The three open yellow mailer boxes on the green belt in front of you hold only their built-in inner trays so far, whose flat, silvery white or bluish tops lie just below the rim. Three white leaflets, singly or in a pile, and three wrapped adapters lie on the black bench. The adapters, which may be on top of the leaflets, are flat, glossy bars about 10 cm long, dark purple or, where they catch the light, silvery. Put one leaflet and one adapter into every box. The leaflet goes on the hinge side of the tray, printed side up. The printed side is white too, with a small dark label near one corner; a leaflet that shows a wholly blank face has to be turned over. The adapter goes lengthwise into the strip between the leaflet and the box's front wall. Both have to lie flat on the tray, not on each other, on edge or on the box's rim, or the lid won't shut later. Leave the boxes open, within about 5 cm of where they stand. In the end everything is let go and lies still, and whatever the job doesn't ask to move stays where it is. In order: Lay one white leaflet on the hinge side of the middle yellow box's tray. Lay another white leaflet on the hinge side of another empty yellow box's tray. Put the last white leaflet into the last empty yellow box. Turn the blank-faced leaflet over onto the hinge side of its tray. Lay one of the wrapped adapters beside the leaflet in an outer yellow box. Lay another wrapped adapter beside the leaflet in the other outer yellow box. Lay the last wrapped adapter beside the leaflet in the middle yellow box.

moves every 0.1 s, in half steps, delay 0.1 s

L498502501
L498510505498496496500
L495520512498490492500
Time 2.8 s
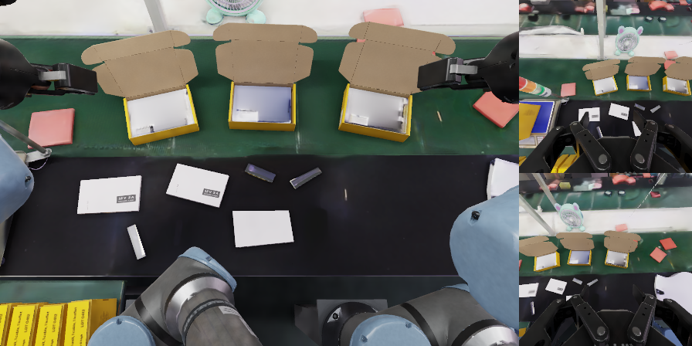C569 R569601324500588547600502498088 L429603324500589547600499502087

L492534518495482487500
L491550525492474481500
L488566532489466476500
L489582538486460471500
L489596542484454467500
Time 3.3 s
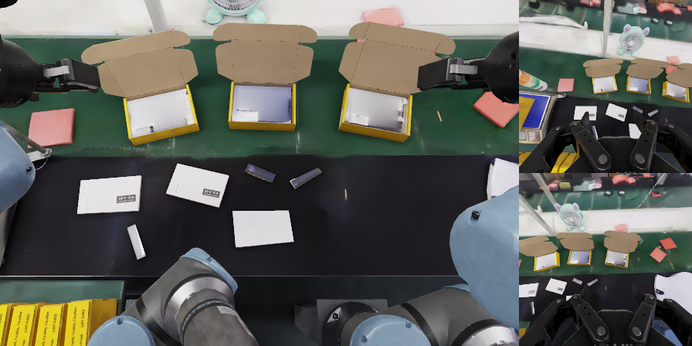C569 R569601324500588547600502498088 L427610327503590544598490514087

L493610545481448465500
L495622546477442462500
L500632546474438462500
L506642545473434463500
L513650541471430463500
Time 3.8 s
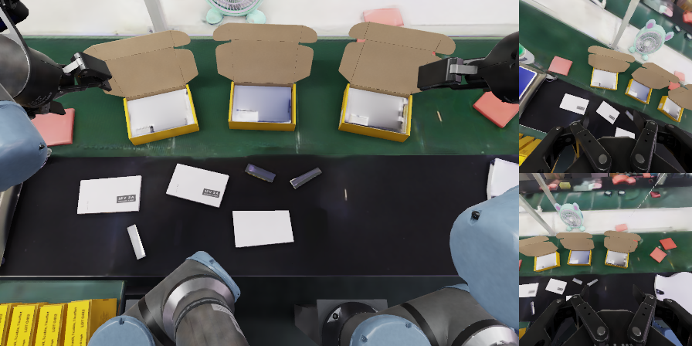C569 R569601324500588547600502498088 L426627334509593535587475543087

L518656538469428464500
L526660531467426465500
L531662524465426469500
L536662517464426472500
L540660510463428474500
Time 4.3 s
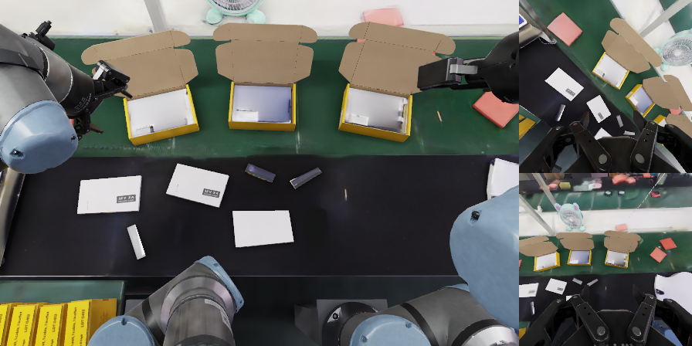C569 R569601324500588547600502498088 L430650339515596524559472576087

L543654504465430478500
L544648497464432481500
L545638491466436484500
L545626487468440488500
L543614483472446490500
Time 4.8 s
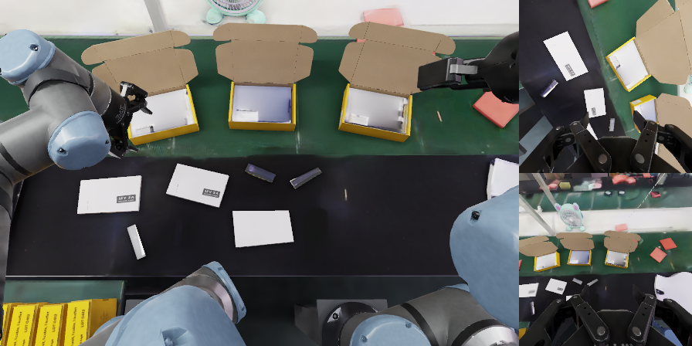C569 R569601324500588547600502498088 L436672339519597512525483595087

L539600483473452492500
L534584484478460494500
L528568485482468496500
L521548488487478498500
L513532491492486498500
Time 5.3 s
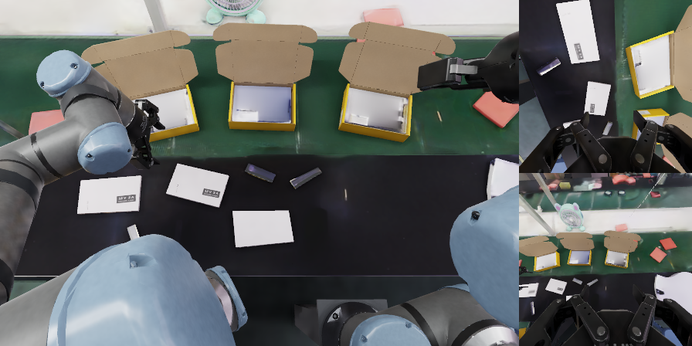C569 R569601324500588547600502498088 L441685337520598505503494600087

L506518494495492498500
L503510496
L502506499
hold
hold
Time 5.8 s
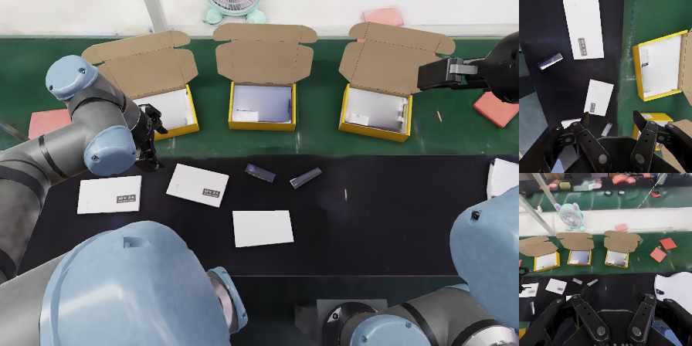C569 R569601324500588547600502498088 L442688336521598504500496600087

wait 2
R498502501
R492506507499502503500
R482512517499506507500
R469522526497512511500
R452532538495516516500
R439542547495522521500
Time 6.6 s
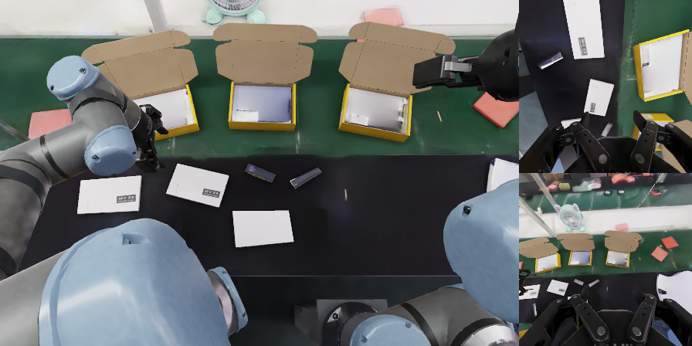C569 R567602326499588547600505494088 L442688336521598503500497600087

R425554555494526526500
R413564561493530529500
R399574565490534533500
R386584567488538536500
R376592565484542538500
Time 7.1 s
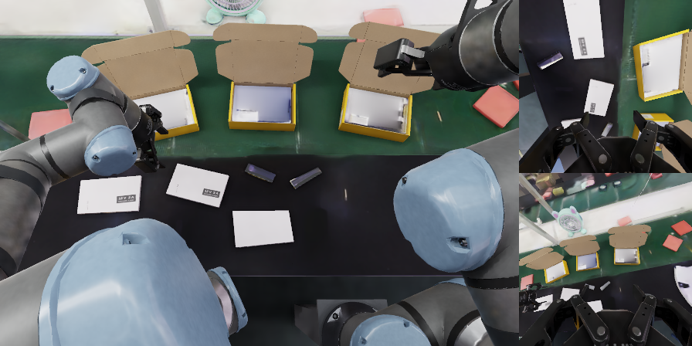C569 R555611335493589544596518479088 L442688336521598503500497600087

R365602562484544541500
R357610555479548541500
R351618549477550542500
R347624540475552541500
R345628530473554542500
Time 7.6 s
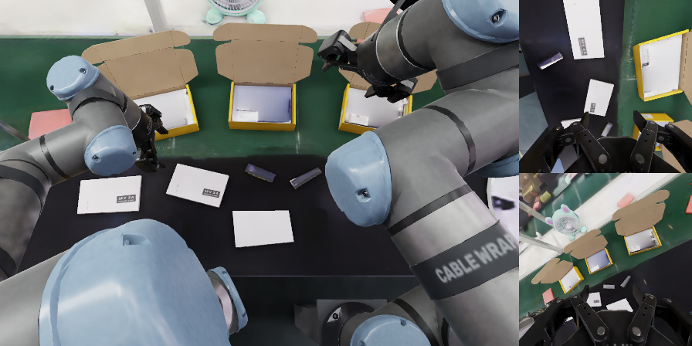C569 R534627344483591538582534455088 L442688336521598503500497600087

R344632519470554541500
R345634507467556541500
R346636498466556537500
R351638486465556535500
R355636477463556532500
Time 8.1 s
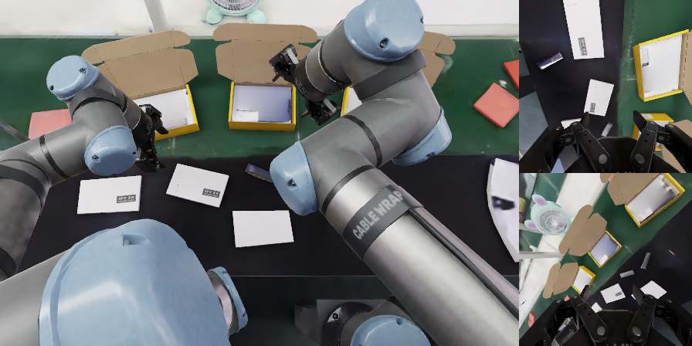C569 R511647346474592530557540428088 L442688336521598503500497600087

R364634467462554530500
R371630459461552528500
R381624453462550526500
R392618448462548523500
R401610445465546519500
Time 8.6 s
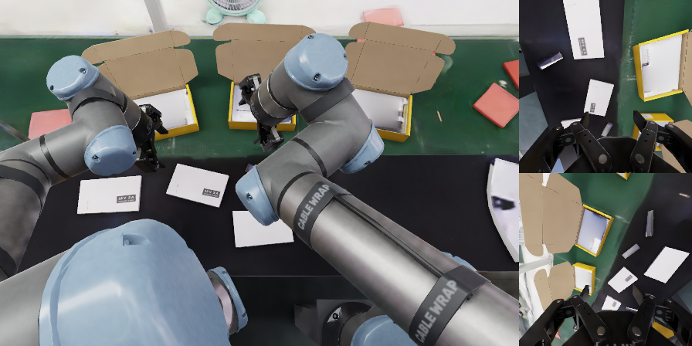C569 R491666341467592520529530409088 L442688336521598503500497600087

R412602443466544516500
R422592445468540513500
R433582448472536511500
R444570451474530510500
R455558459479526507500
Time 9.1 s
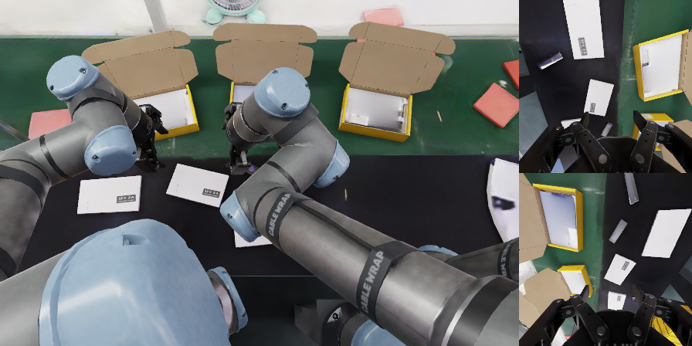C569 R479680333463592512507516402088 L442688336521598503500497600087

R465546465482520505500
R475534475486514503500
R484522484492510502500
R492514490494506501500
R495508496
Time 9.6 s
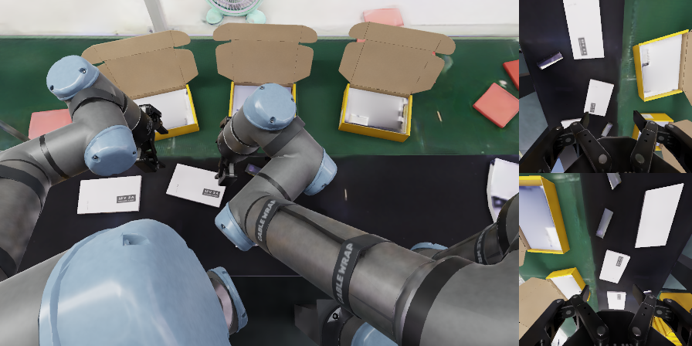C569 R475686329462592509498509400088 L442688336521598503500497600087

R498504496
hold
hold
hold
R500508500494514501479 L500508500498488501473
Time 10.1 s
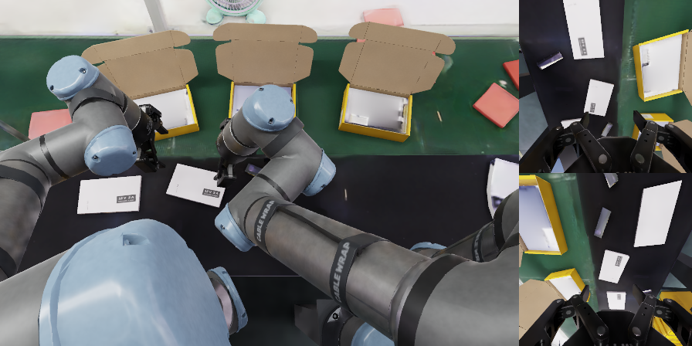C569 R475686328462592508497508400088 L442688336521598503500497600087

R500516500488528502479 L500516500496478500473
R500522500484542504479 L500522500493466499473
R500528500480552504490 L501530497490460499490
R500530500478558505493 L503532496490456499481
R500532500475560504500 L504534498490454499500
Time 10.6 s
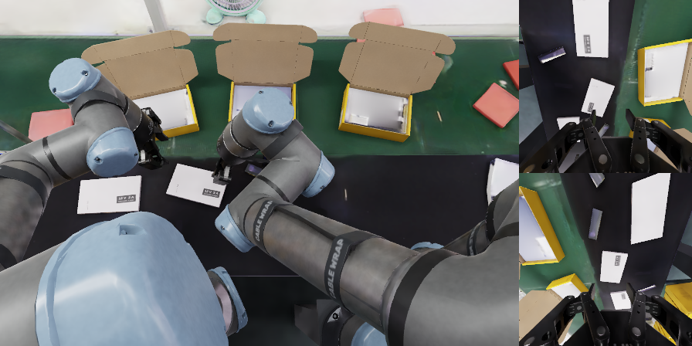C569 R474689328462592508479500402066 L442690337521598504486500599060

R501532502475560504500 L504534498490454499500
R501532502475560504500 L502534499490454499500
R501532502475562504500 L502534499490454499500
R501532502475562504500 L502534499490454499500
R501532502476562506500 L502534499490452499500
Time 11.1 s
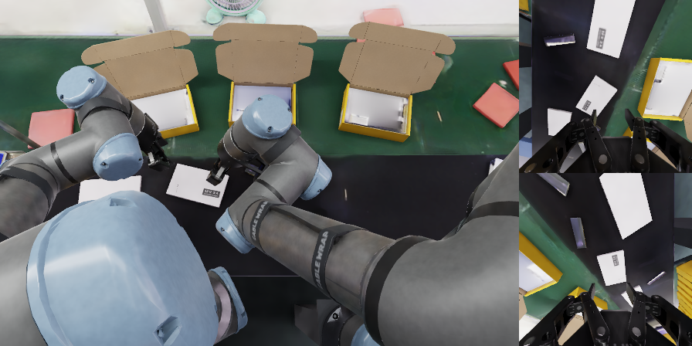C569 R474694328462592508450487414066 L442695337521598504462505593060

R501532502476562506500 L502534499490452499500
R500532500476562506500 L501534497489452497500
R500532500473562505500 L501534497489452497500
R500532500473562505500 L501534497489454497500
R501532502473560505500 L502534499490452499500
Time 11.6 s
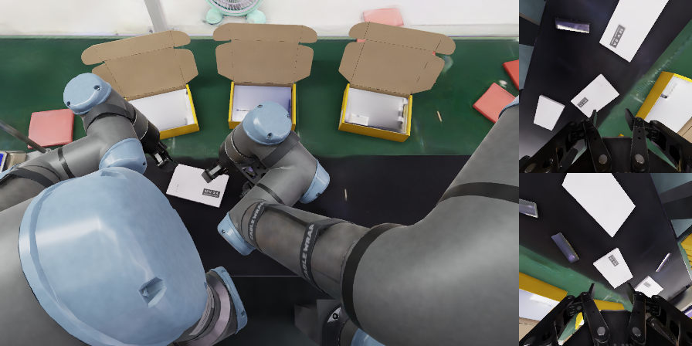C569 R474699328462592508426475437066 L442700336521598503441510580060

R501532502473560505500 L502534499490452499500
R503530501476560506500 L502534499490454499500
R503524501481546503500 L504526498493464499500
R503522501484544504500 L504524498493466499500
R501520502484542504500 L503524496493468499500
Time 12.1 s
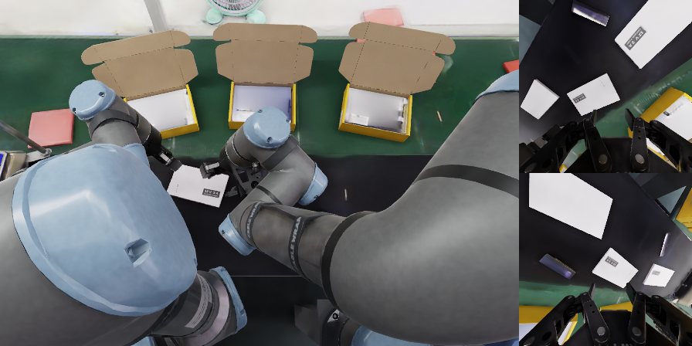C569 R474703328462592508413467465066 L442704336521598504424514564060

R501520502486538503500 L501522497495472498500
R501520502484538504500 L501522497495472498500
R501518502486536503500 L502520499495474498500
R500518500486534503500 L502520499495474498500
R500516500488530502500 L502518499495476498500
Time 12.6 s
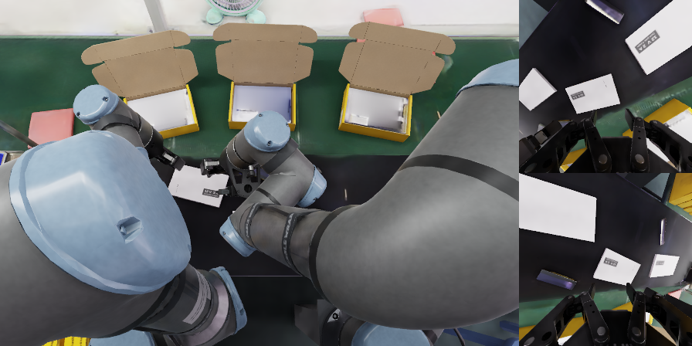C569 R474706328461592508408463485066 L442707336521598504416516552060

R500514500488528502500 L502516499495478498500
R501514502489526501500 L502516499495480498500
R501512502489524501500 L502514499495482498500
R501512502492522502500 L502512499497484499500
R501510502492520502500 L502512499497484499500
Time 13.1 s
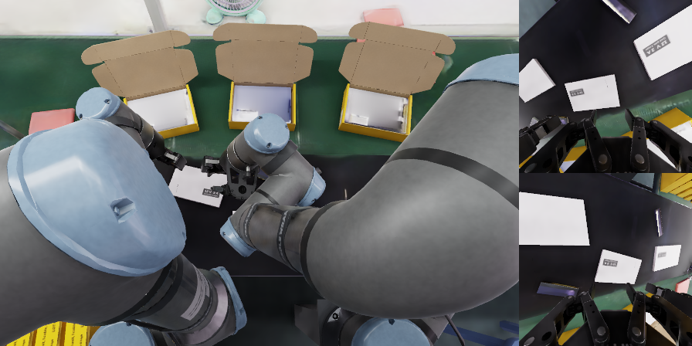C569 R474708328462592508408462500066 L442709336521598503411518542060

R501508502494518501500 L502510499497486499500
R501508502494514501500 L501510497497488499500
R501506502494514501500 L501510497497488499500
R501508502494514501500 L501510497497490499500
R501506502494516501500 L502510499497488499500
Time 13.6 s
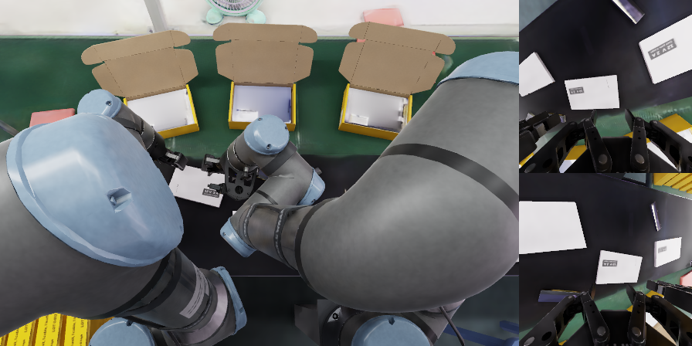C569 R474710328462592508408461510066 L442711336521598503408518535060

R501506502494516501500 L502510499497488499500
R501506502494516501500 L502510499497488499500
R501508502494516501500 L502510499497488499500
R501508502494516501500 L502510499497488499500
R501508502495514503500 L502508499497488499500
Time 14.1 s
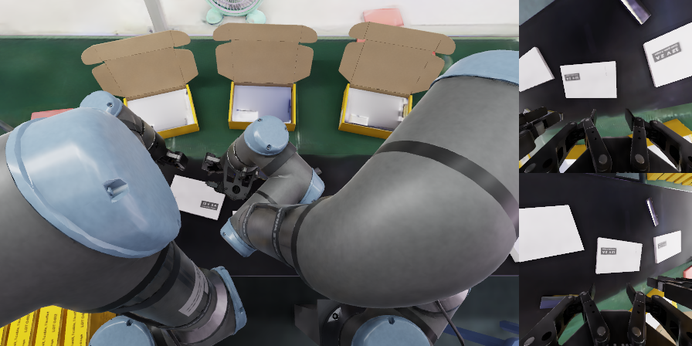C569 R474711328462592508410461519066 L442712336521598503406519529060

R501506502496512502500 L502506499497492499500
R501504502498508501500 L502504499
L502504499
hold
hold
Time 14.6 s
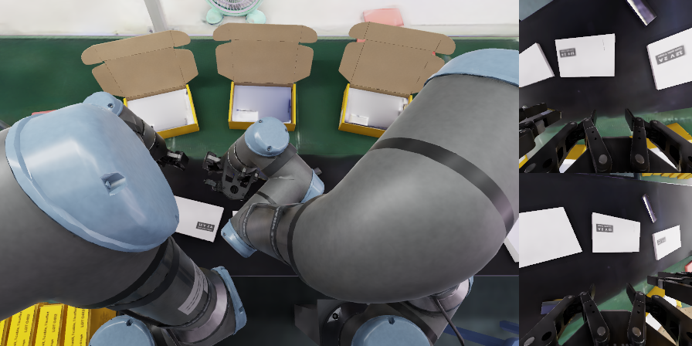C569 R474711328461592508411461524066 L442713336521598503405520526060

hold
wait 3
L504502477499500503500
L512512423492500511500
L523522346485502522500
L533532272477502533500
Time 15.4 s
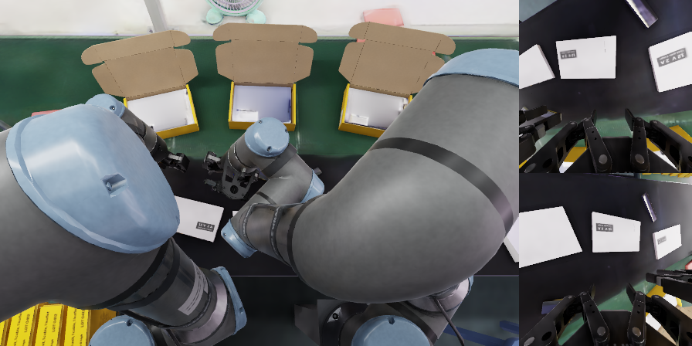C569 R475711328462592508411461524066 L443714331519598501405518526060

L528528300481502528500
L528530273479502532500
L523528275479504532500
L519522301481502528500
L512516352486502521500
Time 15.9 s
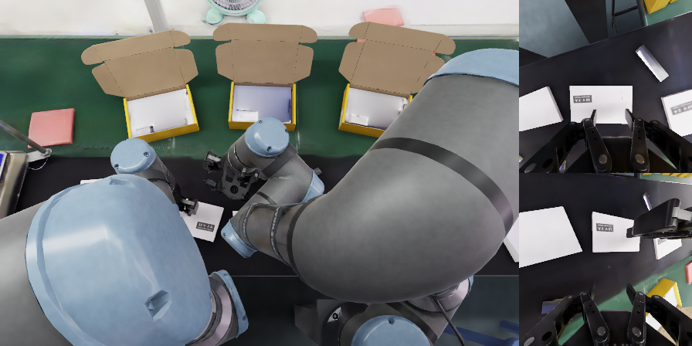C569 R475711328462592508411461524066 L447718299502599490404505526060

L507510405492502514500
L503506448495500507500
L502502474
L500500488
L501500493
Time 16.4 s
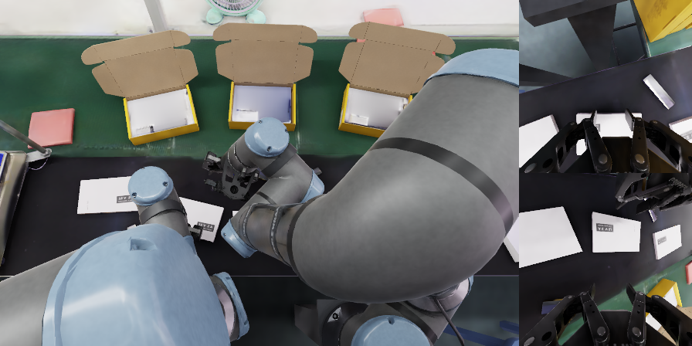C569 R475711328462592508411461524066 L448719287497599487403500526060

L500500496
hold
hold
hold
hold
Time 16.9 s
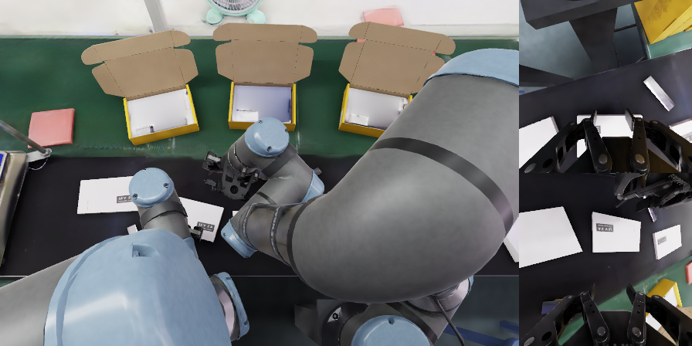C569 R475711328462592508411461524066 L448719287497599486403500526060

hold
R502500504500496500500 L500512500
R504500507502494499500 L501524497
R505502509501492497500 L501534493
R507502512503490496500 L501542490
R507504512503490496500 L501540490
R508504514503490496500 L501536493
R508504514503490496500 L500528496
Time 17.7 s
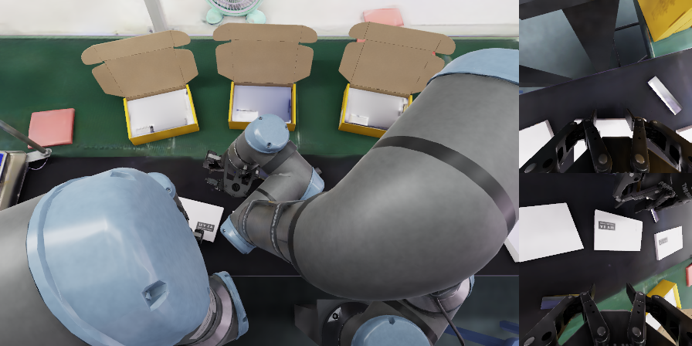C569 R475711330462592508410462519066 L448725286497599486403500526060

R508506514503490496500 L501524497
R508506514503490496500 L504518507
R508506514503490496500 L506514515
R508506514503488496500 L509510525
R509504513502488495500 L509506534502498499500
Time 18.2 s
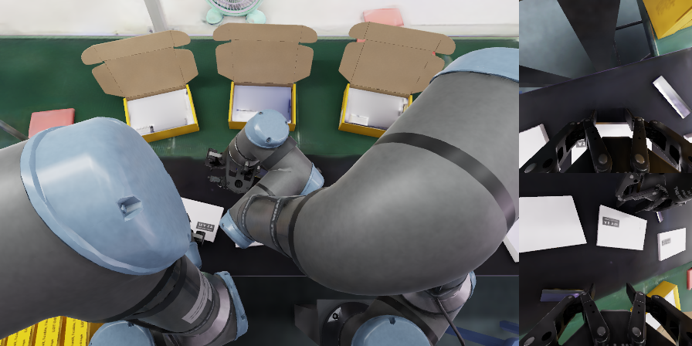C569 R476712332464593507408463514066 L449728286497599486403500526060

R509504513502488495500 L512504539502496499500
R509504513502488495500 L514502542500494500500
R508506514503490496500 L515502544500492500500
R508506514503490496500 L516500546500490500500
R507506512501492497500 L516500546500490500500
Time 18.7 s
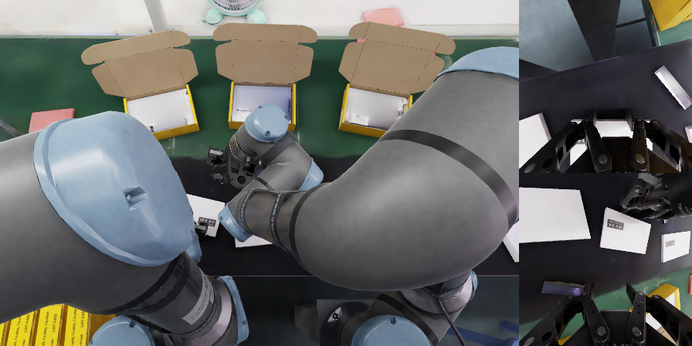C569 R477712334465594506407465508066 L450728292497599486403500523060

R507504508501494497500 L516500546500490500500
R505504504 L516500546500490500500
R503504501 L516500546500490500500
L516500546500490500500
L515500544500490500500
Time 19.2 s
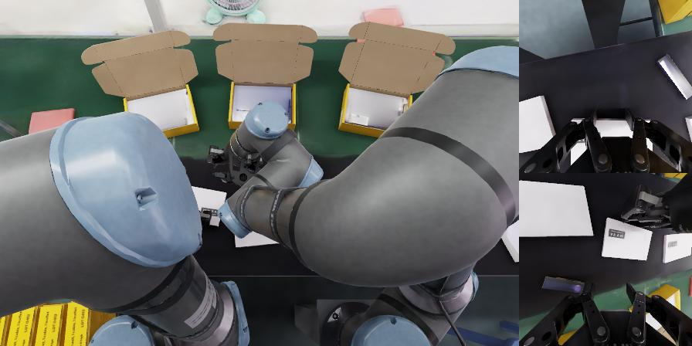C569 R478712335466594506406465506066 L453728299498599486402500518060

L513500545500490500500
L514500547500490500500
L512502548500490500500
L512502548500492500500
L512502546500492500500
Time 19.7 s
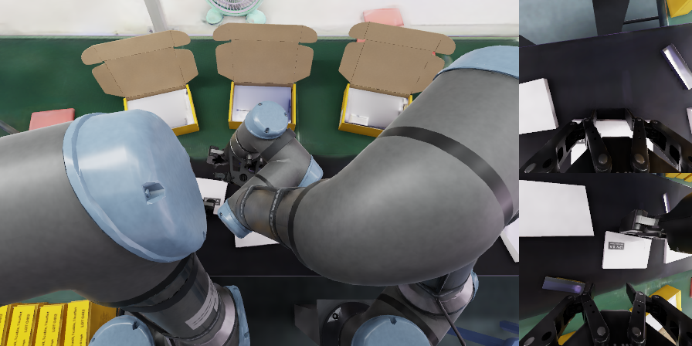C569 R478713335466594505406466505066 L455728306499599486401500513060

L512500546500492500500
L511500544500492500500
L509500541500492500500
L507500530500494500500
L504500520
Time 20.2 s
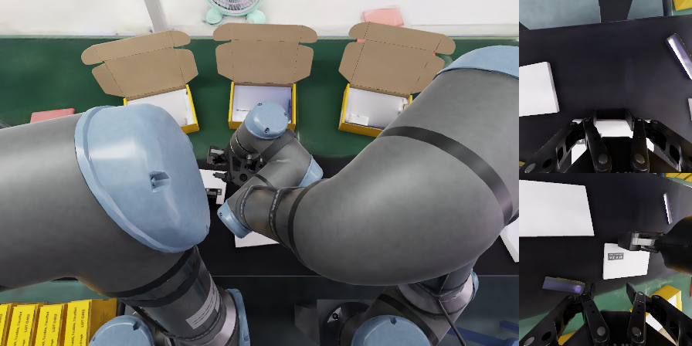C569 R478713335466594505406466505066 L456728312499599486400500509060

L504498507
L502496499
L501486497
L501474497
L501470497
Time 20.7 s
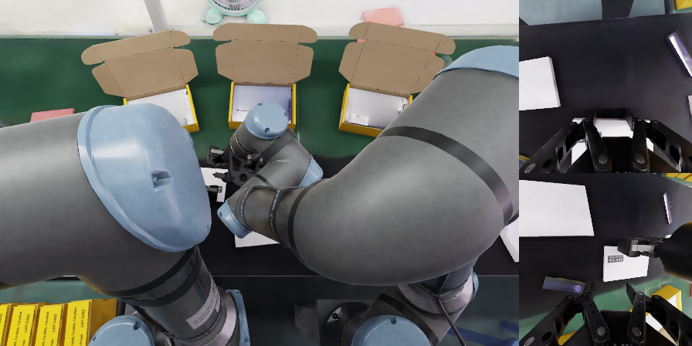C569 R478713335466594506406466505066 L456727313499599486400500508060

L494470506503500496500
L490470515506500494500
L483470523507500492500
L480470529509500491500
L476470531509498488500
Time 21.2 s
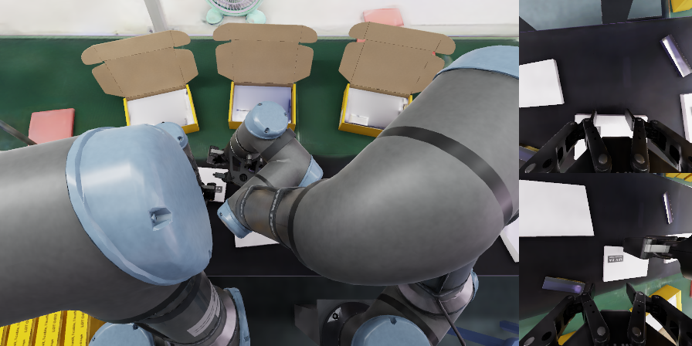C569 R478713335466594506406466505066 L455723314502599488400503508060

L475470534509498488500
L475470534509498488500
L480476527509500491500
R497500499 L480476527509500491500
R496500497 L480476529509500491500
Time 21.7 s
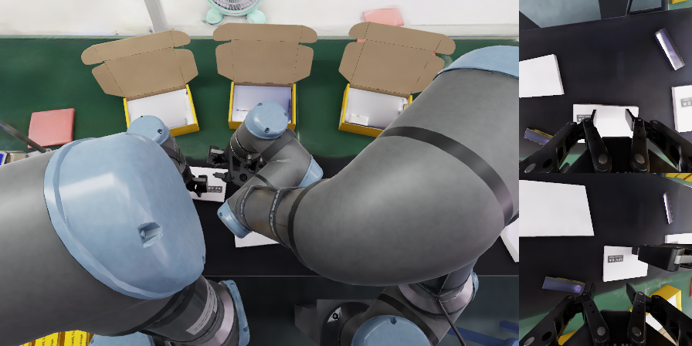C569 R478713335466594506406466505066 L452719318508599492401508507060

R494500497 L478474530509500491500
R491500496 L477472533509500491500
R491500496 L475470534510500490500
R491500496 L475470534510500490500
R491500496 L475472534510500490500
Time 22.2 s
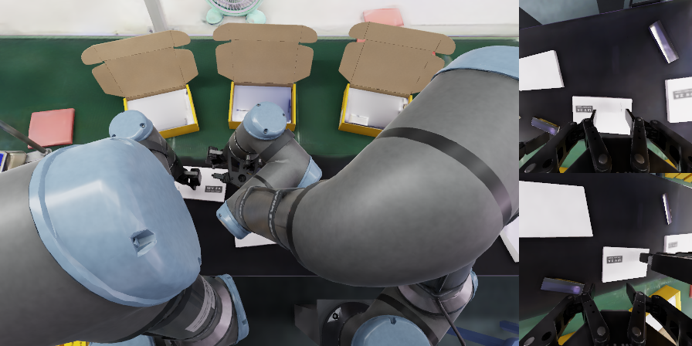C569 R477713335466594505406466505066 L448715323513599496401513507060

R494500497 L479476528509500491500
R494500497 L482478526507500492500
R495500498 L483480523507500492500
R495500498 L483480523505500493500
R495500498 L485482522505500493500
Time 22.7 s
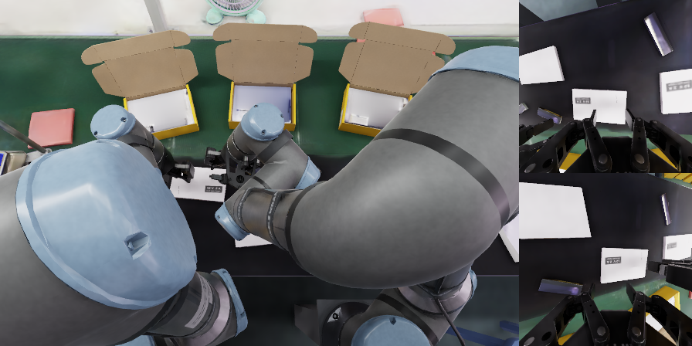C569 R476713334466594505406466505066 L445712326517598500402517508060

R495500498 L486482521506500494500
R495500498 L487484518506500494500
R495500498 L489484517506500494500
R495500498 L488486516504500495500
R495500498 L490488515504500495500
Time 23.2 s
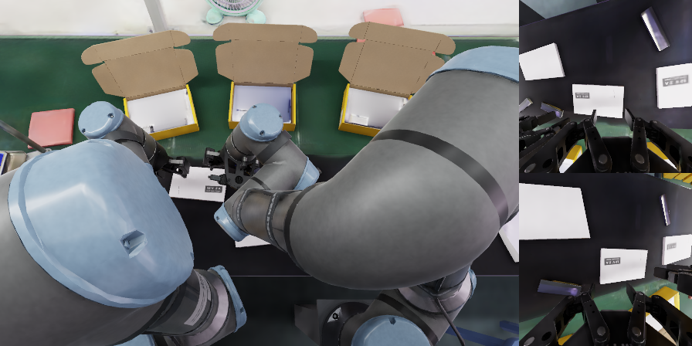C569 R475713334466594505406466505066 L443709329521598503402520508060

R496500500 L490488515
L492490514
R497500499 L492490511503500496500
L494490510
L494492510
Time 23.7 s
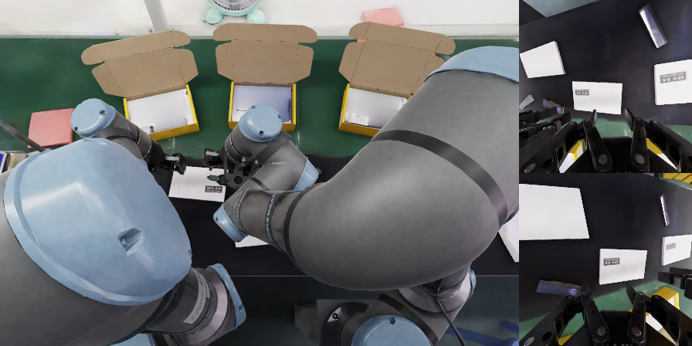C569 R475712333466594506406466505066 L442708331522597504403522508060

R497500499 L493492508504500498500
L495494507
L495494507
L495494507504500498500
L496494509
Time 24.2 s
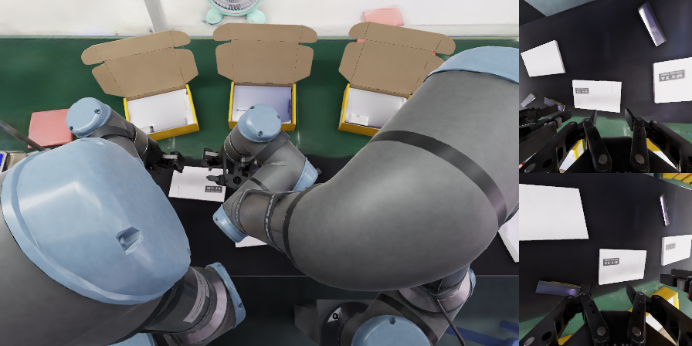C569 R474712333466594506406466505066 L441707331523597505403523509060

R499500498 L496492509
L496492509
R499502498 L495492507501500497500
L495494507
R499502498 L495494507
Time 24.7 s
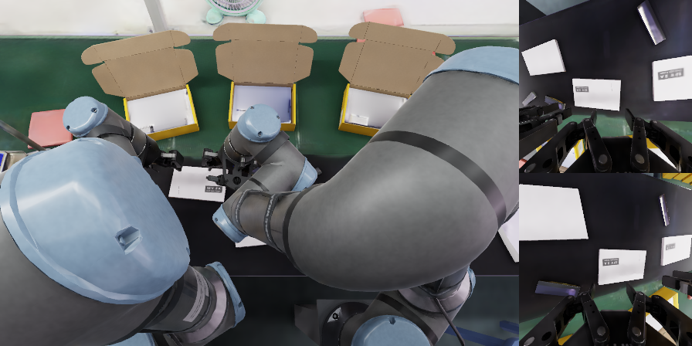C569 R474712333466594506406466505066 L441706332524597506403524509060

L497496506
L498496505
L497498504
hold
hold
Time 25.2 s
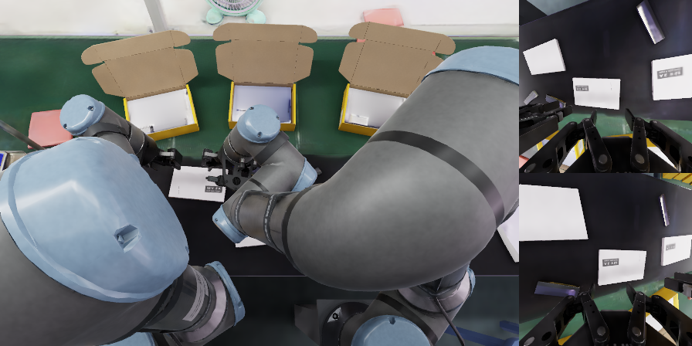C569 R474713333466594506406466505066 L440706333525597506403524509060

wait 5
R498504496 L501512497502500499500
R495510491 L502524495
R493516488500502500500 L502534492502502499500
R491520484 L503542489
R490522482 L503544489
R492522481500504500500 L502546487500504500500
R491524480 L502548487
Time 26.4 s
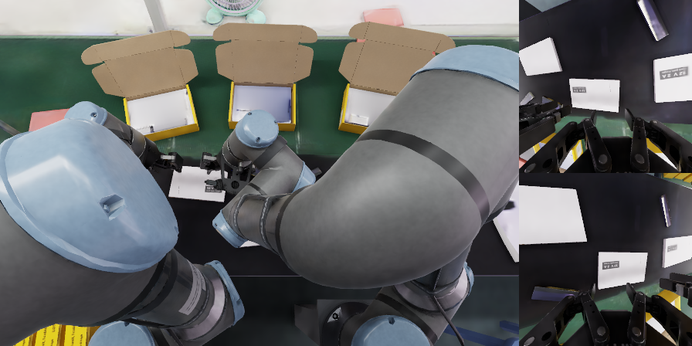C569 R473715331466594506406466506066 L440711332525597506404525510060

R491524480 L502548487
R491526480 L502550487
R493522483500502500500 L503544489
R492526486 L501544490
R494530489 L502544492500502500500
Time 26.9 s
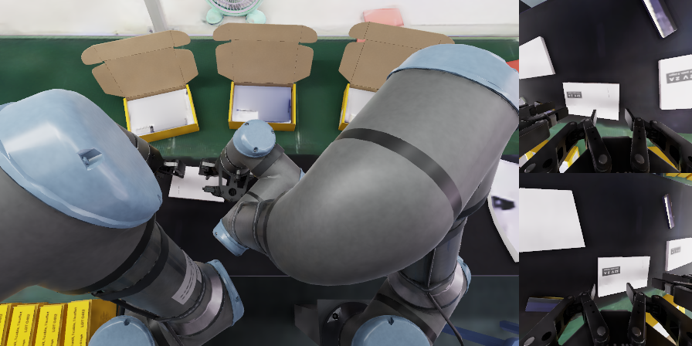C569 R472719328466594506406466507066 L441718331525596506404525511060

R495530491 L501540493
R497528495 L502534495
R498524496 L502528495
R499520498 L501522497
R499518498 L501520497
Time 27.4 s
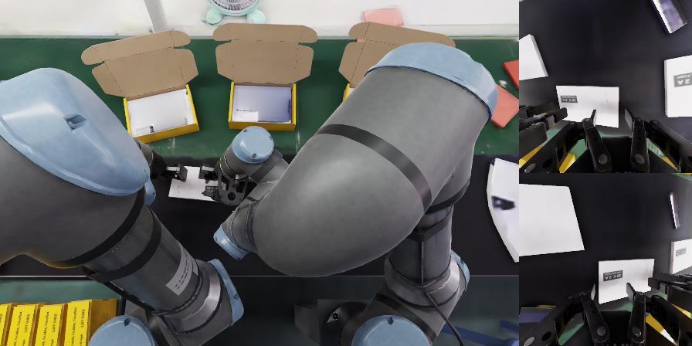C569 R471723327466594506406466508066 L441723330526596506404525512060

R500514500500502500474 L501516497500500500471
R500512500500502500474 L501514497500500500471
R500510500500502500474 L501510497500500500471
R500508500 L501508497
R497506499500500500488 L505506497500500500480
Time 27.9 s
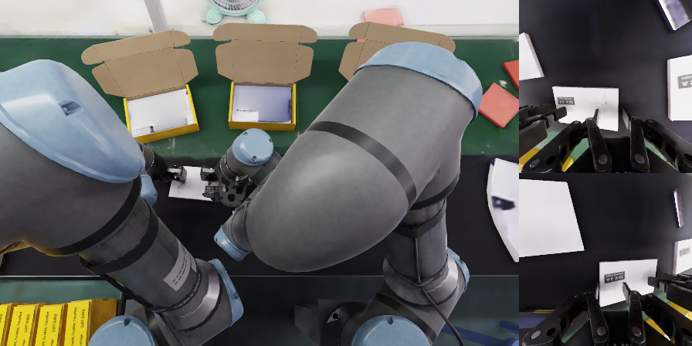C569 R471725327466594507406466508040 L441725330526596506404525512036

R496504500 L508504498
R493502499 L510502497
R491500500 L510502497
R492498502 L508498498
R494496501 L507496496
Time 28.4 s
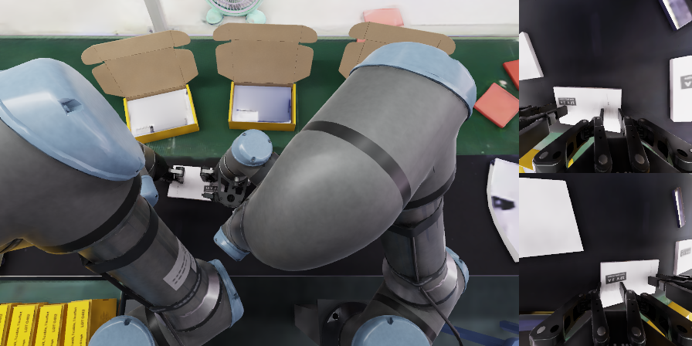C569 R471725327466594507406466508041 L441726330525597506404525512031

R494486501 L505486497
R496474500 L505476497
R495458507 L505462502
R496444514 L505450509
R496436525 L504440520
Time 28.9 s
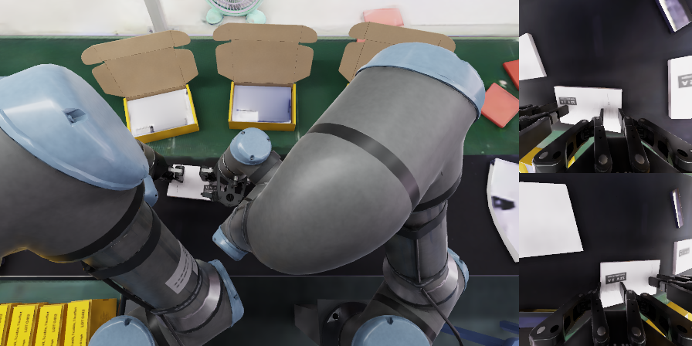C569 R471723327467594506406467509041 L441723330525597506404524512031

R495430537 L506436531
R494444531 L505450527
R495460523 L506464519
R494474515 L506480511
R493484508 L505488504
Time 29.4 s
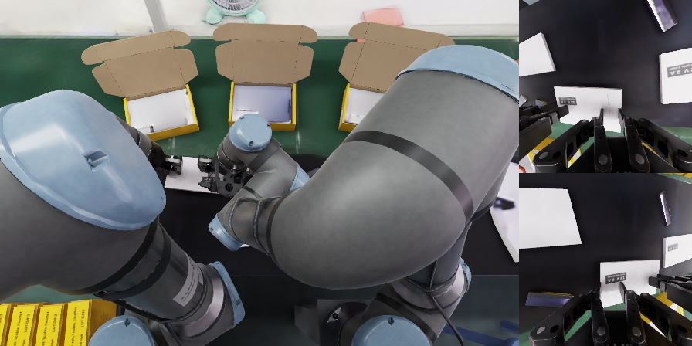C569 R471715331467594506406467509041 L441715334525597506404524512031

R494488506 L505494502
R495492503 L504496500
R495492503 L504498500
R495494503 L504500500
R495494503 L504500500
R500486512 L513492507
R507478521 L522484515
R518464538 L535470531497500499500
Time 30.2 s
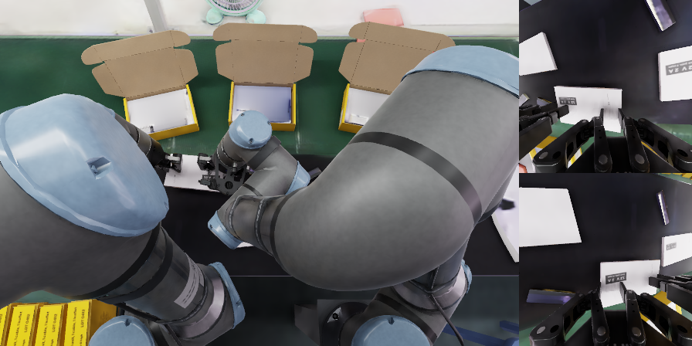C569 R471714332467594506406467509041 L442714335525597506404524512031

R531452552499498503500 L546458546
R546434571497498504500 L561440565496500500500
R557420587 L571428580
R568410600495498503500 L582418592493498499500
R575402607495498503500 L589410600493498499500
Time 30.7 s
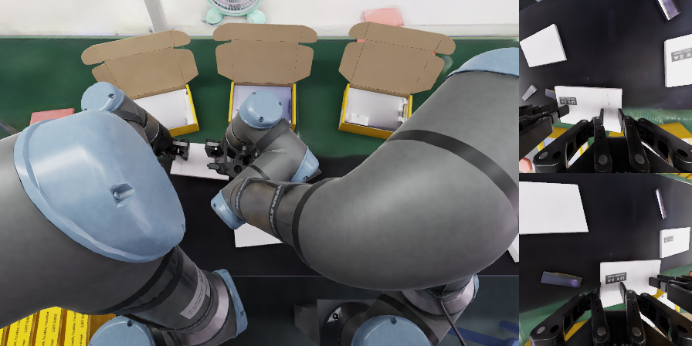C569 R478707341467594505406467509041 L449707344525597505404524511032

R573404604495498503500 L587412596493498499500
R570408599 L584418591495498498500
R559420584 L573430574
R548432572497498504500 L562442564
R539454559 L553464551497500499500
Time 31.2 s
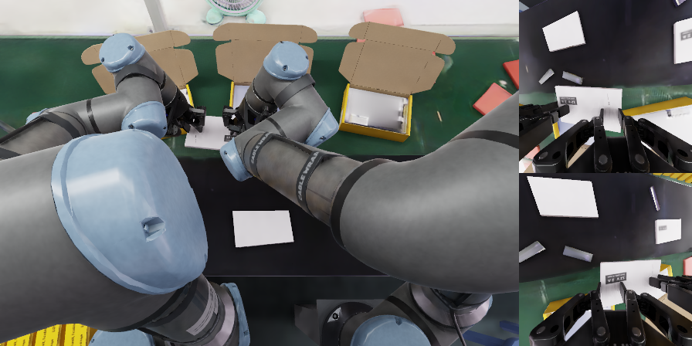C569 R489695356467594502406467509041 L460694358525597503403524509032

R532472551 L546482543
R527488545 L542496539
R525498541498498501500 L538506536497500499500
R522504540 L537510534
R522506540 L537512534496500500500
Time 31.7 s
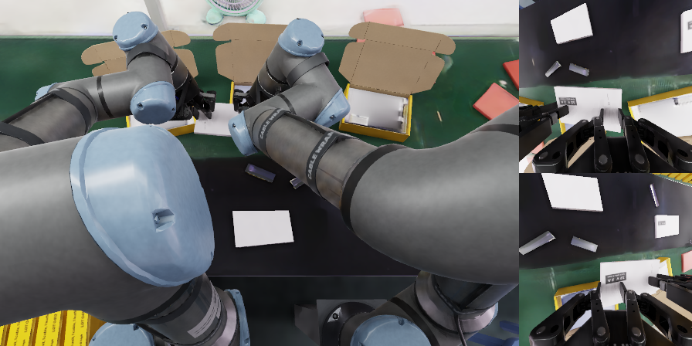C569 R495692363466594501406467509041 L465692365524597502403524509032

R522508540 L537514534
R520508537 L535514531
R520510537499498503500 L535516531
R520512537 L534518529496500497500
R520512537 L535518531
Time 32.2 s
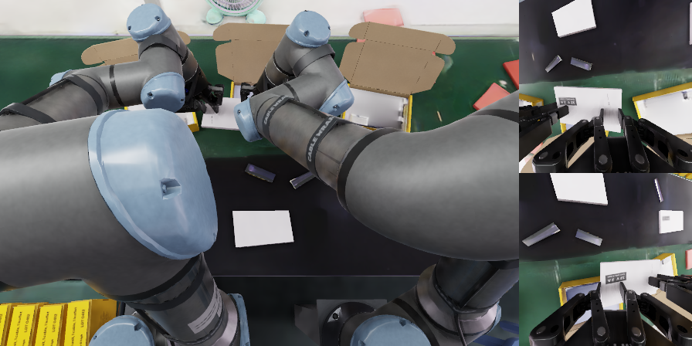C569 R499694368467594500406467509041 L469694370524597501403524508032

R520514537497498504500 L535520531
R522516536 L536520533496498497500
R523516538 L536520533
R523516538 L536520533
R522516536498498501500 L535520531
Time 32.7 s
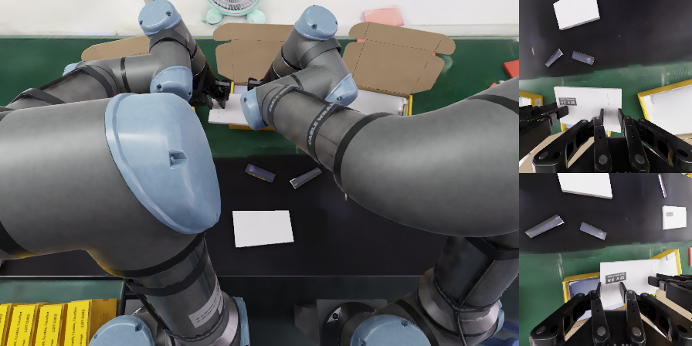C569 R503697373466594499406466509041 L473697375524597500403524507032

R520516537 L535520531497500499500
R520516537496498502500 L535520531
R520516537 L535520531
R522516536 L535520531496500500500
R522516536 L535520531
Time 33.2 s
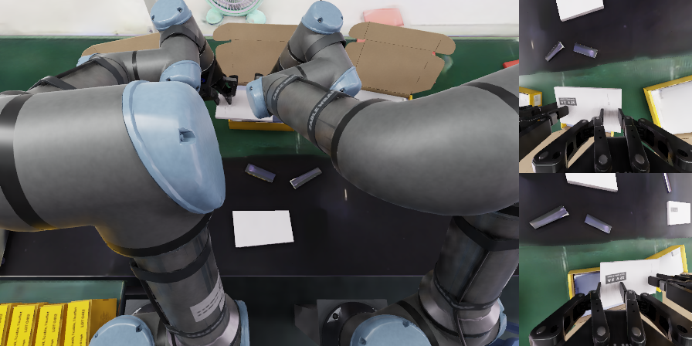C569 R507700379466594497406467509041 L477700380524597499403524506032

R522516536 L535522531
R520516537498498501500 L535522531
R519516535 L533520532
R518514533 L531520528497500499500
R517514532 L531518527
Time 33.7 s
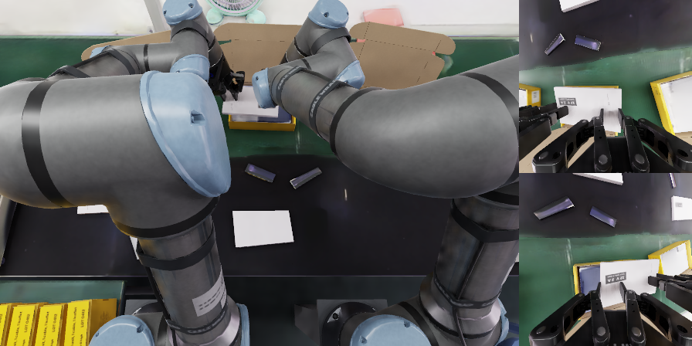C569 R511703384466594496406467509041 L482703386524597498403524506032

R515512528496498502500 L529516523
R513512527 L528514521
R511510524 L525514521497500499500
R510508522 L523512517
R509508520 L522510515
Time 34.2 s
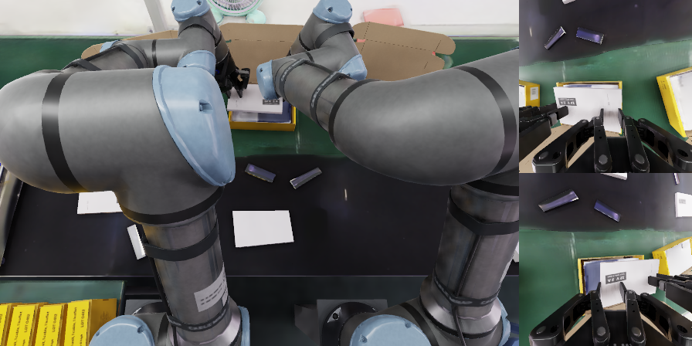C569 R514705388466594495406467509041 L485705389524597497403524505032

R508506519 L521510514
R507506517 L520508512
R504504516 L517508511
R503504514 L516508509
R502502512 L515506507
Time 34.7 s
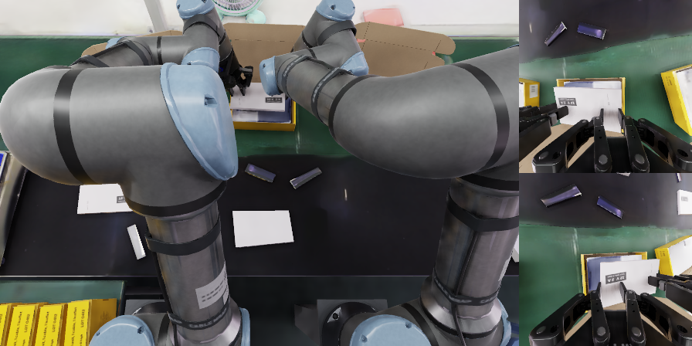C569 R516706390466594495406467509041 L486707392524597496403524505032

R501502511 L515506506497500499500
R500502509 L515506506
R500502509 L514506504
R500502509 L514504504
R499500507 L514504504
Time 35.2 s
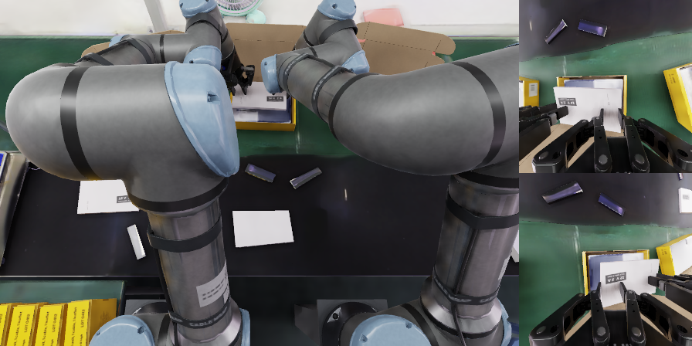C569 R517707391466594495406467509041 L487708393524597496403524505032

R499500507 L514504504
R499500507 L511504503
R499500507 L511504503
R499500507 L511504503
R499500507 L511504503
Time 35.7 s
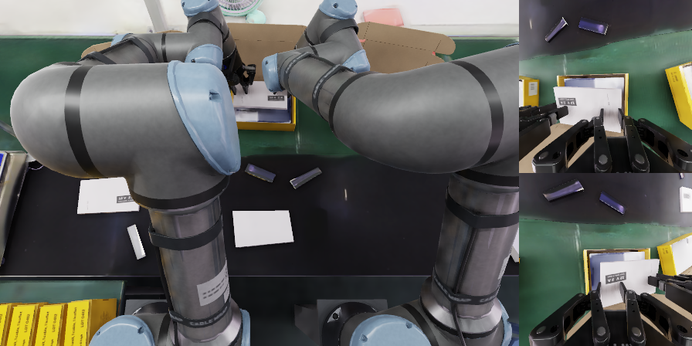C569 R517708392466594495406467509041 L488708394524597496403524505032

R499502507499498503500 L513504502
R499502507 L513504502
R499502507 L513504502
R497500506 L510502501
R496498505 L510502501
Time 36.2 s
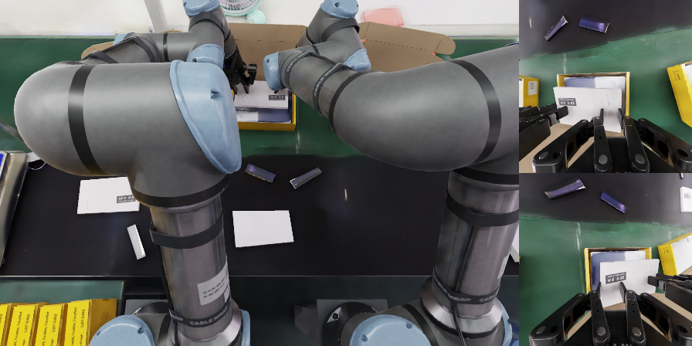C569 R518708393466594494406466508041 L489709395524597496403524505032

R495498503 L509500500
R494498501 L508500498
R494498501 L508500498
R494498501 L508500498
R494498501 L508500498
R494498501 L508500498
R494510501 L508512498
R495520503 L508524498
R495526503 L508530498
R495528503 L508532498
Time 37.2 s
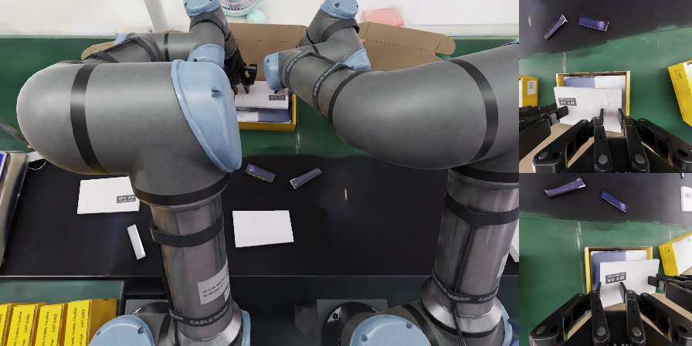C569 R518710394466594494406466508041 L489710395524597496403524505032

R494522506 L508526502
R494516510 L508520507
R496510514 L508514510
R495504516 L507508512
R496502514 L508504510
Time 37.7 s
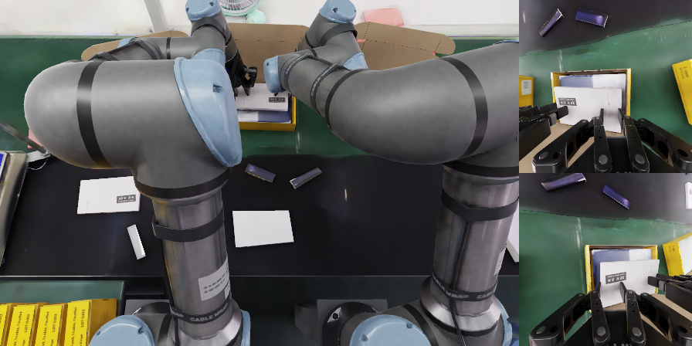C569 R518713395466594494406466508041 L489713396524597496403524505032

R496500509 L507502505
R494498506500500500506 L508502502499500498506
R495498503500500500506 L509500500499500498506
R495496503500500500525 L508498498499500498526
R495496503500500500525 L508498498499500498526
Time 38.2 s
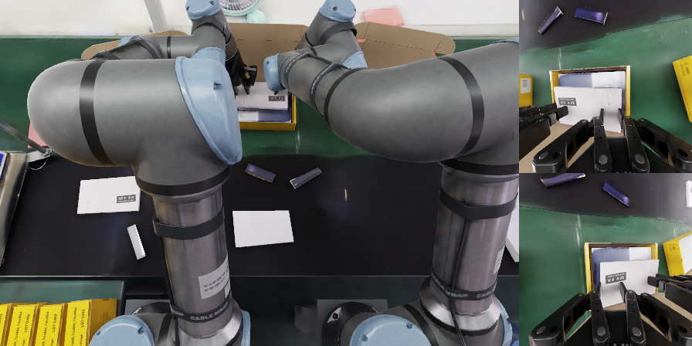C569 R518713396466594494406466508046 L489714397524597495403525505034

R496494502500500500520 L504496498500500500523
R498492501500500500519 L502494499500500500520
R500472500500500500506 L502474499500500500511
R500452500 L502454499
R485428469 L487428468
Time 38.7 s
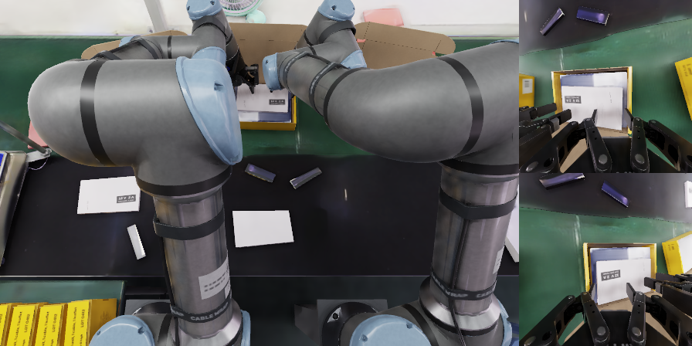C569 R518712396466594494406466508066 L490713397525597495403525505057

R471412438 L473412437
R457404409 L459402408
R450398388 L448398387
R445396378 L444396376
R443396371 L442396370
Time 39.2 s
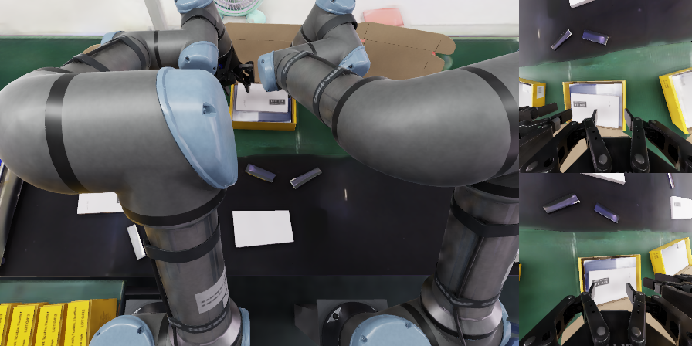C569 R512698385466594494406466508066 L485699386525597495403525505057

R457420400 L456422399
R470446432 L471446429
R483468461 L482470459
R491484480 L490484478
R497492490 L496492489
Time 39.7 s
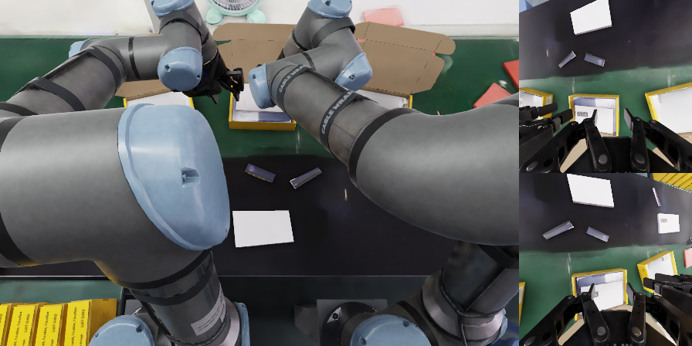C569 R507689373466594494406466508066 L480689374525597495403525505057

R500496496 L498496492
L500498496
hold
hold
hold
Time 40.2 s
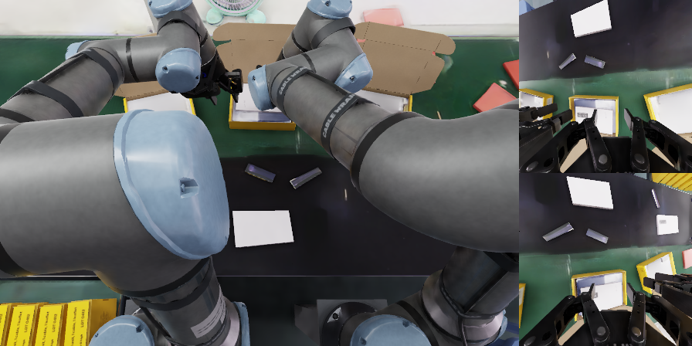C569 R507688372466594494406466508066 L479689373525597495403525505057

hold
L486506503498494501500
L444516506497480504500
L381534503497460506500
L307556496494434510500
L235576478492408514500
L274564478492422511500
L235574453492406514500
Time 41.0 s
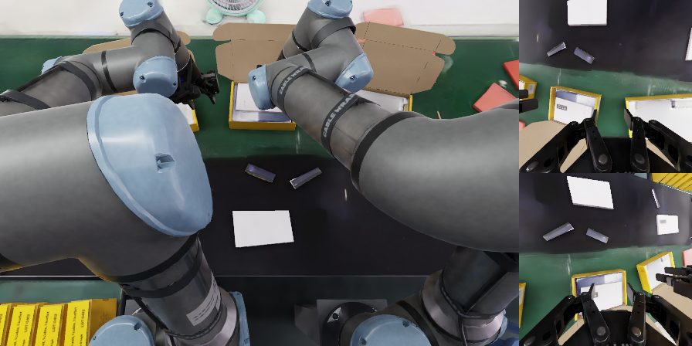C569 R507688373466594494406466508066 L455695373521598499405520476057

L304556459492430511500
L260568428491410512500
L223578389490392515500
L271564402491408512500
L246570365489394513500
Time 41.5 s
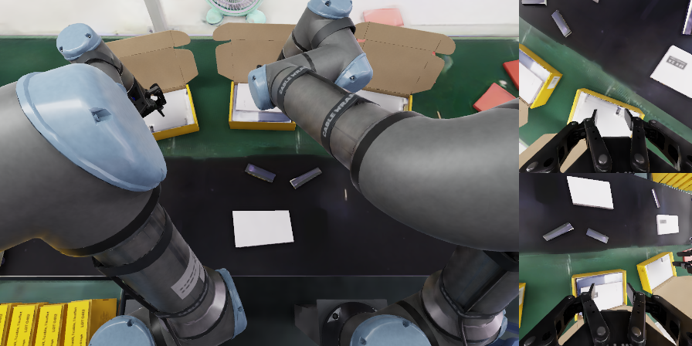C569 R507688373466594494406466508066 L418705363514599503425512434057

L316552393491420509500
L300558359491406509500
L295560329491396512500
L337550356491416509500
L338550338491410509500
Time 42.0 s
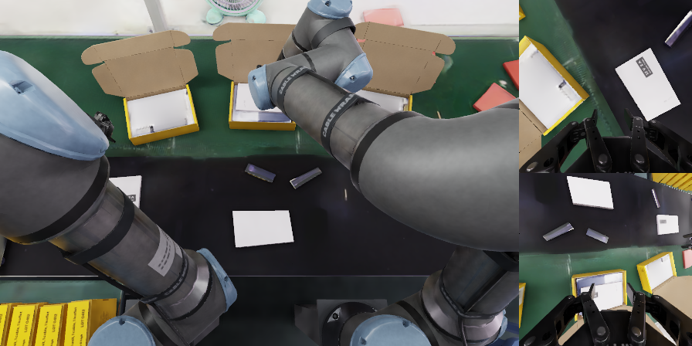C569 R507688372466594494406466508066 L387714343506600503465505406057

L358546336491414509500
L377540342493418508500
L406532369493434508500
L438522408496454505500
L466514446497474504500
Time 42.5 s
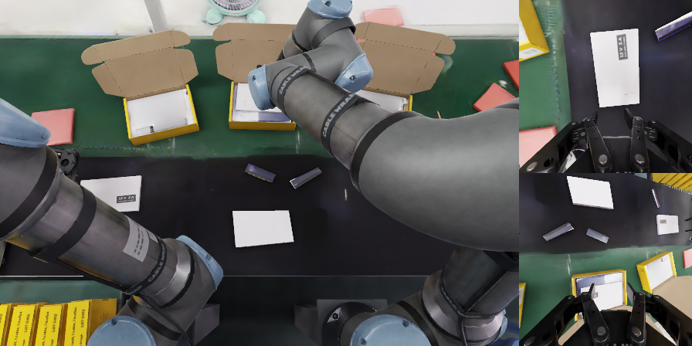C569 R507688372466594494406466508066 L369719321501600501504501400057

L482508471498486501500
L492504486500494500500
L496504493
L498502496
hold
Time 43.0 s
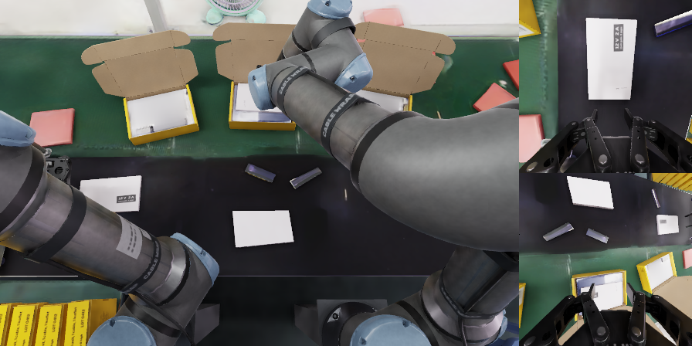C569 R507688372466594494406466508066 L367720317500600500510500400057

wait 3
R488502495501498502500 L501506502
R479508491501496502500 L499512503
R469512485501494502500 L498516501
R463514482501492502500 L498520501498502501500
R460518481503492501500 L498522501
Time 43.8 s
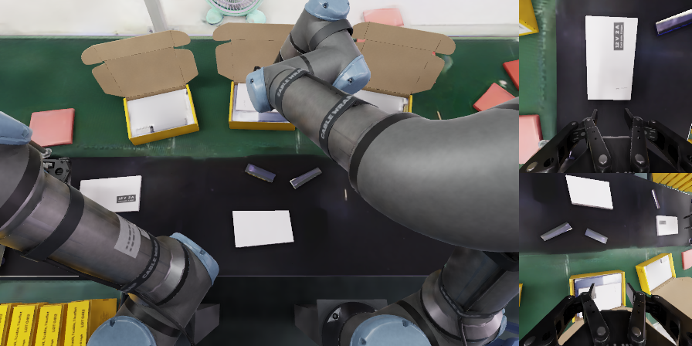C569 R504689371465594494406466506066 L366722317501600501510500400057

R457520480503492501500 L498524501
R463520482503494501500 L498520501
R463520482502494499500 L498518501
R463520482502492499500 L498516501
R460520481502492499500 L498514501
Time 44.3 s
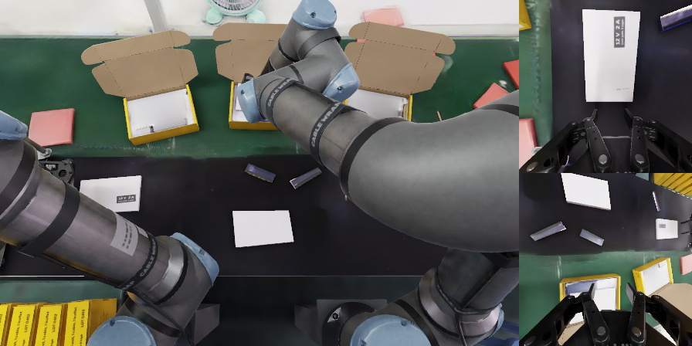C569 R498691369465594494406465502066 L366725317500600500509500400057

R460522481503492501500 L498512501
R459522479503492501500 L500512500
R459522479501492502500 L500512500
R463520482501492502500 L500510500
R463520482501492502500 L504508500
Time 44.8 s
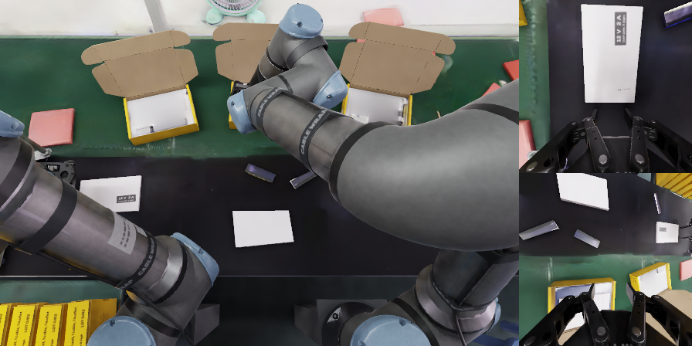C569 R492694366465594494406465498066 L366727318500600500509500400057

R461520483501492502500 L509506500
R460520481503492501500 L512506500
R459520479502492499500 L514504501
R459522479502492499500 L517504502
R459522479502492499500 L517504502
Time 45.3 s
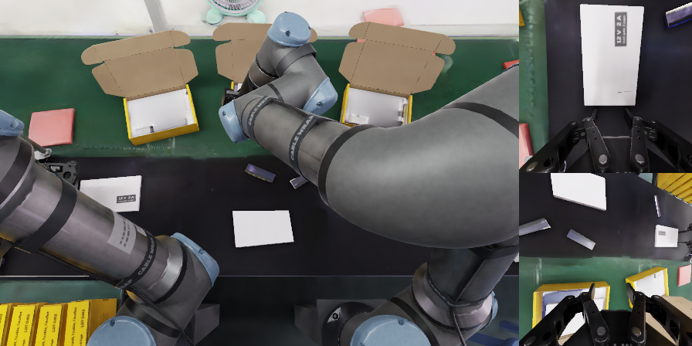C569 R486696363465593494407464494066 L368728318500600500509500400057

R463520482502494499500 L516504500
R463520482503494501500 L523502501500498500500
R463520482503494501500 L530502502500496500500
R460520481503492501500 L539500504500494500500
R460522481503492501500 L543498504500492500500
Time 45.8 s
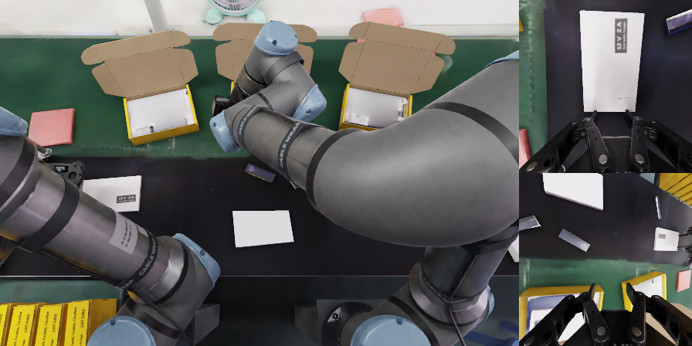C569 R481698360465593494407464490066 L371729318501600500510500401057

R459522479503492501500 L546496505501490502500
R459522479503492501500 L549496505501490502500
R463520482500492500500 L544498506501490502500
R463520482500492500500 L544498506500492500500
R463520482500492500500 L544498506500492500500
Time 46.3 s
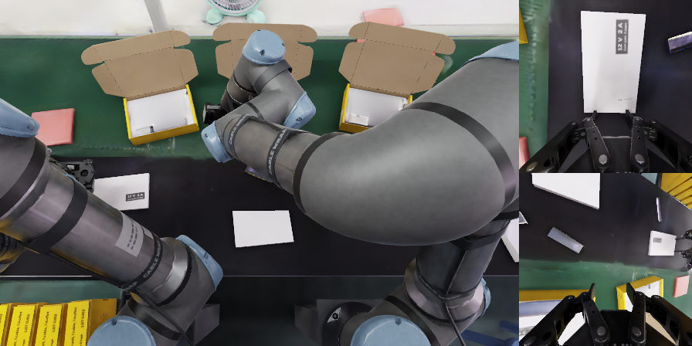C569 R475701358465593493408464485066 L378729318500600500515500401057

R461520483503492501500 L545498507500490500500
R458520482503492501500 L548496508500490500500
R458520482503492501500 L548496508500490500500
R457522480503492501500 L548496508500490500500
R463520482503494501500 L542496507501492502500
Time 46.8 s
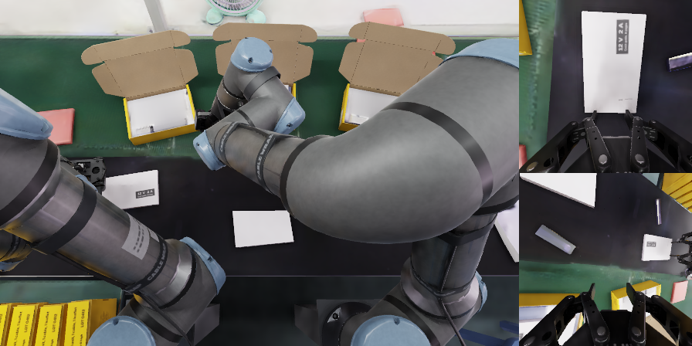C569 R468703355464593493409464481066 L385729319501600500520500402057

R463520482503492501500 L543498508501492502500
R463520482502492499500 L543498508501490502500
R462522480502492499500 L546498509500490500500
R460522481502492499500 L547498511500490500500
R458522482503492501500 L547498511500490500500
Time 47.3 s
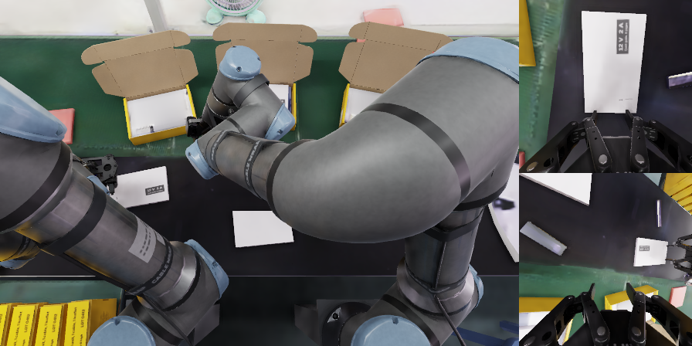C569 R463706352465593493410464477066 L392729320501600500524500403057

R458520482503492501500 L548496513500490500500
R461518483503494501500 L542496511500492500500
R461518483503494501500 L542496511501492502500
R461518483503492501500 L543498513501490502500
R460520481503492501500 L544498514501490502500
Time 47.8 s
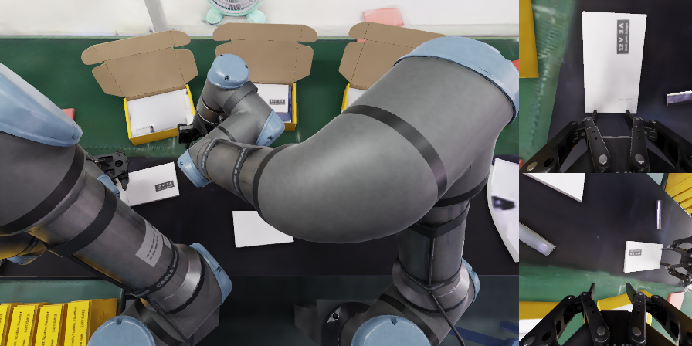C569 R457709349464593493411464473066 L399729322501600500529500404057

R460520481503492501500 L546498514500490500500
R458520482503492501500 L546498514500490500500
R458522482503492501500 L546498514500490500500
R461520483503492501500 L543498513500492500500
R473516488 L527496508500494500500
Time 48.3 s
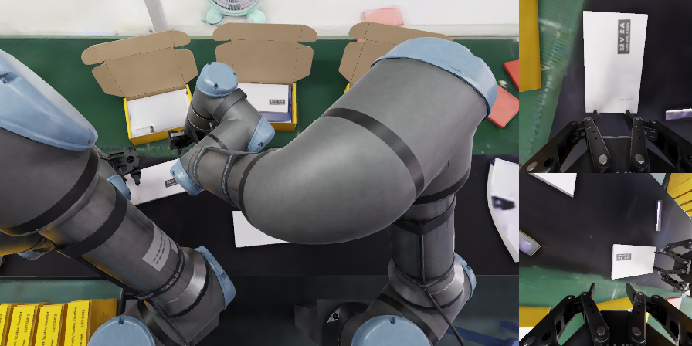C569 R451711347464593493412464469066 L405729324501600500534500406057

R482510492 L512492505
R491506496 L504480503
R495504498 L500470500
R497504499 L500460500
R498504501 L498458501
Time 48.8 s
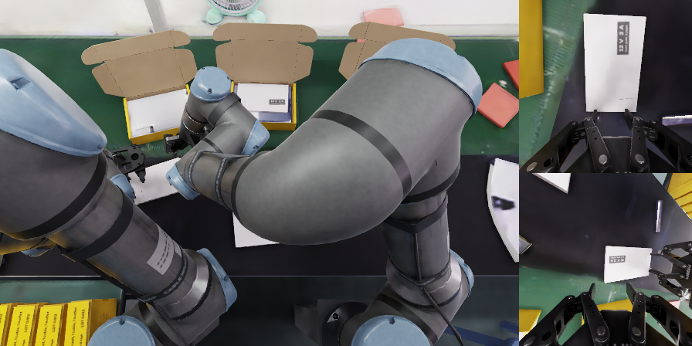C569 R448712346464593493413464467066 L407727324501600500535500406057

L498466501501546502500
L497476504501594502500
L497484504501638502500
L497490504501666502500
L496494502501682502500
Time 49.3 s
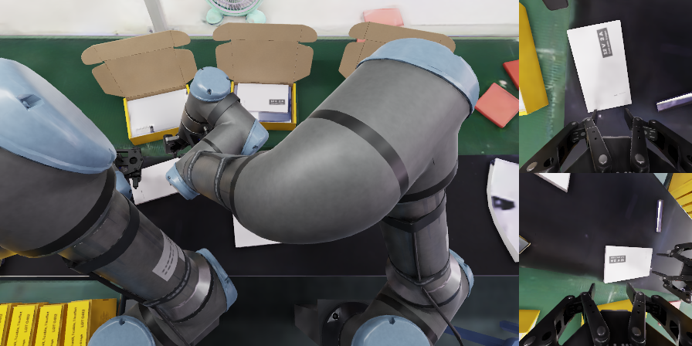C569 R448713346464593493413464467066 L407723324501600500496500400057

L498496501501690502500
R499500498 L502490508505658497500
R496500497 L503484514511626494500
R494500497 L508478519513592491500
R494500497 L507476521513562491500
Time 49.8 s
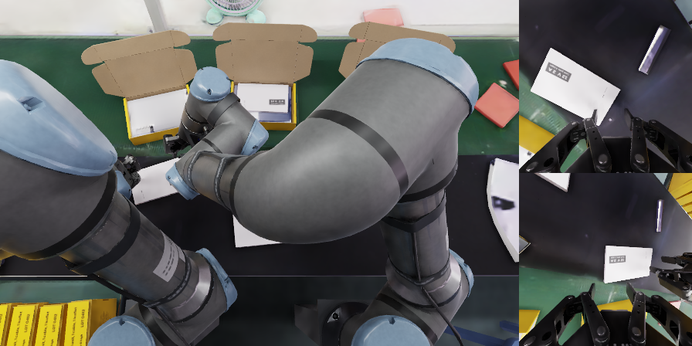C569 R448713346464593493413464467066 L408722325503600502427503432057

R494500497 L507476521513542491500
R492500498 L506476519513532491500
R492500498 L506478519511526492500
R492500498 L505480518511522492500
R495500498 L504480516510518492500
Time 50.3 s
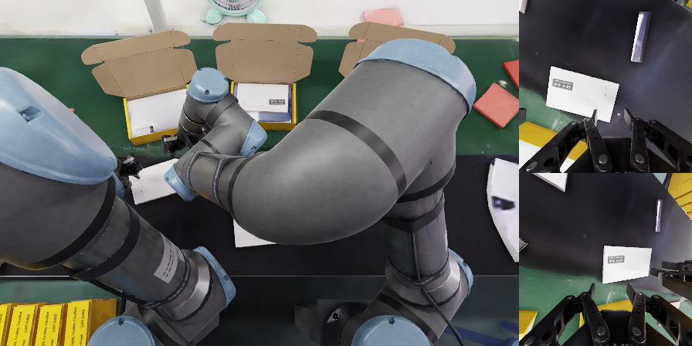C569 R447713345464593493413464467066 L409719327509599507415511449057

R495500498 L503482514510516492500
L502484512509514495500
L502486512507512496500
L501488511507510496500
R497500499 L501488511507510496500
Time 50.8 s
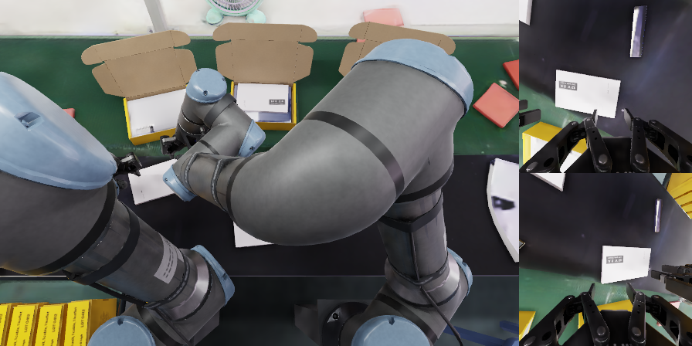C569 R446713345464593493413464467066 L410717329513599510412516456057

L501488511507510496500
L500488509505508497500
L500490509505508497500
R497500499 L500490509505508497500
L499490507505508497500
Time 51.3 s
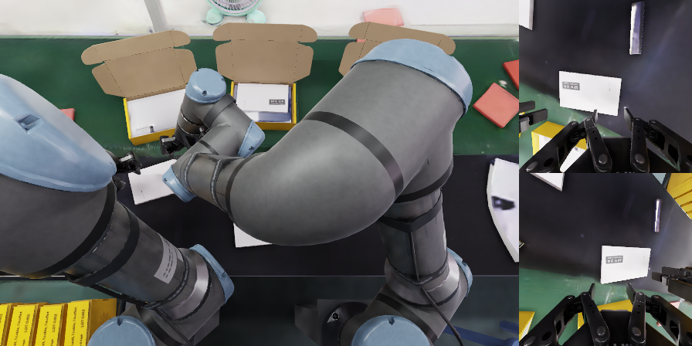C569 R446713345464593493413464467066 L411716330515598512410519461057

L499490507506508499500
L499490507504506500500
R499500498 L499490507504506500500
R499500498 L501490506504506498500
L501490506504506498500
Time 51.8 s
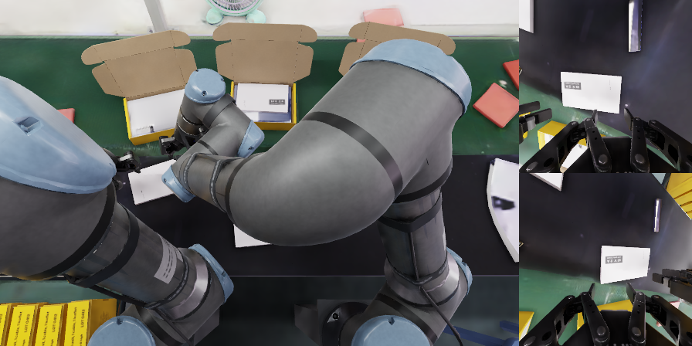C569 R446713345464593493413464467066 L411715331517598514409521464057

R497500499 L502490508505508497500
L499492507504506498500
L501494506504504498500
L500494504
L499496503
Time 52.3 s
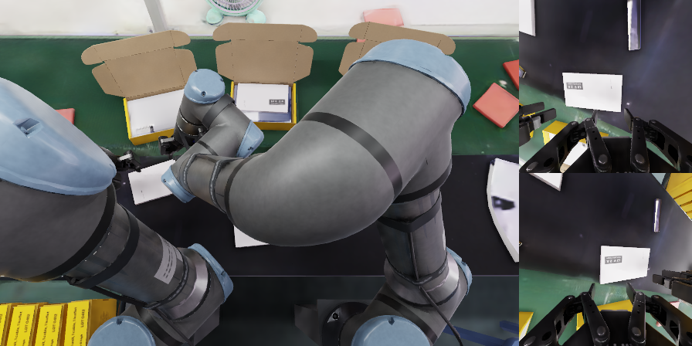C569 R445713345464593493413464467066 L411714332519597515408523468057

L497496504
L496496502
L496496502
hold
hold
hold
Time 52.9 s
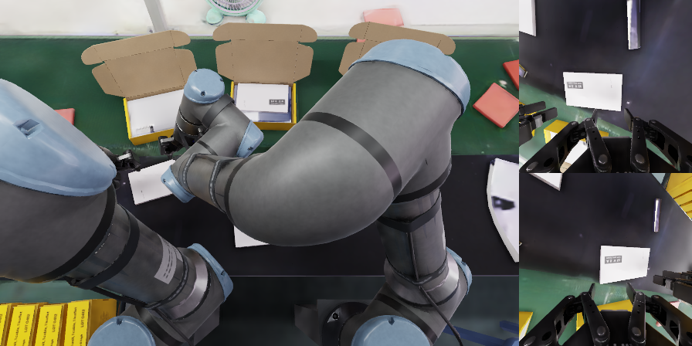C569 R445713345464593493413464467066 L411713332519597516408523468057

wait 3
R500508491 L502510492
R499514482500502500500 L504516486500502500500
R496522472 L505524479
R496528468500504500500 L506530474500504500500
R495532466 L507534471
R495534466 L507536471
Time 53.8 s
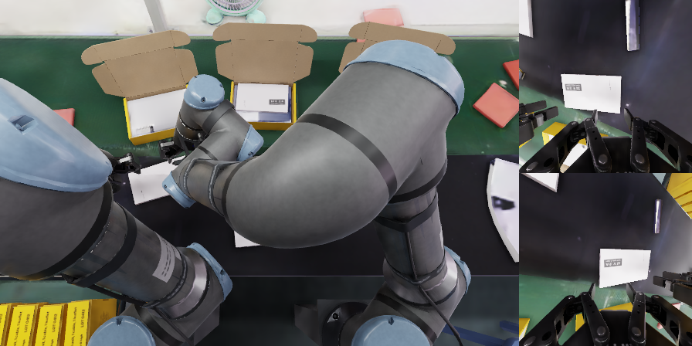C569 R445715342464593493412464468066 L411716330519597516408523469057

R495534466500504500500 L507538471500504500500
R496528472 L505530477
R496530477 L506532481
R498534483 L506536485
R498532488 L504534491
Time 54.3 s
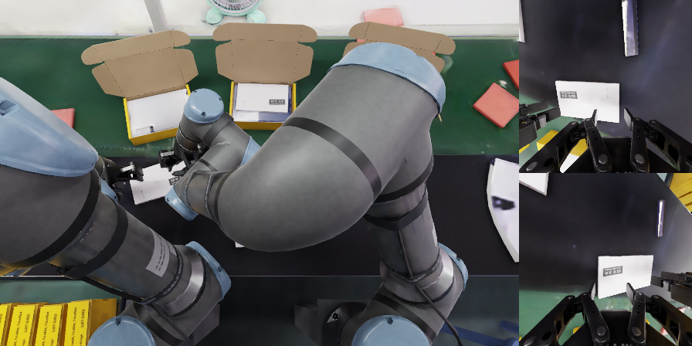C569 R444720337464593494412464469066 L412721327519597516407523470057

R500528491 L503530494
R500524496 L502526495
R501520497 L503522496
R500516500500500500474 L503518496497500499476
R500514500499500498474 L503514496497500499476
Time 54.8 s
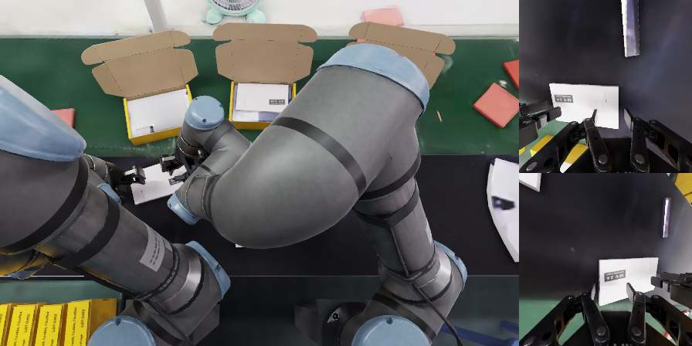C569 R444724337464593494412464470066 L412724326519597516407523470057

R500510500500500500474 L503512496500500500476
R500508500 L502510499
R496504497500500500488 L504506500500500500486
R494502497 L509506500
R491502496 L512504500
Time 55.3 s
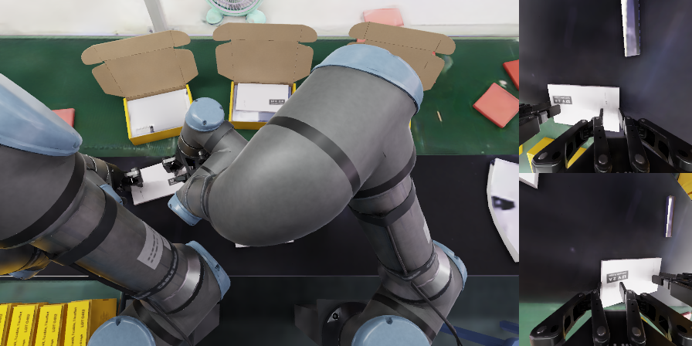C569 R444725336464593494412464470040 L412726326518597516407523470033

R491500496 L513504502
R492498498 L510500501
R495496498 L509498500
R495486498 L506488499
R496476500 L506478499
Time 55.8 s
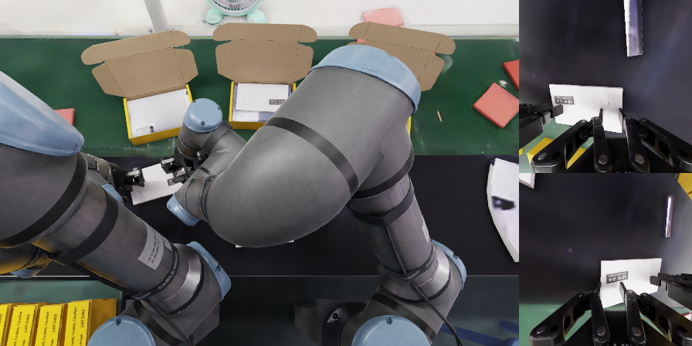C569 R443725336465593494412464470041 L413725326518597515407522470034

R496458505 L506462506
R495444512 L506450511
R495434523 L504442525
R496430534 L505438534
R496444530 L505452529
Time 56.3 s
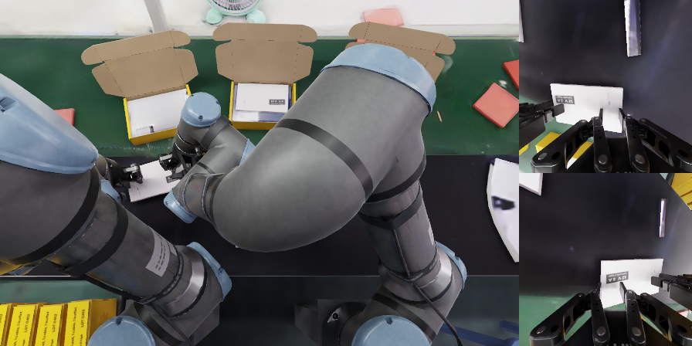C569 R443719338465593494411465470041 L413719328518597515407522470034

R496458523 L505466522
R496474514 L507480512
R495484507 L506490506
R495488503 L505496502
R495490503 L505498502
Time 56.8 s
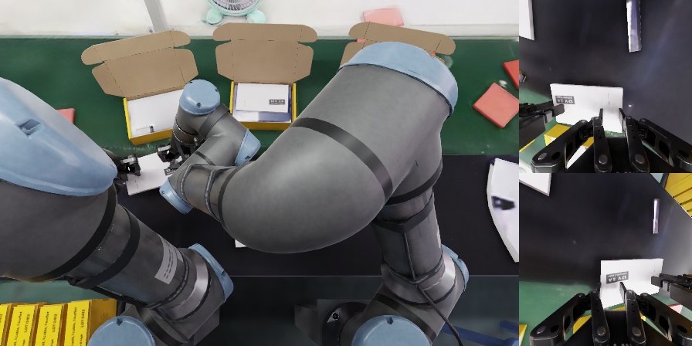C569 R443715340465593494411465470041 L413715331518597515407522470034

R496492500 L504500500
R496492500 L504500500
R496492500 L504502500
R491486509 L506494511
R490480519498502501500 L505488522499502498500
R489466538 L505474543496504497500
R487454555496502500500 L503462560496504497500
R487442573494504501500 L501450577494506497500
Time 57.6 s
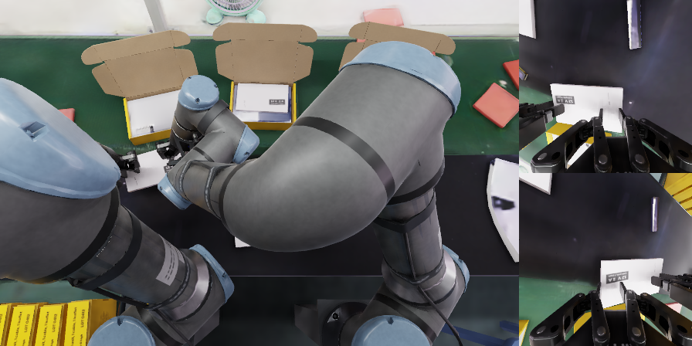C569 R443713343466594494411465471041 L412713334519597515407522471034

R487432585493504499500 L501442589494506497500
R486434583494504501500 L500444587494506497500
R488438577494504501500 L501448581494504497500
R488458566 L503466569494504497500
R489472559 L504480562494502497500
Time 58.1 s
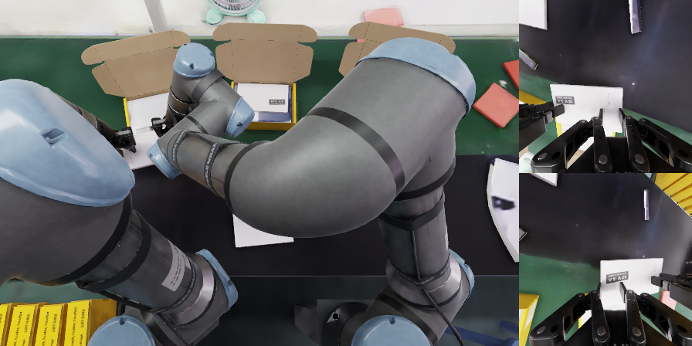C569 R442704356466594491410465474041 L411704346520597511407522472034

R489486551496502500500 L505494554
R490494549 L505502552
R489498547 L505506550
R489500547 L505508550496502497500
R489500547 L504508548
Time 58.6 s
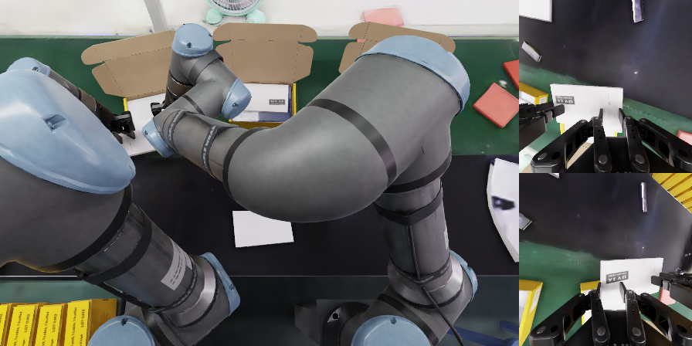C569 R441703363466594490409465476041 L411703355520597510407522472034

R491500542498500501500 L505508543
R490502540 L505510543496504497500
R490502540496502502500 L505512543
R491504542 L504512545
R489504542 L504514545496504497500
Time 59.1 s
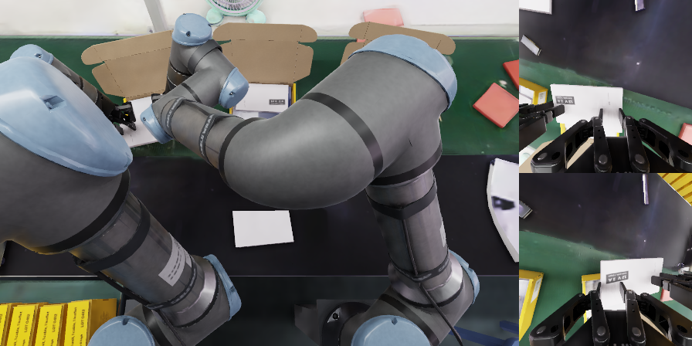C569 R441704370467594489409465477041 L410704361521598508406522473034

R490506544496502502500 L504514548
R490506544 L504514548496504497500
R490506544496502500500 L505514547496502497500
R491506542 L505514543
R492506539 L504514541496502497500
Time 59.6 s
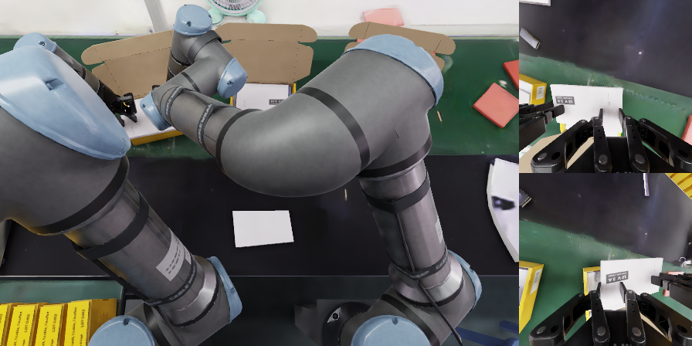C569 R440705377467594488409465479041 L409705369521598506406522474034

R490504535 L505512538
R490504533 L506512536
R491504530496500502500 L506510531496502497500
R492502527 L506510528
R492502523 L505510527
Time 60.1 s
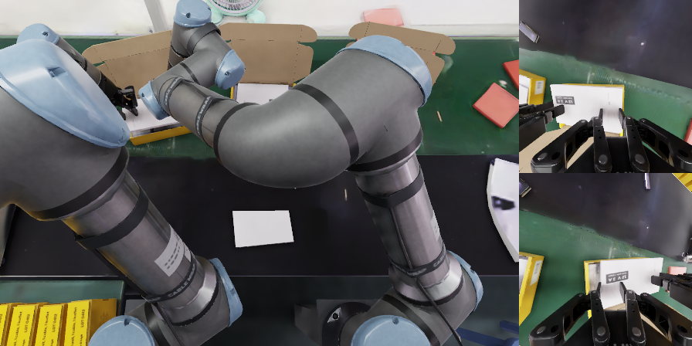C569 R440707382467594487409465480041 L409707374521598505406522474034

R491502521 L506510524
R492502518 L505510522496502497500
R492500518498500501500 L506508519
R493500515 L507508517
R492500514 L506508515
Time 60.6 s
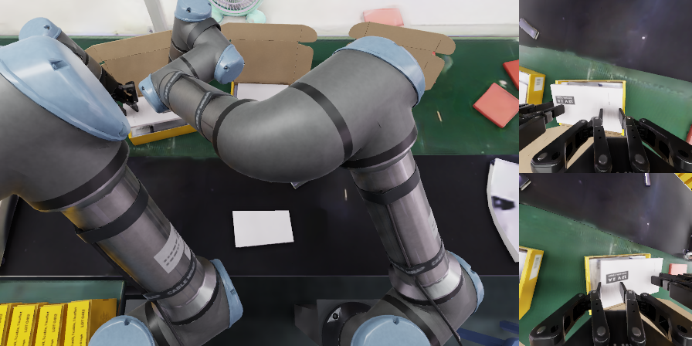C569 R440707385467593486409465480041 L409707378522597504406522474034

R493500513 L508508514
R492500511 L507508512
R494500510 L508506511
R493498508 L508506510
R492498507 L508506510
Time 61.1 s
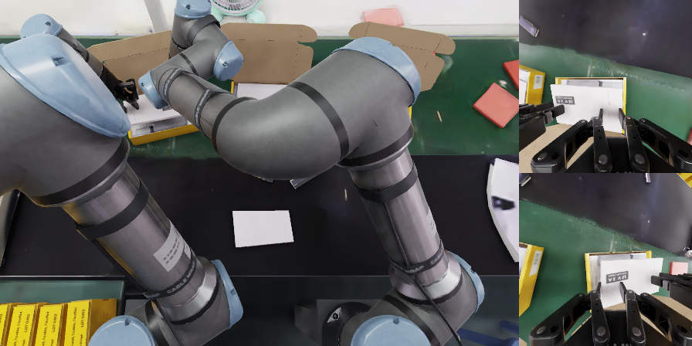C569 R440708387467593486408465480041 L408708380522597503406522475034

R492498507498500501500 L507506508
R494498506 L507506508
R494498506 L507506508
R494498506 L508506507499502498500
R494500506 L508506507
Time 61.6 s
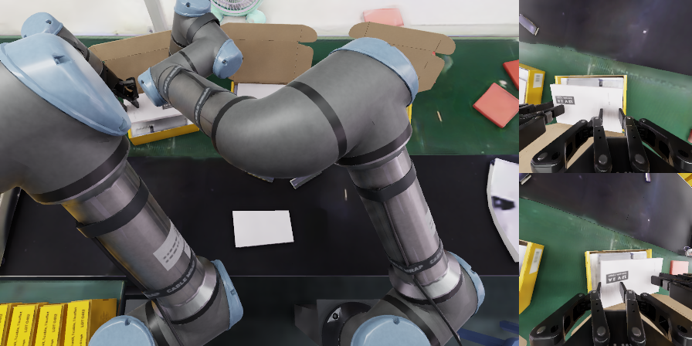C569 R439708389467593486408465481041 L408708381522597503406522475034

R494500506 L508506507
R492500507 L507506508
R492500507 L507506508
R494498506 L508506507
R493498504 L507506505
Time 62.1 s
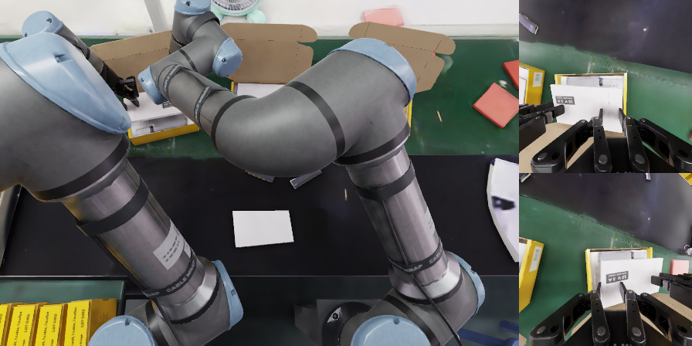C569 R439708390467593486408465481041 L408708382522597503406522475034

R494498501 L508506502
R494498501 L508504502
R495496498 L509504500
R495496498 L509504500
R495496498 L509504500
R495496498 L509504500
R495496498 L509504500
R495508498 L509516500
R495520498 L509528500
R495526498 L507534501
R495530498 L509536500
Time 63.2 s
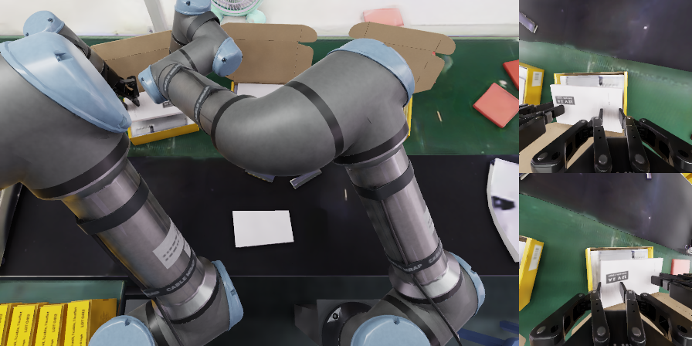C569 R439710390467593486408465481041 L408710383522597503406522475034

R493524504 L506530503
R493518508 L507524508
R492510511 L506518511
R490504515 L505512513
R491502509 L504508511
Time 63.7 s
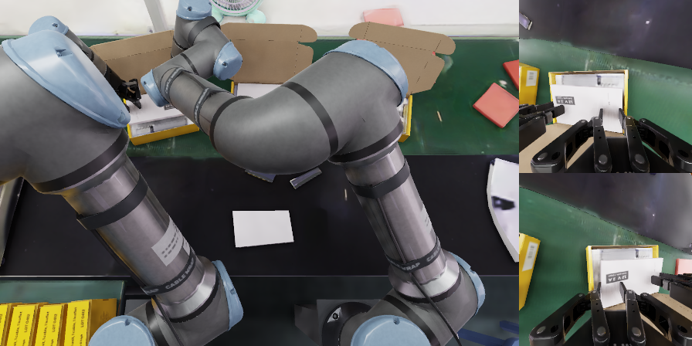C569 R439713391467593486408465481041 L408713383522597503406522475034

R492500507 L507506508
R493498504498500501506 L507506505499502498506
R494496501498500501506 L508504502499502498506
R496496500498500501525 L507504501499502498525
R495494498501500502525 L509502500499502498525
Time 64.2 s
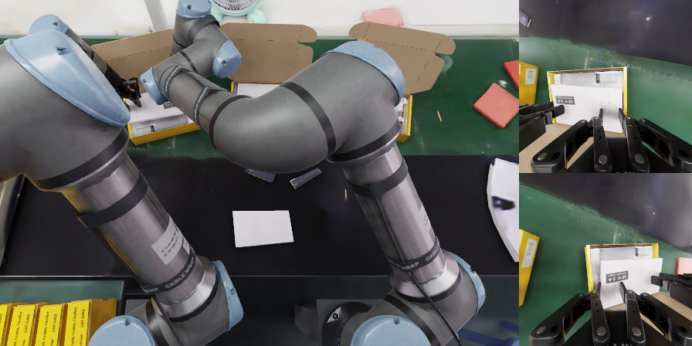C569 R438713392467593485408465481046 L408713385522597503406523475037

R497494499500500500520 L504500500499500498522
R499492498500500500519 L503496501499500498520
R499472498500500500506 L503476501499500498511
R500452500 L503458501
R521428475 L525434475
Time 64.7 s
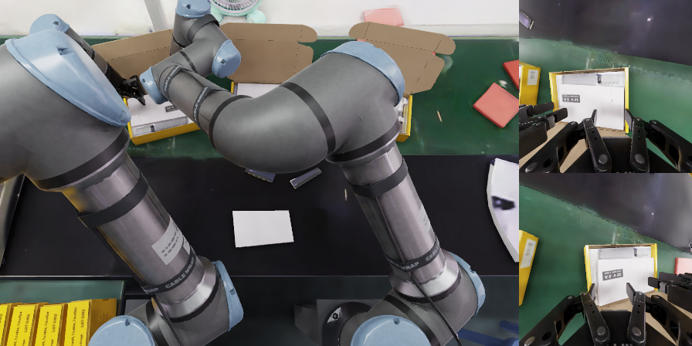C569 R438712392467593485408465481066 L409712384523597502406523476059

R544412451 L547416449
R566402425 L568406424
R583396409 L585402406
R567418427 L570424423
R549442448 L550450445
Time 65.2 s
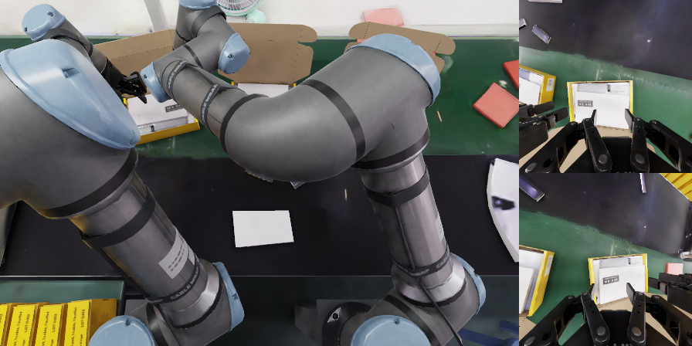C569 R446699383467593485408465481066 L416699376523597503406523476059

R528466469 L530472468
R515482485 L518488483
R506490494 L509496491
L506498494
R496502505 L504500498
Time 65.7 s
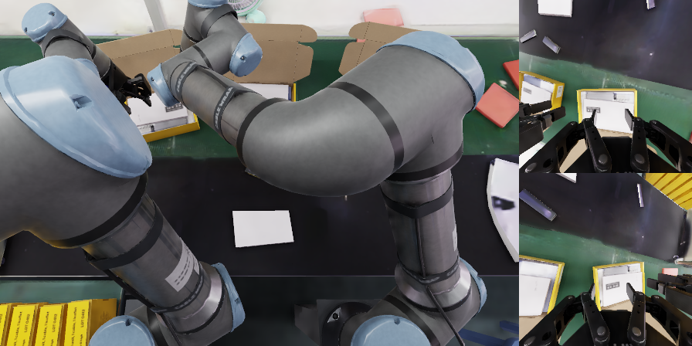C569 R450694378467593485408465481066 L420695372523597502406523476059

R494506506
R494506506
R494506506
R496508505
R498506501
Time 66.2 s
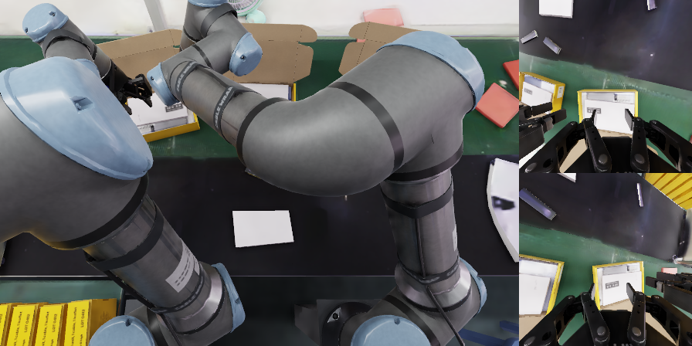C569 R450694379467593485409464481066 L420695372523597502406523476059

hold
hold
hold
hold
hold
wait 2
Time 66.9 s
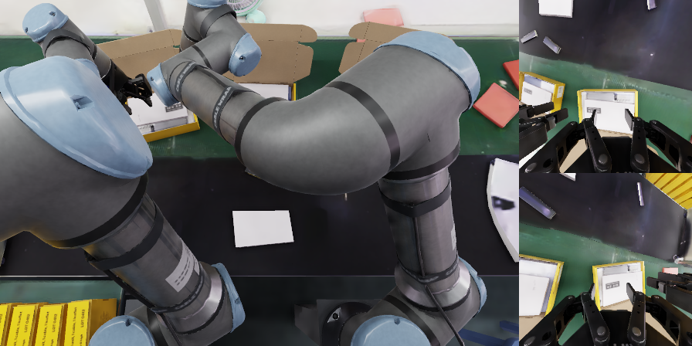C569 R450695379467593485408465481066 L420695372523597502406523476059

R500496500
R498496501
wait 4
R502500499
R510506490502502499500
R523512476
R542522456504504498500
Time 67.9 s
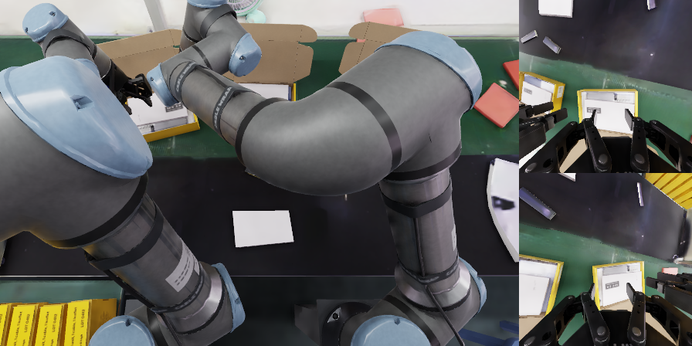C569 R450695379467593486408465481066 L420695372523597502406523476059

R559530438504506500500
R578538418504508500500
R597544399506508499500
R614548379506510499500
R632552362508510498500
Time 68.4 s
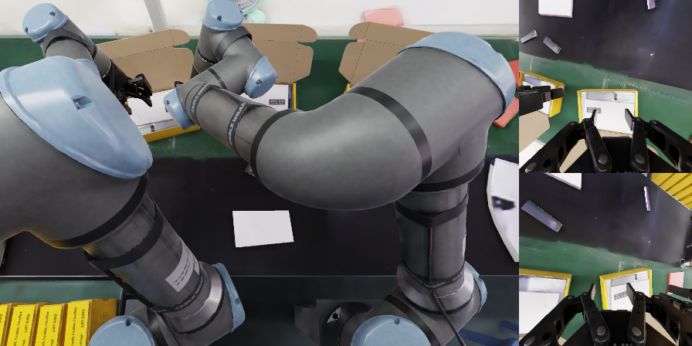C569 R460699368467594489408465483066 L420695372523597502406523476059

R646552345508512498500
R656552331508512498500
R666548320508512498500
R671544313508512498500
R672540310508512498500
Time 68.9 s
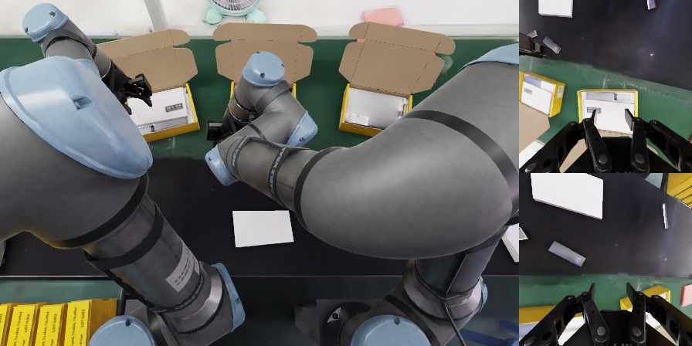C569 R482707344467594495406467487066 L420695372523597502406523476059

R670536311508512498500
R664530317508512498500
R656524326506510499500
R642518343505510497500
R623514362504508498500
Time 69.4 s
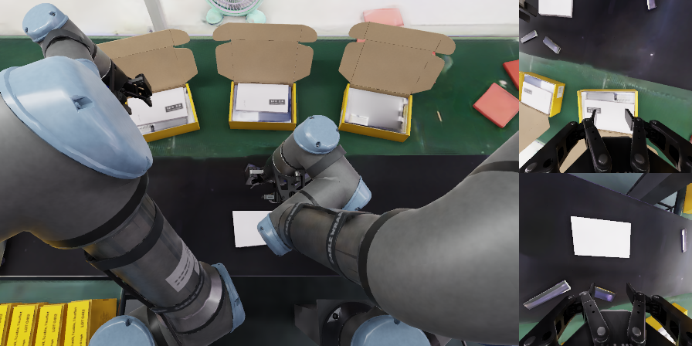C569 R507711317468595501406468492066 L420695372523597502406523476059

R601510388504508498500
R574508419504506498500
R548506446
R528504469
R515502482
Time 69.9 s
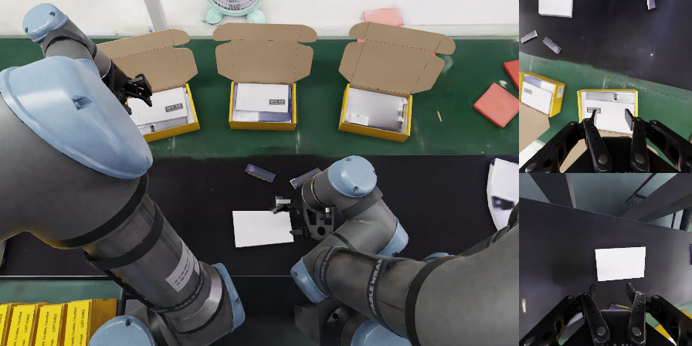C569 R519713303469595504405469494066 L420695372523597502406523476059

R509502491
R504502495
R503502496
hold
hold
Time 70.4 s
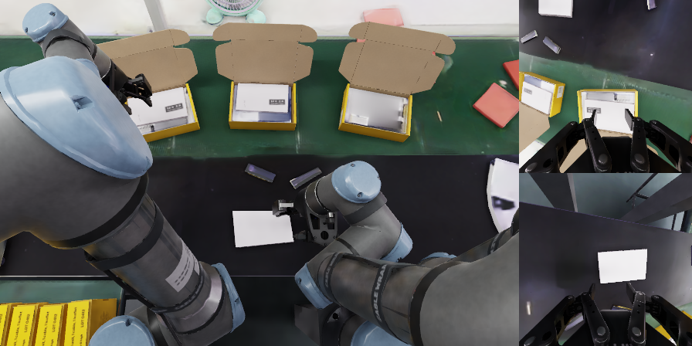C569 R520713302469595504405469494066 L420695372523597502406523476059

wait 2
L509502495
L531510481501502502500
L567520459503504501500
L608530432504508500500
L649540401507510501500
L680548367509514500500
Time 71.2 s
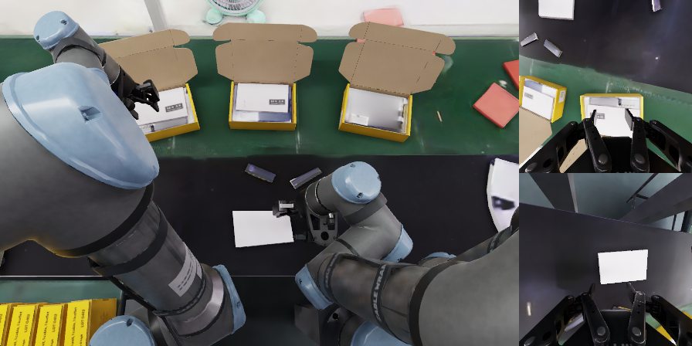C569 R520713302469595504405469494066 L429698366523597503405523478059

L703554334511516499500
L660544363508512498500
L666544341510514497500
L668546319510514497500
L632536353508512498500
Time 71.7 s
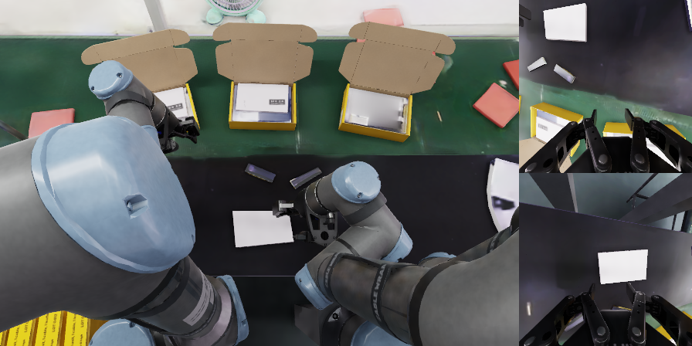C569 R520713302469595504405469494066 L455705345524597506404525486059

L637536329508512498500
L634536315508514498500
L634536299507514496500
L622532299507514496500
L602528319507512496500
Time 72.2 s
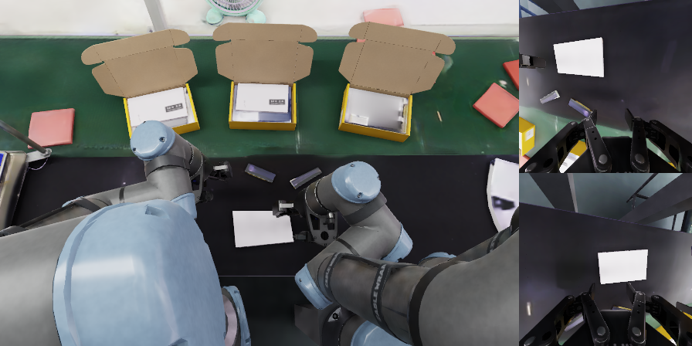C569 R520713302469595504405469494066 L476711317526596508404526494059

L574520359505508497500
L548512408504506498500
L529508445
L516504471
L508502486
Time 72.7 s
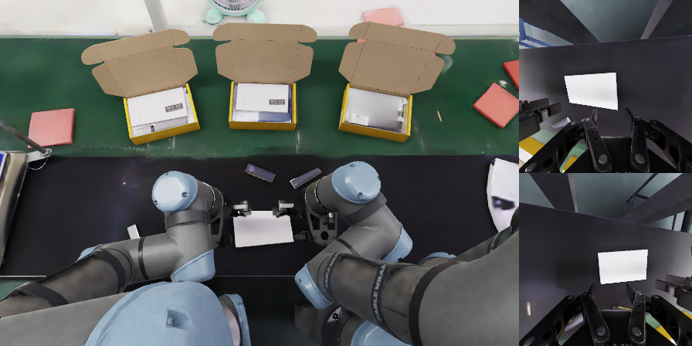C569 R520713302469595504405469494066 L485713301527596509404528498059

L503500494
hold
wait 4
R499508494500498500500 L502510492
R497518486498496501500 L504520486500498500500
R496528477 L507528480500496500500
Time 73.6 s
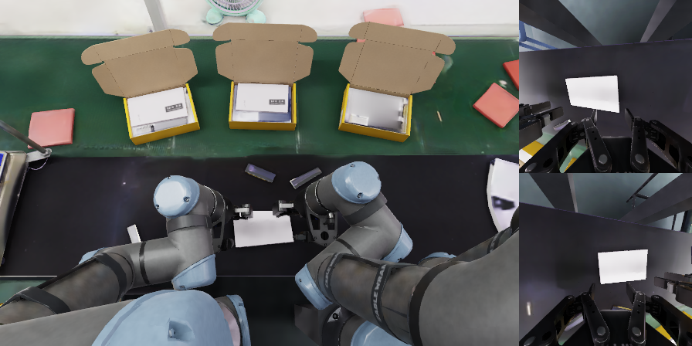C569 R520713302469595504405469494066 L485714300527596509404528498059

R496530477498494501500 L507530480
R496534475 L506532478
R496536475 L506536478500496500500
R496536477500496500500 L506534478
R497538481 L505536484
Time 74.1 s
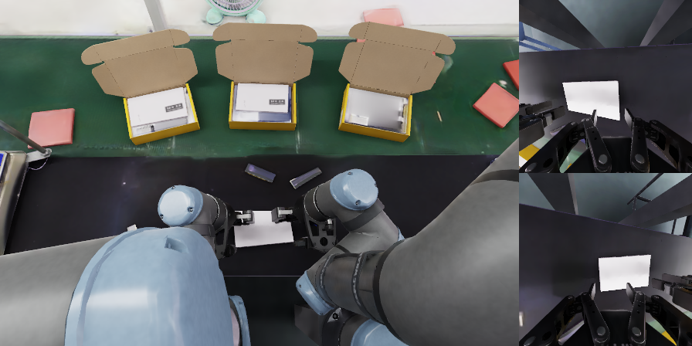C569 R519718298468595503405469492066 L487718296527596510404528496059

R499538485 L504538486
R500534491 L502532492
R500528496 L502528495
R501524497 L501524497
R501520497 L499520498
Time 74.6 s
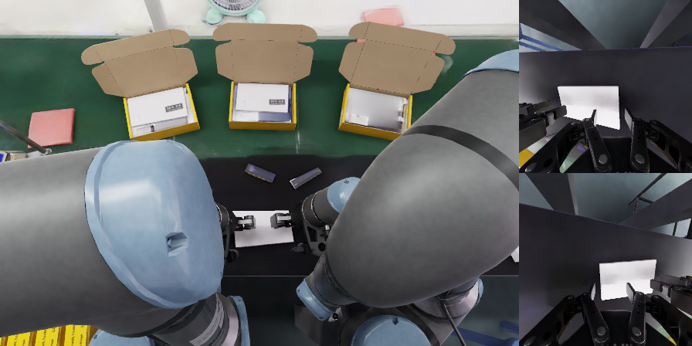C569 R519723297468595502406469491066 L487723295527596510404528496059

R502516499500498500470 L499516498500498500473
R502514499500498500470 L500514500500498500473
R500512500500498500470 L498510501500498500473
R500508500 L498508501
R496506500500500500484 L503506501500498500482
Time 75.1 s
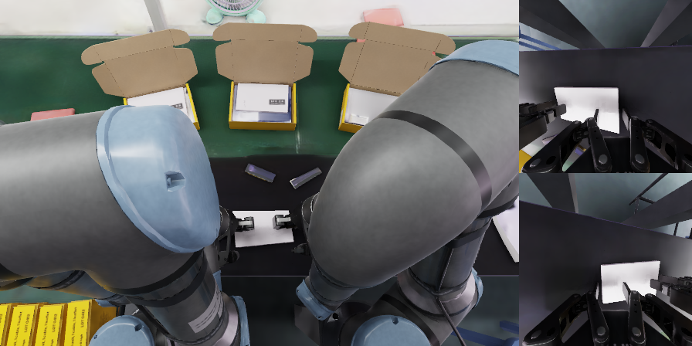C569 R519725296468595502406469490037 L487725295527596510404528495035

R493504499 L507504501
R490502499 L510502501
R488502500 L512502500
R490500499 L510498501
R490496499 L509496500
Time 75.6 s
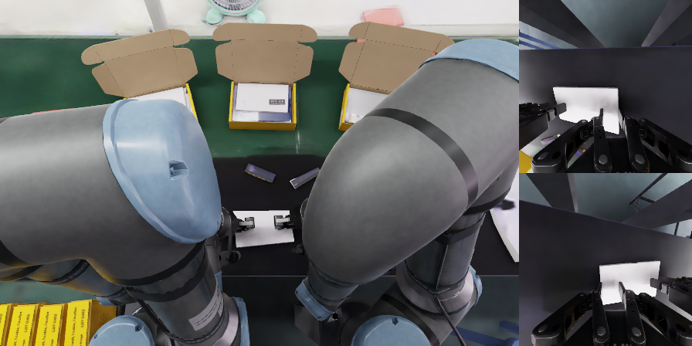C569 R518725296469595503405469491037 L488726295526596511404527494033

R491486500 L507486501
R500500500 L500500500500500500500
R500500500500500500500 L500500500
R510502501 L490504499
R511502503 L488504500
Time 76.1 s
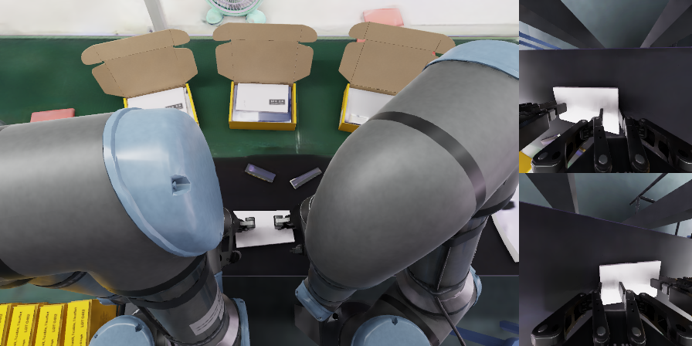C569 R519725296469595503405469491037 L488725295526596510404527494033

R513502502 L487502498
R512502500 L488502500
R509502500 L493502499
R504502500 L496500500
hold
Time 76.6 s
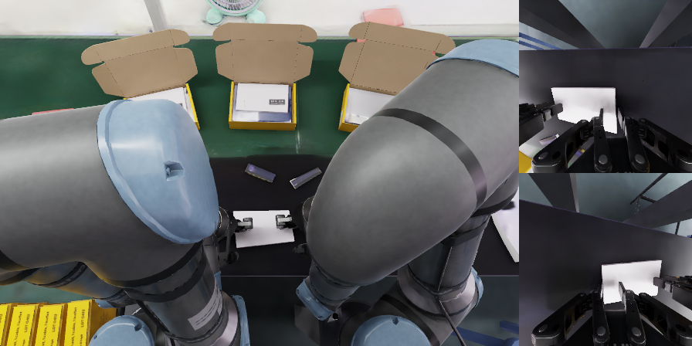C569 R520725297469595503405469491037 L486725294526596510404527494032

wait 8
R495498498 L507500501
R487498498 L515500503
R486498499 L518500504
R488498500 L516500505499502498500
R491496500 L512498505
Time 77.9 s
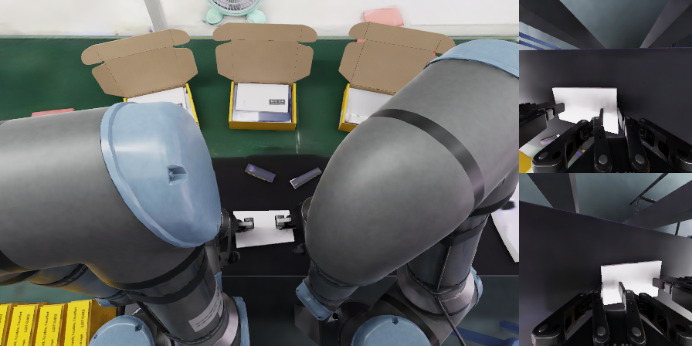C569 R519725296469595502405470491037 L488725295526596511404527494032

R494494501 L506496503
R496484500 L505486502
R496474500 L504476503
R495458507 L505460509
R495446512 L505448513
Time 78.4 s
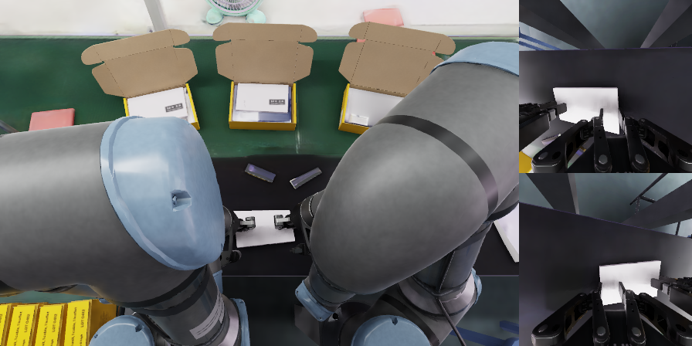C569 R519724296470595502405470491037 L488724295526596509404527495033

R496438525 L505440527
R496432534 L504436537
R496446530 L504448532
R495460523 L504464523
R494476515 L503478514
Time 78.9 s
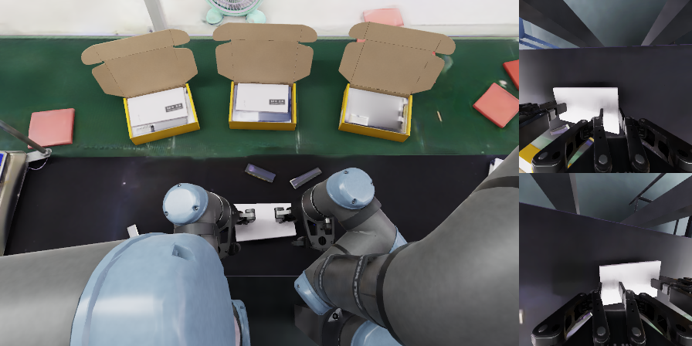C569 R519716300470595502405470491037 L488716298527596510404527495033

R495486507 L505488509
R496492505 L505494504
R495494503 L505496504
R495496503 L504498503
R494496501 L504498503
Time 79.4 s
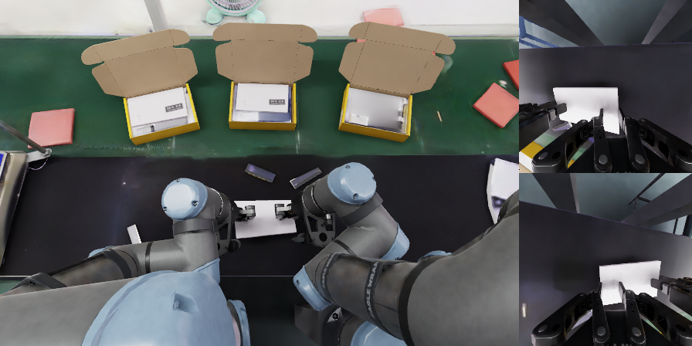C569 R519714301470595502405470491037 L488714299527596509404527495033

R502488508 L512490509
R509482516499500503500 L519484519
R523468529497502504500 L533470532499504498500
R535458538 L545460544
R547446549497506504500 L558448557497506499500
R557436558496506502500 L569438567497508499500
R565428565496508502500 L575432575497508499500
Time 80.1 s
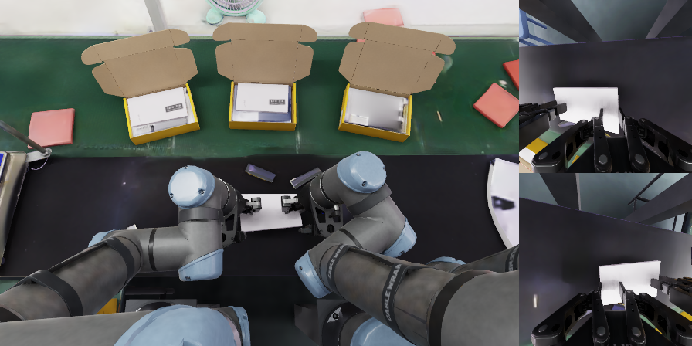C569 R524709306470595502405470493037 L493710305527596508404527496033

R569424567496508502500 L580428579497510499500
R569424567496508502500 L581428577497510499500
R568426566496508502500 L580428575497510499500
R559434559496508502500 L570438566497508499500
R551442552497506504500 L564444559497508499500
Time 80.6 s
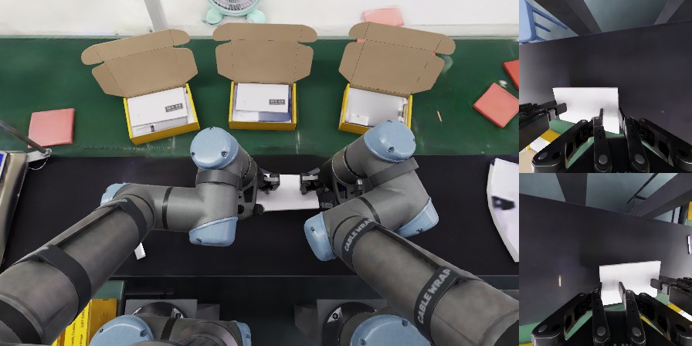C569 R535699316470595501405470498037 L504699316527596505404527500033

R545458544 L555462550497506499500
R539472538 L551476543
R534484534 L548488538
R533494532499502503500 L546496534
R532498530 L545500532
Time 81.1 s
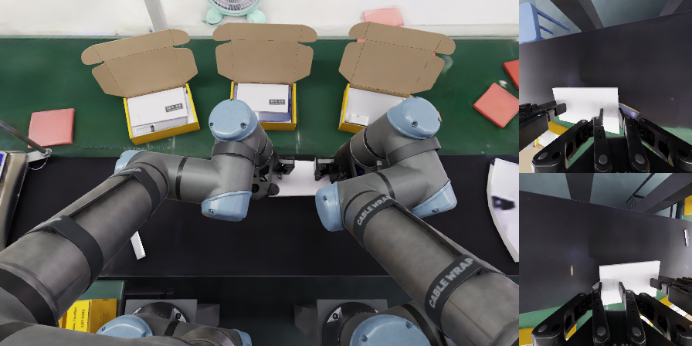C569 R542695322469595501405469500037 L511695323527596504404527502033

R532500530 L545502532
R532502530 L545502532499502498500
R531502528 L543502533
R531502528498502501500 L543504533
R531504528 L542504532499504498500
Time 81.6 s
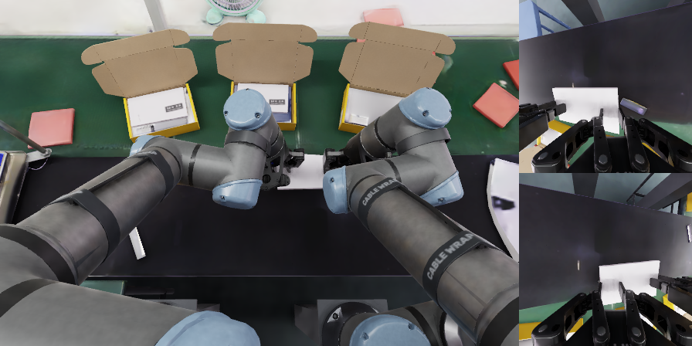C569 R548695326469595501405469501037 L517696328527596503404527502033

R533506527 L544506531
R533506527 L544506531
R533506527499502503500 L544508531
R533506527 L545508532499504498500
R533506527 L545508532
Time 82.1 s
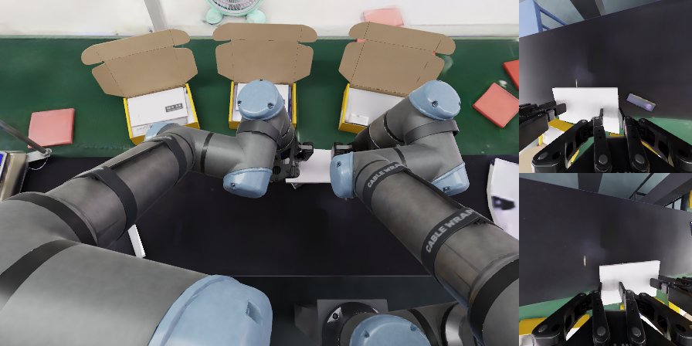C569 R553696330469595500405469503037 L523697332527596502404527503033

R533506527499502503500 L544508531
R533508527 L544508531
R533508527498502501500 L546508530499504498500
R533508527 L546508530
R533508527500502500500 L546508530
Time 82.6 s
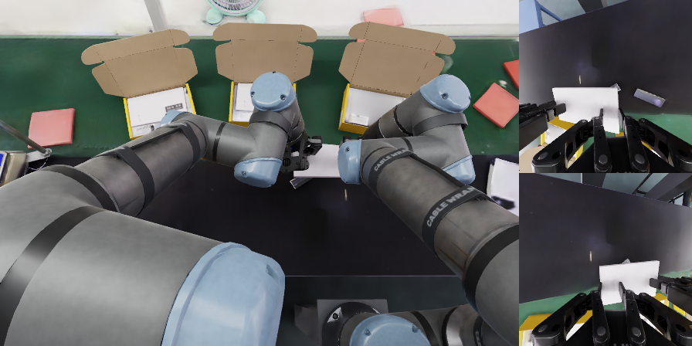C569 R559697334469595500405469504037 L528698337527596501404527505033

R533508527 L546508530
R534506529500502500500 L547508531499504498500
R534506529 L547508531
R533506527499502503500 L546506530
R533508527 L546506530
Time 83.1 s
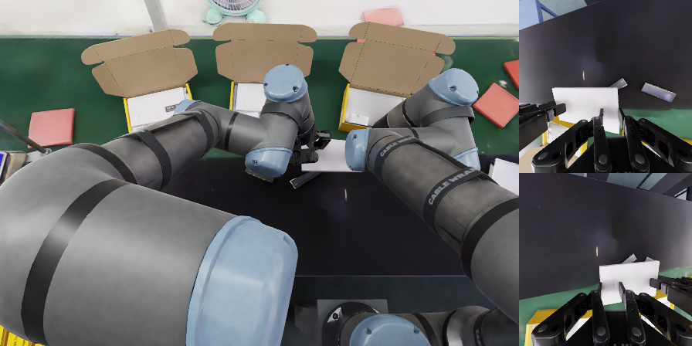C569 R565699339469595500405469505037 L534699341527596500404527506033

R533508527499502503500 L546508530497502499500
R533508527 L546508530
R533508527498502501500 L546508530
R533508527 L546508530499504498500
R533508527498502501500 L546508530
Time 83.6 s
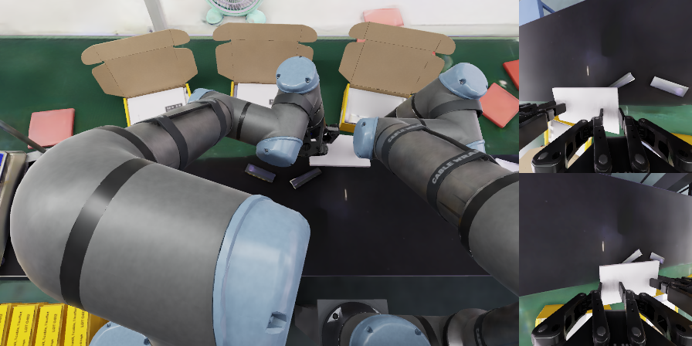C569 R570700343469595500405469506037 L540701345527596499404527506033

R533508527 L546508530
R533508527498502501500 L546508530499504498500
R535508526 L546508530
R535508526498504501500 L546508530
R535508526 L546508530
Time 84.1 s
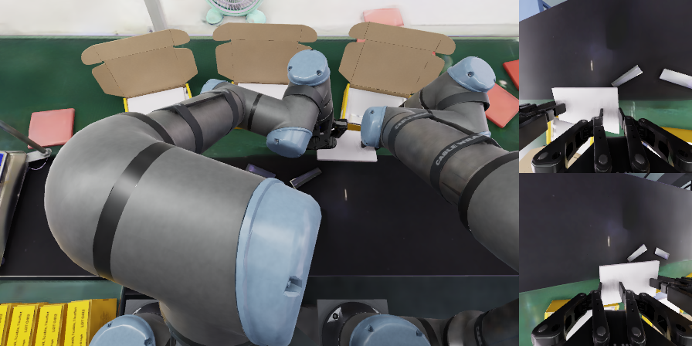C569 R576701347469595500405469508037 L545702350527596499404527508033

R535508526 L546508530499504498500
R535508526 L546508530
R536508528 L546508530
R536508528499502503500 L548508529497504499500
R533508527 L545508528
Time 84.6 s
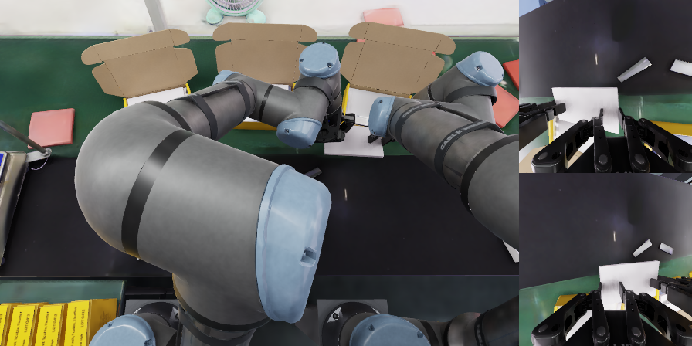C569 R582703351469595500405469509037 L551703355527596498404527509033

R533508527 L545508528
R533508527 L545508528
R533508527498502501500 L545508528
R535508526 L546508530499504498500
R535508526 L546510530
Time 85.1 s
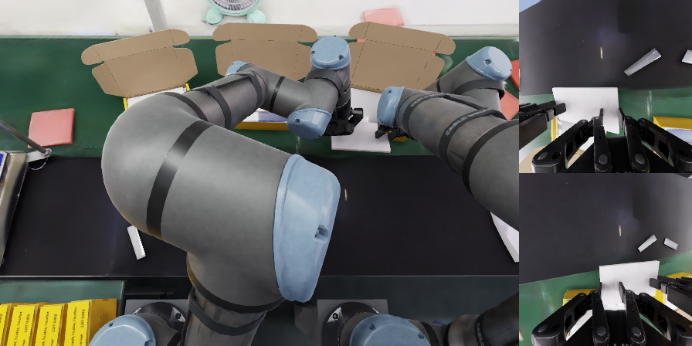C569 R587704355468595500406469510037 L557704359527596497404527509033

R536508528498502501500 L546510530
R536508528 L548510529
R533508527 L545508528499504498500
R525506521 L537506521
R524506519500502500500 L533506518
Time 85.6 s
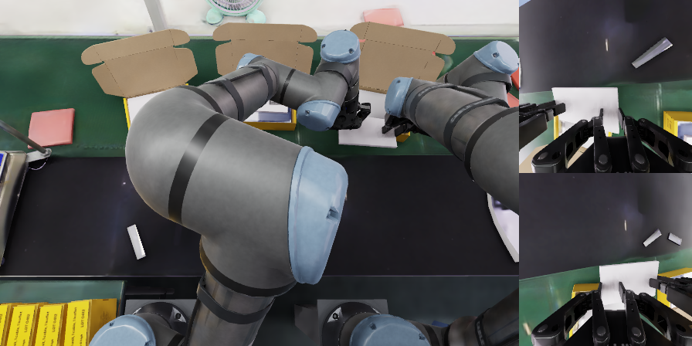C569 R593705359468595499406469512037 L563706363527596496404527511033

R521506518 L532506517
R521506518 L532506517
R521506518498502501500 L532506517
R520506516 L532506517498502501500
R519504515 L529506516
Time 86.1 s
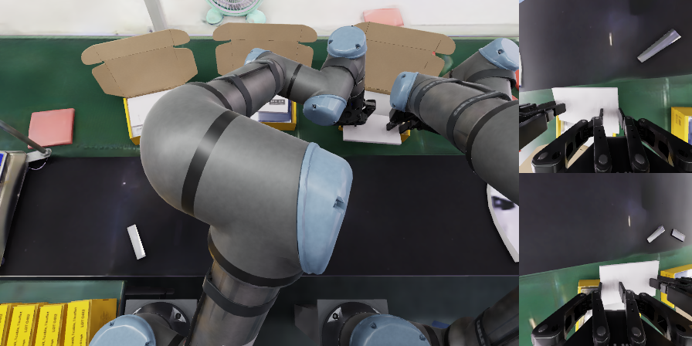C569 R597706362469595500406469513037 L566707366527596496404527511033

R517504514 L528504514
R514504513 L526504513
R513504511 L523504513
R510504510 L522504511
R509504509 L521504509
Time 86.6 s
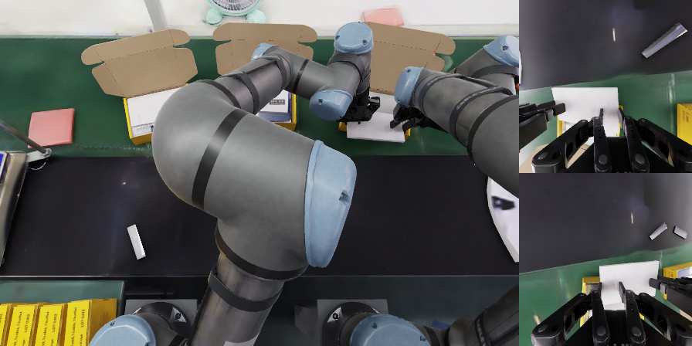C569 R600707364468595499406469513037 L569707368526596495404526512033

R508502510500502500500 L518504508
R507502508 L517502507
R507502508 L516502505
R506502506 L516502505
R506502506 L514502504
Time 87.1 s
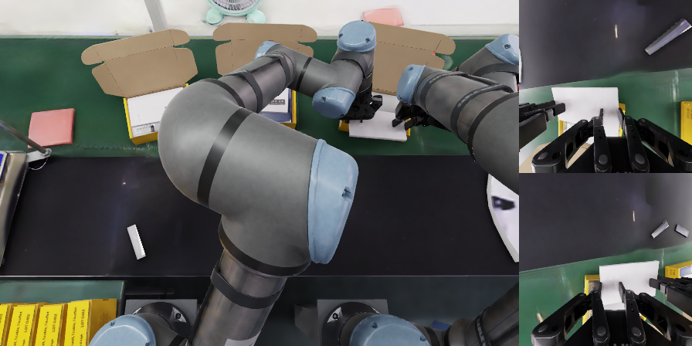C569 R601707365469595500406469514037 L571708370526596495404526512033

R503502505 L514502504499502498500
R503502505 L514502504
R503502505 L514502504
R503502505 L514502504
R503502505 L514502504
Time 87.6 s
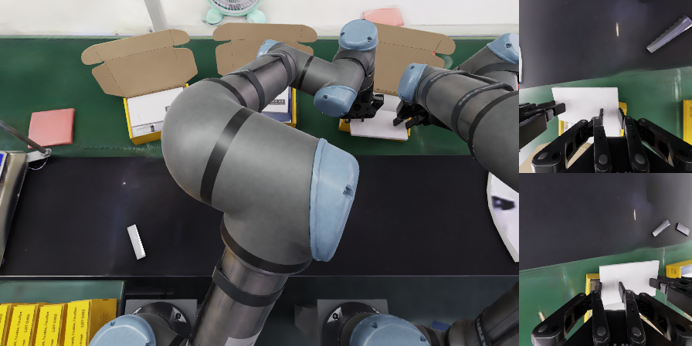C569 R602707366469595500406469514037 L572708370526596494404526512033

R503502505 L514502504
R505502504 L514502504
R505502504 L514502504
R504502503 L513502502
L512502500
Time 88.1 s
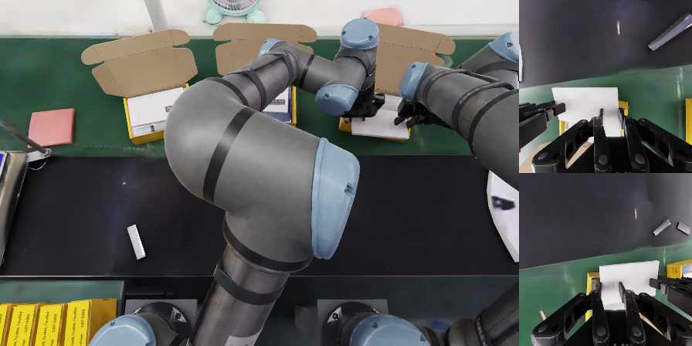C569 R603707366469595500406469514037 L573708371526596494404527512033

L510502501
L509500500
L509500500
L506500499
L506500499
L506500499
L506500499
R497510506499502503500 L507510505499504498500
R496518514 L509520513
R497524515 L509524516
R496524514 L508526514
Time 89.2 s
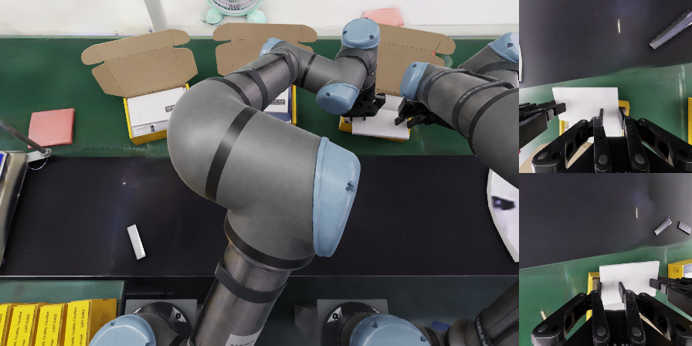C569 R604709367468595499406469515037 L573709372526596494404527513033

R497524511 L508526510
R496520509 L508522507
R496516509 L508518507
R497510506 L508512507
R497506506 L508508507
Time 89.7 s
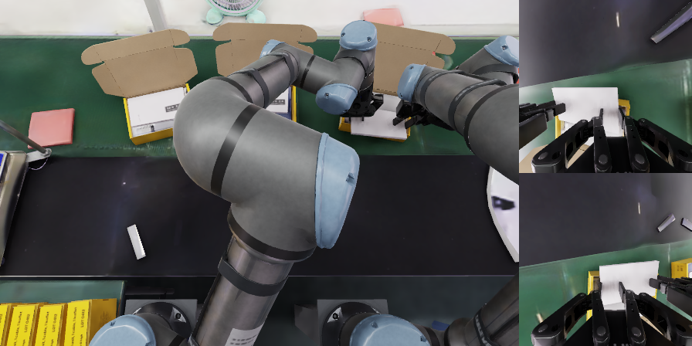C569 R604712368468595499406469515037 L574713374526596493405527513033

R496504505 L507504505
R496502505 L506502503
R495500503500502500507 L507500501502502499506
R495500503500502500507 L507500501502502499506
R495498503500502500526 L507498501502502499526
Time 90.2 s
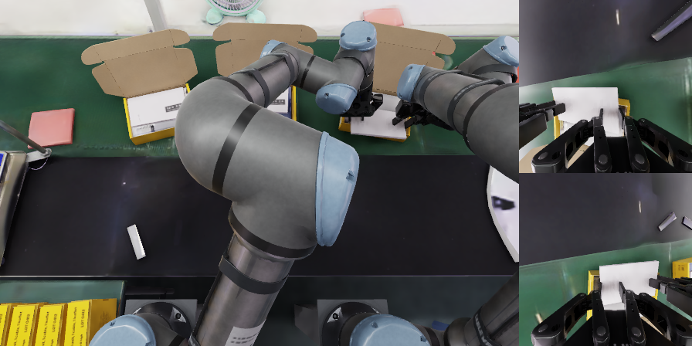C569 R604712369468595500406469516037 L574713374526596493405527513033

R494498501500500500526 L507498501502502499526
R497496499500500500520 L503496501500500500523
R500492500500500500519 L501494502500500500520
R500472500500500500505 L501474502500500500511
R500452500 L500456500
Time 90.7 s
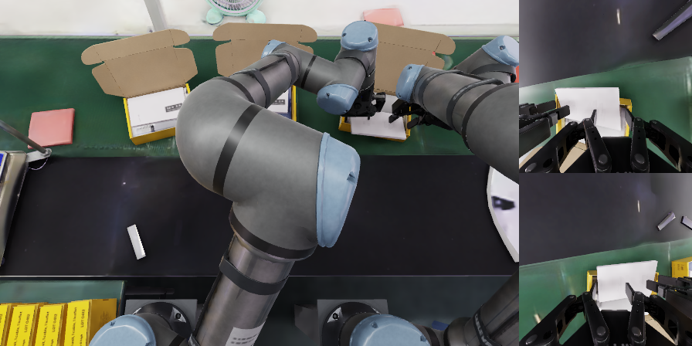C569 R603712369468595500406468516063 L575713374526596494405527514059

R495436473 L475436488
R489424447 L452424474
R483418423 L429418461
R479416404 L411418450
R483436423 L428436460
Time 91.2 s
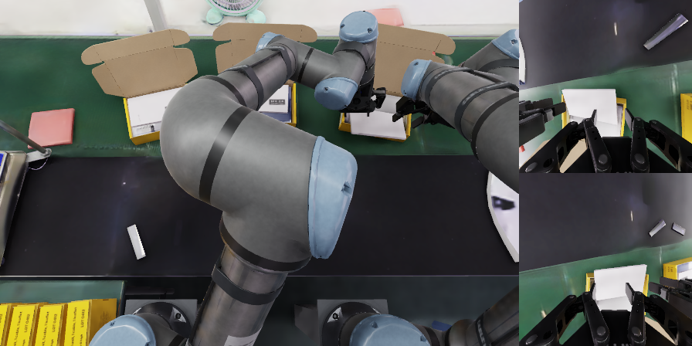C569 R602702363468595500406468516063 L569703371526596494405527514059

R490456444 L448456471
R493474467 L470476482
R498488483 L484488491
R500494491 L491494496
R502496495 L495498498
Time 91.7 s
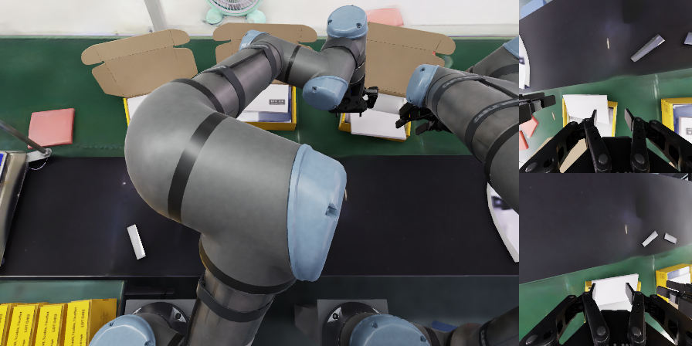C569 R600697356468595500406468516063 L563697368526596494405527514059

hold
hold
hold
hold
hold
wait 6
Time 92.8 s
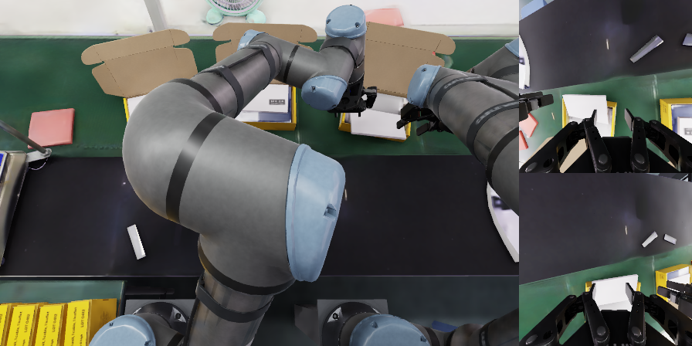C569 R600696356468595500406468516063 L563697368526596494405527514059

hold
L489500504
L450502516501496502500
L392506532504492503500
L320510546505486504500
L246512552507480508500
L280510540506482506500
L232514530507478508500
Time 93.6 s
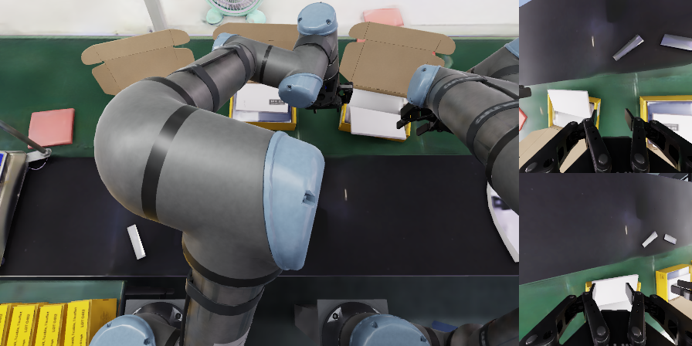C569 R600696356468595500406468516063 L540699374525597497404525509059

L297510517506484506500
L239514501505480509500
L299510496504484507500
L234516472503478510500
L293514472502482508500
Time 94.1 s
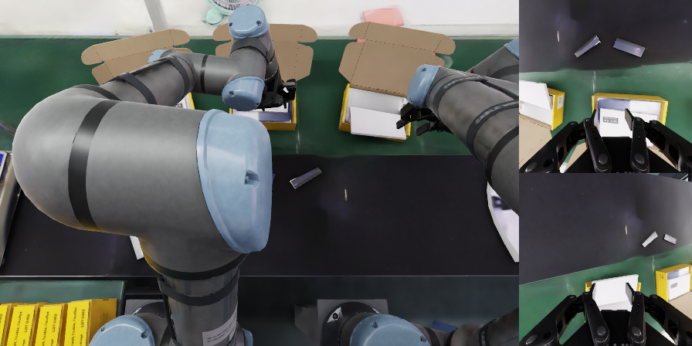C569 R600696356468595500406468516063 L506701375521598502402521500059

L235520440504476511500
L295516446502482508500
L244522407502476512500
L305516422500482509500
L262522377500476512500
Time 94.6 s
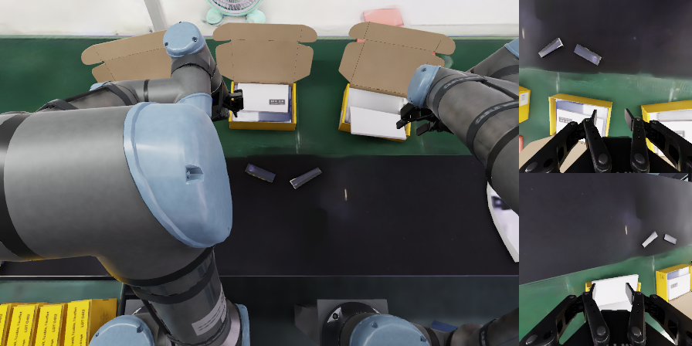C569 R600696356468595500406468516063 L470704367516599505402516489059

L320518400500482509500
L290524353500476512500
L279530308498472513500
L323526335497476511500
L327530300495472512500
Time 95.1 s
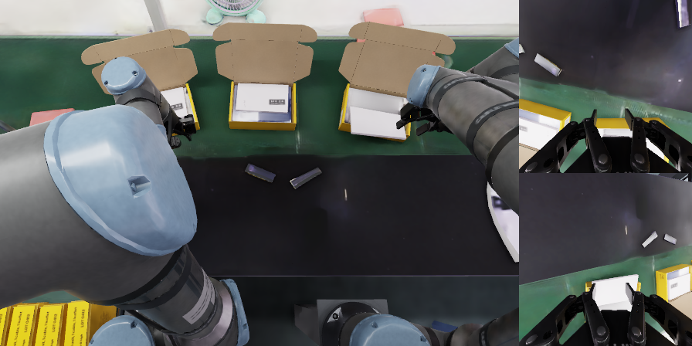C569 R600697356468595500406468516063 L438708347509599506403510477059

L350532279494470510500
L389526321495476507500
L405528306493476508500
L429530304493476508500
L446532301493476508500
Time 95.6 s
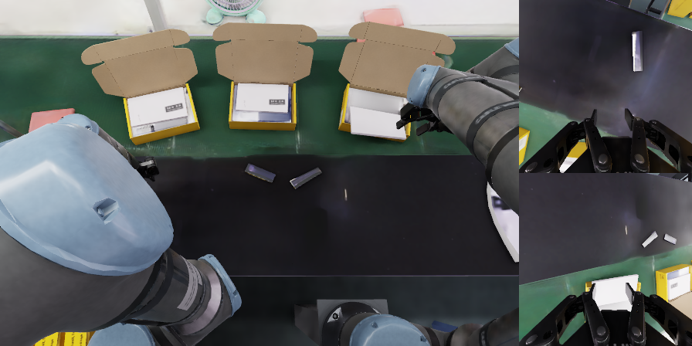C569 R600697356468595500406468516063 L419712318504600504407505464059

L465530314492476507500
L482526341494480506500
L493520383495484503500
L500512425496490502500
L501508456496494502500
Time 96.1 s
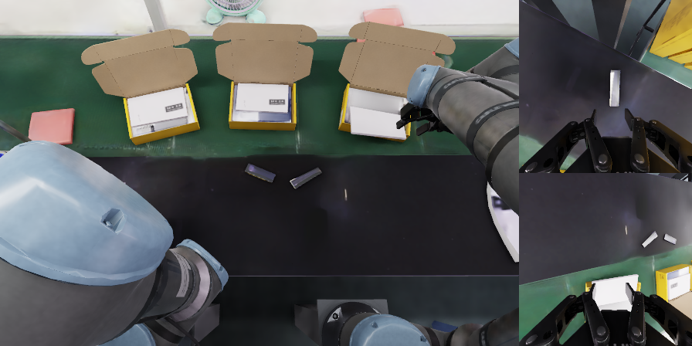C569 R600696356468595500406468516063 L415716294501600501411501455059

L503504476
L502502487
L501500493
hold
hold
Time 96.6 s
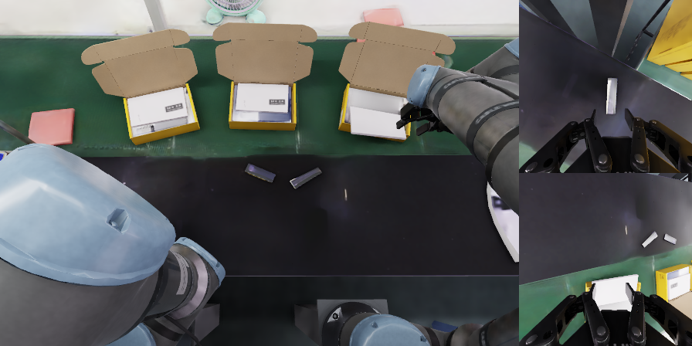C569 R600696356468595500406468516063 L415716292500600500411500453059

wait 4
R495504503511490496500
R491508505522480490500
R487510505533468484500
R485512506540462481500
R484512504543458479500
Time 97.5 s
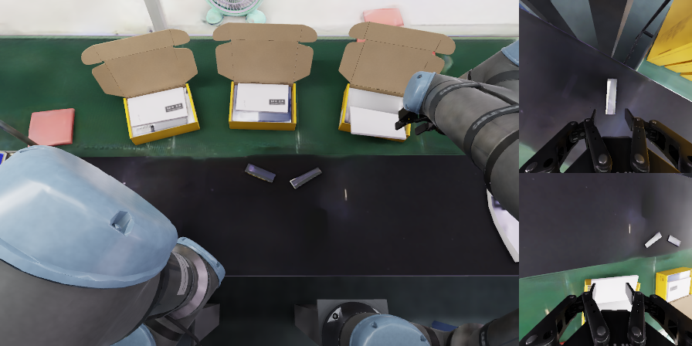C569 R599697356472596506404471505063 L415716291500600500412500453059

R484512504544456476500
R484512504545456473500
R482512505544456472500
R482514505543456470500
R482512505540456469500
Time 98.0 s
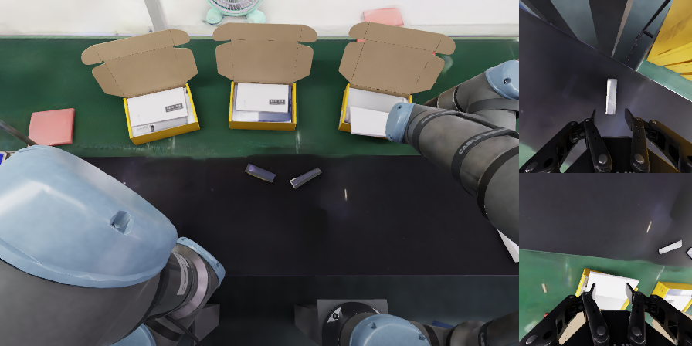C569 R597699357481596523404486478063 L415716291500600500412500453059

R482512505539458467500
R482512505538458465500
R482512505537458464500
R484514504537458464500
R484514504535458460500
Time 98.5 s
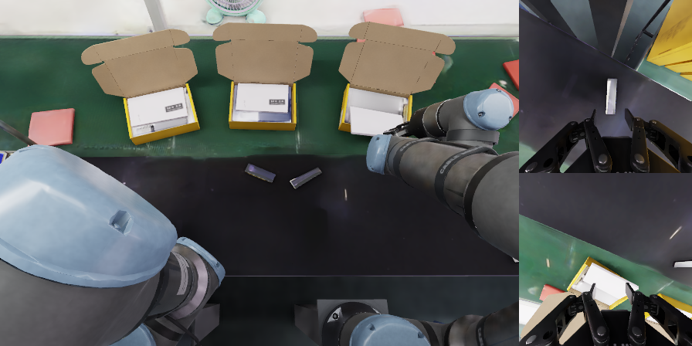C569 R594701358491592539411510456063 L415716291500600500412500453059

R484514504535458460500
R483514502534460458500
R483514502533460457500
R483514502532462455500
R483514502531464453500
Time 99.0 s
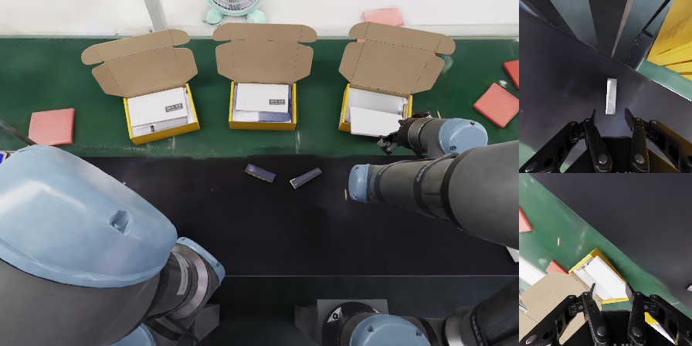C569 R592703359500584554427536443063 L415716291500600500412500453059

R481514503530464451500
R481514503529466450500
R481512503529466450500
R483512502529468448500
R483512502528468446500
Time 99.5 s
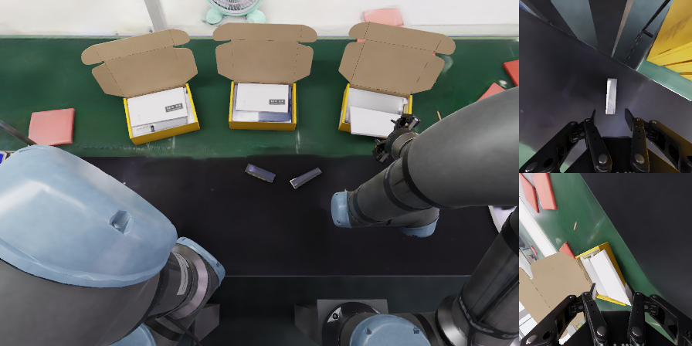C569 R589705359509573567450562439063 L415716291500600500412500453059

R483512502525470445500
R482512501525472445500
R482514501524472444500
R490516510518480458500
R497520520513486470500
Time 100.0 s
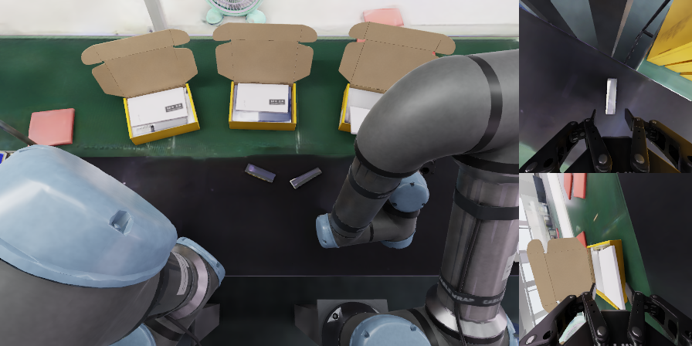C569 R587707360517560578480580443063 L415716291500600500412500453059

R502522529507492483500
R505520529504496491500
R507522533
R509522534
R508526536
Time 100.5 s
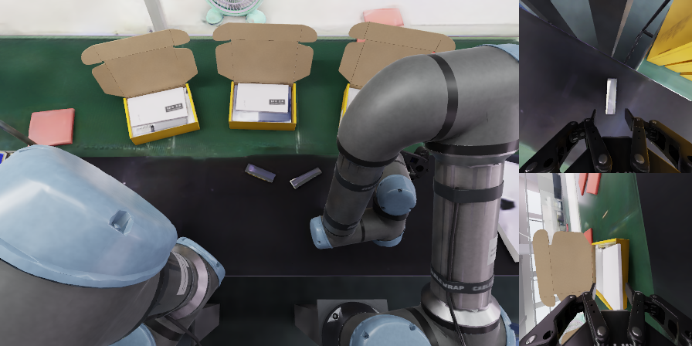C569 R587710364518556581487583446063 L415716291500600500412500453059

R509526538
R506512528
R505496518
R502482508498500501460
R501472502500500500460
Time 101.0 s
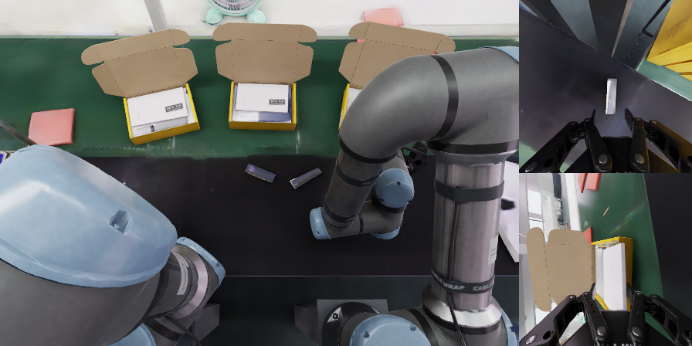C569 R588711369518556581488583446063 L415716291500600500412500453059

R500474500500500500460
R499478498
R499486498500500500460
R499492498500500500468
R499488498500500500478
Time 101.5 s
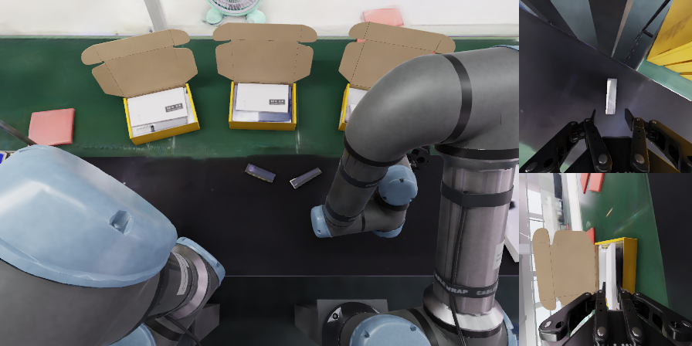C569 R588708369518556581488583446022 L415716291500600500412500453059

R500482500500500500478
R500440500500500500490
R500400500500500500491
R500366500500500500491
R500342500500500500491
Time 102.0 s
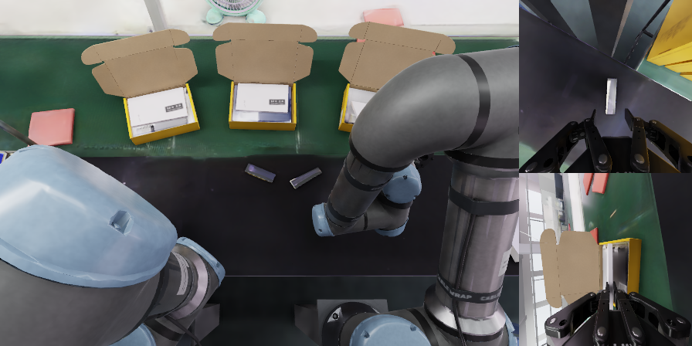C569 R588700369518556581488583446009 L415716291500600500412500453059

R499374498492476464491
R501412497483450427491
R501450497475426393491
R499476498470410370491
R500490500468402358491
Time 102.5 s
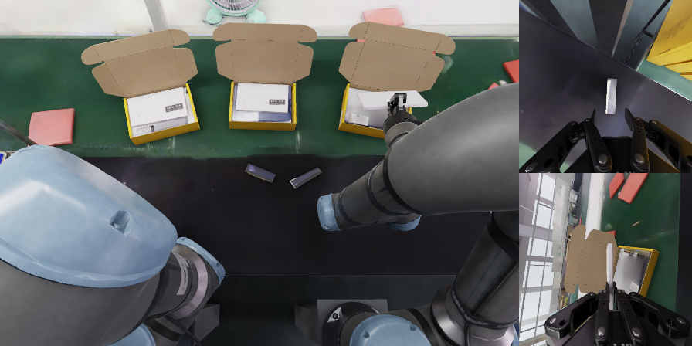C569 R588685369519556581525577441009 L415716291500600500412500453059

R500496500465398353492
R500498500465396348491
R500500500465392344492
R500500500464390342492
R500500500464388338492
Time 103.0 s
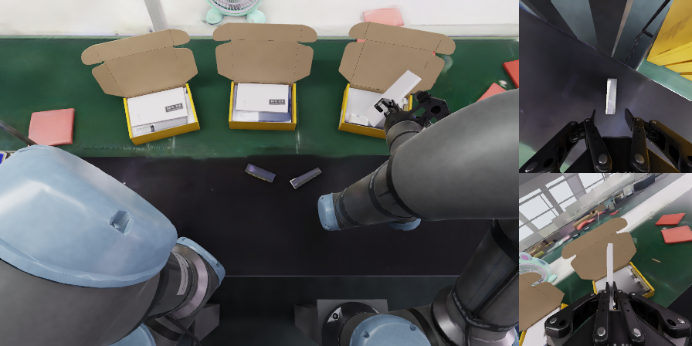C569 R588684369518556581589525462009 L415716291500600500412500453059

R500500500462384334492
R500500500462382330492
R500502500460380326492
R500502500459378322492
R502502499458374318491
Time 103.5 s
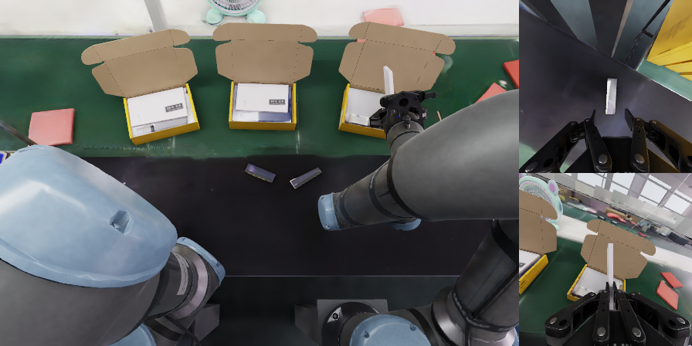C569 R588684369518556581589455511009 L415716291500600500412500453059

R502500499458372315492
R502500499465394348491
R500500500473416380491
R500500500480440413492
R500500500487462443492
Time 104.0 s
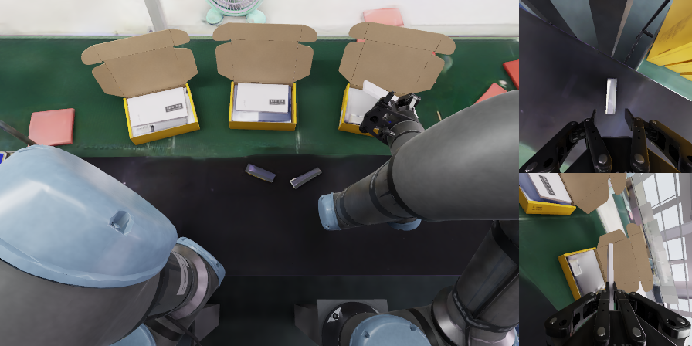C569 R588684369518556581528418550009 L415716291500600500412500453059

R500500500493478470492
R500500500497490486492
R500500500499494494492
hold
hold
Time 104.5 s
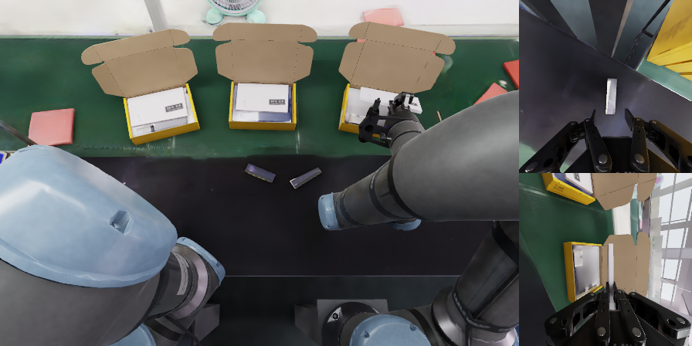C569 R588684369518556581512417555009 L415716291500600500412500453059

hold
hold
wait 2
R503510510
R505518518
R506526524
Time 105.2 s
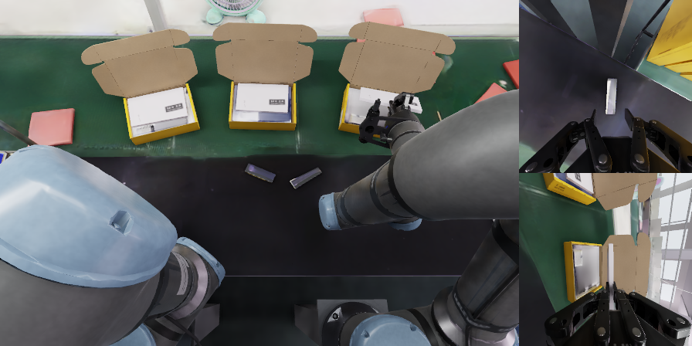C569 R588685369518556581512417555009 L415716291500600500412500453059

R507530530
R508534532
R509534534
R509536534
R507532530
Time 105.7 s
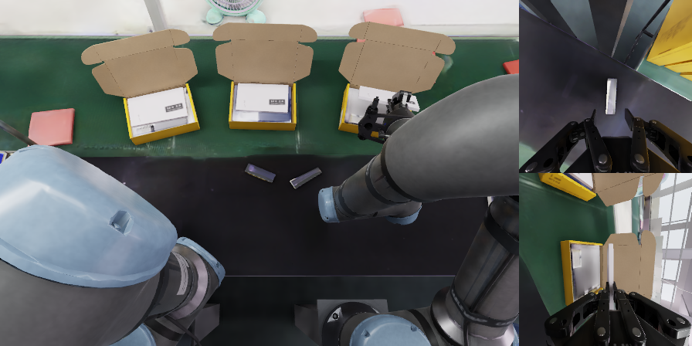C569 R590689374518556581513417555009 L415716291500600500412500453059

R507532530
R507532530
R508534532
R509534534
R509534534
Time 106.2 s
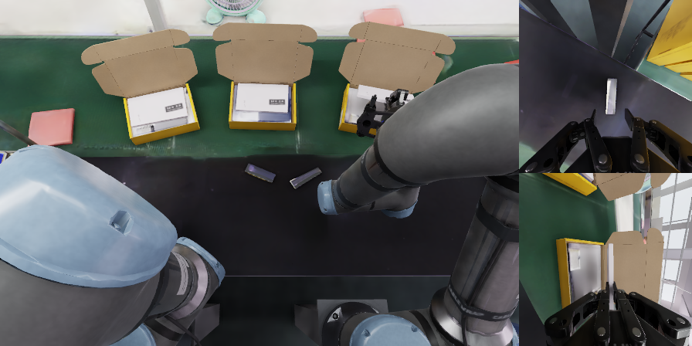C569 R591695378518556581513417555009 L415716291500600500412500453059

R509536534
R509536534
R507532530
R505534527
R506538524
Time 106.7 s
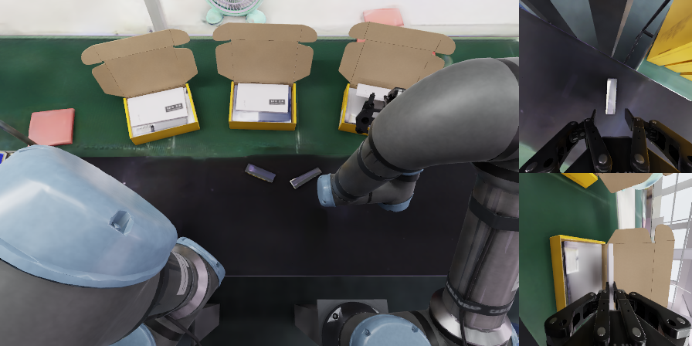C569 R592700383518556581513417555009 L415716291500600500412500453059

R504540520
R503540514
R502538508
R502526508499500498521
R502514508499500498521
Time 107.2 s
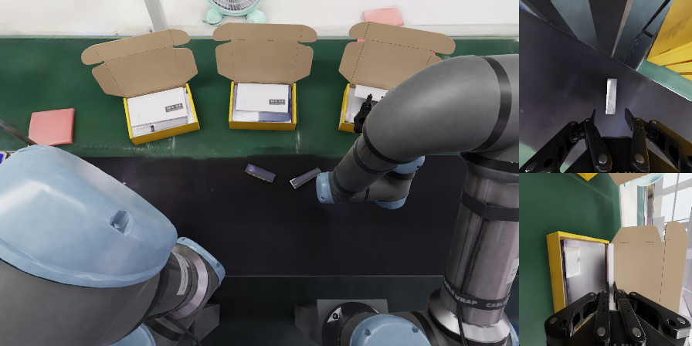C569 R593705385518556581513417554009 L415716291500600500412500453059

R500514504489500501536
R500516500479500503536
R499524494469500506526
R496530489461500508515
R496524489470500507500
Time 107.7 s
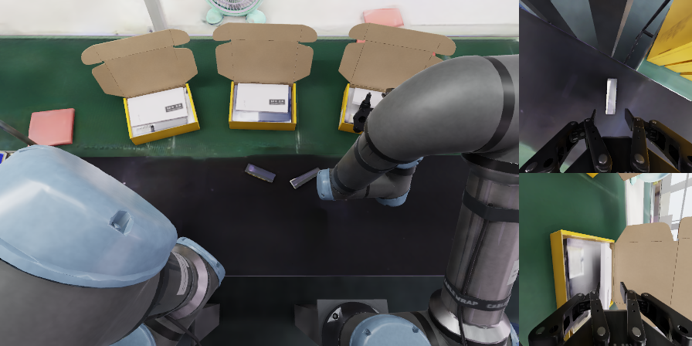C569 R593709385517563575514423562045 L415716291500600500412500453059

R497526486468500508500
R496526484468500508500
R496524484465500508500
R497522481463500507500
R496516480472500506500
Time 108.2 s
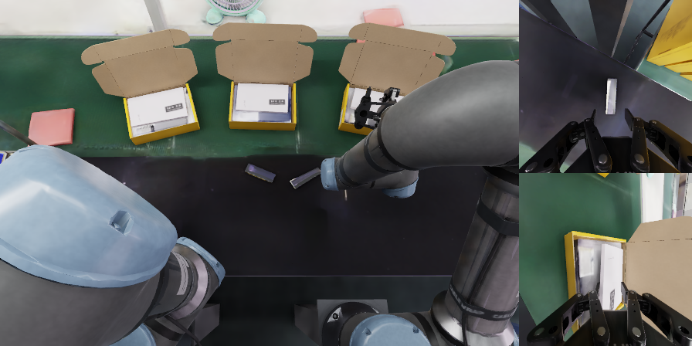C569 R592713383514576563517436575045 L415716291500600500412500453059

R496510480480500504500
R496506484488500502500
R498504492494500501500
R501504502
R501502511
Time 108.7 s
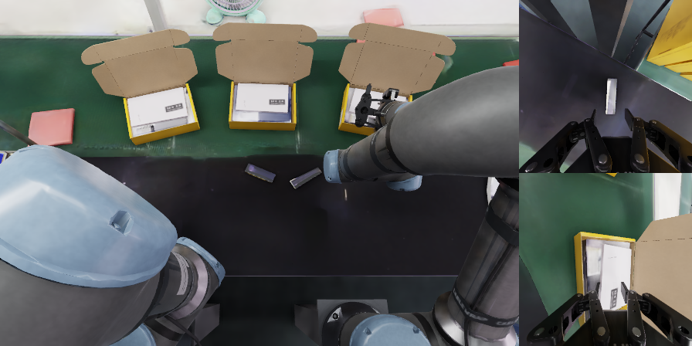C569 R592715381513582556518443580045 L415716291500600500412500453059

R503500519
R504500520
R504500516
R502500512
R500496504
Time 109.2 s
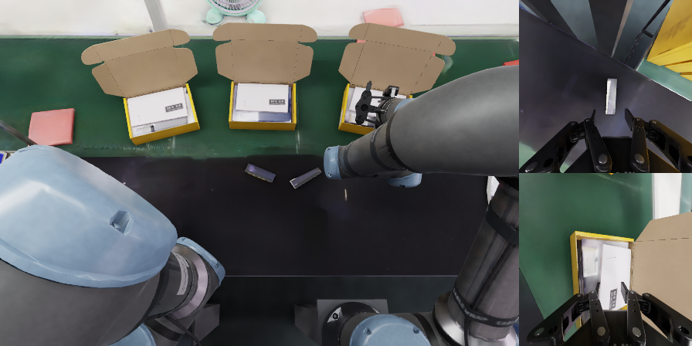C569 R592715383513582556518443580045 L415716291500600500412500453059

R499492498
R499472498500500500511
R499452498500500500511
R473428476500500500511
R447414454500500500511
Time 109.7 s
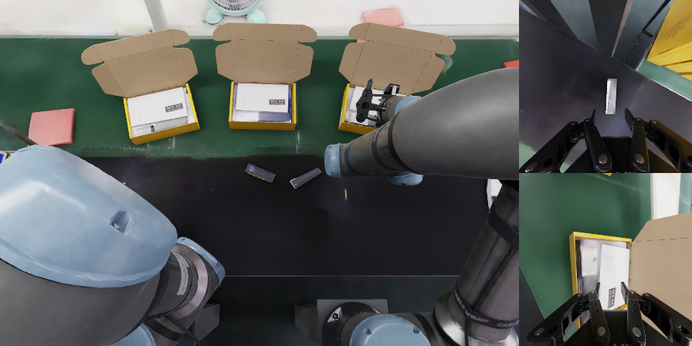C569 R592712383513582556518443580054 L415716291500600500412500453059

R422404433
R408398418
R424420432
R446446452
R470468471
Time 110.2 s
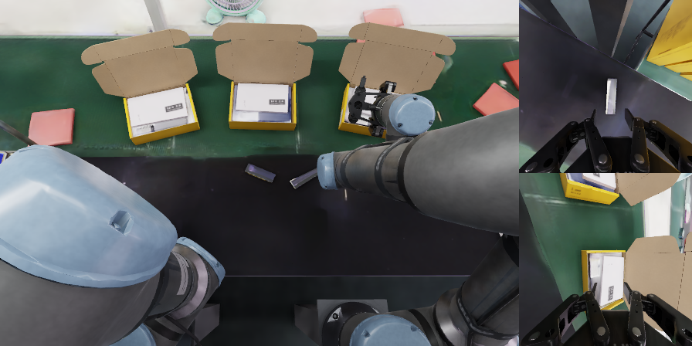C569 R581698374512582556518443580056 L415716291500600500412500453059

R485484485
R493492492
R496496497
hold
hold
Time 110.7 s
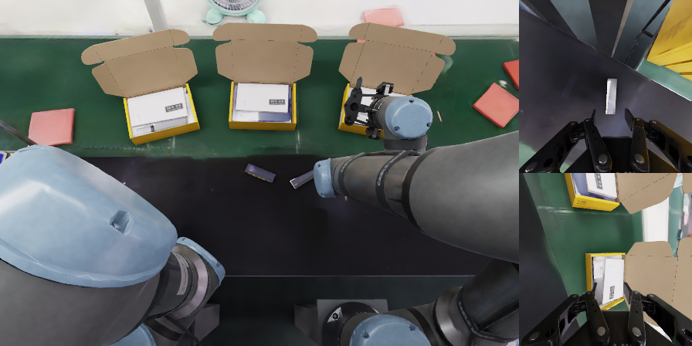C569 R579696372513582556518443580056 L415716291500600500412500453059

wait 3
R489506497497494499500
R458524482485482497500
R415548457469464494500
R370572425451444490500
R338588390437426489500
R321594356425414488500
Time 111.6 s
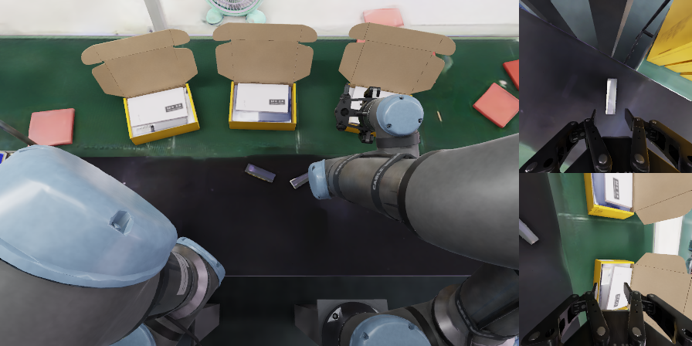C569 R568703366507589545503454589056 L415716291500600500412500453059

R321590331421408489500
R338576320422410490500
R368558329430422493500
R403540359447440495500
R440522403464460497500
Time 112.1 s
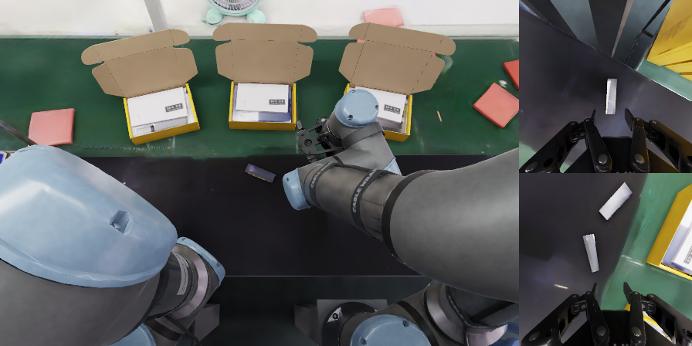C569 R544715342500600509460491591056 L415716291500600500412500453059

R466512441478476498500
R483506468488488500500
R491502484496494500500
R496500493
R498500496
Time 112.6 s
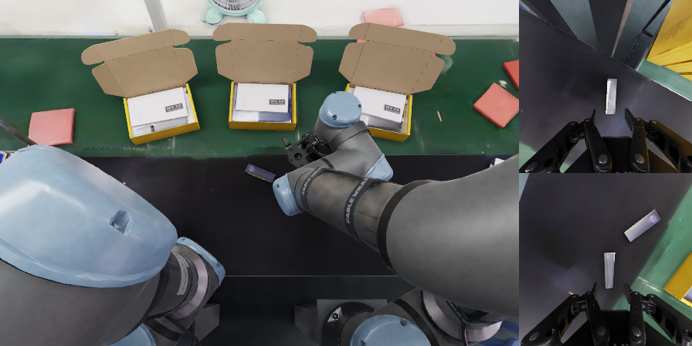C569 R540716335500600500451500587056 L415716291500600500412500453059

hold
hold
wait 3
R495510498 L503510494500504500500
R490518494 L506518485500506500500
R484528491 L508528477500508500500
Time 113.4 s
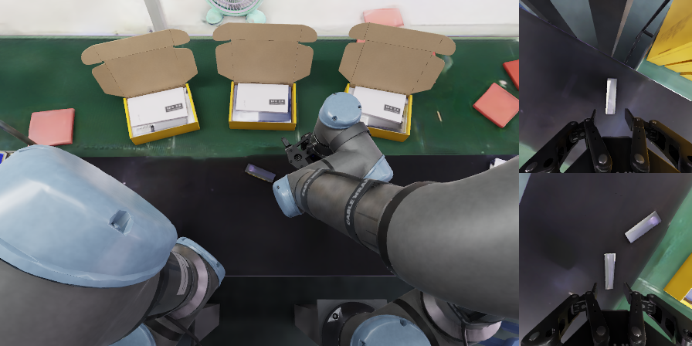C569 R539716335499600501451499587056 L415717291500600500411500454059

R483532489 L507530476500510500500
R484538488 L507536476500508500500
R485540490 L506540478500508500500
R488544491 L506542481499508498500
R491542491 L507540483499506498500
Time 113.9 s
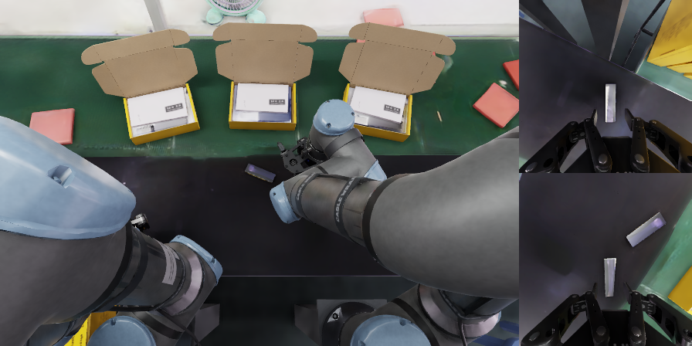C569 R537721334499600501451499587056 L416722288500600500409500458059

R494538494 L504536486
R496534497 L504534491
R499526498 L502526495
R499520498 L503518496
R501514497497500499460 L502512499500500500460
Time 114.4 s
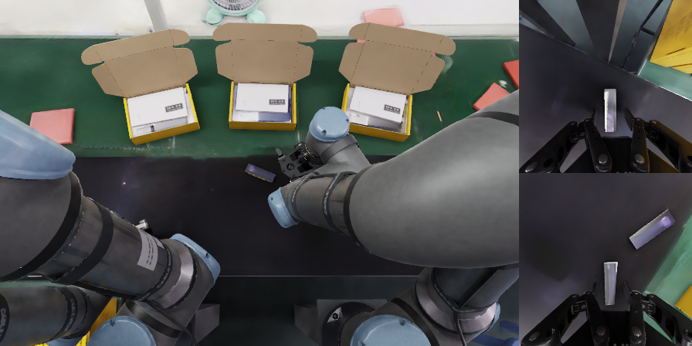C569 R536726333499600501451499587056 L416726286500600500408500460059

R501510497497500499460 L502508499500500500460
R501506497500500500460 L502504499500500500460
hold
R500502500500500500460 L502500499500500500460
R502502499500500500474 L502500499500500500466
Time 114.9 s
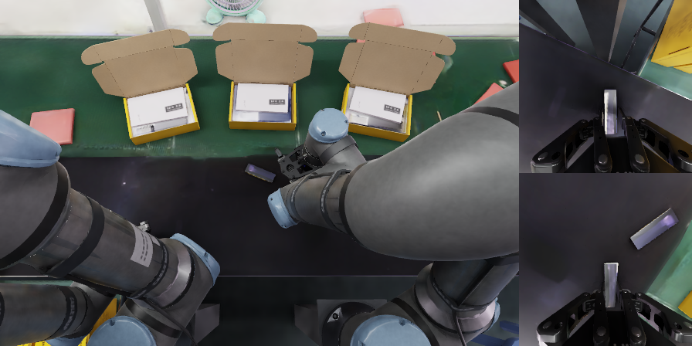C569 R536727333499600501451499587023 L416727286500600500408500460024

R500500500499500498478 L500498500500500500476
R500500500499500498478 L500498500500500500476
R500496500499500498478 L500496500500500500476
R500494500 L500492500
R500474500 L500472500
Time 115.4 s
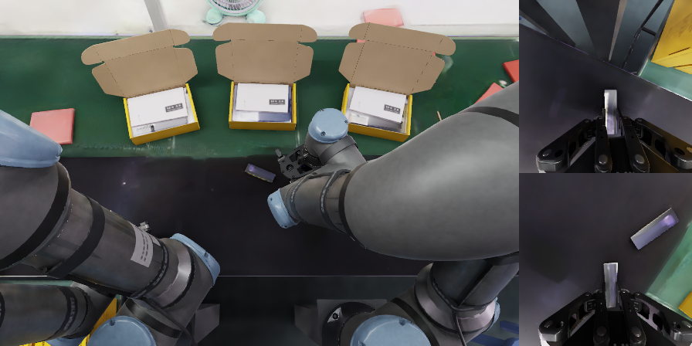C569 R536727333500600500451500587022 L416727286500600500408500460024

R500454500 L498454501
R529428528 L503430539
R555408554 L504410578
R584396579 L508398614
R602386595 L511388637
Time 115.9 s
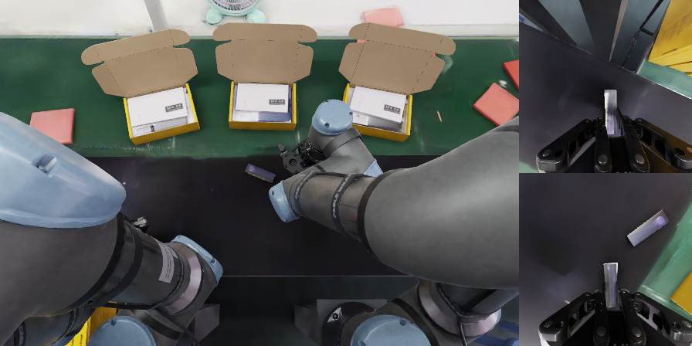C569 R540719336500600500451500587022 L417719291500600500409500460024

R583410578 L511410612
R559436554 L509436579
R535462531 L507460546
R519478517 L502478524
R509488509 L500488512
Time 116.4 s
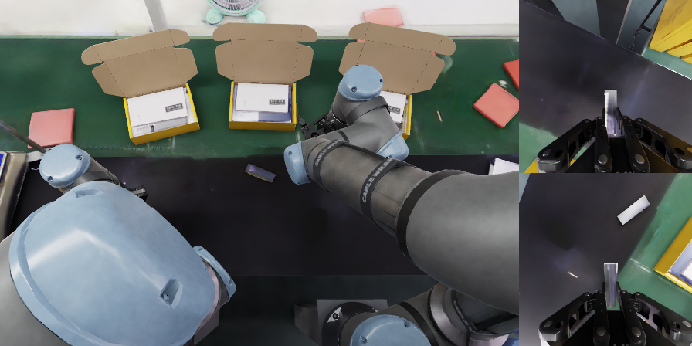C569 R550708345500600500451500587022 L418708304500600500408500460024

R505494504 L499494507
L497498504
hold
R496502497
R496502497
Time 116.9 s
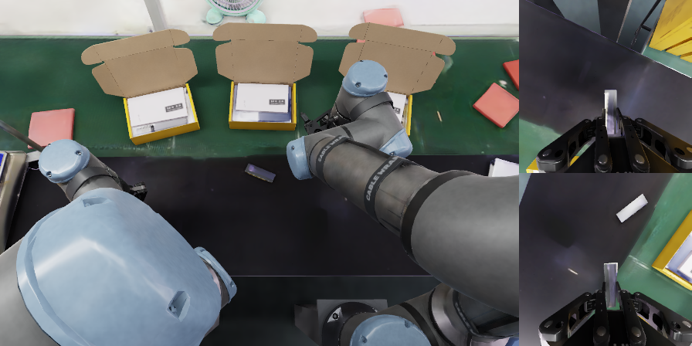C569 R550707346500600500451500587022 L418707306500600500408500460024

R496502497
R496502497
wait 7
R515500515500510500490
R549502553500536500490
R605504600501572502490
R665510640501606502490
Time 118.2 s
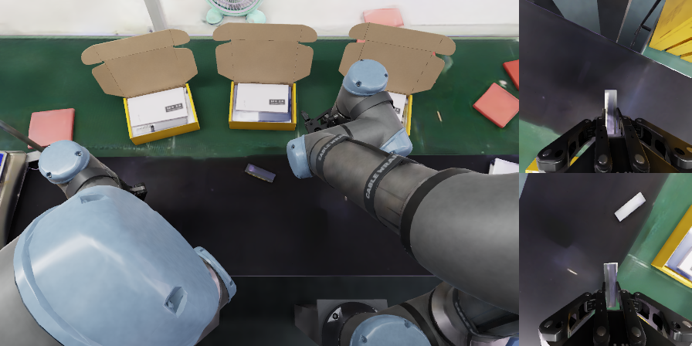C569 R553707349500600500458500591022 L418708305500600500408500460024

R716514658501628502490
R683514626500604500490
R689516609498600501490
R655516579498578501490
R614512554498556501490
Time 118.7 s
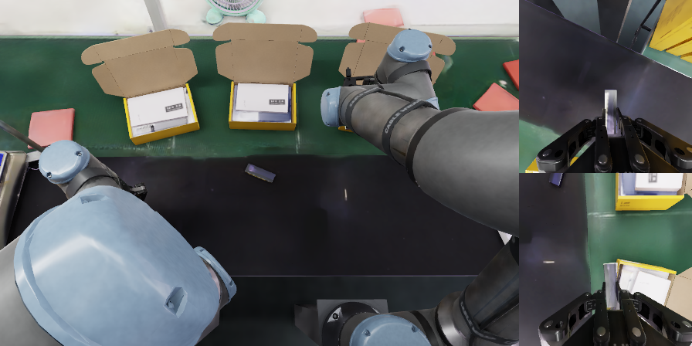C569 R580709369500600500512500599022 L418708305500600500408500460024

R575508532500536500490
R541506516500520500490
R520504507500510500490
R509502504
R504502503
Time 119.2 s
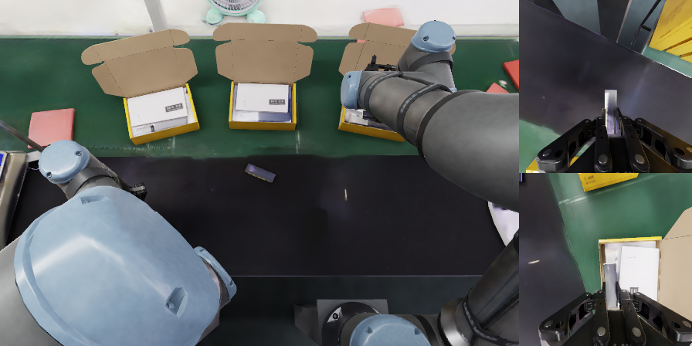C569 R589710373500600500527500596022 L418708305500600500408500460024

hold
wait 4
L499498503500502500490
L498498513500510500490
L492494527500522500490
L489494542500538500490
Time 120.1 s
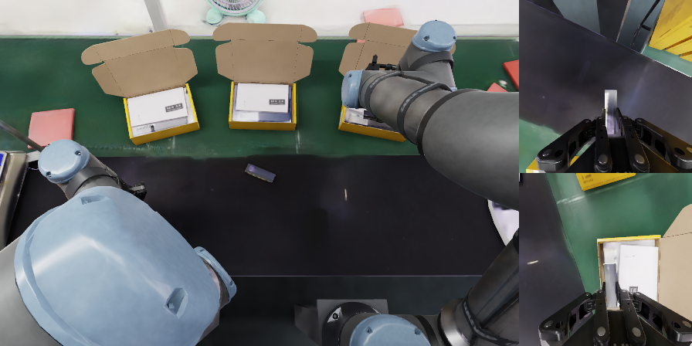C569 R590710373500600500528500596022 L418707306500600500408500462024

L485492561500552500490
L482492580500568500490
L480492597499580498490
L483492614499592498490
L485494627499600498490
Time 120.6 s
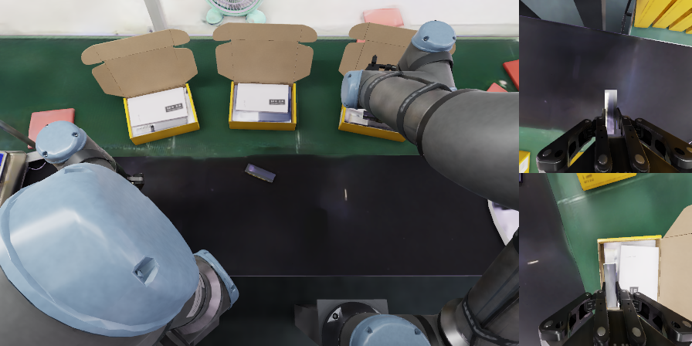C569 R589710373500600500527500596022 L415706317500600500400500493024

L491498637500608500490
L497502645500612500490
L505506650500616500490
L513510653500616500490
L519514651500614500490
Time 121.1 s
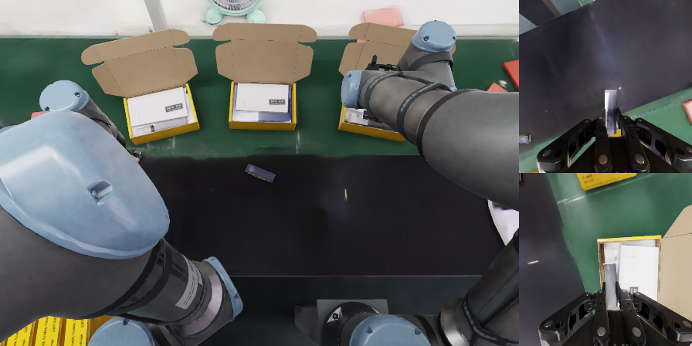C569 R589710373500600500527500596022 L414705338500600500412500548024

L526518648500612500490
L533520639500606500490
L536522628500598500490
L537522614500588500490
L535522597497576499490
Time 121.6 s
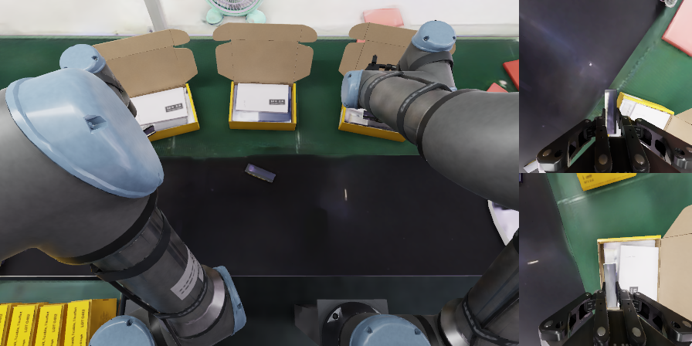C569 R589710373500600500527500596022 L417708360500600501451499587024

L531520577497560499490
L524516556497544499490
L516510534500528500490
L509508520500516500490
L505504509500508500490
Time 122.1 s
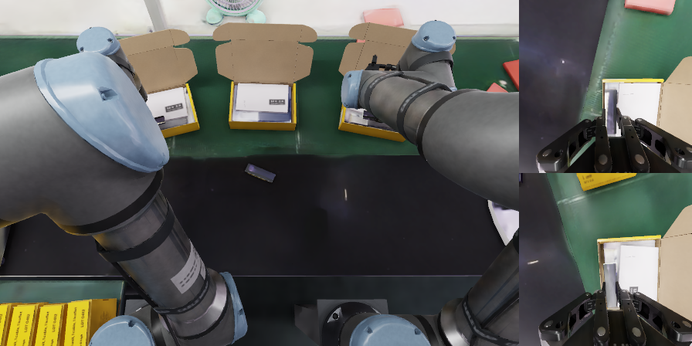C569 R589710373500600500528500596022 L421710369500600500474500597024

L502504504
hold
hold
hold
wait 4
R500512500 L503510501
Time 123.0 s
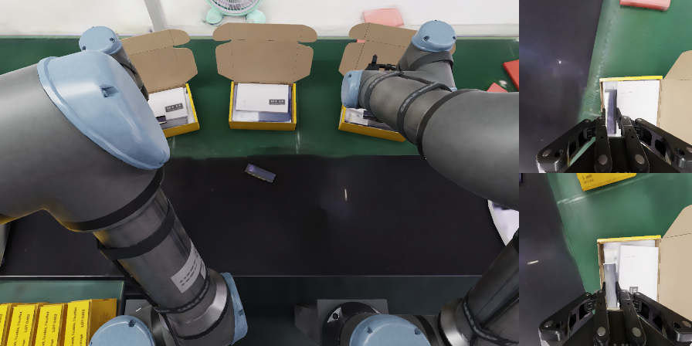C569 R589710373500600500528500596022 L421711370500600500476500597024

R499524498 L504522500
R499530498 L507528501500498500490
R501534497 L506530499
R500532496 L505530497
R501526497 L503524496
R501520497 L503518496
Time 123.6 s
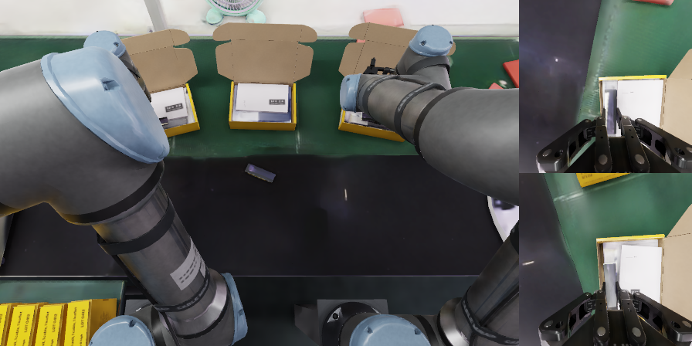C569 R589714373500600501528500596022 L422714370500600500475500597024

R501514497500498500534 L501512497500500500532
R499510498500498500534 L501508497500500500532
R499506498500498500534 L501504497500500500532
R499504498500498500534 L501502497500500500532
R499482498498500501526 L501480497500500500540
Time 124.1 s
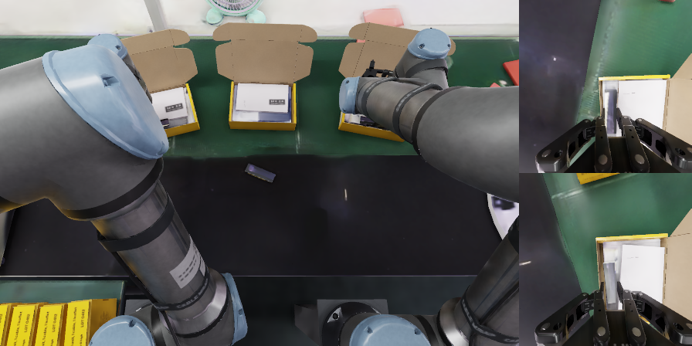C569 R590715373500600501527499596046 L422716370500600500475500597042

R499462498498500501510 L501460497500500500540
R465436482 L492434464500500500532
R433412473 L482412430500500500532
R400398459 L473398396500500500527
R378392448 L467392372500500500514
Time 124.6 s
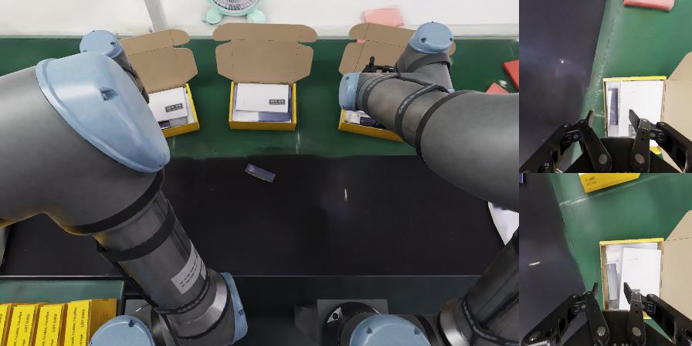C569 R585708371499600500527500596056 L421708365500600500475500597086

R366390443 L463388361
R395416455 L472414390
R393414454 L471414388
R424440466 L480440422
R446456477 L486458446
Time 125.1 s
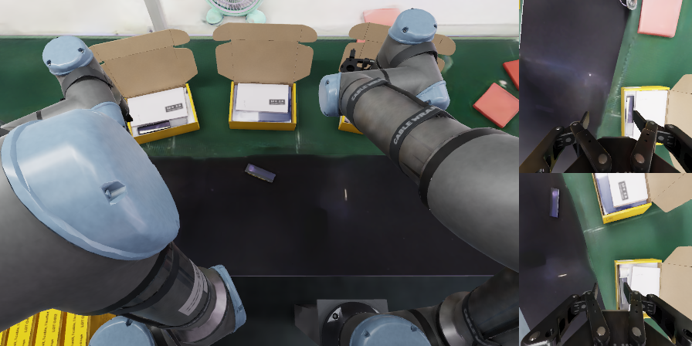C569 R568694364499600500527500596056 L416694347500600500476500597087

R469474485 L492474468
R485486493 L496486484
R492492498 L498492492
R495496498 L500496496
R497498499
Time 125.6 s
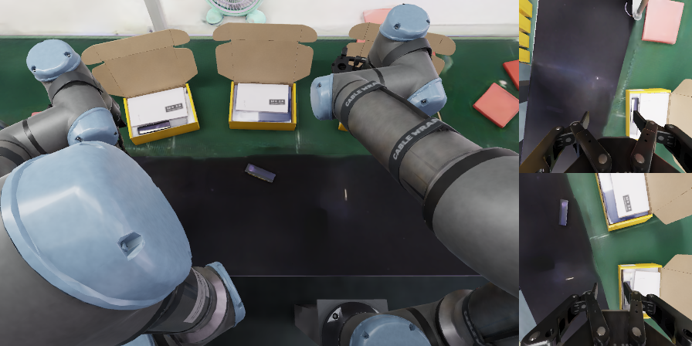C569 R564691363499600500527500596056 L415691343500600500476500597087

hold
hold
hold
hold
hold
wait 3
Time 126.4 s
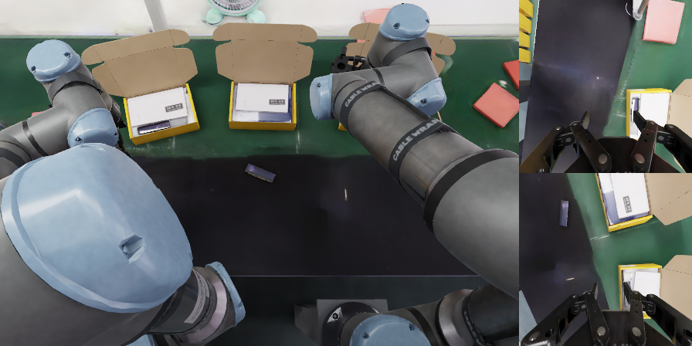C569 R564690363499600500527500596056 L415691343500600500475500597087

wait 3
R488504500
R458518493500502500500
R414536485500506500500
R363558470500510500500
R318576451500516500500
R286590430500518500500
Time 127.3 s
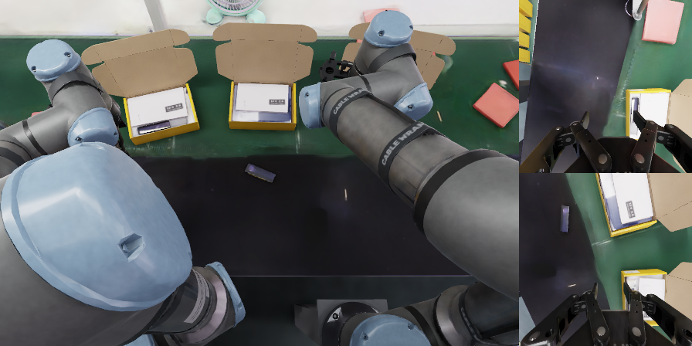C569 R553695361499600500530500596056 L415691343500600500475500597087

R269598407500520500500
R320576421500516500500
R326576406500516500500
R339572397500516500500
R347568390500516500500
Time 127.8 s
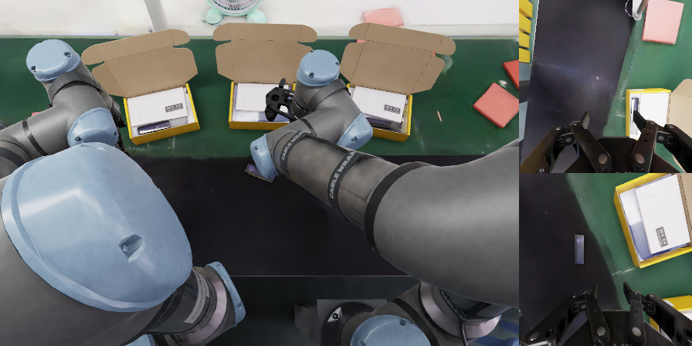C569 R523708348499600500538500592056 L415691343500600500475500597087

R365562394500516500500
R397548412500512500500
R432532439500508500500
R461518462
R481508481
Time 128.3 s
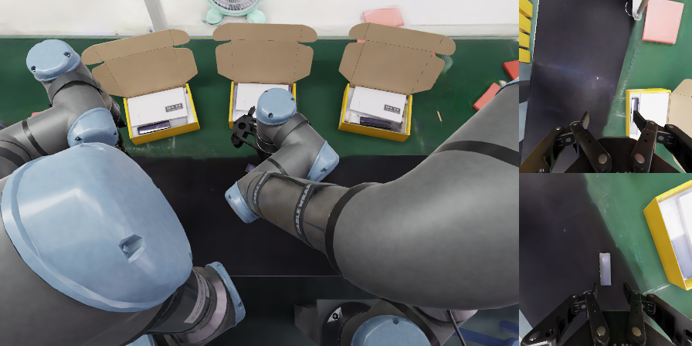C569 R507716335499600500544500590056 L415691343500600500475500597087

R490504490
R495500496
hold
hold
hold
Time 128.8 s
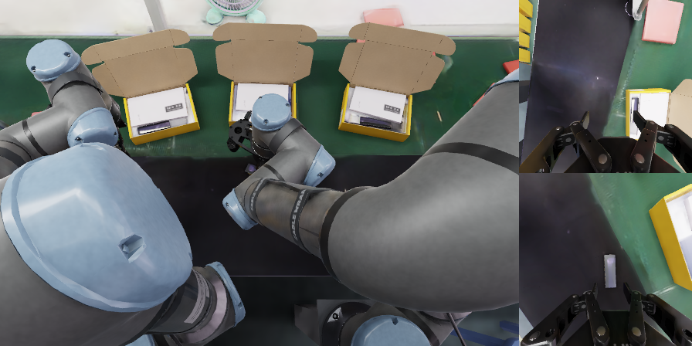C569 R505716334499600500544500590056 L415691343500600500475500597087

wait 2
R494508506
R489518508500498500500
R482528512500496500500
R480532513
R482536512500494500500
R483540511
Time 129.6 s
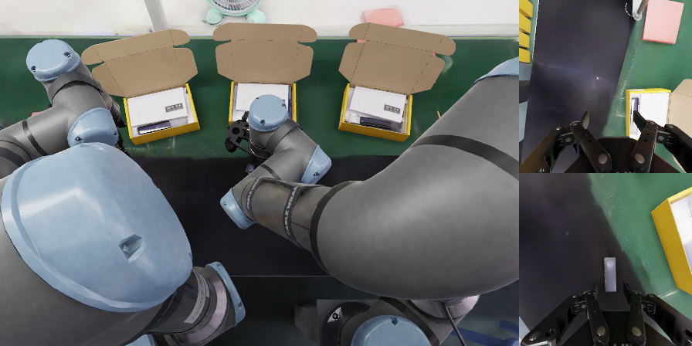C569 R504719335499600500543500590056 L415691343500600500475500597087

R485544510
R487542509
R489538506
R493534504
R496526502
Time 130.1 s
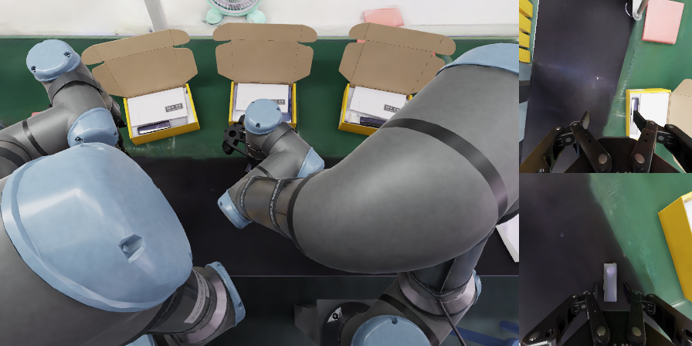C569 R502725336499600500542500591056 L415691343500600500475500597087

R498520501
R498512501500498500460
R500508500500498500460
R500504500500498500460
hold
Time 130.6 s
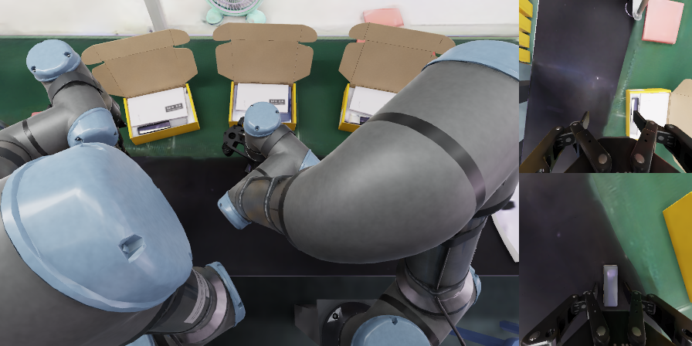C569 R501727337499600500542500591042 L415691343500600500475500597087

R500502500500500500460
R500502500500500500472
R500500500500500500472
R500500500500500500472
R500498500
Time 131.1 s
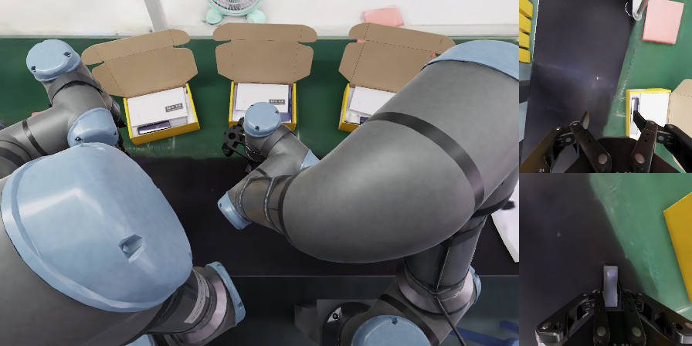C569 R501727337499600500541500591029 L415691343500600500475500597087

R500494500
R500474500
R500454500
R501428540
R502408579
R506394615
R507386638
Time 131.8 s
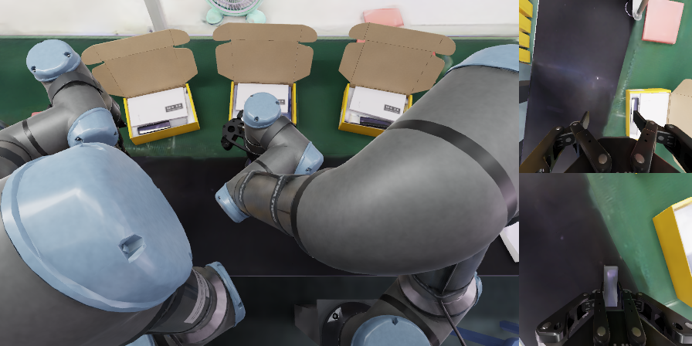C569 R501719342499600500541500591029 L415691343500600500475500597087

R507410613
R506434579
R504460545
R504478523
R501488511
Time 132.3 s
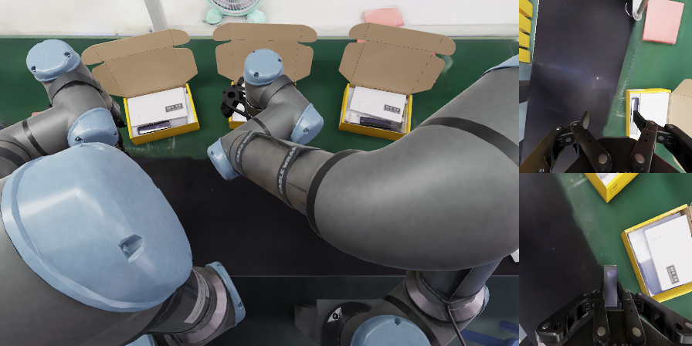C569 R502709355499600500541500591029 L415691343500600500475500597087

R501492506
R501494502
hold
hold
hold
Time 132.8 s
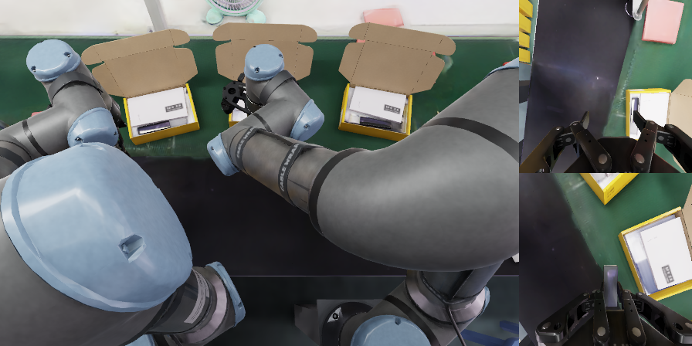C569 R502707356499600500541500591029 L415691343500600500475500597087

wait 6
R498502513499496498490
R499504539499484498490
R498508576499466498490
R501512611500450500490
R507516633500440500490
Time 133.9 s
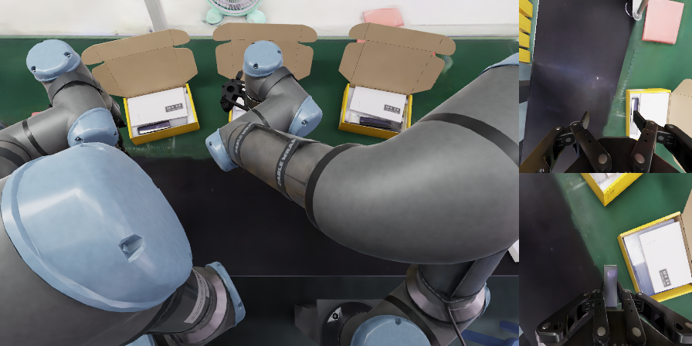C569 R502708361499600500534500594029 L415691343500600500475500597087

R510516636500438500490
R512516614500448500490
R510512581500464500490
R509508550500478500490
R505504527500488500490
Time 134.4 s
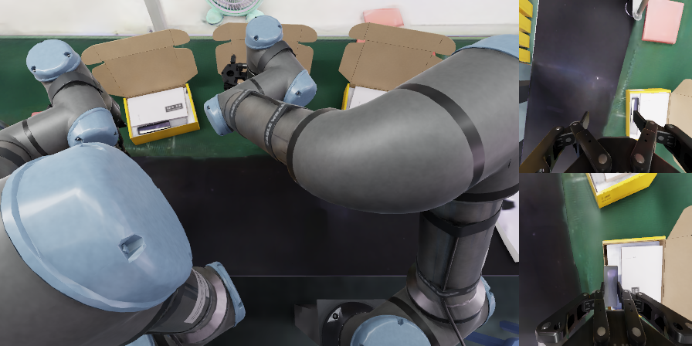C569 R503710378499600500508500600029 L415691343500600500475500597087

R505502513
R504502507
R502502504
hold
hold
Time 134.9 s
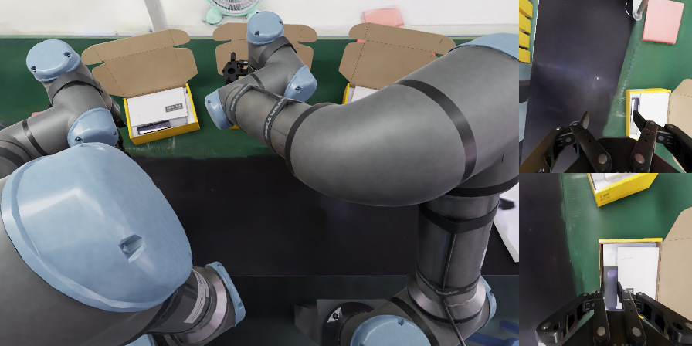C569 R503710379499600500505500600029 L415691343500600500475500597087

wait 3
R501512497
R503524496
R503530496500498500490
R503532496
R504528498
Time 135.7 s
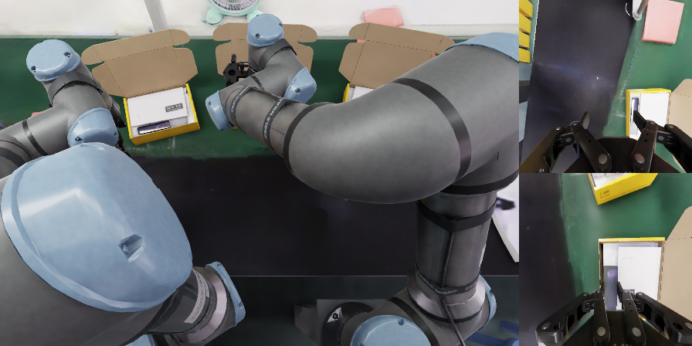C569 R504713379499600500505500600029 L415691343500600500475500597087

R502522499
R502516499
R502510499500500500528
R502506499500500500528
R502504499500500500528
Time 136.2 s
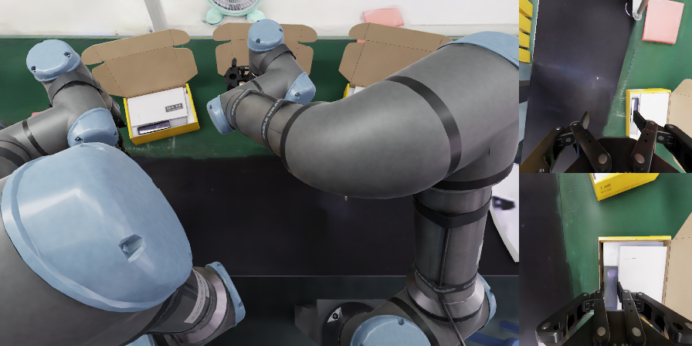C569 R504715379499600500504500600029 L415691343500600500475500597087

R500500500500500500528
R500480500500500500540
R500460500500500500537
R508432464500500500532
R516410430502500499531
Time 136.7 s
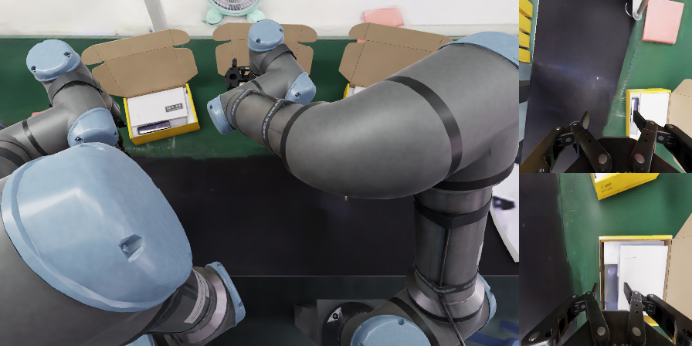C569 R504713379500600500504501600070 L415691343500600500475500597087

R525398395502500499518
R530392372
R533388361
R525414391
R525414388
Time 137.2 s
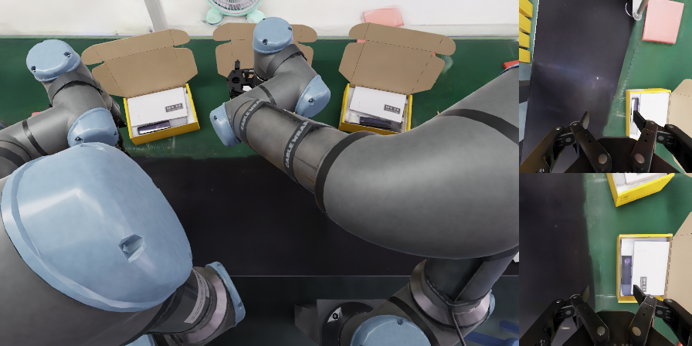C569 R508698362500600500504500600088 L415691343500600500475500597087

R519438421
R513456445
R508474468
R505486484
R502492492
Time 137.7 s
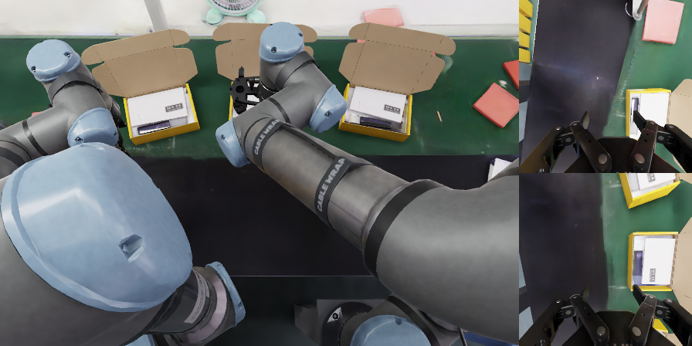C569 R510691353500600500504500600088 L415691343500600500475500597087

R500496496
hold
hold
hold
hold
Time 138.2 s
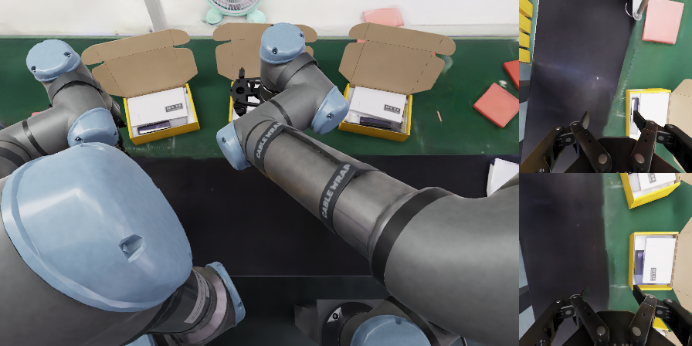C569 R510690352500600500504500600088 L415691343500600500475500597087

hold
hold
hold
hold
hold
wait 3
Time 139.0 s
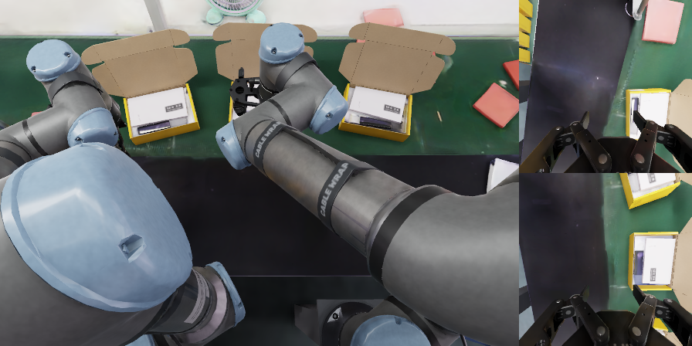C569 R510691352500600500504500600088 L415691343500600500475500597087

hold
hold
hold
hold
hold
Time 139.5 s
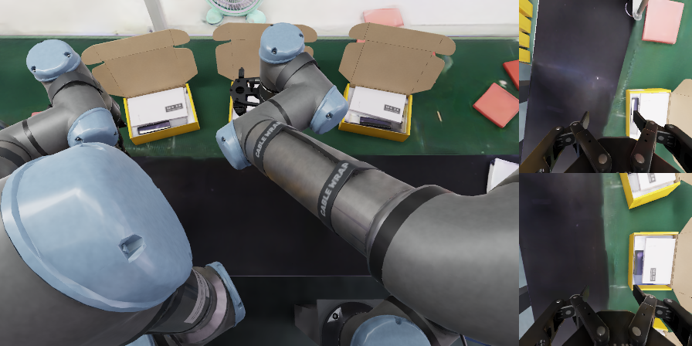C569 R510691352500600500504500600088 L415691343500600500475500597087

hold
hold
hold
hold
hold
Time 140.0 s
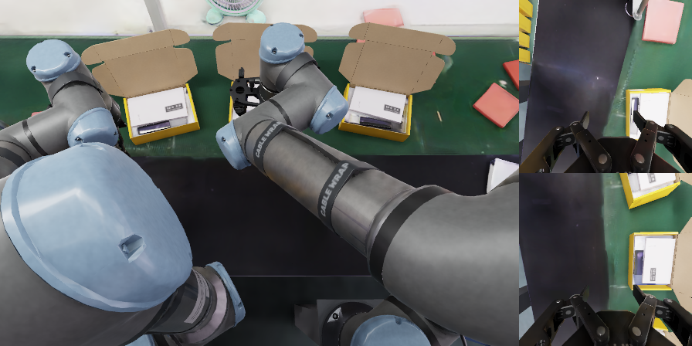C569 R510691352500600500504500600088 L415691343500600500475500597087

done
